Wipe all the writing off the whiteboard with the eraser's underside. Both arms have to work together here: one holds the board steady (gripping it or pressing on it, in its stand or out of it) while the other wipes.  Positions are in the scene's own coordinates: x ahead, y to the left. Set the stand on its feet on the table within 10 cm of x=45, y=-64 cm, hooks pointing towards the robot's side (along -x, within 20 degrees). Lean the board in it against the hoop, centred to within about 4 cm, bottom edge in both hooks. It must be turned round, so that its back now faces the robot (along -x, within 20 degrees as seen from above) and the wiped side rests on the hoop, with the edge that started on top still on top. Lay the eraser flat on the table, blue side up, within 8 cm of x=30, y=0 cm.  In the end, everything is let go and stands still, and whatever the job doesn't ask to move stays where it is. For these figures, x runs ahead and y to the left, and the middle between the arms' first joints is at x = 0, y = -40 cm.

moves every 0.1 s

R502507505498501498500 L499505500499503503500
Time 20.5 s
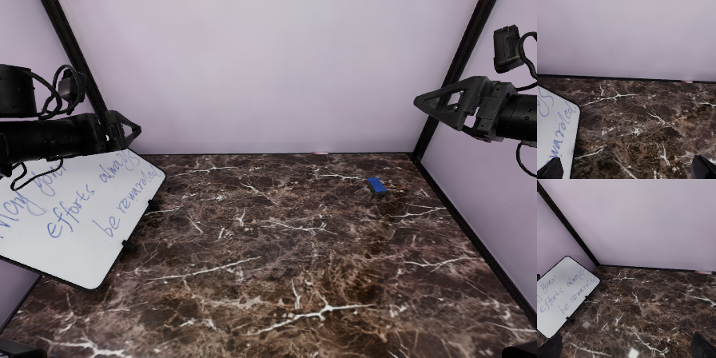C539 R565545350440521578577542548093 L425565366527544586595475483092

R504514510496501497500 L499510499498506506500
R509531523491502493500 L497522499495515513500
R515545533487504489500 L495534498493522518500
R518556540484504486500 L495543498491528523500
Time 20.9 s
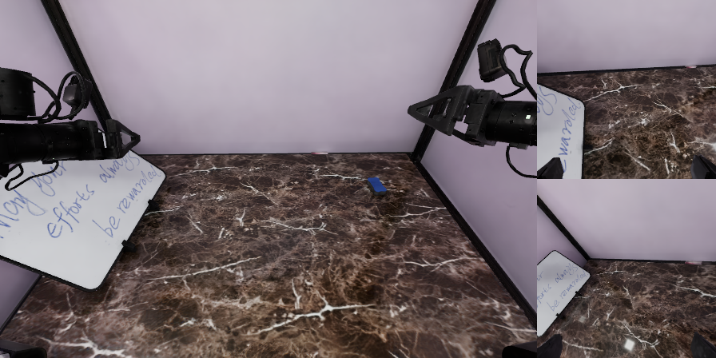C539 R568554357444532577581542541093 L422571367530550581595484475092

R518560542483503484500 L498546495490532526500
R520554541484503484500 L501546492490535527500
R521544539487503484500 L501542491491536527500
R522538540489503484500 L499536492493537526500
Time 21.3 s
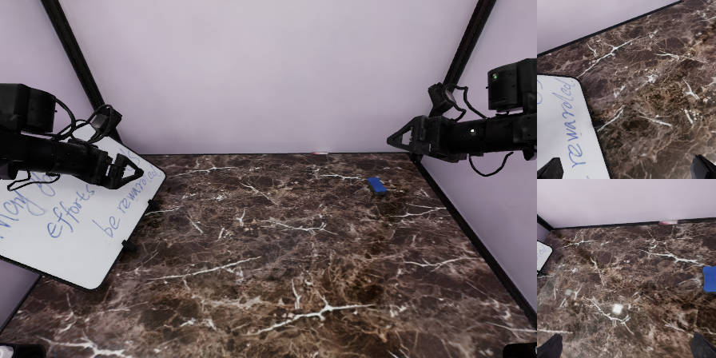C539 R573577370453557568588538529093 L420588365536569562586501449092

R522542541488504483500 L498530494494537526500
R523547542487504483500 L496530494494537526500
R524548542486504482500 L495531494494537526500
R525548543486504483500 L494533493493536526500
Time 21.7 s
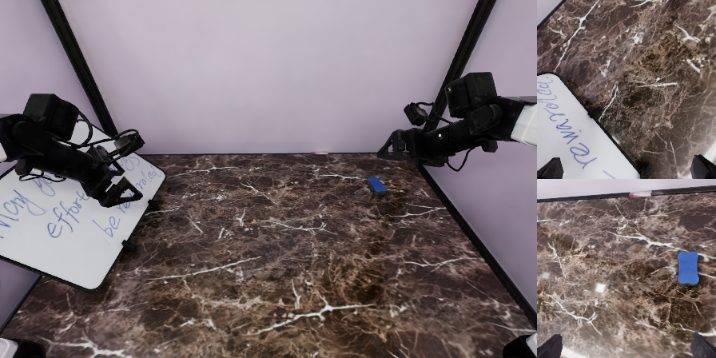C539 R578595383465574557594529520093 L419600365536583543563513423092

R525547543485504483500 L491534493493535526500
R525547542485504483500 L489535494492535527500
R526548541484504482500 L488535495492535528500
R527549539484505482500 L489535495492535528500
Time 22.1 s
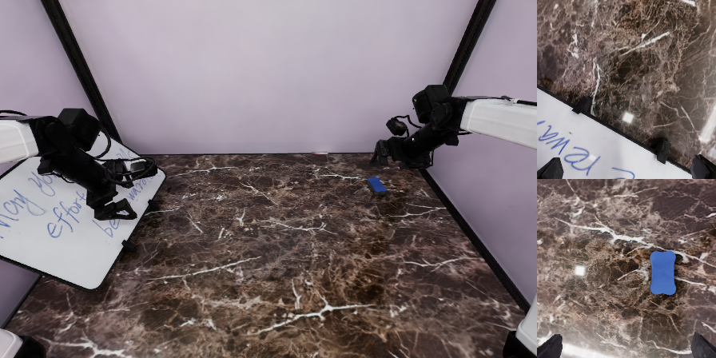C539 R584613397479587544598517512093 L416613364525593526532517407092

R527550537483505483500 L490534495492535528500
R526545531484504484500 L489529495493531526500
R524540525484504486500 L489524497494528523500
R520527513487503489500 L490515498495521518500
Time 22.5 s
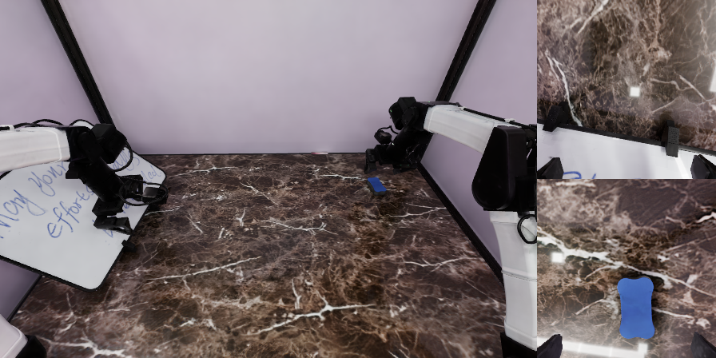C539 R589629410492594532600506507093 L414624362509599513501513401092

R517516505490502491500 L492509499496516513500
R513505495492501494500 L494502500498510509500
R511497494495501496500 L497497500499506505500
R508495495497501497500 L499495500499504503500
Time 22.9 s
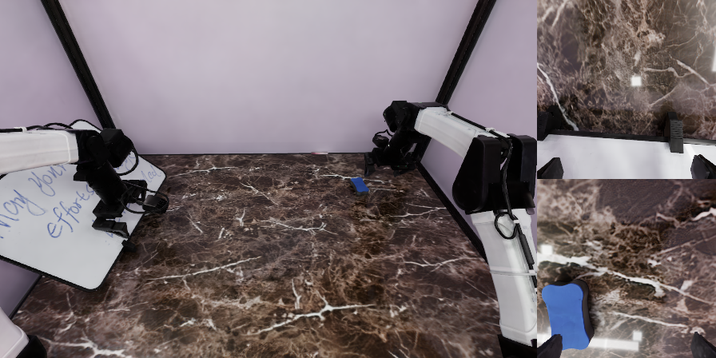C539 R591633411497597526600501506093 L412626362503599511491511401092

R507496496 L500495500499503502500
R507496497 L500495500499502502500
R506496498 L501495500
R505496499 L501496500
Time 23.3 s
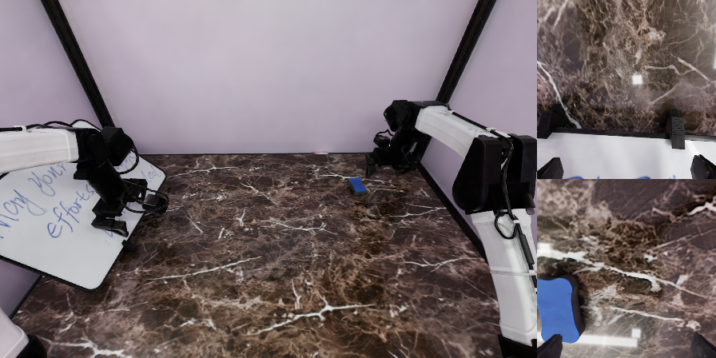C539 R592632410499597525600500505093 L413625363502599512489512401092

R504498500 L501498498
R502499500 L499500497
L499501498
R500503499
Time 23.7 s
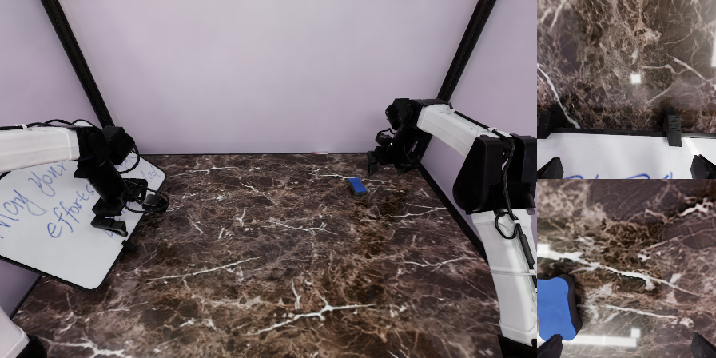C539 R593631410500597525600499505093 L413625362502599510489510401092

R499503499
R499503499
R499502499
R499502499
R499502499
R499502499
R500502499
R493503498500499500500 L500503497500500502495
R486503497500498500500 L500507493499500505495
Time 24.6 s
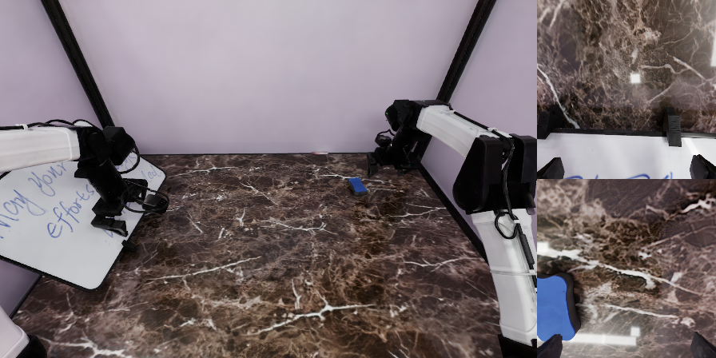C539 R593633409500597523600499505093 L412625362501600510488510401090

R472502495501496500500 L500514486497499511482
R461497497503495501500 L500521478496499515485
R458492498504495501500 L498524476495498515490
R459490501506496501492 L494528474495496517485
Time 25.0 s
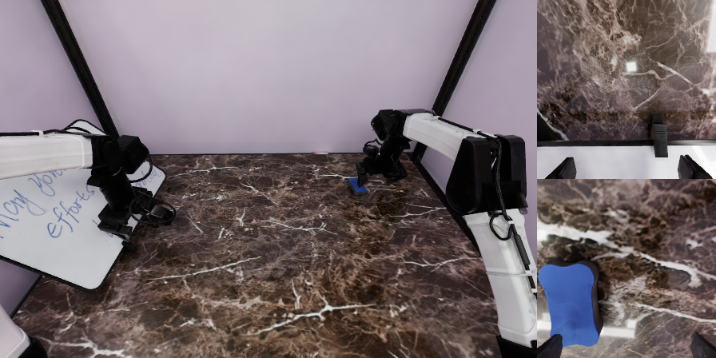C539 R583638406499598519599499512092 L414629358490599507485505401071

R466491505507498502492 L491526478496495517485
R475492505506500501495 L490526480497495515490
R484493509506502501479 L490525485497496512484
R491495512506503501479 L489522490498496509485
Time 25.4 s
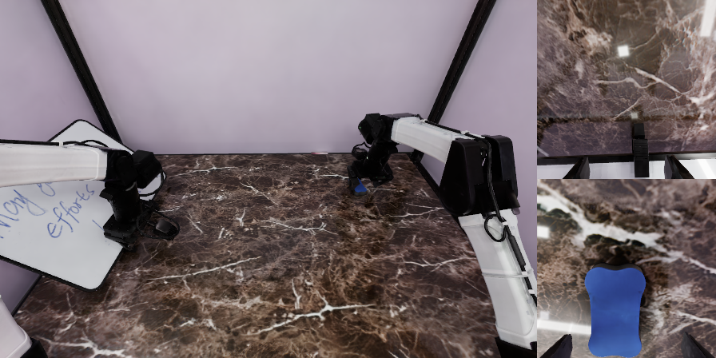C539 R577640405498598520599499515072 L413634354478597504486501401048

R494499512506503501486 L489519493499497508490
R495503511505502501500 L491518493499498506500
R494506509504502501500 L492516491498498506500
R495507506502502501500 L494514492498498505500
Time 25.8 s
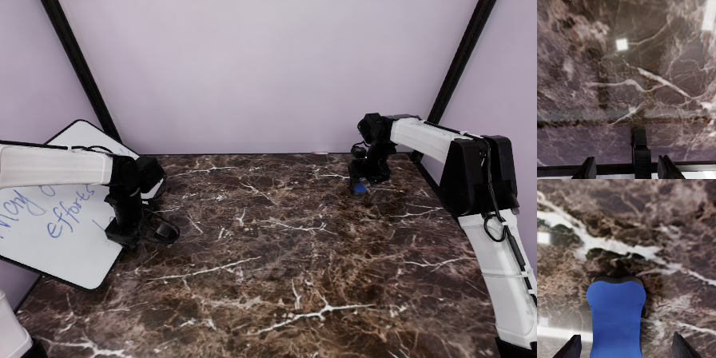C539 R576641408498597523599499514065 L412638354474596504487500401043

R495508506502502501495 L494514492498498504495
R495509505502502501495 L494514491498498504495
R495508506 L493514491498498504500
R495506505 L493513491498499504500
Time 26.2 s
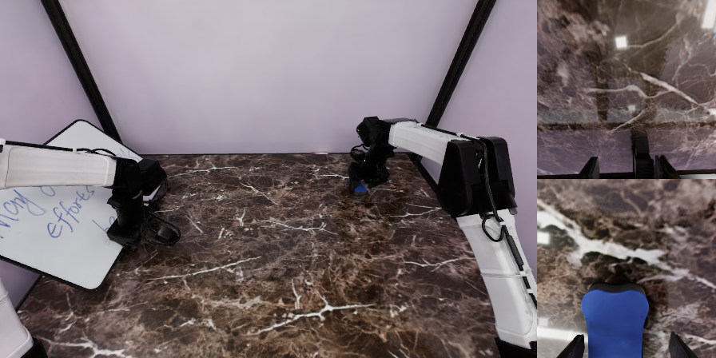C539 R576644408498597523599499514060 L411639354472596504487500401039

R495503505 L494511491498499503500
R495501504 L494509491498499503500
R495500503 L495508491498499503500
R495500503 L495508491498499503500
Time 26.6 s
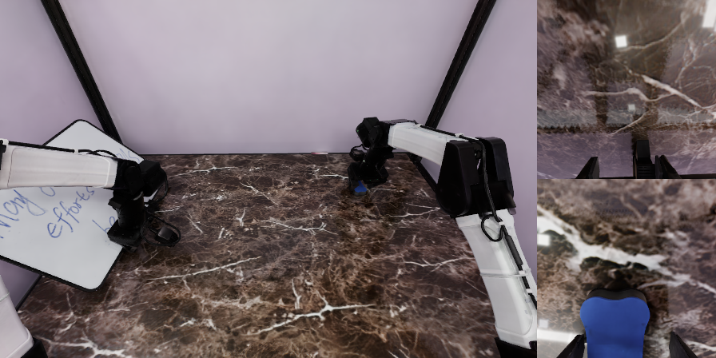C539 R576644409498597524599499514060 L411640354471596504487500401039

R496500502 L495508491498499502500
R497500501 L495507491
L497504494
L499501498
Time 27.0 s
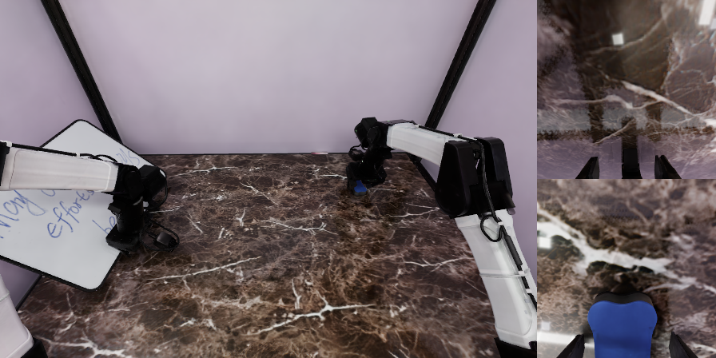C539 R575644409497597525599500512060 L410642352470595502488498401039

hold
hold
R501499500500500500463 L500499500500500501461
R501500500499500500463 L500499500500500501461
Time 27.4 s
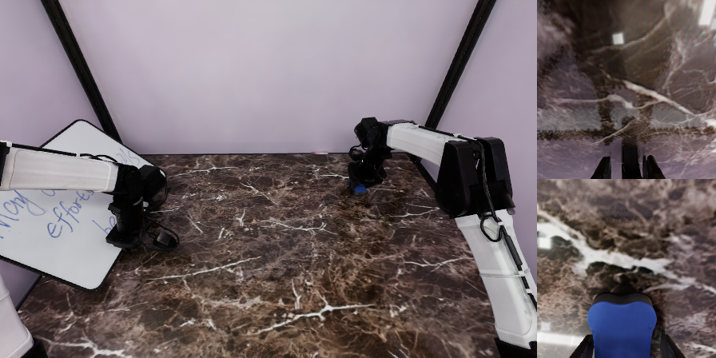C539 R575644409497597525599499512047 L410642352470595502488498401022

R501500500499500500477 L500499500500500500479
L501499502501500500488
L501499502501501500488
L501499502501501500488
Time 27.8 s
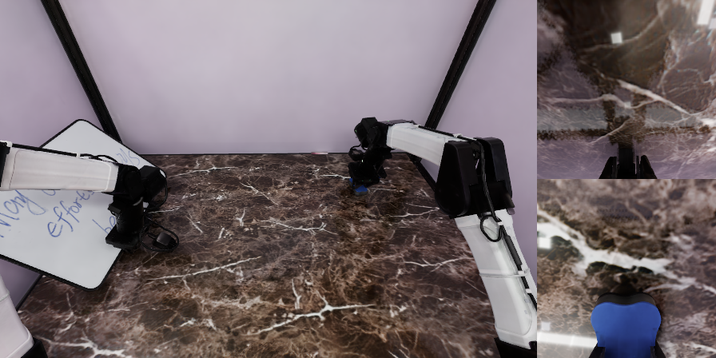C539 R575644409498597525599499512026 L410642351469595501489497401012

R500494500 L502497502
R500488500 L503495502
R500474499500499500500 L506490502
R500461498501498501500 L510486502
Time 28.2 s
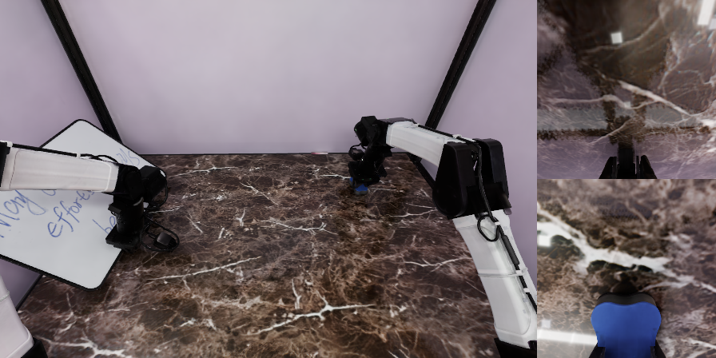C539 R575642409498597523599499512026 L410642351469595501490498401012

R497453490504493503500 L519483502
R495451480505488505500 L526480503
R490450465508480508500 L537481503
R485438464514473512500 L542483505502499499490
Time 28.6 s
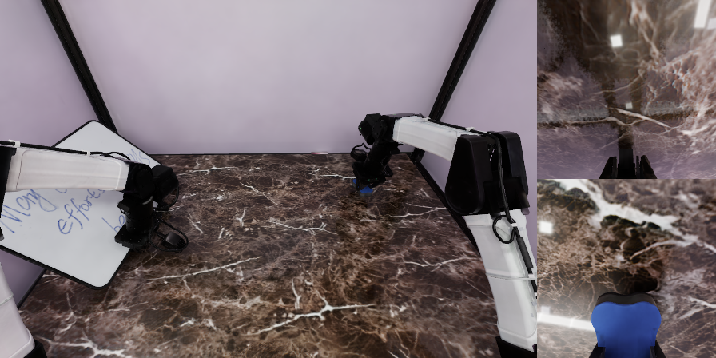C539 R575638399494598518598502521026 L418640350470595501486496401012

R480431467520469516500 L546485506503496500490
R476432471523466518500 L549487505503494500490
R475439470523465518500 L551488504503493500490
R477447466521464518500 L552488503503492500490
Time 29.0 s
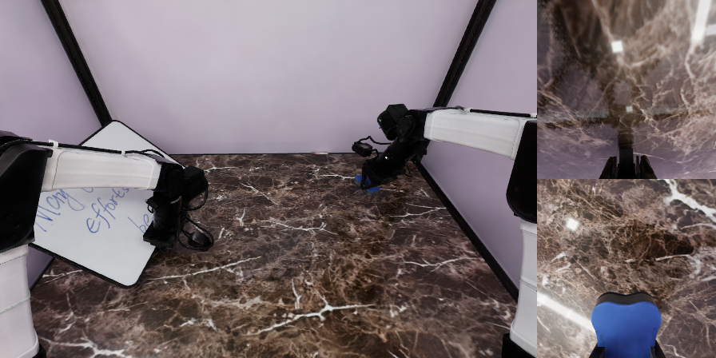C539 R570623386475593526587510548026 L434640350471596501487496401012

R478450463520464518500 L551488502503492500490
R478449461520464518500 L551488501502492500490
R477447458520464518500 L551488500502493500490
R476447456520463519500 L550488499501493500490
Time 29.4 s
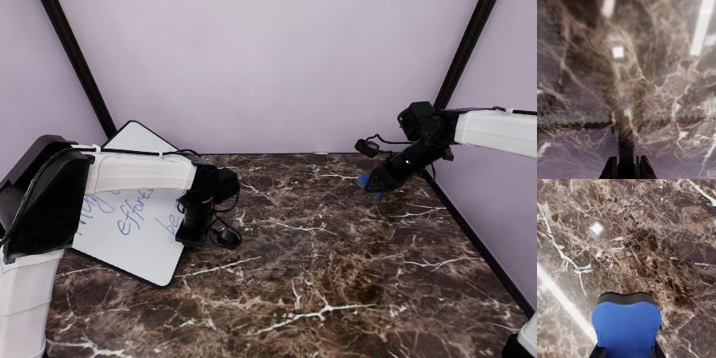C539 R565613374455585527568513572026 L452641351472596501491498400012

R476449453519463519500 L543489498501494500490
R477452448518463519500 L536490497500494501490
R478455444516463518500 L523493496500495501490
R479455441515463518500 L514496496499496501490
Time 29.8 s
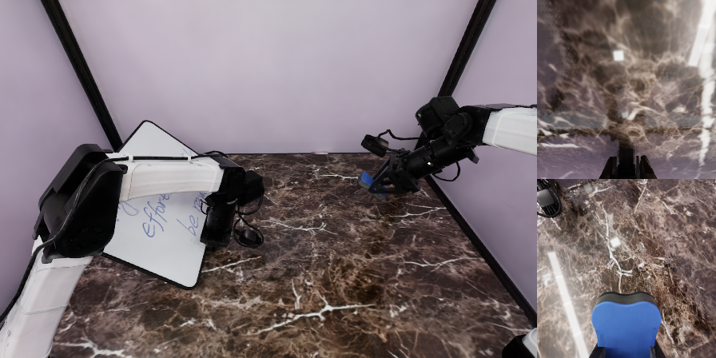C539 R560602363437575521541509591026 L463642351472596501495500400012

R481458445513466517500 L506497496
R483462447512469516500 L505498496
R486469457509476514500 L505499496
R489473465507481512500 L505500496
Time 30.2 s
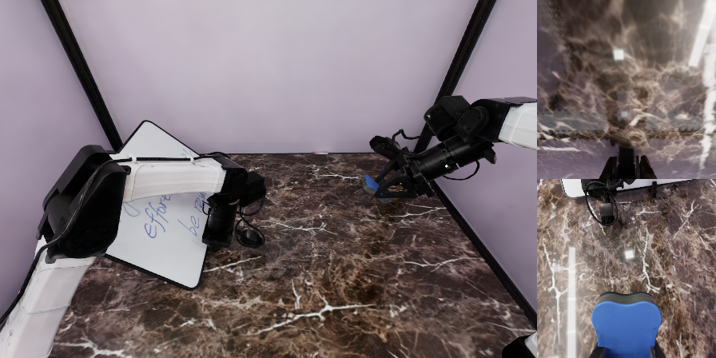C539 R557595352426567509516504599026 L464642351471596501495500400012

R492478475506487510500 L504500496
R493480482505492509500 L504500496
R494481487504495508500 L504500496
R495482489504496508500 L504500496
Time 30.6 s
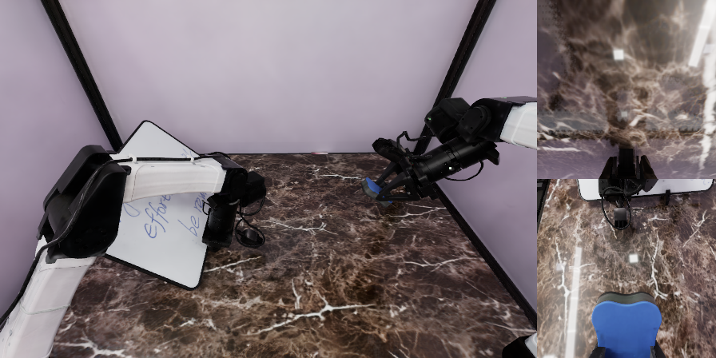C539 R556594349425565505510503599026 L464642351471596501496500400012

R495482489504496507500 L504500496
R495483490504497507500 L504500496
R496485491503497506500 L503500496
R497490493501498505500 L502500496
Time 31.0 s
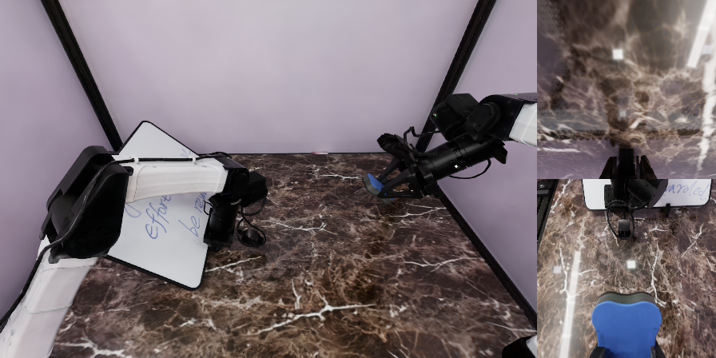C539 R555589347421562506507499600026 L464642351471596501497500400012

R498498496499499503500 L502500497
R500503499 L501500497
R501505500 L501499497
R501504501 L501500497
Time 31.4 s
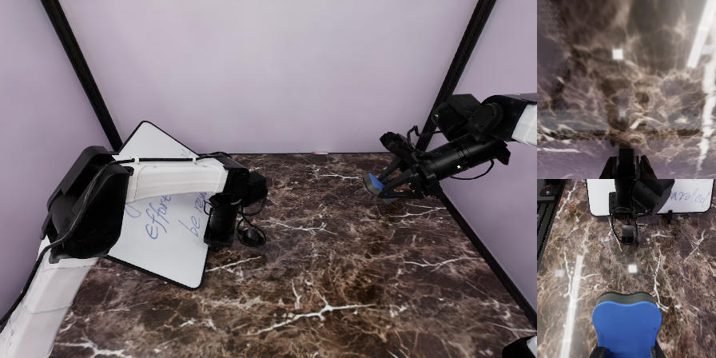C539 R555589346420560505506500600026 L464642351471596501497500400012

R501503502 L501500497
R500502502 L500500497
R500502502 L500500498
R500502502 L500500498
R500502502 L500500498
R500502502 L500499498
R500502502 L500500498
R500502502 L500500498499501500523
R500501502 L500500498499501500523
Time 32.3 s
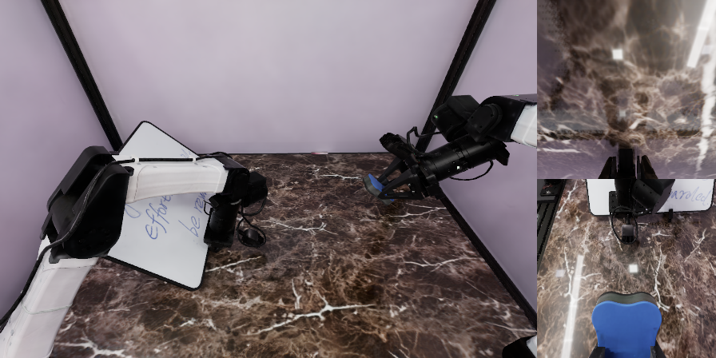C539 R555589346420560505506500600026 L465642350471596500496499400024

R501501501 L500500498499501500521
L497500504
L494500508502497500500
L494500508502497500500
L497493507502495499505
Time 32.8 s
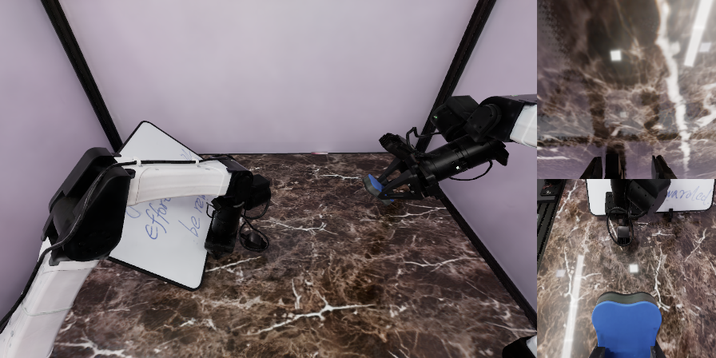C539 R555589346420560505506500600026 L466642349471596499494497400035

L501487506502493497505
L505471505501488493515
L511456505501483489512
L501445508500475484508
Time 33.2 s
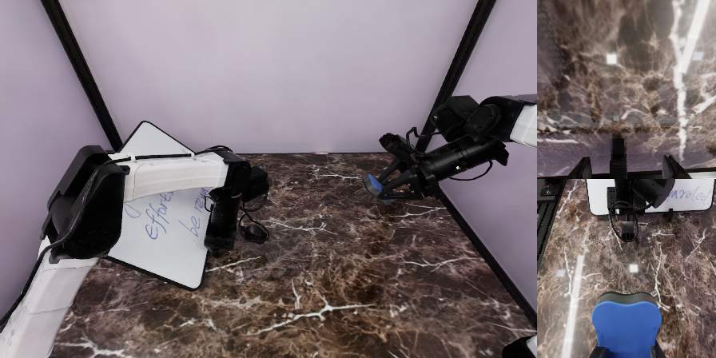C539 R555589346420560505506500600026 L467637350476597496503496400050

L489439510500469481500
L475435510499465479500
L471431513500463477500
L472433511500463476500
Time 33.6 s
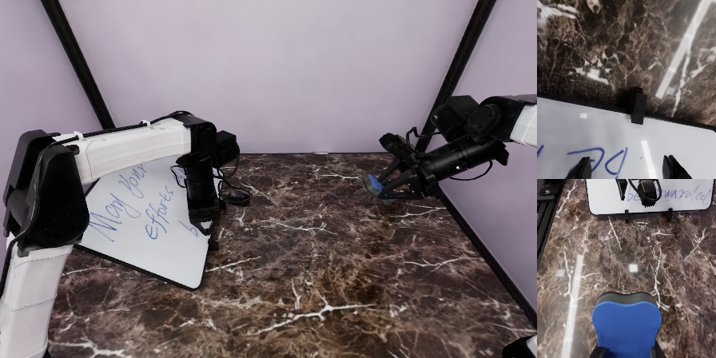C539 R555589346420560505506500600026 L459621355496599490535492407051

L473438508499464475500
L475442507498464475500
L475443507497464475500
L474444507497465475500
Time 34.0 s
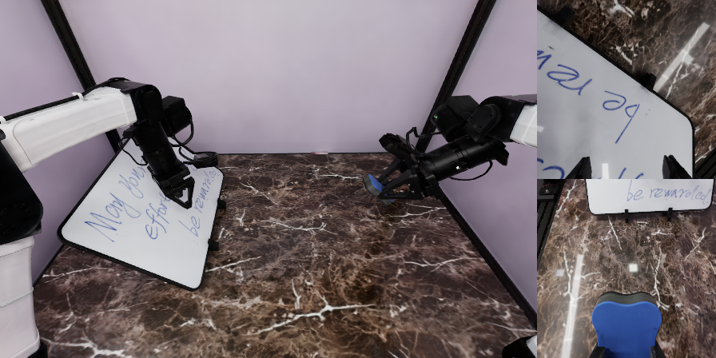C539 R555590346420560505506500600026 L448606360521597491562480425051

L473444507497466475500
L472442509499466474500
L470440509501467474500
L468439510502468475500
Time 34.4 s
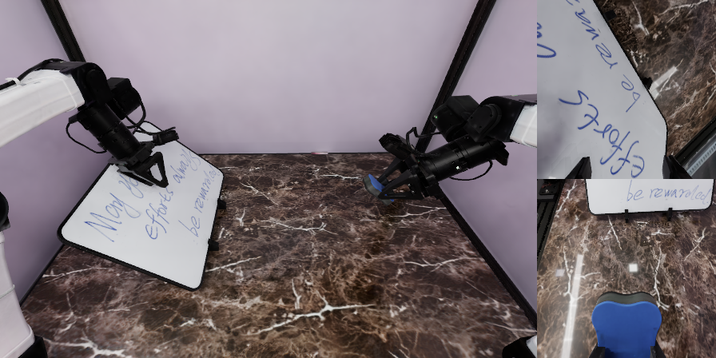C539 R555590346420560505506500600026 L435595362542591497579462452051

L466440510503469476500
L465442510503470476500
L464444508502470476500
L465451507502473478505
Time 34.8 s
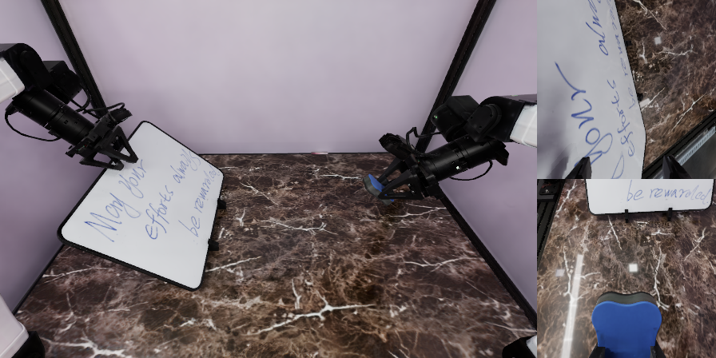C539 R555590346420560505506500600026 L421583366557581512582446479051

L466456506503475479505
L469472504504480482500
L472485503505484485500
L478500502505488488500
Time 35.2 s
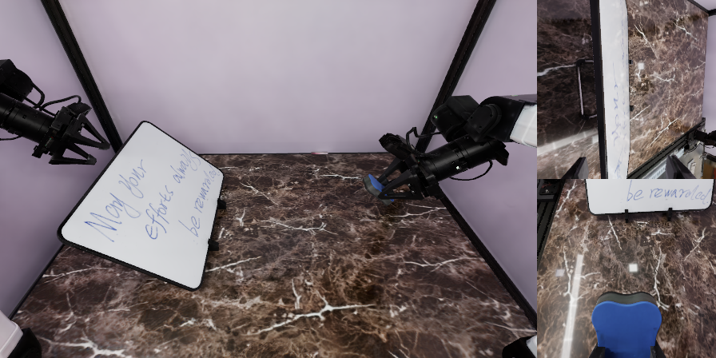C539 R555590346420560505506500600026 L408579367564573524575434499055

L483511504506491491500
L499515511507495494500
L513514516509497496500
L524511520510499498494
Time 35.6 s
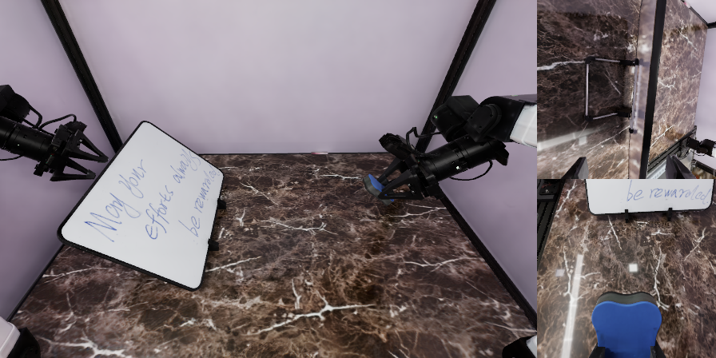C539 R555590346420560505506500600026 L406589367566571525572431507054

L531510521511499498494
L530506521511499499493
L526505520510499499500
L518499519510498499500
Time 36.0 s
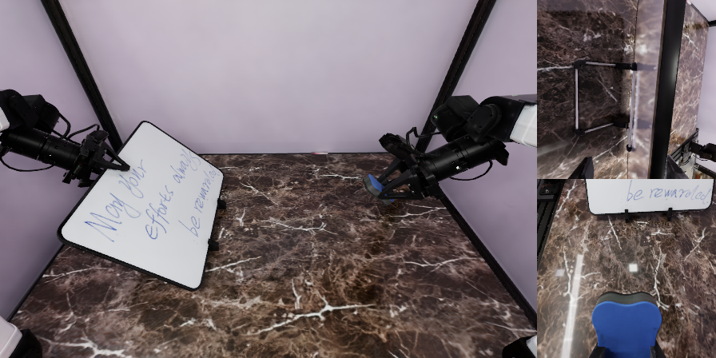C539 R555590346420560505506500600026 L415596370567570525571430505047

L512496516510498500500
L507493512509498500500
L505490509508499500500
L504488507508499500500
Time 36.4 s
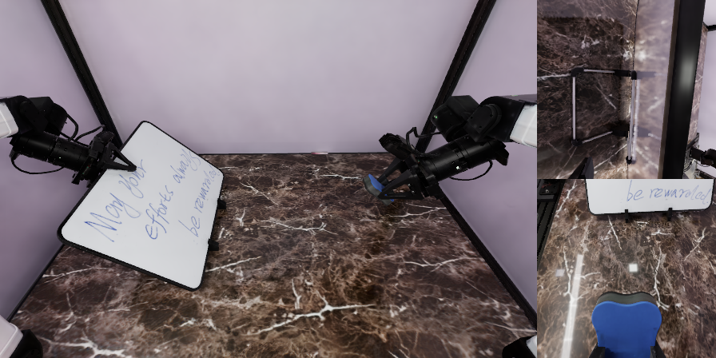C539 R555590346420560505506500600026 L416598372567569528571429505047

L504487505507500500500
L504488504507500500500
L504488503507500500500
L504489503506500500500
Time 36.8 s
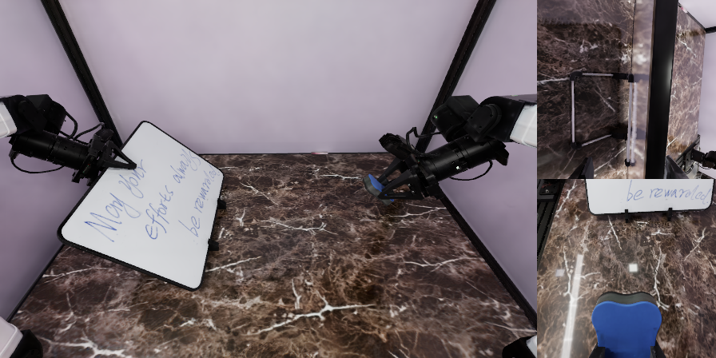C539 R555590346420560505506500600026 L417596373567568530571430503047

L503492502504500500500
L502497502
L501501502
hold
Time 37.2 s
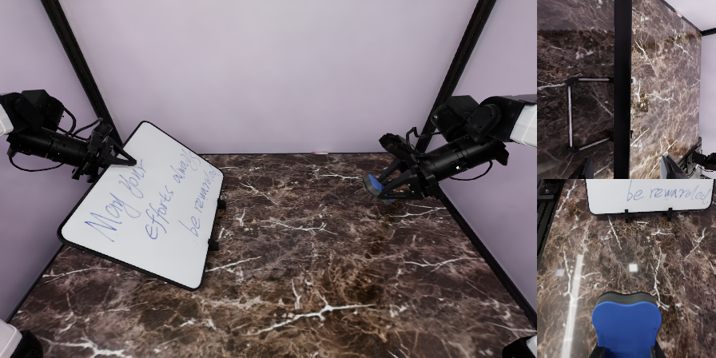C539 R555590346420560505506500600026 L417594373566567533571430500047

L500502500
L500502500
L500502500
L500502500
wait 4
L500502500499500500460
L500502500499500500460
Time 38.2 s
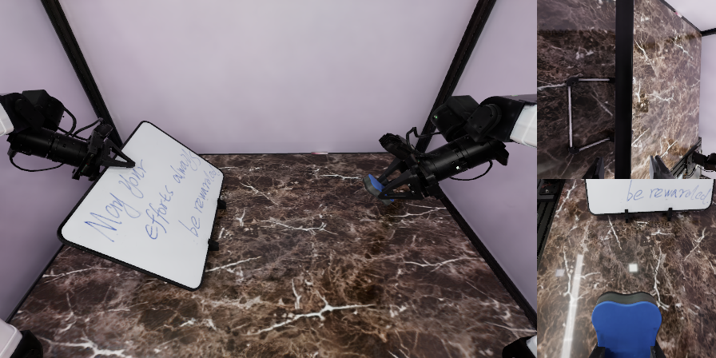C539 R555590346420560505506500600026 L417594374566567532571430501018

L500501499500500500469
L500500499500500500495
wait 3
L498497499
L497492499
L494480499500500499497
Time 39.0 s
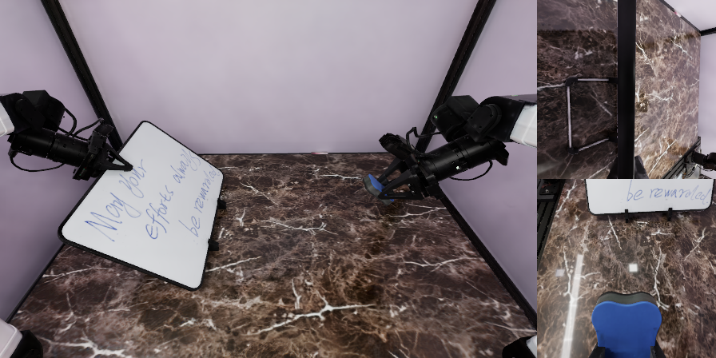C539 R555590346420560505506500600026 L417594374567567532571429500004

L490468499500500497497
L489452499500500494497
L489440498500499491497
L497432498502500489497
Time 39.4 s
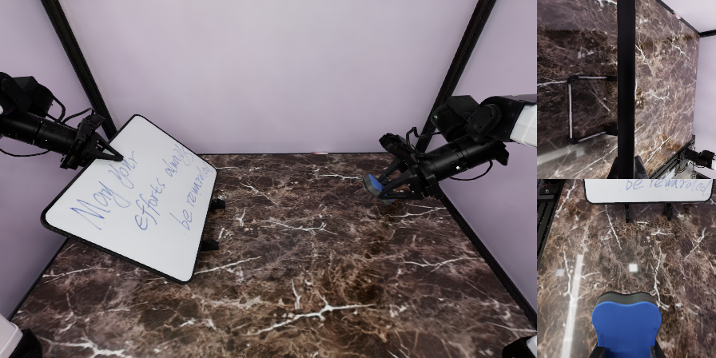C539 R555589346420560505506500600026 L413585375566568531571430504004

L508430497504502486497
L530442494504503485497
L547454492502504484497
L565470492502503486497
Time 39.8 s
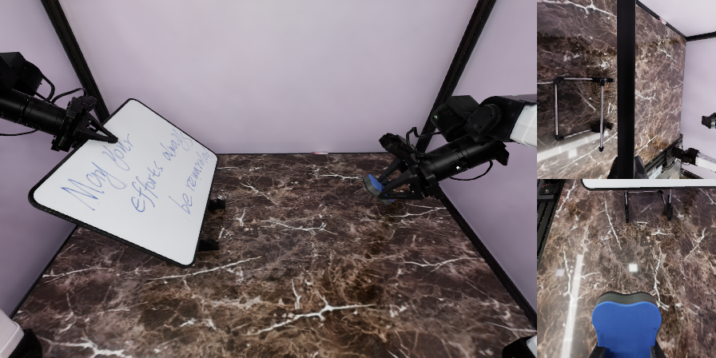C539 R555589346420560505506500600026 L417576375569566530568426505004

L579474492504503487497
L582478489507502489497
L577477490510500491497
L569480492512498493497
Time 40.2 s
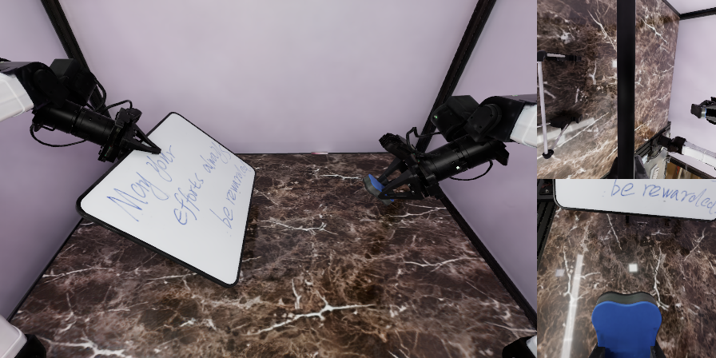C539 R555589346420560505506500600026 L440579369574564521564423506004

L565485493513497494497
L564489492513496495497
L564490492513496495497
L565487492514496494497
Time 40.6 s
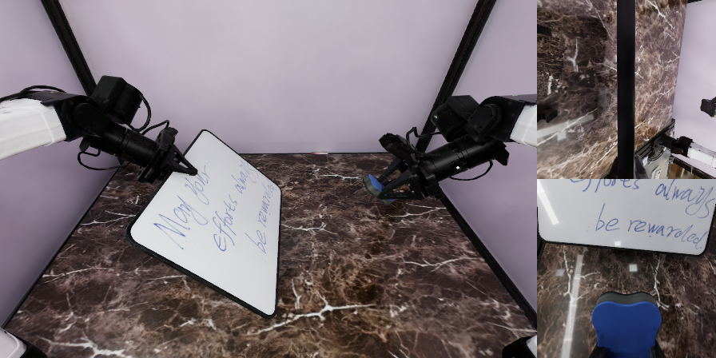C539 R555589346420560505506500600026 L463589359572567517567426506004

L566484494515496493497
L565482496516495492497
L564481498516495491497
L559482502515495489497
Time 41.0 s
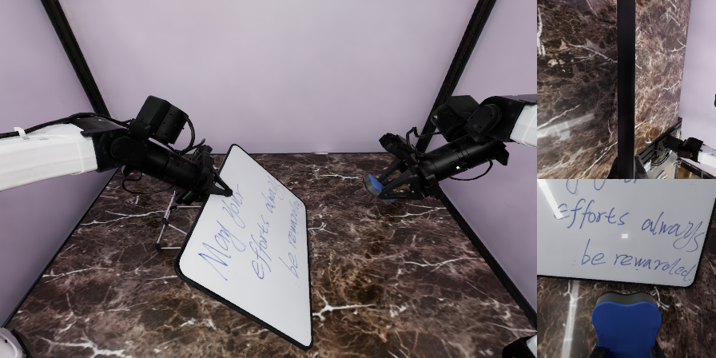C539 R555589346420560505506500600026 L482595350571568518569428503004

L554488505513494490497
L547495510512494490497
L542501514511494491497
L533506515509494491497
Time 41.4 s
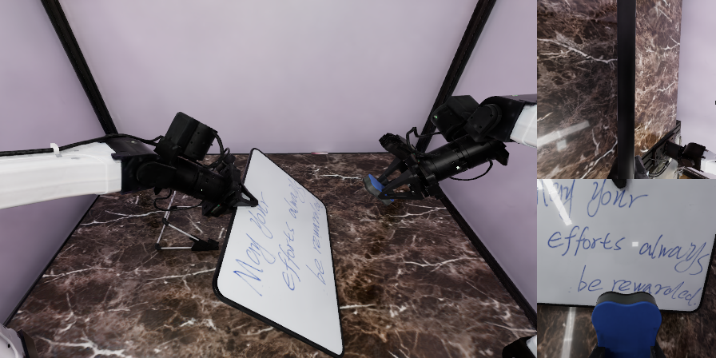C539 R555589346420560505506500600026 L495599347573565521567426499004

L527510515507495492497
L521512514506495494497
L517513512504495495497
L513511509503495497497
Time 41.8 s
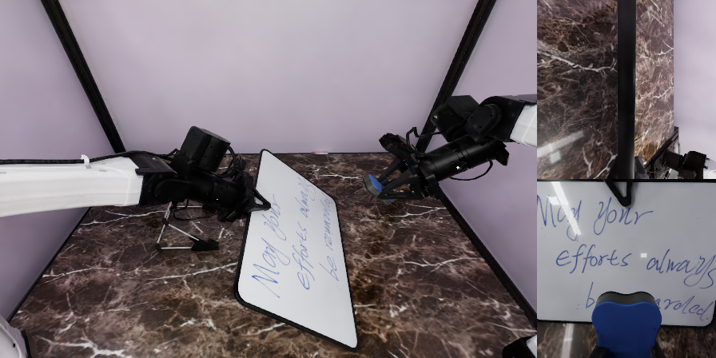C539 R555589346420560505506500600026 L501603349575561525563423496004

L508509507502496498497
L505507506501496499497
L502506506501497500497
L501505505501497500497
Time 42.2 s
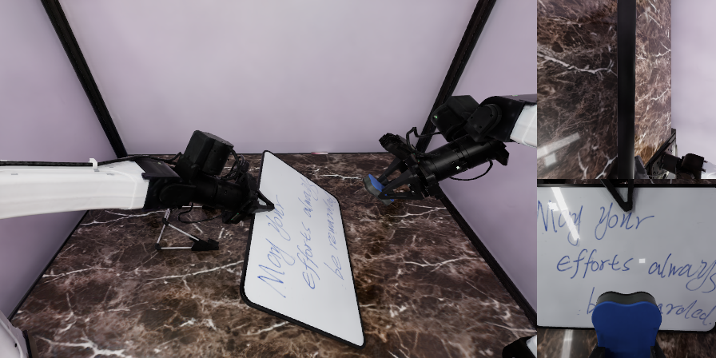C539 R555589346420560505506500600026 L502604349576559525562422496004

L500505505502497500497
L500505505502497500497
L500505505501497500497
L500504504501497501497
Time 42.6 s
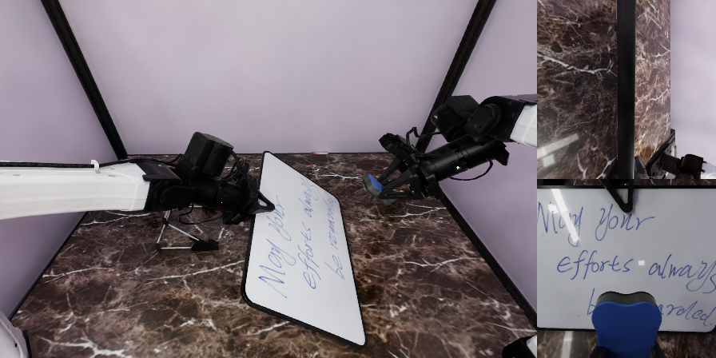C539 R555589346420560505506500600026 L503605350577559526561421497004

L500503504
L499502503
L498502503
L498502503
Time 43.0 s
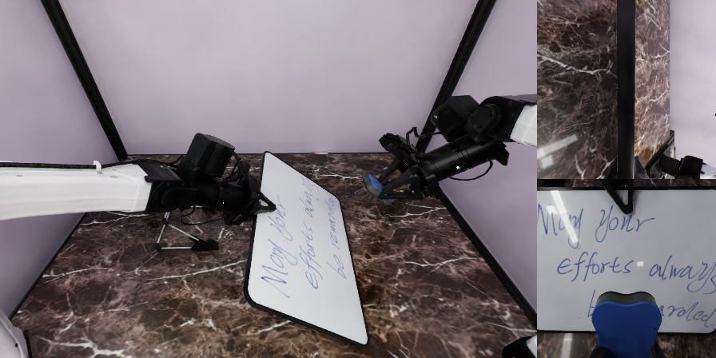C539 R555589346420560505506500600026 L503605350577558526561421497004

L497502503
L497502503
L497502503
L497502503
L497502503
L498502503
R490504503 L498502503
R481508506 L498502503
R459518514 L498502503
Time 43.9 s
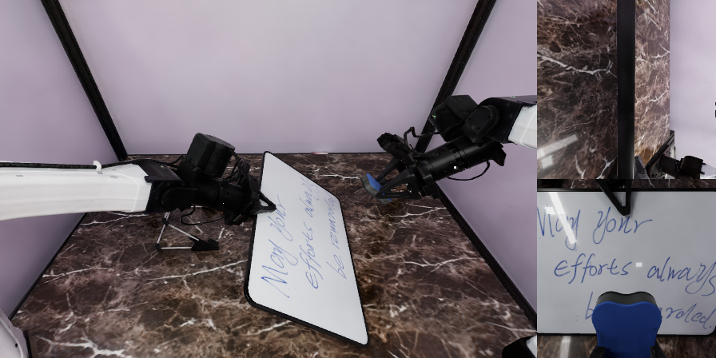C539 R553590347420560506506499600026 L503605350577558526561421497004

R441527520 L498502502
R429535528499502498500 L498502502
R425542536498505498500 L498502502
R427542540499507498500 L498501502
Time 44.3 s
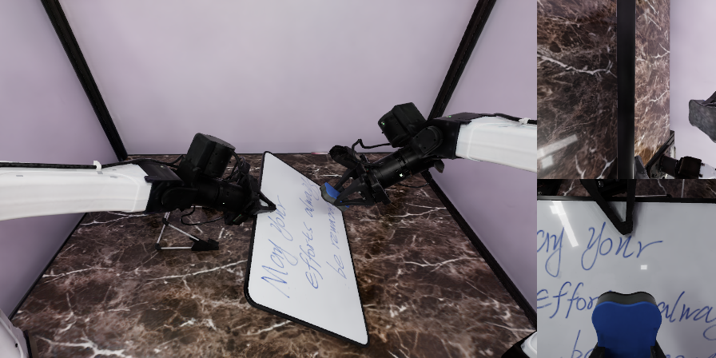C539 R532600350421561501502502600026 L503605350577558526561421497004

R428537541501507499500 L499501502
R442526536503507500500 L499501501
R455515532505506502500 L499502501
R470509523506505502500 L499501501
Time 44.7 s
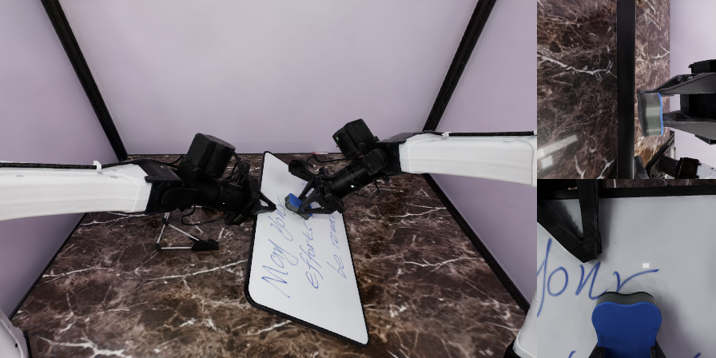C539 R516611356422563501505504600026 L503605350577558527561421497004

R477508517505504502500 L498501501
R481505492504503502500 L498501501
R484503467503502501500 L499501501
R485502443
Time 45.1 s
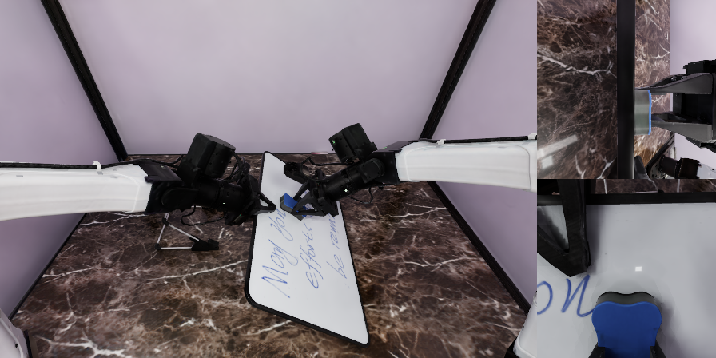C539 R514612354422562506508500600026 L503605350576559527561421497004

R484499426
R477494426
R475492432
R478494434500504500500
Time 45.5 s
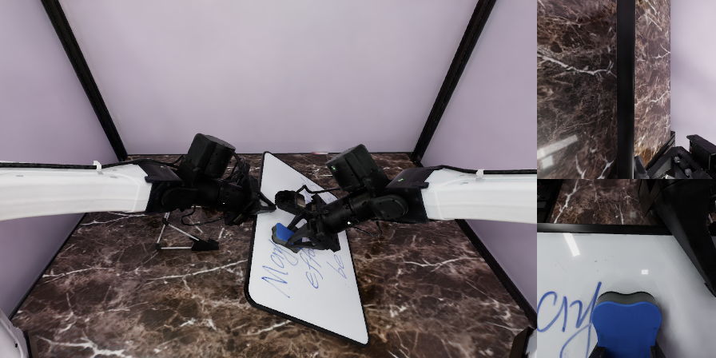C539 R508609330421562504504499600026 L503605350576559527562421497004

R483499432499505500500
R490504433499505500500
R494507436498505500500
R513520468498506500500
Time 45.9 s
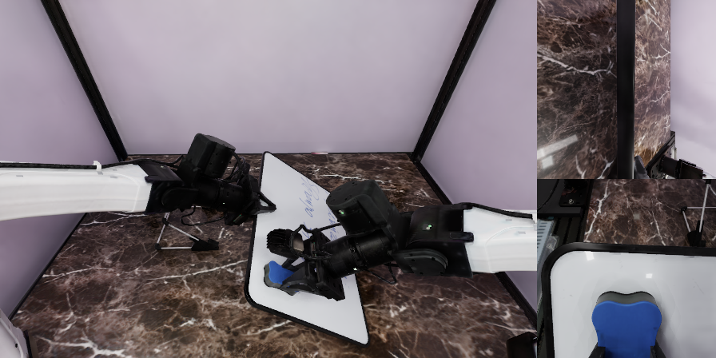C539 R505608307421561504503498600026 L503605350576559527562421497004

R531532496498506499500
R543541522498506499500
R547543534499504499500
R532530547
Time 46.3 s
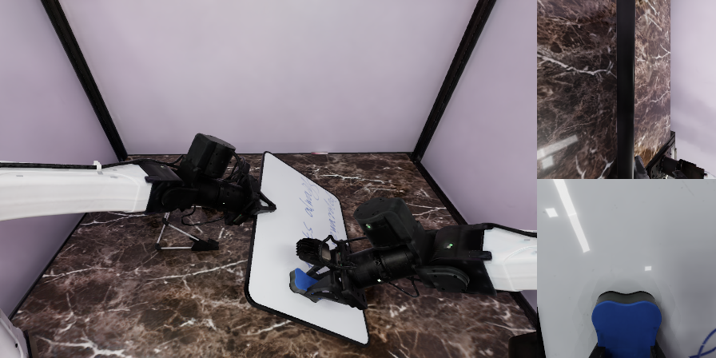C539 R519618312422562508511502599026 L503605350576559527562421497004

R517519557502497500500
R504508566503495500500
R499503573504495500500
R500504575504495499500
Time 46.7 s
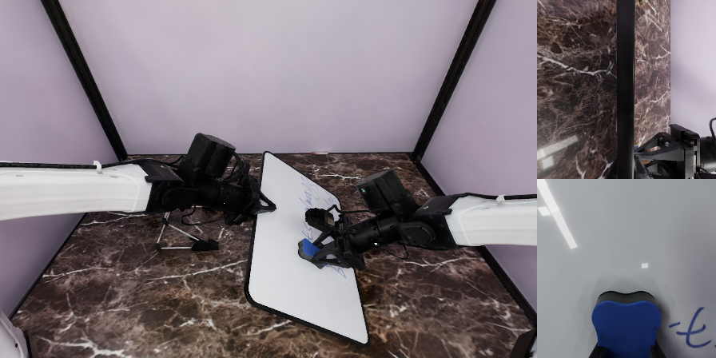C539 R523620333421561508512503599026 L503605350576559527562421497004

R501505574504495499500
R502506573503495499500
R502506572503495499500
R502507570502495499500
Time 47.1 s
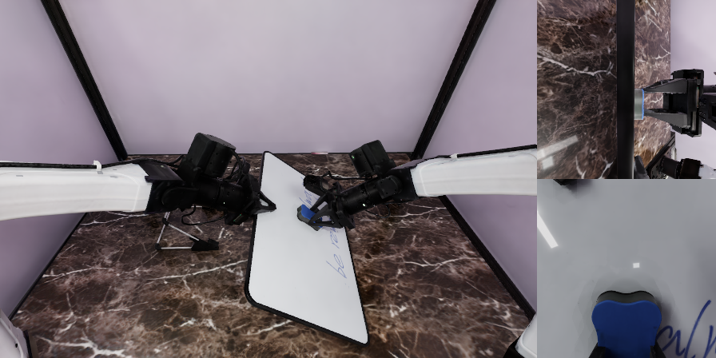C539 R525620358421561510512500599026 L503605350576559527562421497004

R502507569501495499500
R504509567500495499500
R507511567499495499500
R513516559498495499500
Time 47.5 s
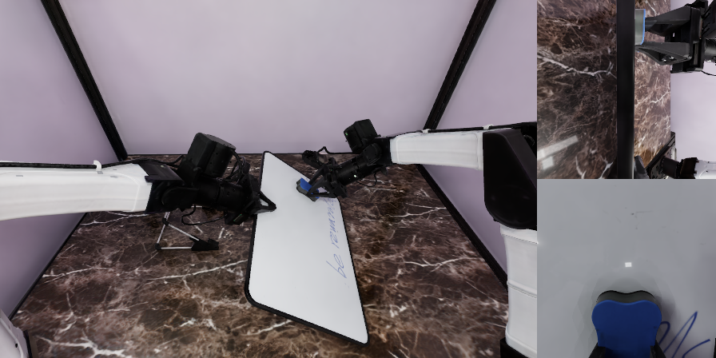C539 R527620380421561511512498599026 L503605350576559527562421497004

R517521552497495499500
R532534525496496499500
R543544505495496500500
R543546479495496500500
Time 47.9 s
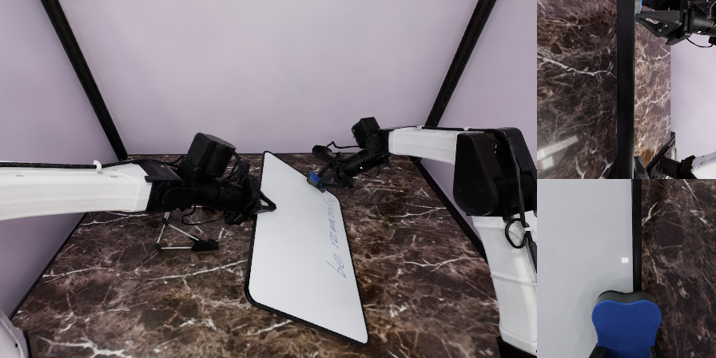C539 R538628395422562511512498599026 L503605350576559527562421497004

R537542466496495501500
R515527447498495502500
R498510433501495501500
R484498424503495501500
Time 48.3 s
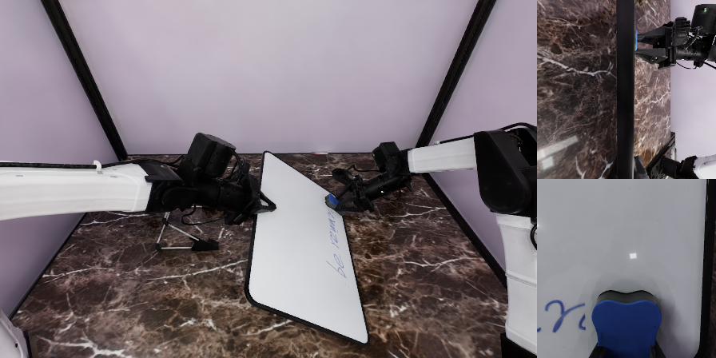C539 R548637379422562507512504599026 L503605350576559527562421497004

R479494423504495501500
R480495428504497501500
R483497430
R485498431
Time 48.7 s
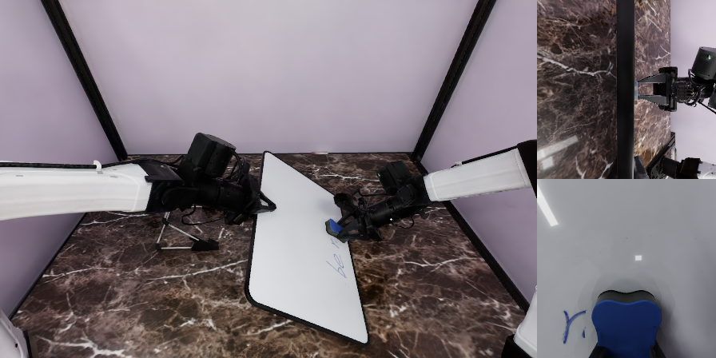C539 R544635353421561505507501600026 L503605350576559527562421497004

R486498431
R486499431
R487499431
R499494441
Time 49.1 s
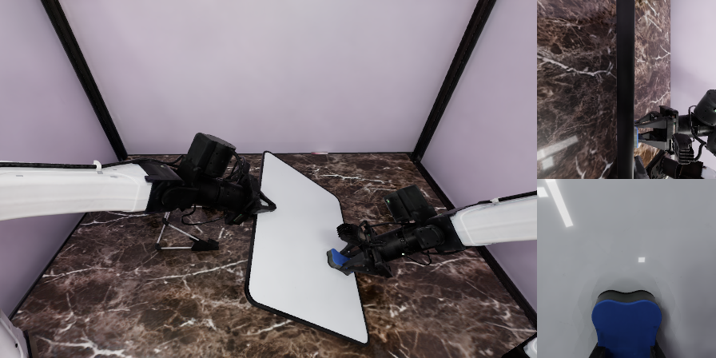C539 R540633330421561505505498600026 L503605350576559527562421497004

R511488451498503499500
R533477473498504499500
R549470487498503498500
R548477492496502498500
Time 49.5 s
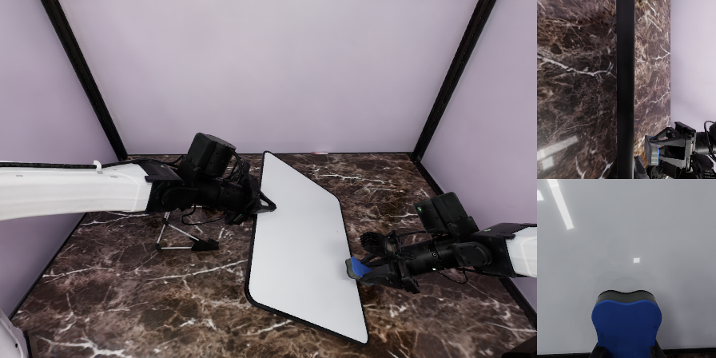C539 R550625323421560513512495599026 L503605350576559527562421497004

R535483487494497498500
R514490483494493500500
R503494484495492501500
R498494490498494502500
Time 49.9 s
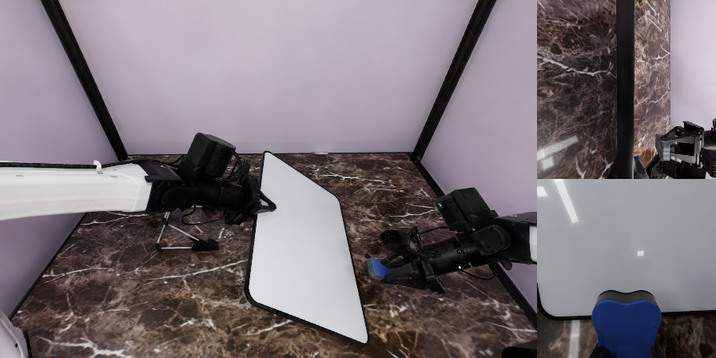C539 R557624320423563509511500599026 L503605350576559527562421497004

R497493496499496502500
R496492500500497503500
R496492501501497503500
R496493502501498503500
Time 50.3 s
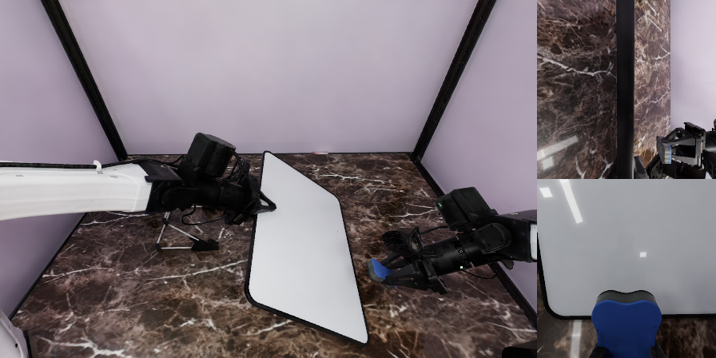C539 R557622319422562507508499600026 L503605350576559527562421497004

R498497501
hold
hold
hold
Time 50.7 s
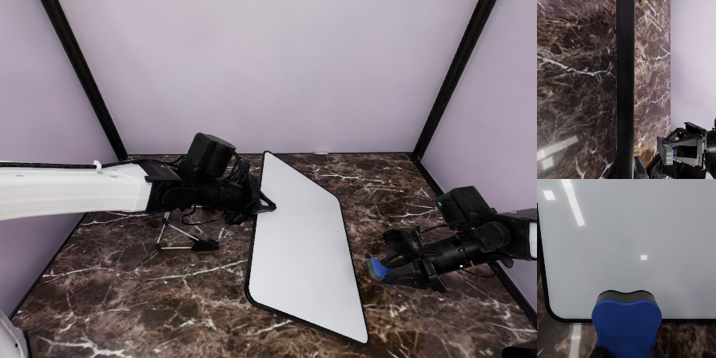C539 R556622319421561506507500600026 L503605350576559527562421497004

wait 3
L498495499
L497490499
L494476500500500499497
L491460501501500498497
L483443503505501496497
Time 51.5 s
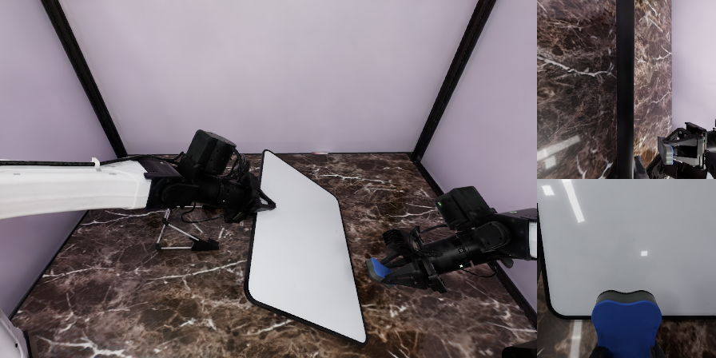C539 R556622319421561506507500600026 L502603350575561528564423497004

L476429504508502493497
L467415506513503489497
L467400509519505484497
L473388509525508481497
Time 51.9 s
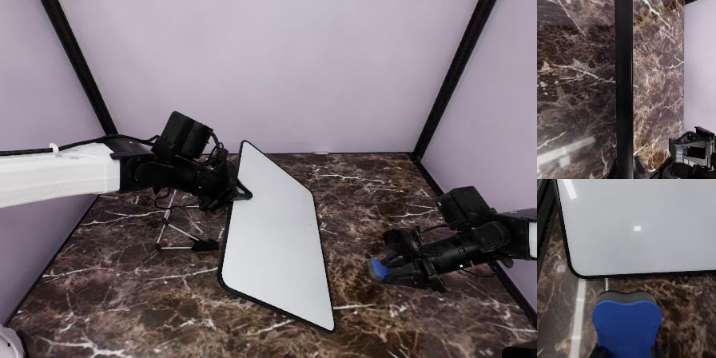C539 R556622319421561506507500600026 L488598354567566532571429498004

L480376507531512477497
L489369504537515475497
L494364502540518475497
L499364499544520475497
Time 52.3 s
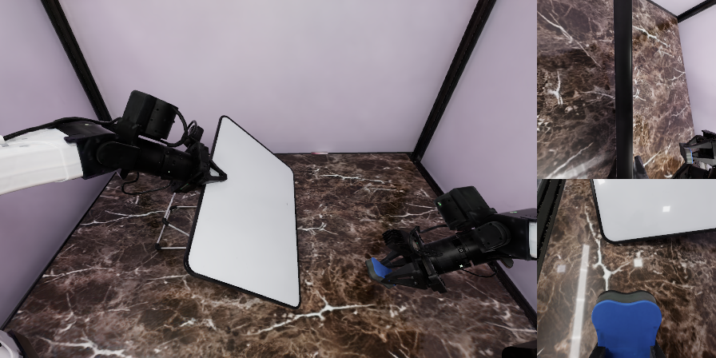C539 R556622319421561506507500600026 L475589360565563542574434485004

L502364495546522476497
L504365491548524477497
L504364490550525478497
L503363490552525479497
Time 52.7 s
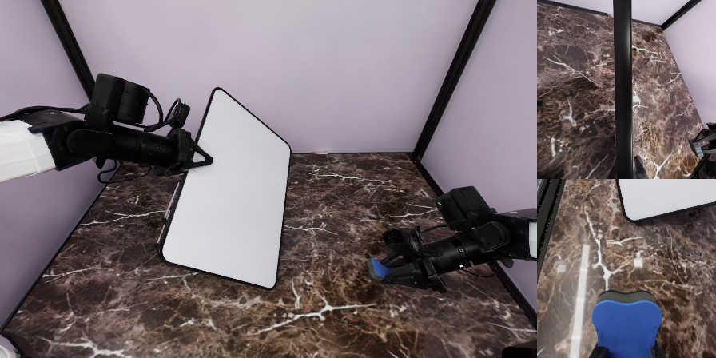C539 R556622319421561506507500600026 L469580362568556547573442464003

L502361490554525479497
L500360489556525480497
L499358487558525481497
L499357484559526482497
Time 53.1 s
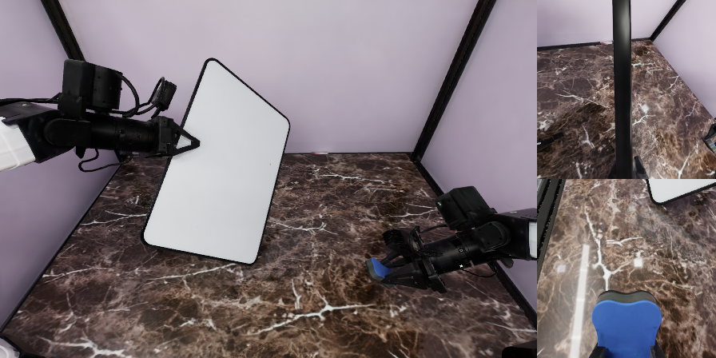C539 R556622319421561506507500600026 L462571367571547552570456444003

L499355481560527483497
R491500499500500498500 L501356475560528484497
R482501498500500496500 L503357469561530485497
R462503497499501490500 L507364464561531488497
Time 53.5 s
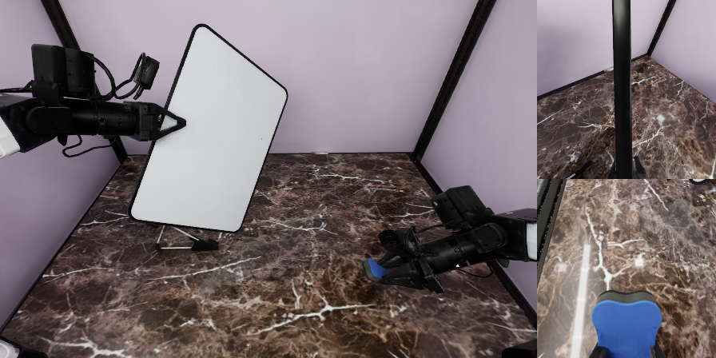C539 R553622318422562504505501600026 L456562372575536556565476428003

R446505496499502486500 L509371459560532491497
R435505500500505483500 L513378455560533494497
R432506507501510482500 L515386452559533496497
R432507511501513481500 L516393450559533498497
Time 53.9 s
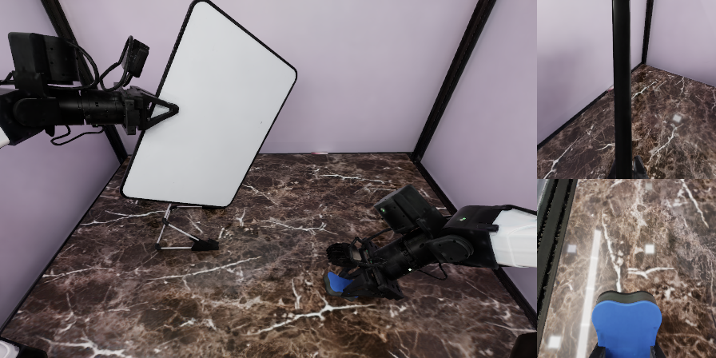C539 R532624313433574496497503600026 L455555372580528553555501416003

R432507511502514481500 L516400450558532499497
R432506510503513481500 L515403450557532501497
R433507507503512481500 L514405450557531501497
R437508503502511480500 L514408450556531502497
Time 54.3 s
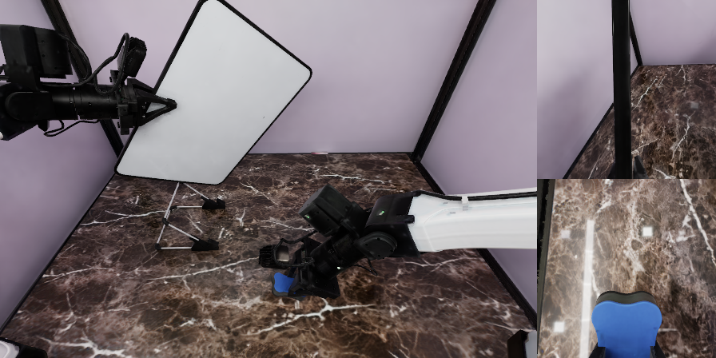C539 R507625314445584499502502600026 L456550370584525548540531414003

R441510500501510478500 L514415451554531502497
R445512497501508478500 L513421451552530503497
R450514495501507477500 L512424452551530503497
R461518494501506479500 L511426453550530504497
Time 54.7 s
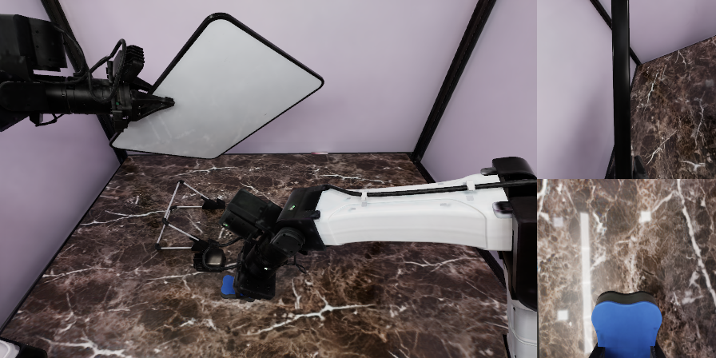C539 R482627314458591501505501600026 L456548367587526542521558421003

R471521494501506480500 L511426453550530504497
R484526495501505482500 L512426453550530503497
R490527496501505485500 L512428453550530503497
R498530496501504488500 L512429453549531502497
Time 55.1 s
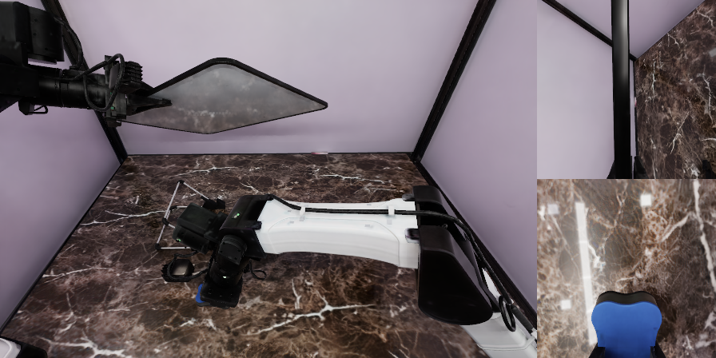C539 R472634313469595501507501600026 L456547365587532538499578437003

R501531497501503491500 L512430454548531501497
R502528498502502494500 L512430455545530499497
R499524499503502496500 L513431456543529497497
R496516500503501498500 L513430458537526493497
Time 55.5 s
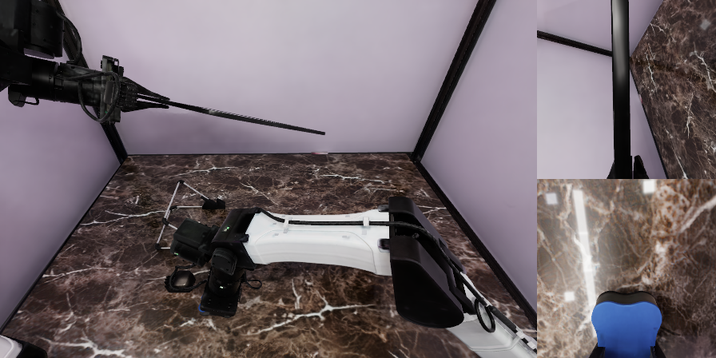C539 R472642312475597499509503600026 L455547363586538534478588457003

R495512500504501499500 L513430460533524490497
R496507500504501500500 L514429463527522487497
R496502500504501500500 L514428465524520485497
R497501500504501500500 L515427467522519483497
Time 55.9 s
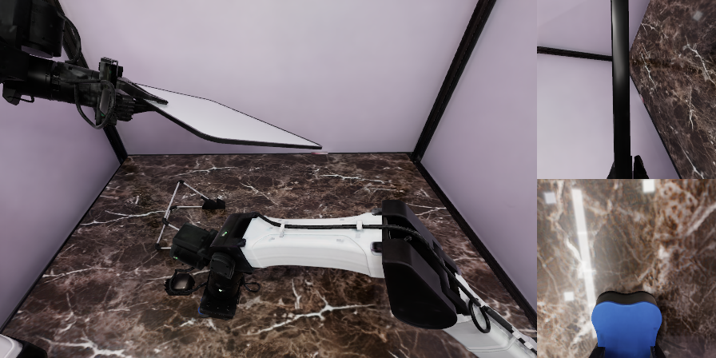C539 R471644312475597499509503600026 L455548361586541532470589465003

R498501500503501499500 L515427467521518482497
R498501500503501499500 L515427468520518481497
R498501500503501499500 L514429468520518482497
R500502499503501499500 L514435470518517482497
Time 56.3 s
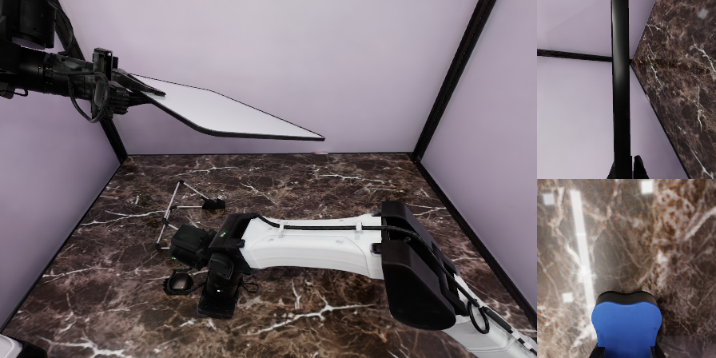C539 R471644312475597501509501600026 L455542360587537532473591470003

R501502499 L513445472516517484497
R501502500 L512458477513516487497
R502502501 L511472485510514490497
R502502501 L510485492507512493497
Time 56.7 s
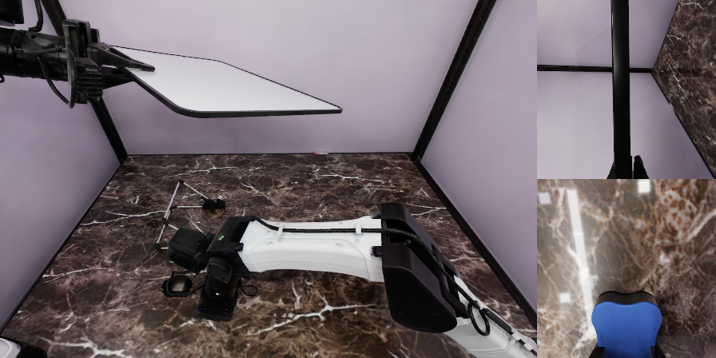C539 R470644312475597503510500600026 L457531355592525529479596482003

R502502501 L507493496504509495497
R502502500 L506498498502507497497
R503501500 L504501500501505498497
R502501500 L503505502499503499497
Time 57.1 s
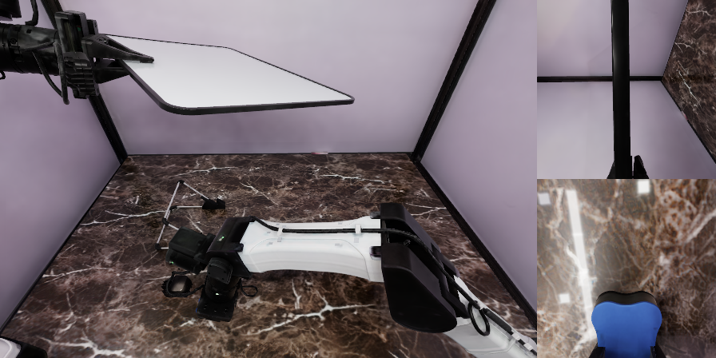C539 R470644312475597503510499600026 L458527353595520524483598488003

R502500500 L502507504
R502500499 L501509505
R502500499 L500510505497499501497
R502501499 L500508503497499501497
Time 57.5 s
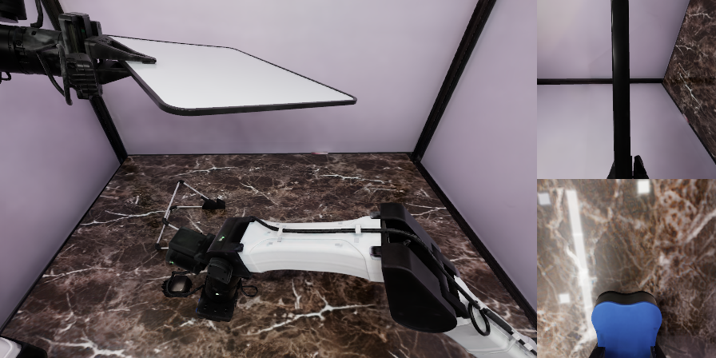C539 R470644312475597503510499600026 L458528354595520523483598487003

R502500500 L499505502
R502501499 L499502501
R502501499
R502501499
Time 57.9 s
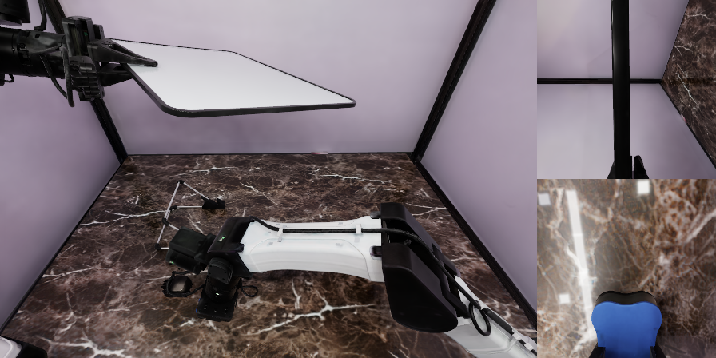C539 R470644312475597503510499600026 L458529354595520522483598486003

R502501500500500499538
R502500500500500499538
R502501499499500499526
R502501499
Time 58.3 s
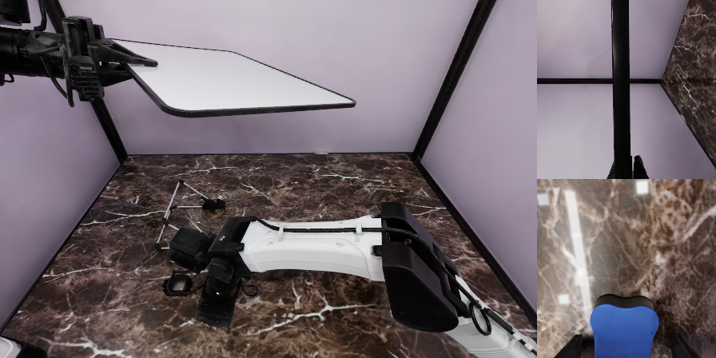C539 R470644312475597504510499599063 L458529354595520522483598486003

R502501499
R501501498
R502494498
R503487498
R505471500500499500512
R507456502500499501512
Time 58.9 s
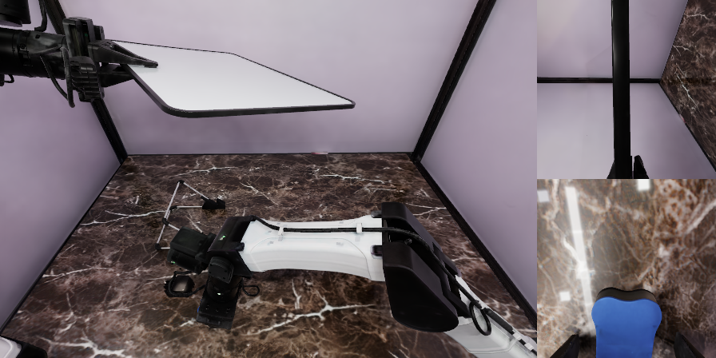C539 R473644312478598502510500600071 L458529354595521523482597485003

R504449515500498506507
R497443529502498514500
R491448544503497520494
R489456554504496524494
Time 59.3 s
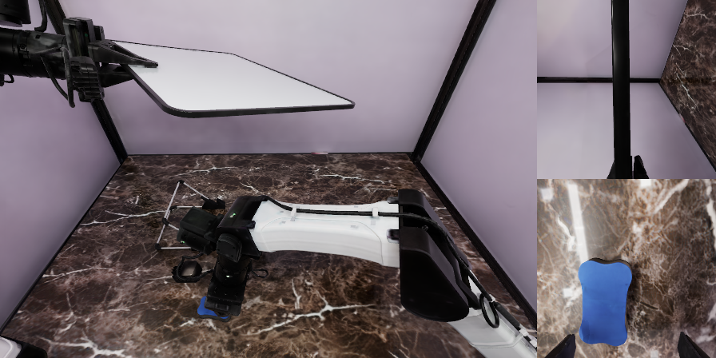C539 R476637318476597501510502599071 L458529354595521523482597485003

R486468552504495524500
R483477550504494525494
R478477548504493526494
R477474547505492527500
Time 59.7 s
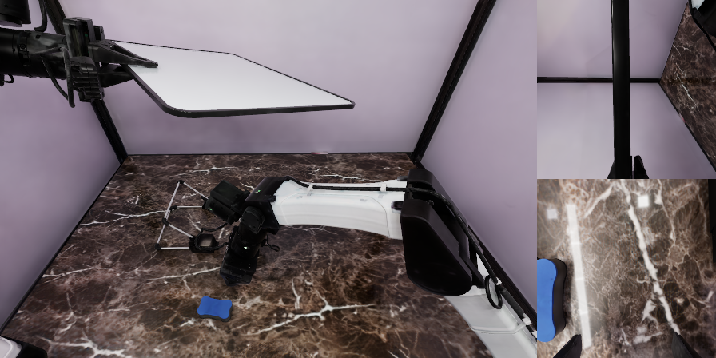C539 R478638332463593500509504599064 L458529354595521523482597485003

R475471550506492528493
R476475551506492527494
R477478543506493524500
R473491533506493520500
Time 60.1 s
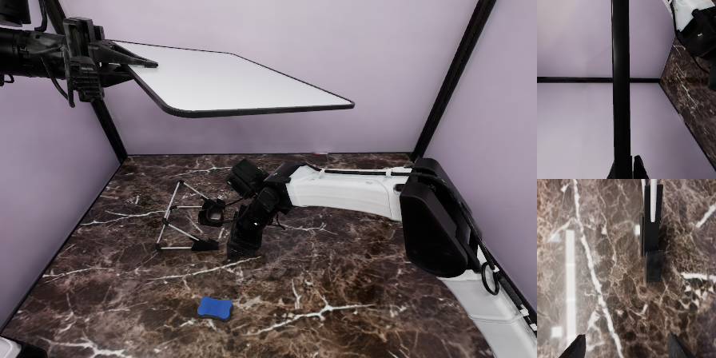C539 R477634346448585500507504600058 L458529354595521523482597485003

R470502524505494516500
R470507517505494514500
R470505513505495512492
R471496511505496512492
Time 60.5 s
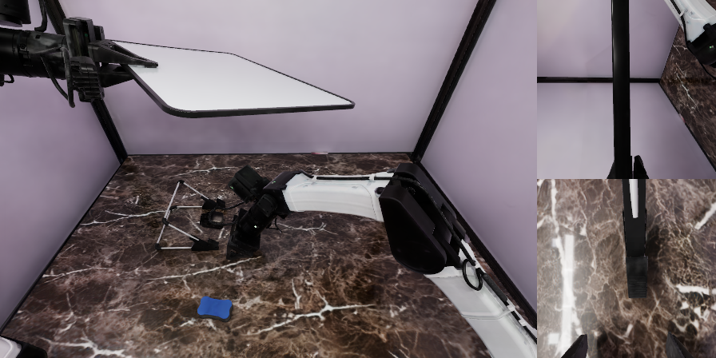C539 R474642349444583498505505600053 L458529354595521523482597485003

R471491511506497511495
R473489511506497511500
R475490509505497510500
R476490507505497509500
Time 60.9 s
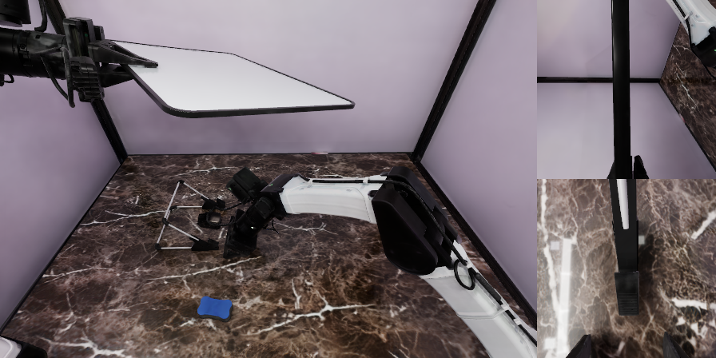C539 R472644350442582499504504600051 L458529354595521523482597485003

R477493506505497509500
R477495505504498508500
R479496504504498507500
R481496504503498507500
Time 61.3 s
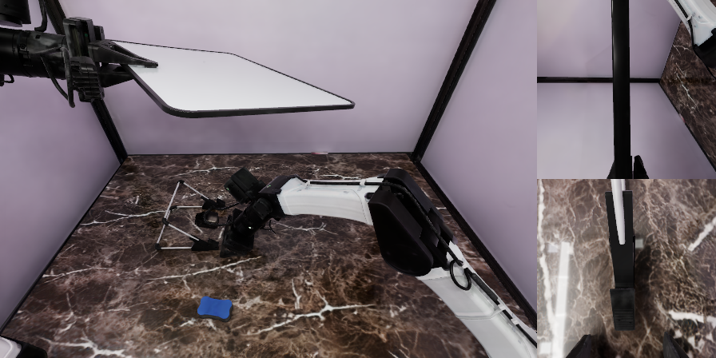C539 R470644351441580500504502600051 L458529354595521523482597485003

R483496503503498506500
R485496503503498506500
R486496503503498505500
R486496503502498505500
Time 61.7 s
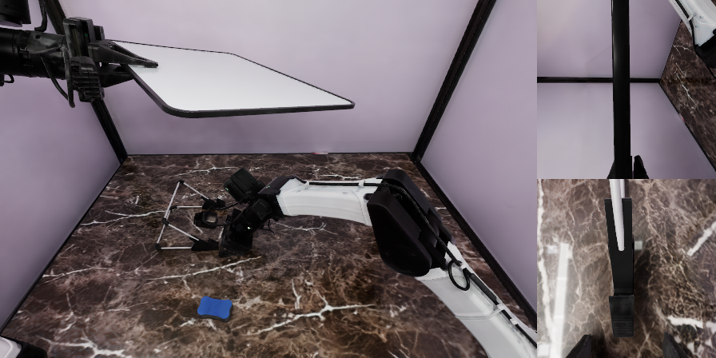C539 R468644352440580501503501600051 L458529354595521523482597485003

R487496503502498505500
R491496501501499504500
R495496500
R498496500
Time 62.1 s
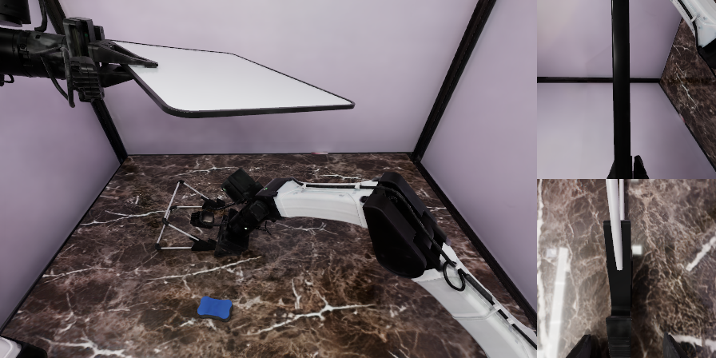C539 R466644352437578501502500600051 L458529354595521523482597485003

R499497501
R500497501
R500497502
R500497501
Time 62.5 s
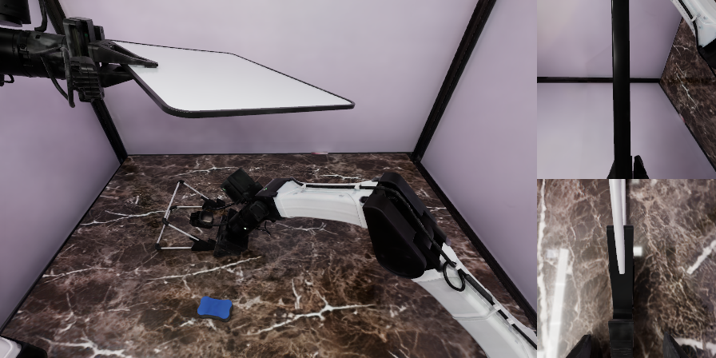C539 R465644352437577501502500600051 L458529354595521523482597485003

R501498501
R501498501
R501498501
R501498501
R501498501
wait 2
R500499500500500500460
R500499500501500500460
R500498500501500500463
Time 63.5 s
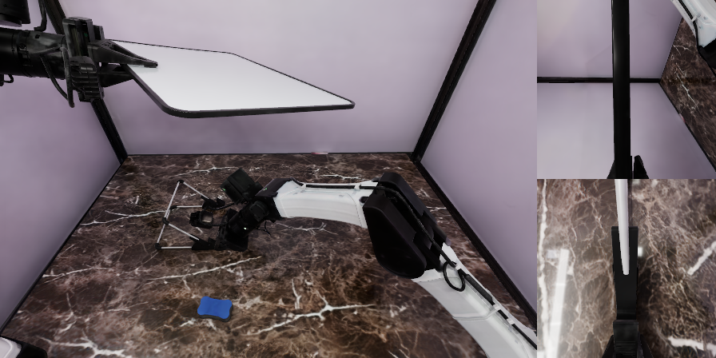C539 R465644352436577501501500600012 L458529354595521523482597485004

R501499501501500500487
R501499501501500500488
R501499501501500499488
R502496500
R504493501
R510486502
R515479502500499499490
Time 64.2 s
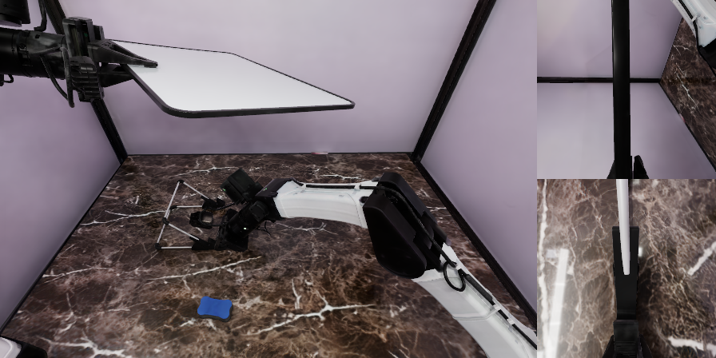C539 R466643351437577500501500600012 L458529354595521523482597485004

R531477503500495499490
R545477505500491500490
R561479508501487501490
R569481511501484502490
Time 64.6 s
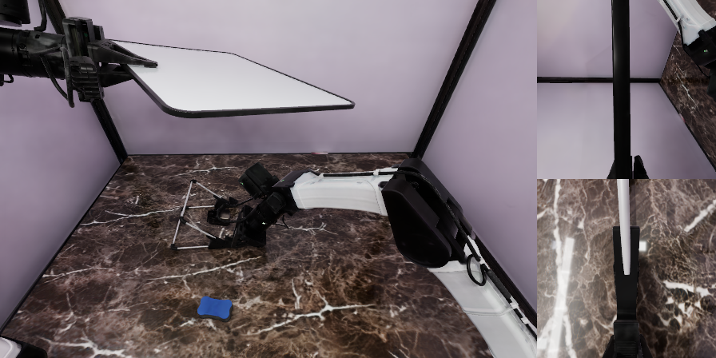C539 R480642352439579496496502600012 L458529354595521523482597485004

R570483509502481502490
R568484506502478503490
R566484501502476504490
R566485497501475504490
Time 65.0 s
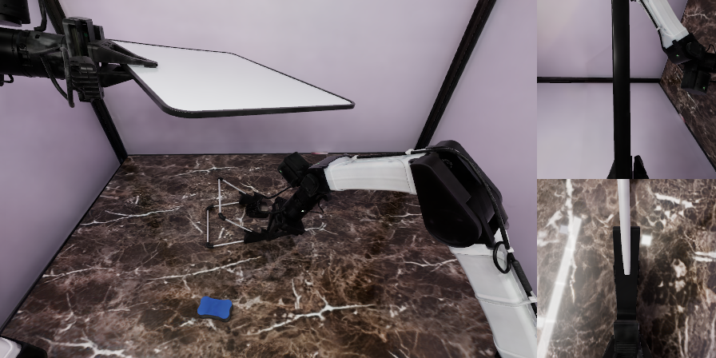C539 R502641358441580488482501598012 L458529354595521523482597485004

R567485496500475504490
R568485495499475504490
R566486493499476504490 L504506496499500503497
R564486492498476504490 L508512492497500506497
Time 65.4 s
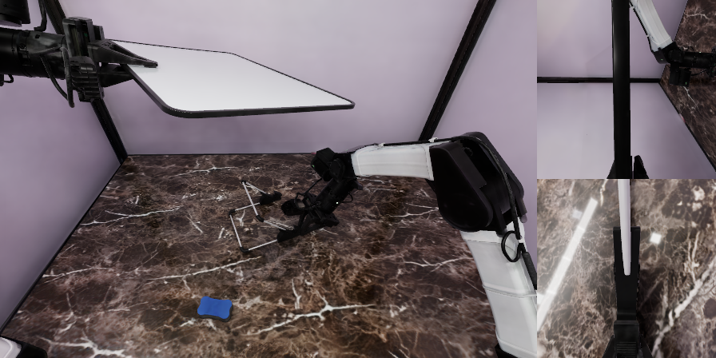C539 R524642361444580479465500594012 L459530354595521523482597485004

R552487491498479504490 L518527482492501513497
R543489490498481504490 L526540472488502519497
R527496490498486504490 L529549468485502523497
R517503489497489503490 L527552469485501524497
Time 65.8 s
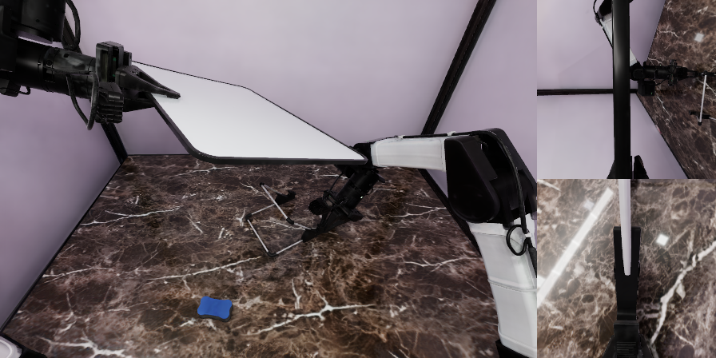C539 R537640362446580473453498588012 L468540345592537515467591476004

R508507490496492503490 L522553479487499523497
R505510490495495502490 L519554488489499522497
R505511490493497501490 L516557499490498519497
R505510490493498501490 L514563506489498518497
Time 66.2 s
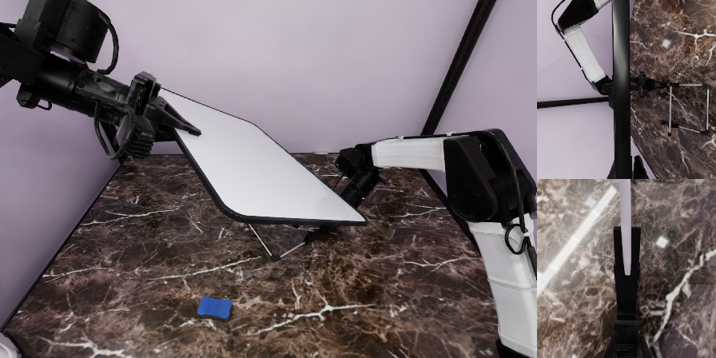C539 R538641361447580472448495585012 L474552338584553509451582470004

R504508490493499501490 L513566512490498516497
R503507490493499501490 L513561514492498513497
R502506490493499501490 L515553515494499509497
R502506490493499501490 L517545515497499506497
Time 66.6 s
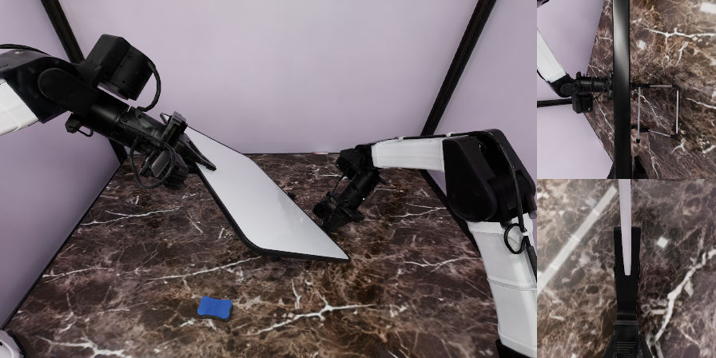C539 R539642361447580472448495585012 L477569340576565504441572463004

R502506490493500501490 L520537517499500504497
R502506490493500501490 L522534517
R502505490493500501490 L521530516
R502503491494500500490 L519528514
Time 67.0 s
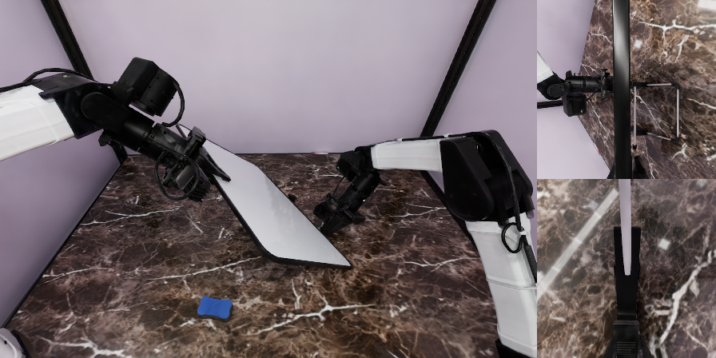C539 R539643361446579470448497586012 L482578343575566504439571463004

R501501492495499500490 L514522511
R500500494 L512517510
R500500495 L508513507
R499499497 L506511505
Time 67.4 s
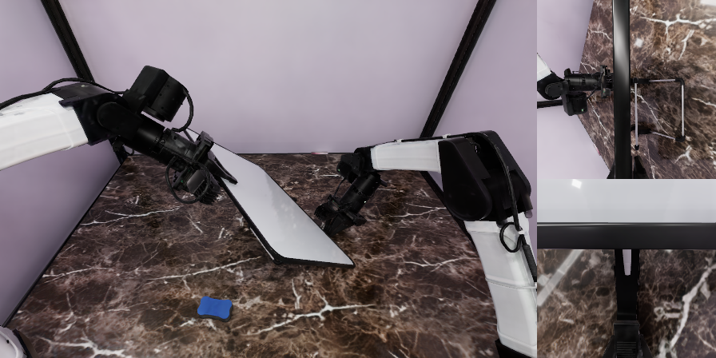C539 R540643359446578467448499585012 L484580345575566505440571464004

L505511503
L504511502498499502497
L504510502498499502497
L503510502
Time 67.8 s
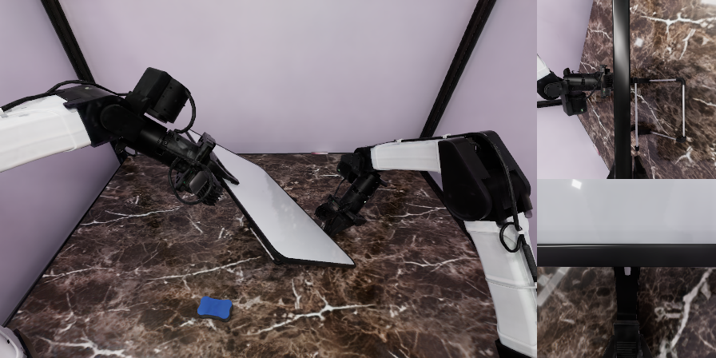C539 R540643359446578467448500585012 L485581345575566505440571464004

L502508502
L500504501
hold
L500498500
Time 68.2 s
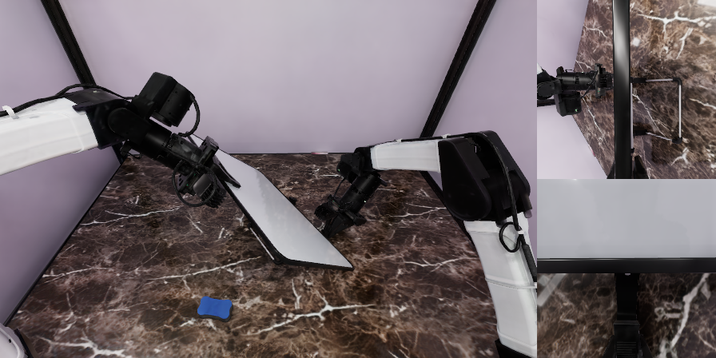C539 R540643359446577467448500585012 L485584346574567504439570462004

L500498500
L500498499
L500498499
L500498499
L500498499
L500498499
L500498500
L500498499
L501499499
L501500499499500500497
L503503498499500502497
L504505498498500503497
L506509499498500503497
L507512501498500503497
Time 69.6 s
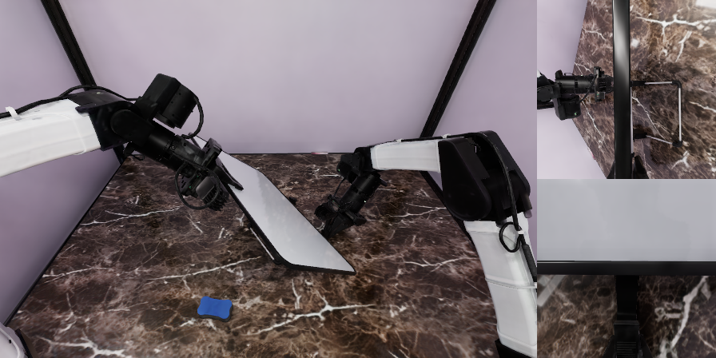C539 R540643359446577467448500585012 L487584344573568503438569463004

L507516505
L507516507500499501497
L507517507
L505515506
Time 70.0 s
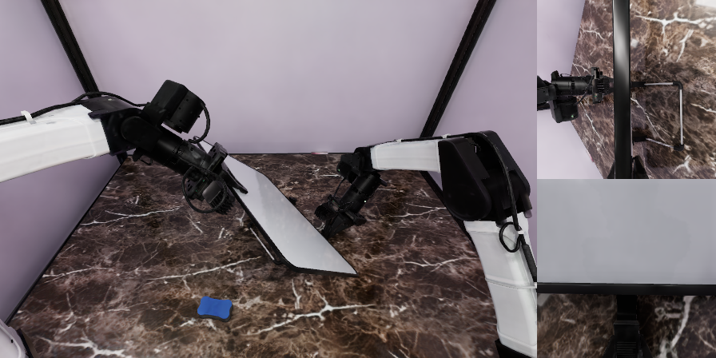C539 R540643359446578467448500585012 L489587345573568503438569463004

L504514505
L504514505499499500497
L504515505
L504515505
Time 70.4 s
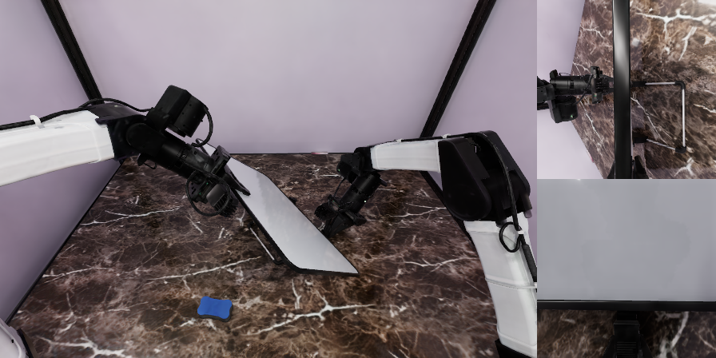C539 R540643359446578467448500585012 L490589346574567504439570463004

L504513505499500500497
L504513504
L503511503
L502510502
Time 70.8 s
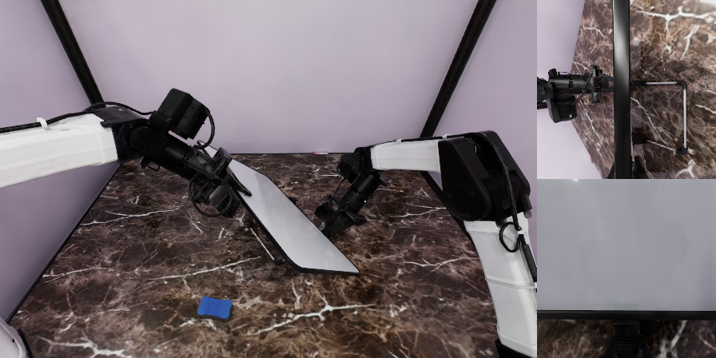C539 R540643359446578467448500585012 L490590346574567504439570462004

L502509502
L502509502
L502509502
L502509502
L502508501
L501507501
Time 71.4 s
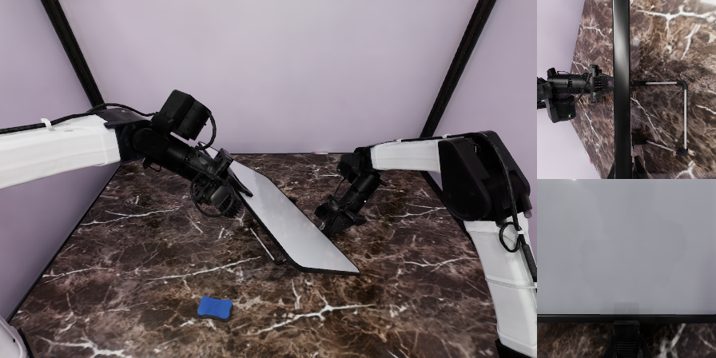C539 R540643359446578467448500585012 L491591347574567504439570462004

L500506500
L500505500
L499503499
L499502499
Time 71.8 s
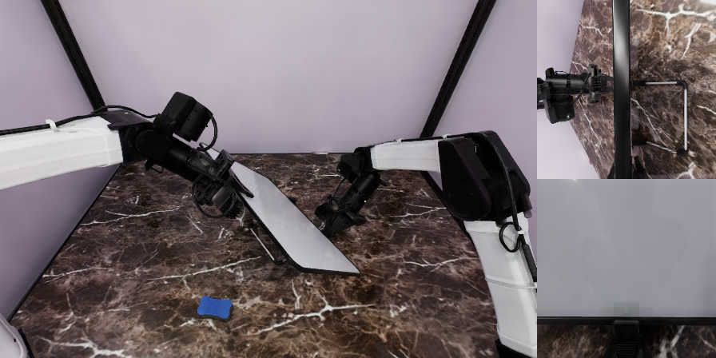C539 R540643359446578467448500585012 L491592347574567504439570462004

L499502499
L499502499
L499502499
L499502499
L499501499
L499501499
L499501499
L499501499
L499501499
L499501499500500501540
L499501499500500501540
L498501498499499501539
L497503497496498502510
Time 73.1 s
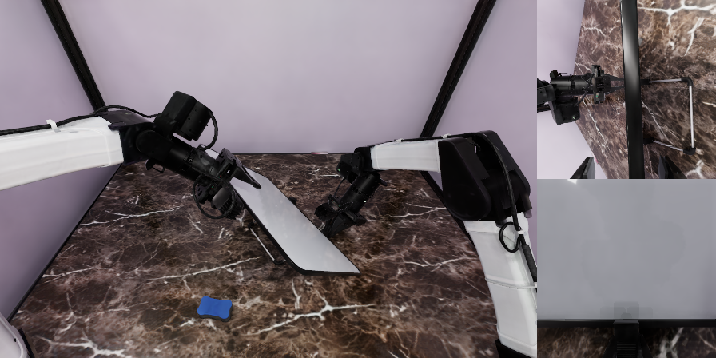C539 R540643359446578467448500585012 L492592348575566505439572467048

L497504496496497502506
L497504496496498502500
L497504496496498502500
L496503497496498502500
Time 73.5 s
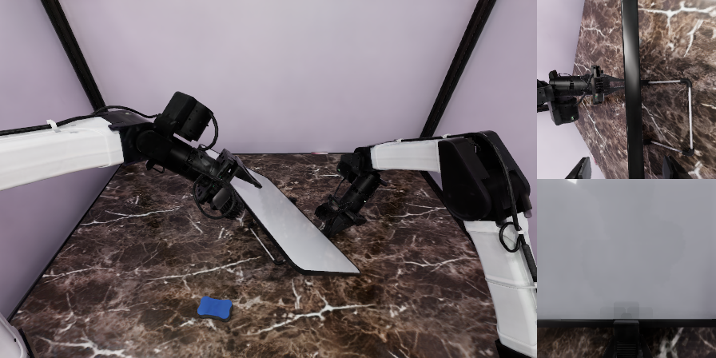C539 R540643359446578467448500585012 L492592348575566504439571465051

L493498495497498501500
L489492494
L481479489
L472465484
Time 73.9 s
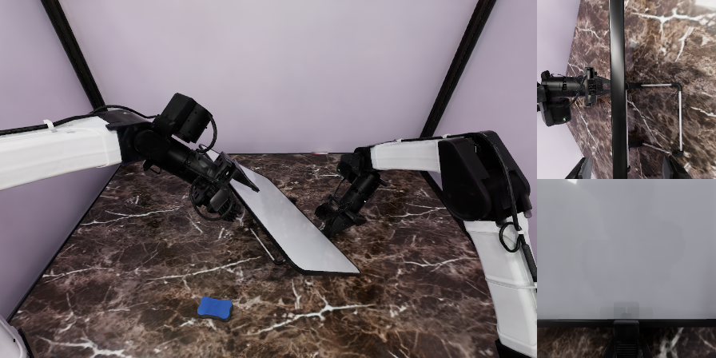C539 R540643359446578467448500585012 L490592345573568502438568462051

L463460479500498500500
L457462478499495502500
L451481475494490506507
L447500473489485510507
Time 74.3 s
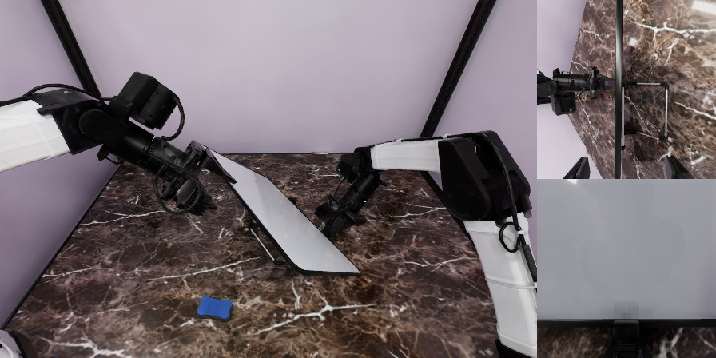C539 R540643359446578467448500585012 L478582338572569505439567457055

L441518471484480514511
L437529473482476518507
L442533475482474519510
L447535477482474519506
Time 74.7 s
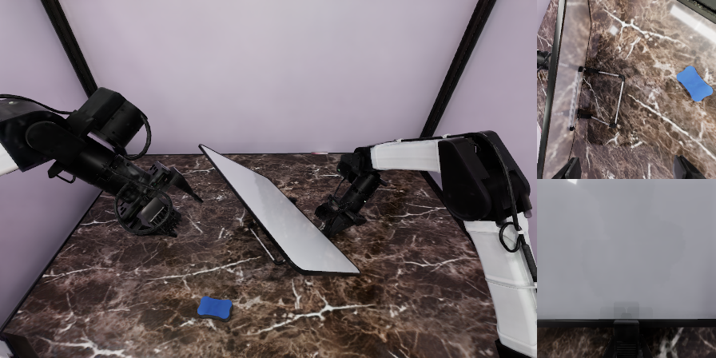C539 R540643359446578467448500585012 L464587330563578505441552438066

L458538479483474518508
L466540481484475517505
L479543484485476517500
L490543486487477516500
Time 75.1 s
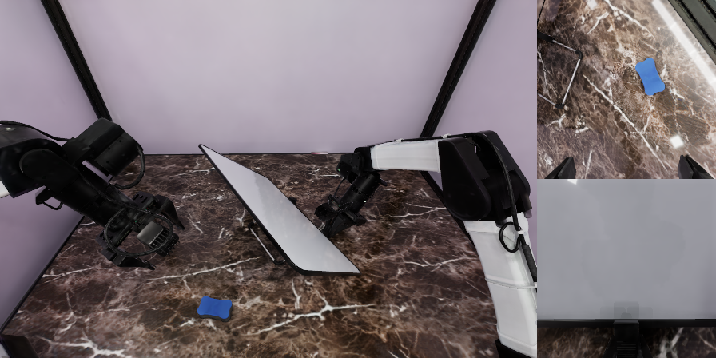C539 R540643359446578467448500585012 L453600321546589501451527417074

R500498500 L505546488488479515500
R500496500 L515549493490479513500
R500491500499500502490 L524552499491479512500
R500486500498500503490 L529553502493478511500
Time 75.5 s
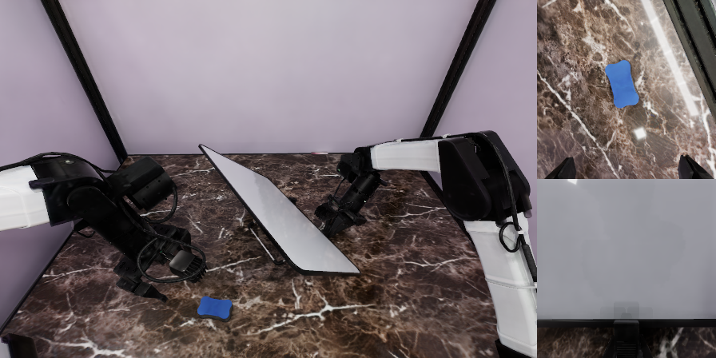C539 R540643359446578467448500585012 L458615314532594493461507408074

R500482500498500504490 L529545504495480509500
R498480500498500505490 L528540505497481508500
R497481501500499506490 L521528508499485505500
R497482503501498507490 L515520509500488503500
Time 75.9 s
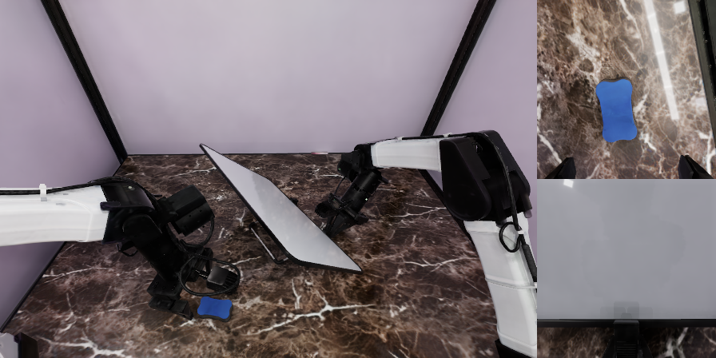C539 R540641358447577464449505586012 L465627312525596490475497403074

R496484504502498507490 L508510509502492502500
R495485505503498508490 L505505509503495501500
R494487506504498508490 L503503507503498501500
R494487507505498508490 L502502507503499501500
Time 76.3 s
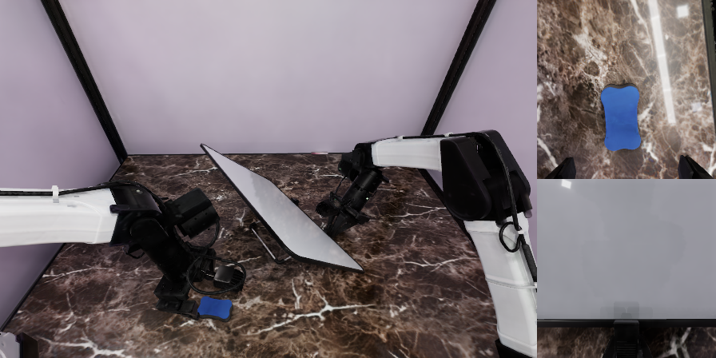C539 R541640357448577463450507586012 L466629312525596491480496402074

R494487507505498508490 L501502507503500501500
R494488507505498508490 L501502507503500501500
R494488507505498508490 L501502506503500501500
R492489506505498508490 L501500505
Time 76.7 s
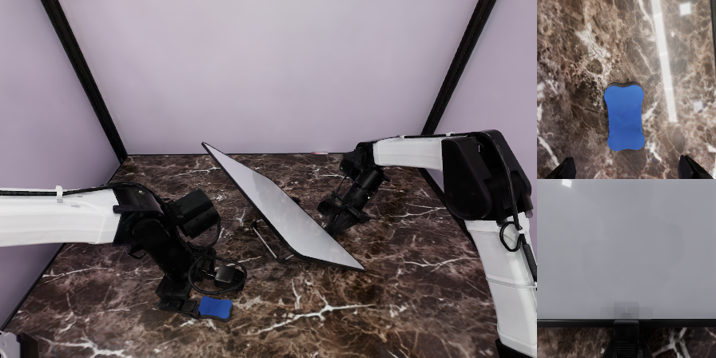C539 R541640358447576463449506586012 L466630313524597493481497402074

R491490505504498507490 L501499503
R492491503503499505490 L501498502
R494493503503499503490 L501498501
R496496502 L502498500
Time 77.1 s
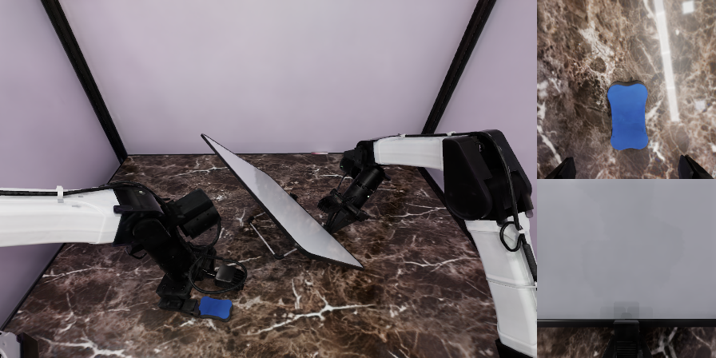C539 R540638358443574464448502585012 L466630314523597494481498402074

R498497502 L502498500
R499498502 L502498500
R500498502 L501498501
R500498502 L501498501
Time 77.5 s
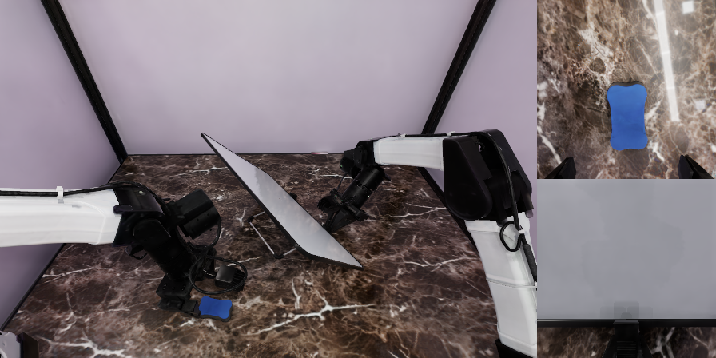C539 R540638359443574464448501585012 L466630314523597494481498402074

R501497501 L501498501
R501498500 L501498501
R501497500
R501498500
R501498500
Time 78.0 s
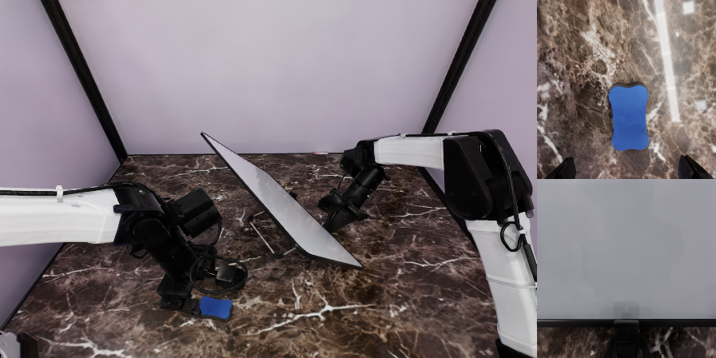C539 R540638359443574465448500585012 L467629314524597494481499402074

hold
hold
hold
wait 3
R502500497499504499490
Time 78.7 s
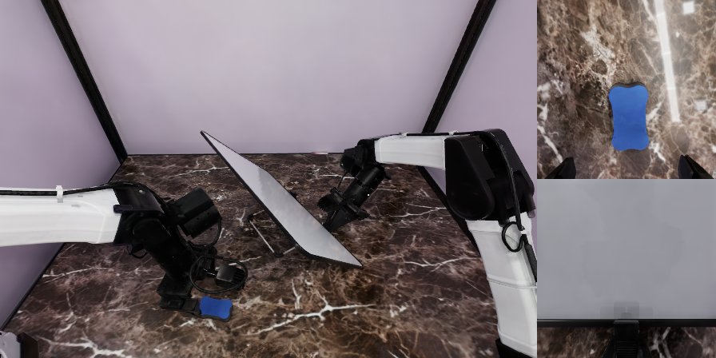C539 R540637359443574465448500585012 L467629314524597494481499402074

R503499496499507500490
R505496491499514500490
R507493488499520501490
R506492488499526501490
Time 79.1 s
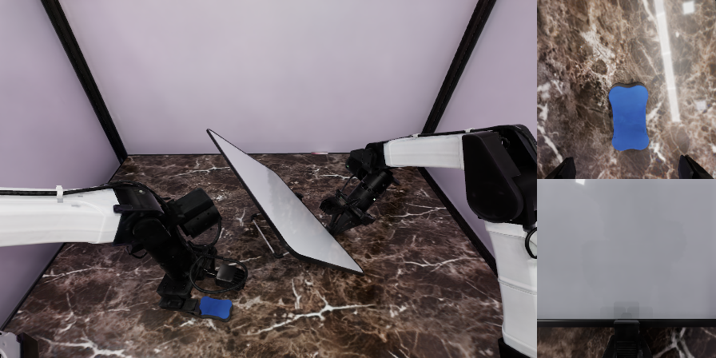C539 R542635354441575471458502591012 L467629314524597494481499402074

R505490493501529503490
R502492499502532504490
R500494503502532504490
R498496507503532505490
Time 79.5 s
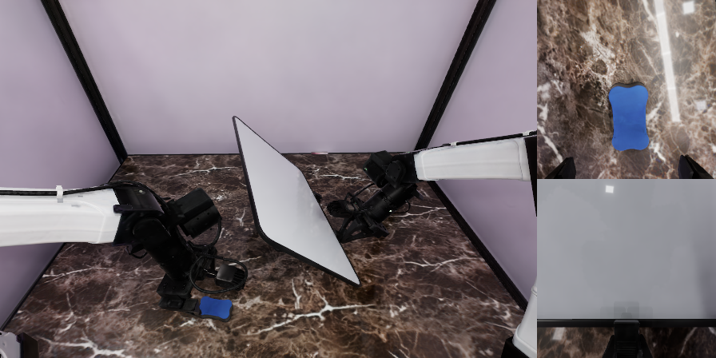C539 R544631347436575487485505599012 L467629314524597494481499402074

R496496510504532504490
R495497513505532504490
R495497517507533502490
R493498521509533501490
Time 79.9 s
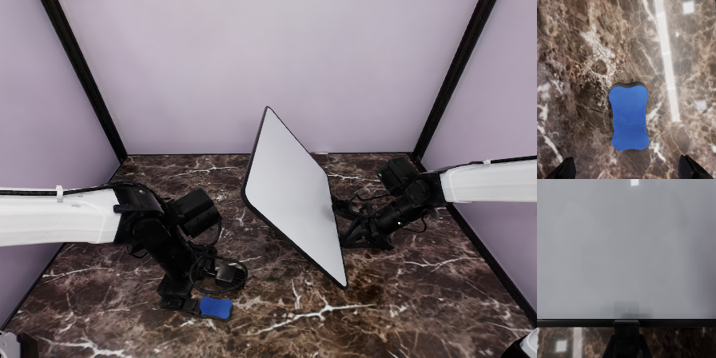C539 R545629342432573502513510599012 L467629314524597494481499402074

R494499525510534499490
R495498530512535498490
R496497535513536498490
R496495540515537498490
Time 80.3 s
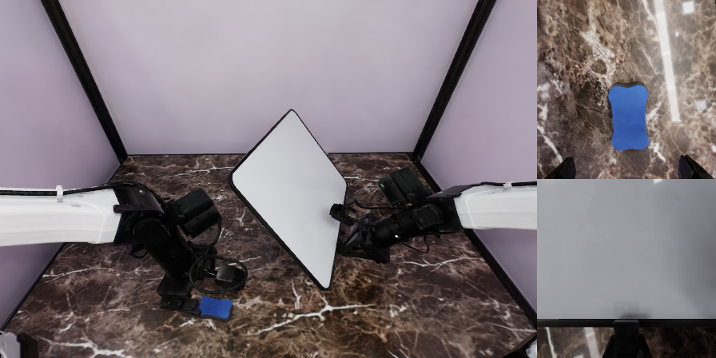C539 R543630338437576515538514592012 L467629314523597494481499402074

R496492544516538498490
R496490548517540498490
R497488551519541498490
R498487554520542498490
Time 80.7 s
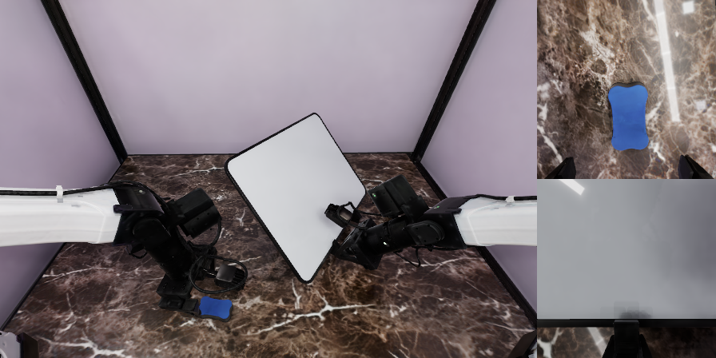C539 R541632338445580526558514580012 L467629314523597494481499402074

R499485556521542498490
R500483559521543498490 L501503499
R500482561521544498490 L502507499
R500481565522545498490 L504515499500499500494
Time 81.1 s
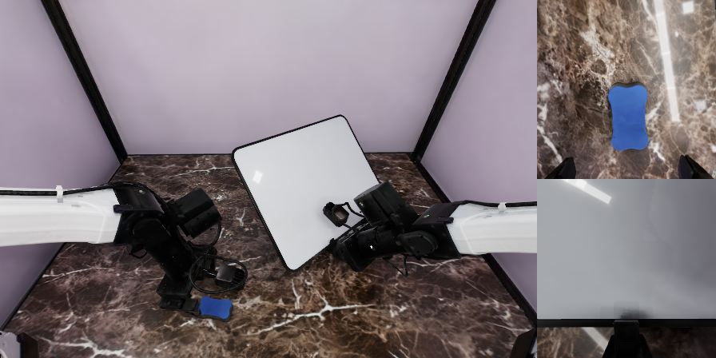C539 R539633340460583539579510560012 L467629314524597494481499402073

R499480569522545497490 L505523499500499500494
R502479570523546497490 L506531497500498500492
R505479568522546496490 L504537495
R509481564522544495490 L503535494499497501493
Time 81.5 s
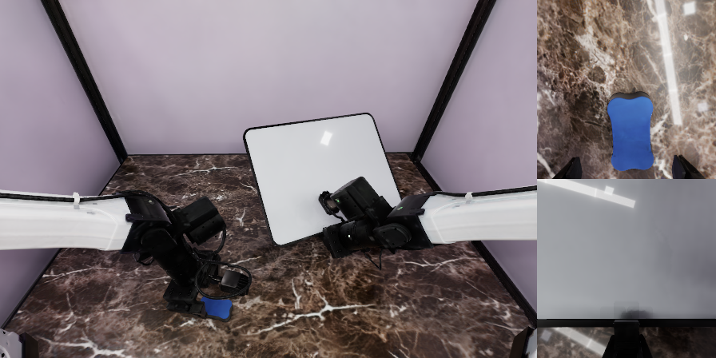C539 R536632348473583549593509536012 L469635314524597494480499402064

R513483559521541493490 L504531497500497500495
R515485552521535492490 L503525498
R517486546521529491490 L502521497
R518486541521523491490 L500516497
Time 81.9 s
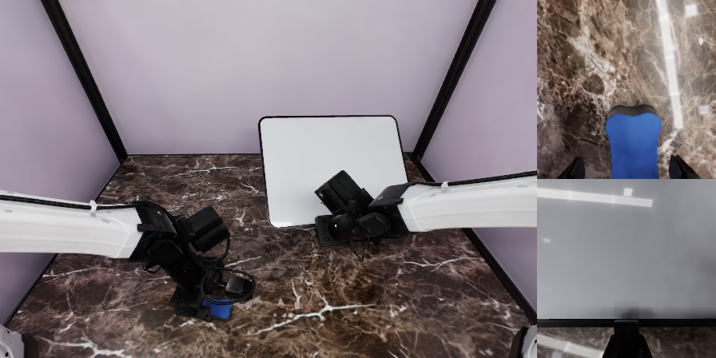C539 R535632353483584552598509517012 L470640314526597495481500402060

R517486539521519490490 L498513497
R516486538522517490490 L496512496499498502500
R515485539522516490490 L494512496499498503500
R515486539522515490490 L494513495499498503500
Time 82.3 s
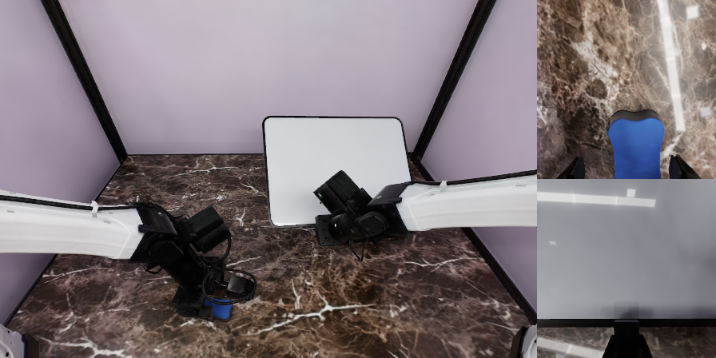C539 R535632353485584552599509514012 L471640314526596495482500402060

R515486538522515490490 L494513495499498503500
R515485537522514490490 L494511496499499503500
R516482534522513491490 L496507498
R516478531521512493490 L499502501
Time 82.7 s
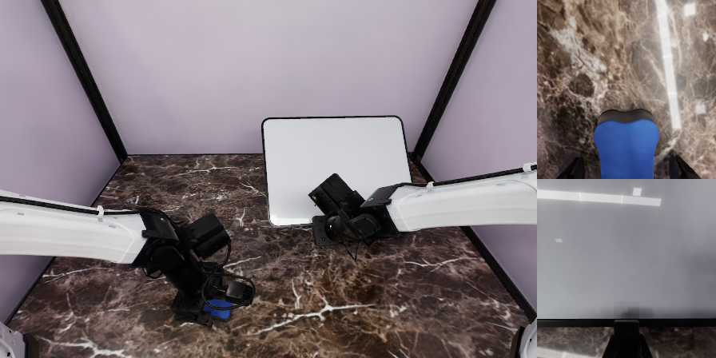C539 R535634356489582555599505512012 L470643312524597494483498402060

R516477529519512493490
R517480525517511493490
R518484520514510493490
R518489514511509492490
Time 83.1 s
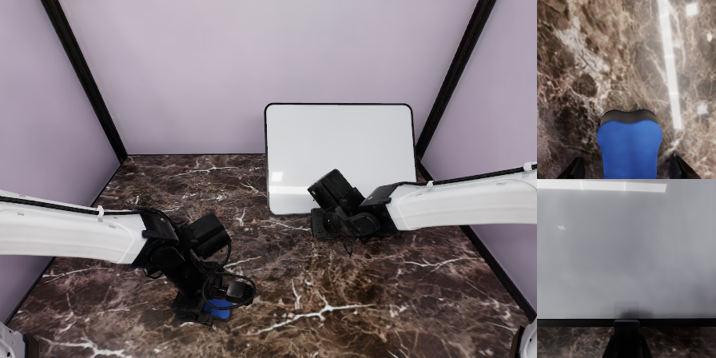C539 R535630361491576564600505508012 L470643313524597495483499401060

R518494509507507492490
R517497505505506492490
R514498503503505494490
R512499502502503495490
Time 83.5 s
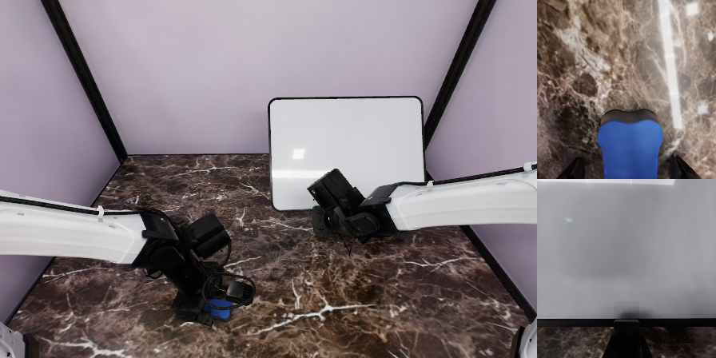C539 R537628363497573568600501504012 L470643313524597495483499401060

R509500500501502496490
R506502499500501497490
R504502498
R503503498
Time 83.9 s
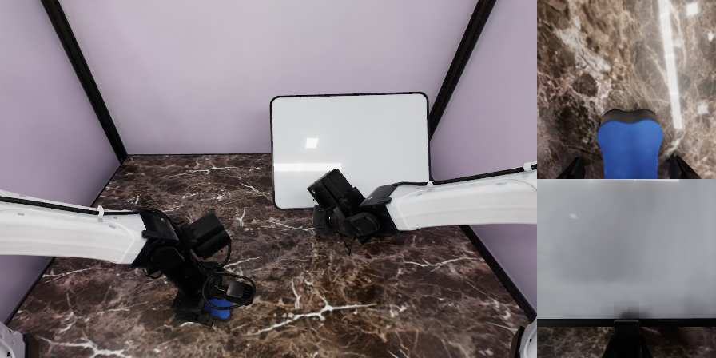C539 R539628363499572569600499502012 L470643313524597495483499401060

R503503497
R502503497
R501503497
R501502498
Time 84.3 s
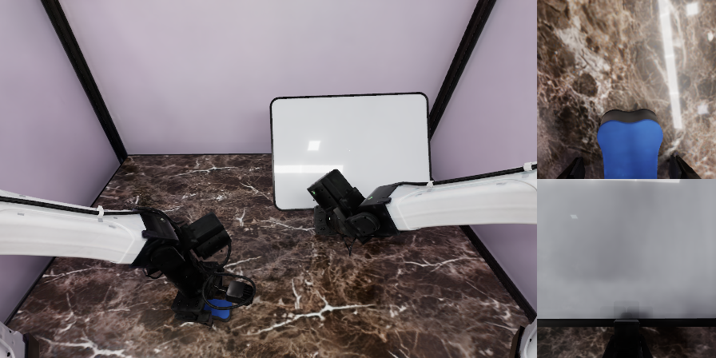C539 R539628363500573569600498502012 L470643313524597495483499401060

R500502498
R500502499
R500501498
hold
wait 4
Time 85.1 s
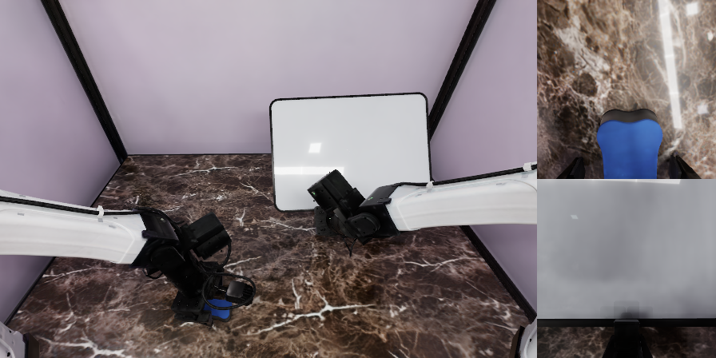C539 R539628363500573569600497502012 L470643313524597495483499401060

hold
hold
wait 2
L500501500500500500492
L500503500500500500492
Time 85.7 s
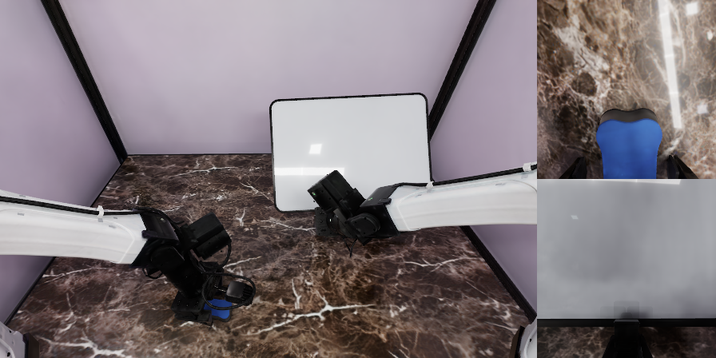C539 R539629363500573568600497502012 L470643313524597495483499401055

L500503500500500500467
L500503500500500500471
L501502501500500499482
L502501501500500499494
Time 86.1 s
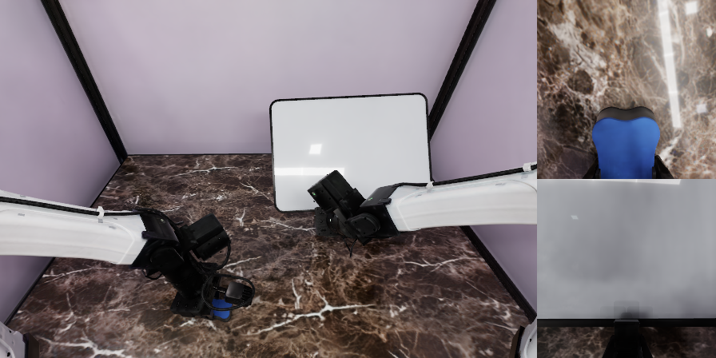C539 R539629363500573568600497502012 L469643313523597494483498401031

L502501501500500499494
L502501501500500499494
R499501500 L501495502500500499504
R499502500 L499488502
R499506500499500501490 L495474505500499499500
R499509501498500501490 L490460507
R498511501 L477454514500494499500
R497514501497500502490 L468453523502490497500
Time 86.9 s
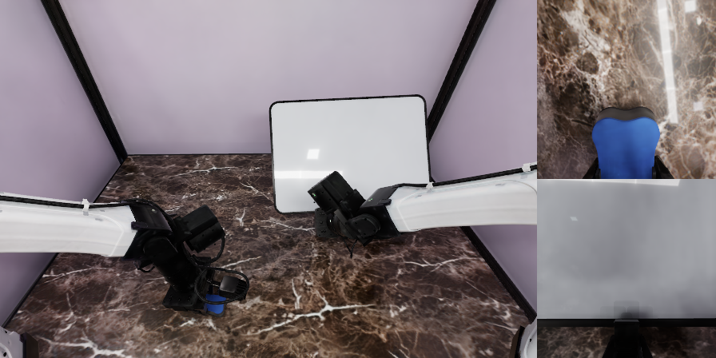C539 R539629362500574568600497503012 L465637314522597495486498401031

R497517501497500501490 L452465529501485497500
R497520501497500501490 L442477531500482499500
R498522502496501501490 L435487530499481500500
R499525502496501501490 L433493526498481500500
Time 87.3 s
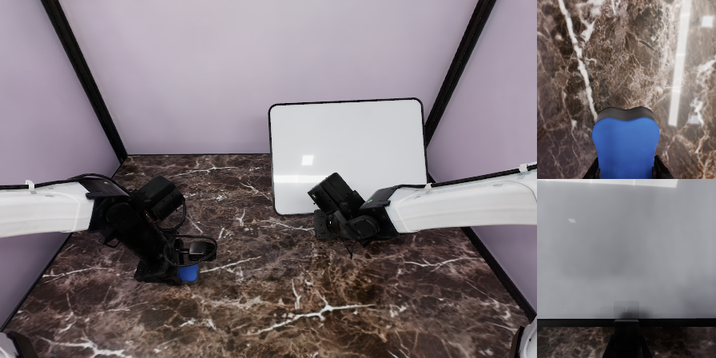C539 R539631362499575567600498504012 L450631325524597501505500400031

R499526503496501501490 L435493525498482499500
R499525503496502501490 L436491526499483498500
R499523504497502501490 L438491527500483498500
R499522503498502502490 L439491527500483498500
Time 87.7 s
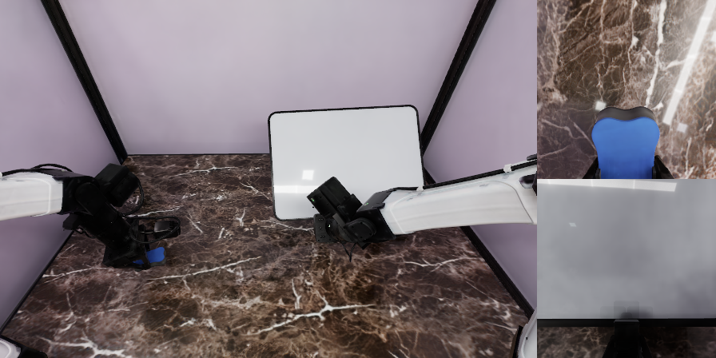C539 R539635361499577564600498505012 L426632336522597506532499405031

R498521504498502502490 L445493526501485498500
R499520504 L450495527501487498500
R499520504 L460499526502490498500
R499520504 L468502525503493498500
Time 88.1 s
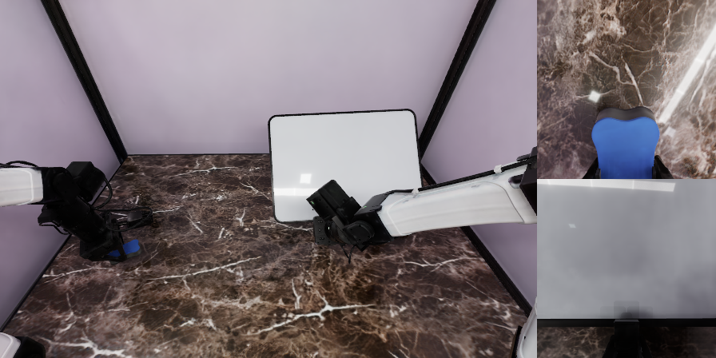C539 R539638361498577563600498505012 L410634342521598507548496412031

R499519503 L479509522504496498500
R499520503 L486513521505499498500
R500519503 L491514519505500498500
R500519503 L493515514504501498500
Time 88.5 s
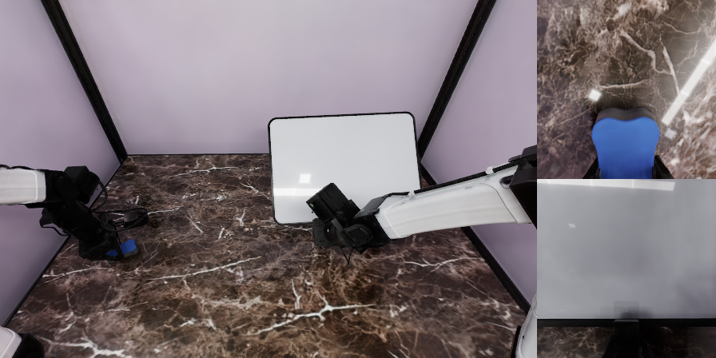C539 R539640361498577563600499505012 L405640346521597509550497414031

R500517503 L495511509503501498500
R500515503 L497507506503501498500
R500514503 L499501505503500498500
R500514503 L500498504503500498500
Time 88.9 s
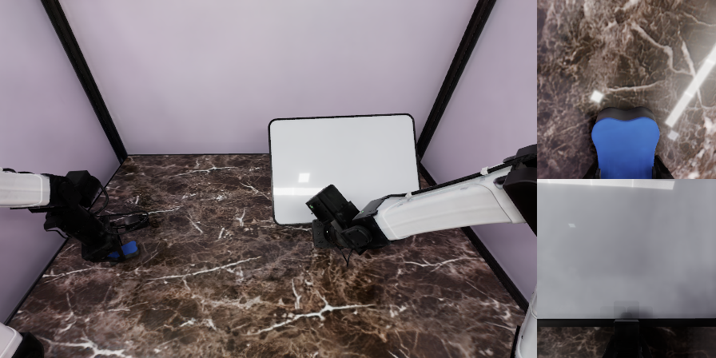C539 R539641362498577563600499504012 L404644347521597510550498413031

R501513502 L500497503
R500508501 L500497502
R500503500 L500497502
R501503499 L499497502
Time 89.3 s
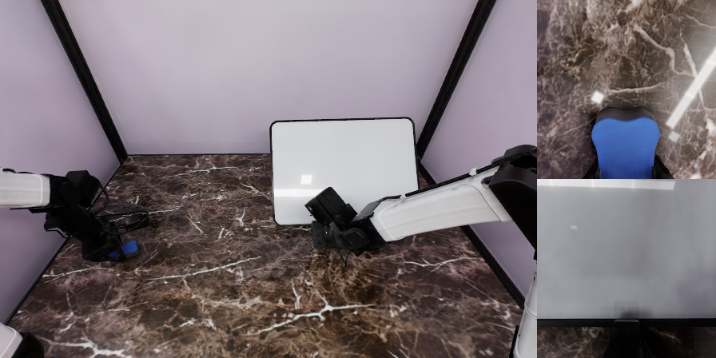C539 R538643362498577564600500503012 L404644348521597511550498413031

R501503499 L500497501
R501503499 L500497501
R501503499 L500498500
R501503499 L500498500
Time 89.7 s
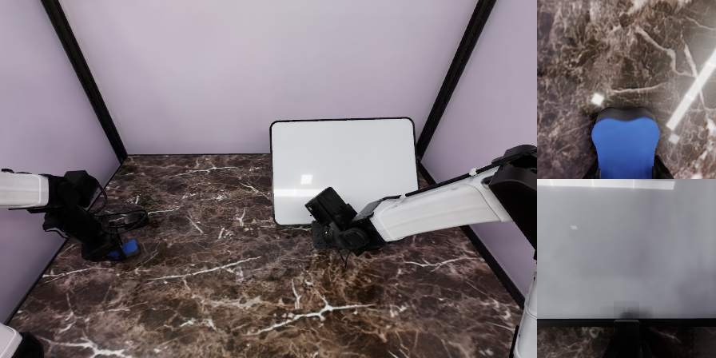C539 R538643362498577564600500503012 L404643348523597511550498413031

R501503499
R501503499
R501503499
R501503499
R501503499
R501502499
R501502499
R501502499
R501502499499500500536 L500499500500500500536
R501502499499500500536 L500499500499500500536
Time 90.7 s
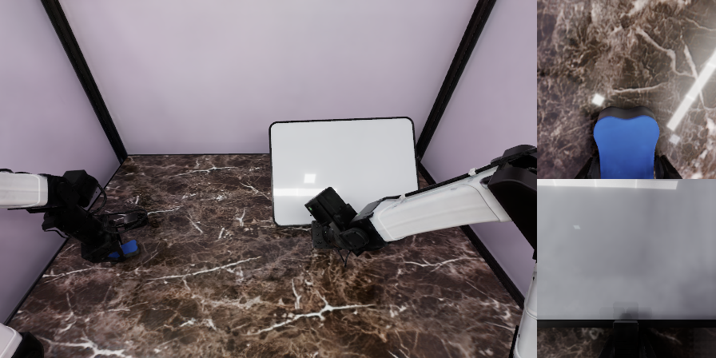C539 R539643363498577564600500502031 L404643348523597512550499413053

R501502498499500500531 L500500499499500500526
R499502494
R498503492498498498500
R498503492498498498500
R500502494
R501499488 L500493502500500500509
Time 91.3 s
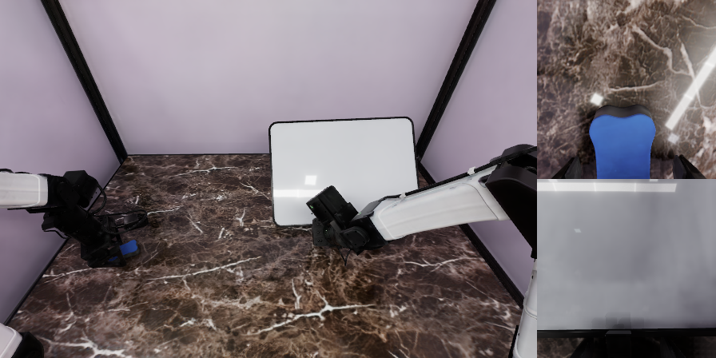C539 R539643364499576564600501501047 L404643347523597511550498413066

R501495484 L500487502500500500509
R502486471 L500472503501500500519
R505476461 L499458505502500501513
R507465451 L499446504502500501508
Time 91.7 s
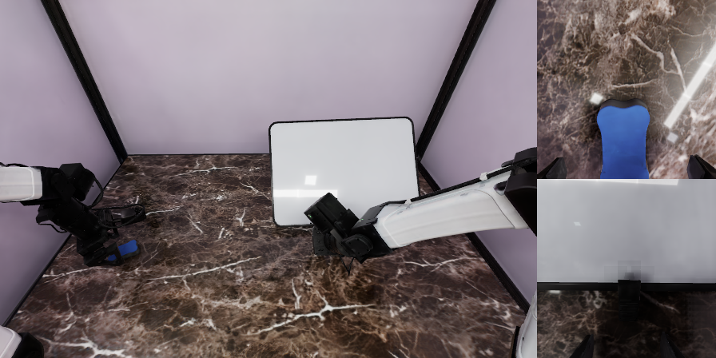C539 R538641355498578562600499504047 L404636348523597511550498413087

R508460449 L500442501
R510468459501503500500 L500454496
R513480468500504498500 L501468493497500500500
R516493482499504497500 L501484491496500500500
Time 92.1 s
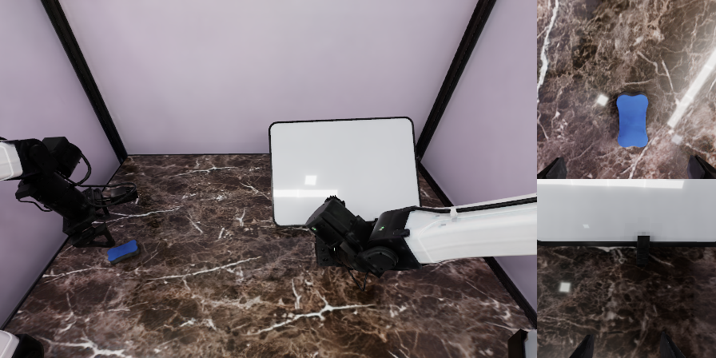C539 R536630343494577564600502506047 L404622349523597513550500413087

R515499490499504496500 L501493493496500500500
R514499495500503497500 L500496497
R510497498501503498500 L500495501
R508496499 L500496504
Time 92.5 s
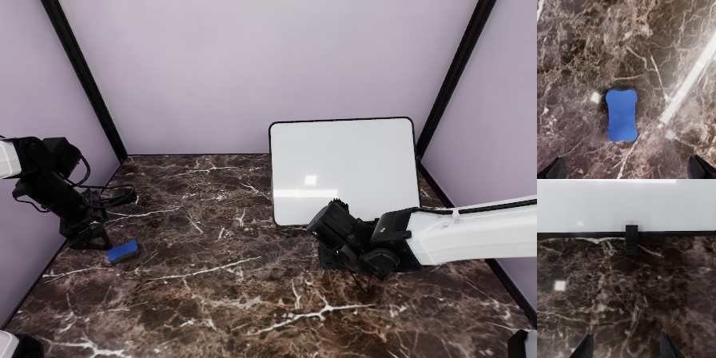C539 R538631342498578562600500503047 L404621347523597510550497413087

R507496499 L500496505
R506496499 L500497505
R504497499 L500499502
R502499500 L500500501
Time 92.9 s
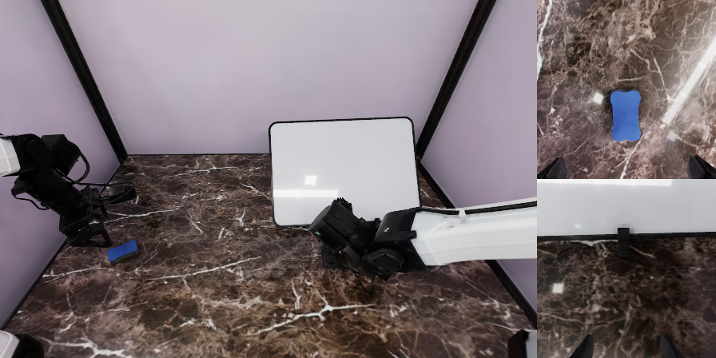C539 R540630341499577563600500502047 L404620348523597511550498413087

hold
hold
hold
hold
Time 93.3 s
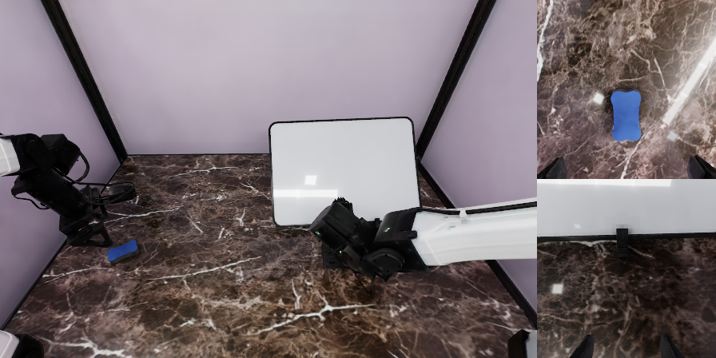C539 R540630342499577564600499502047 L404620348523597511550498413087

hold
hold
hold
hold
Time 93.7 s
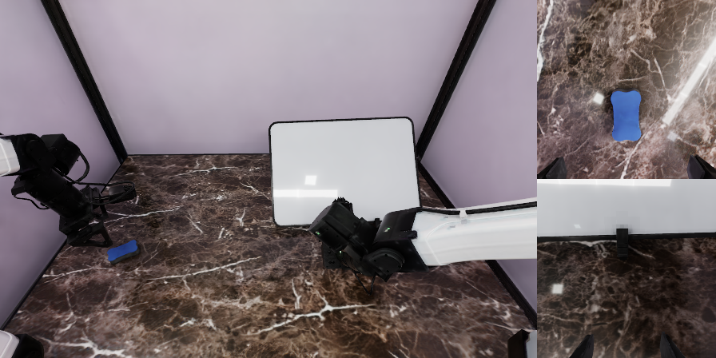C539 R540630342499577564600499502047 L404620348523597511550498413087

hold
hold
hold
hold
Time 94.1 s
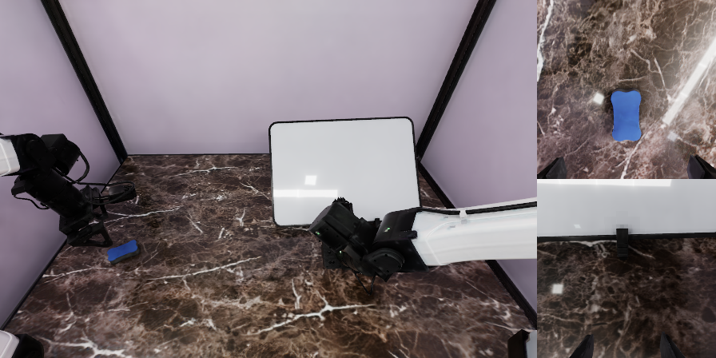C539 R540630342499577564600499502047 L404620348523597511550498413087

done
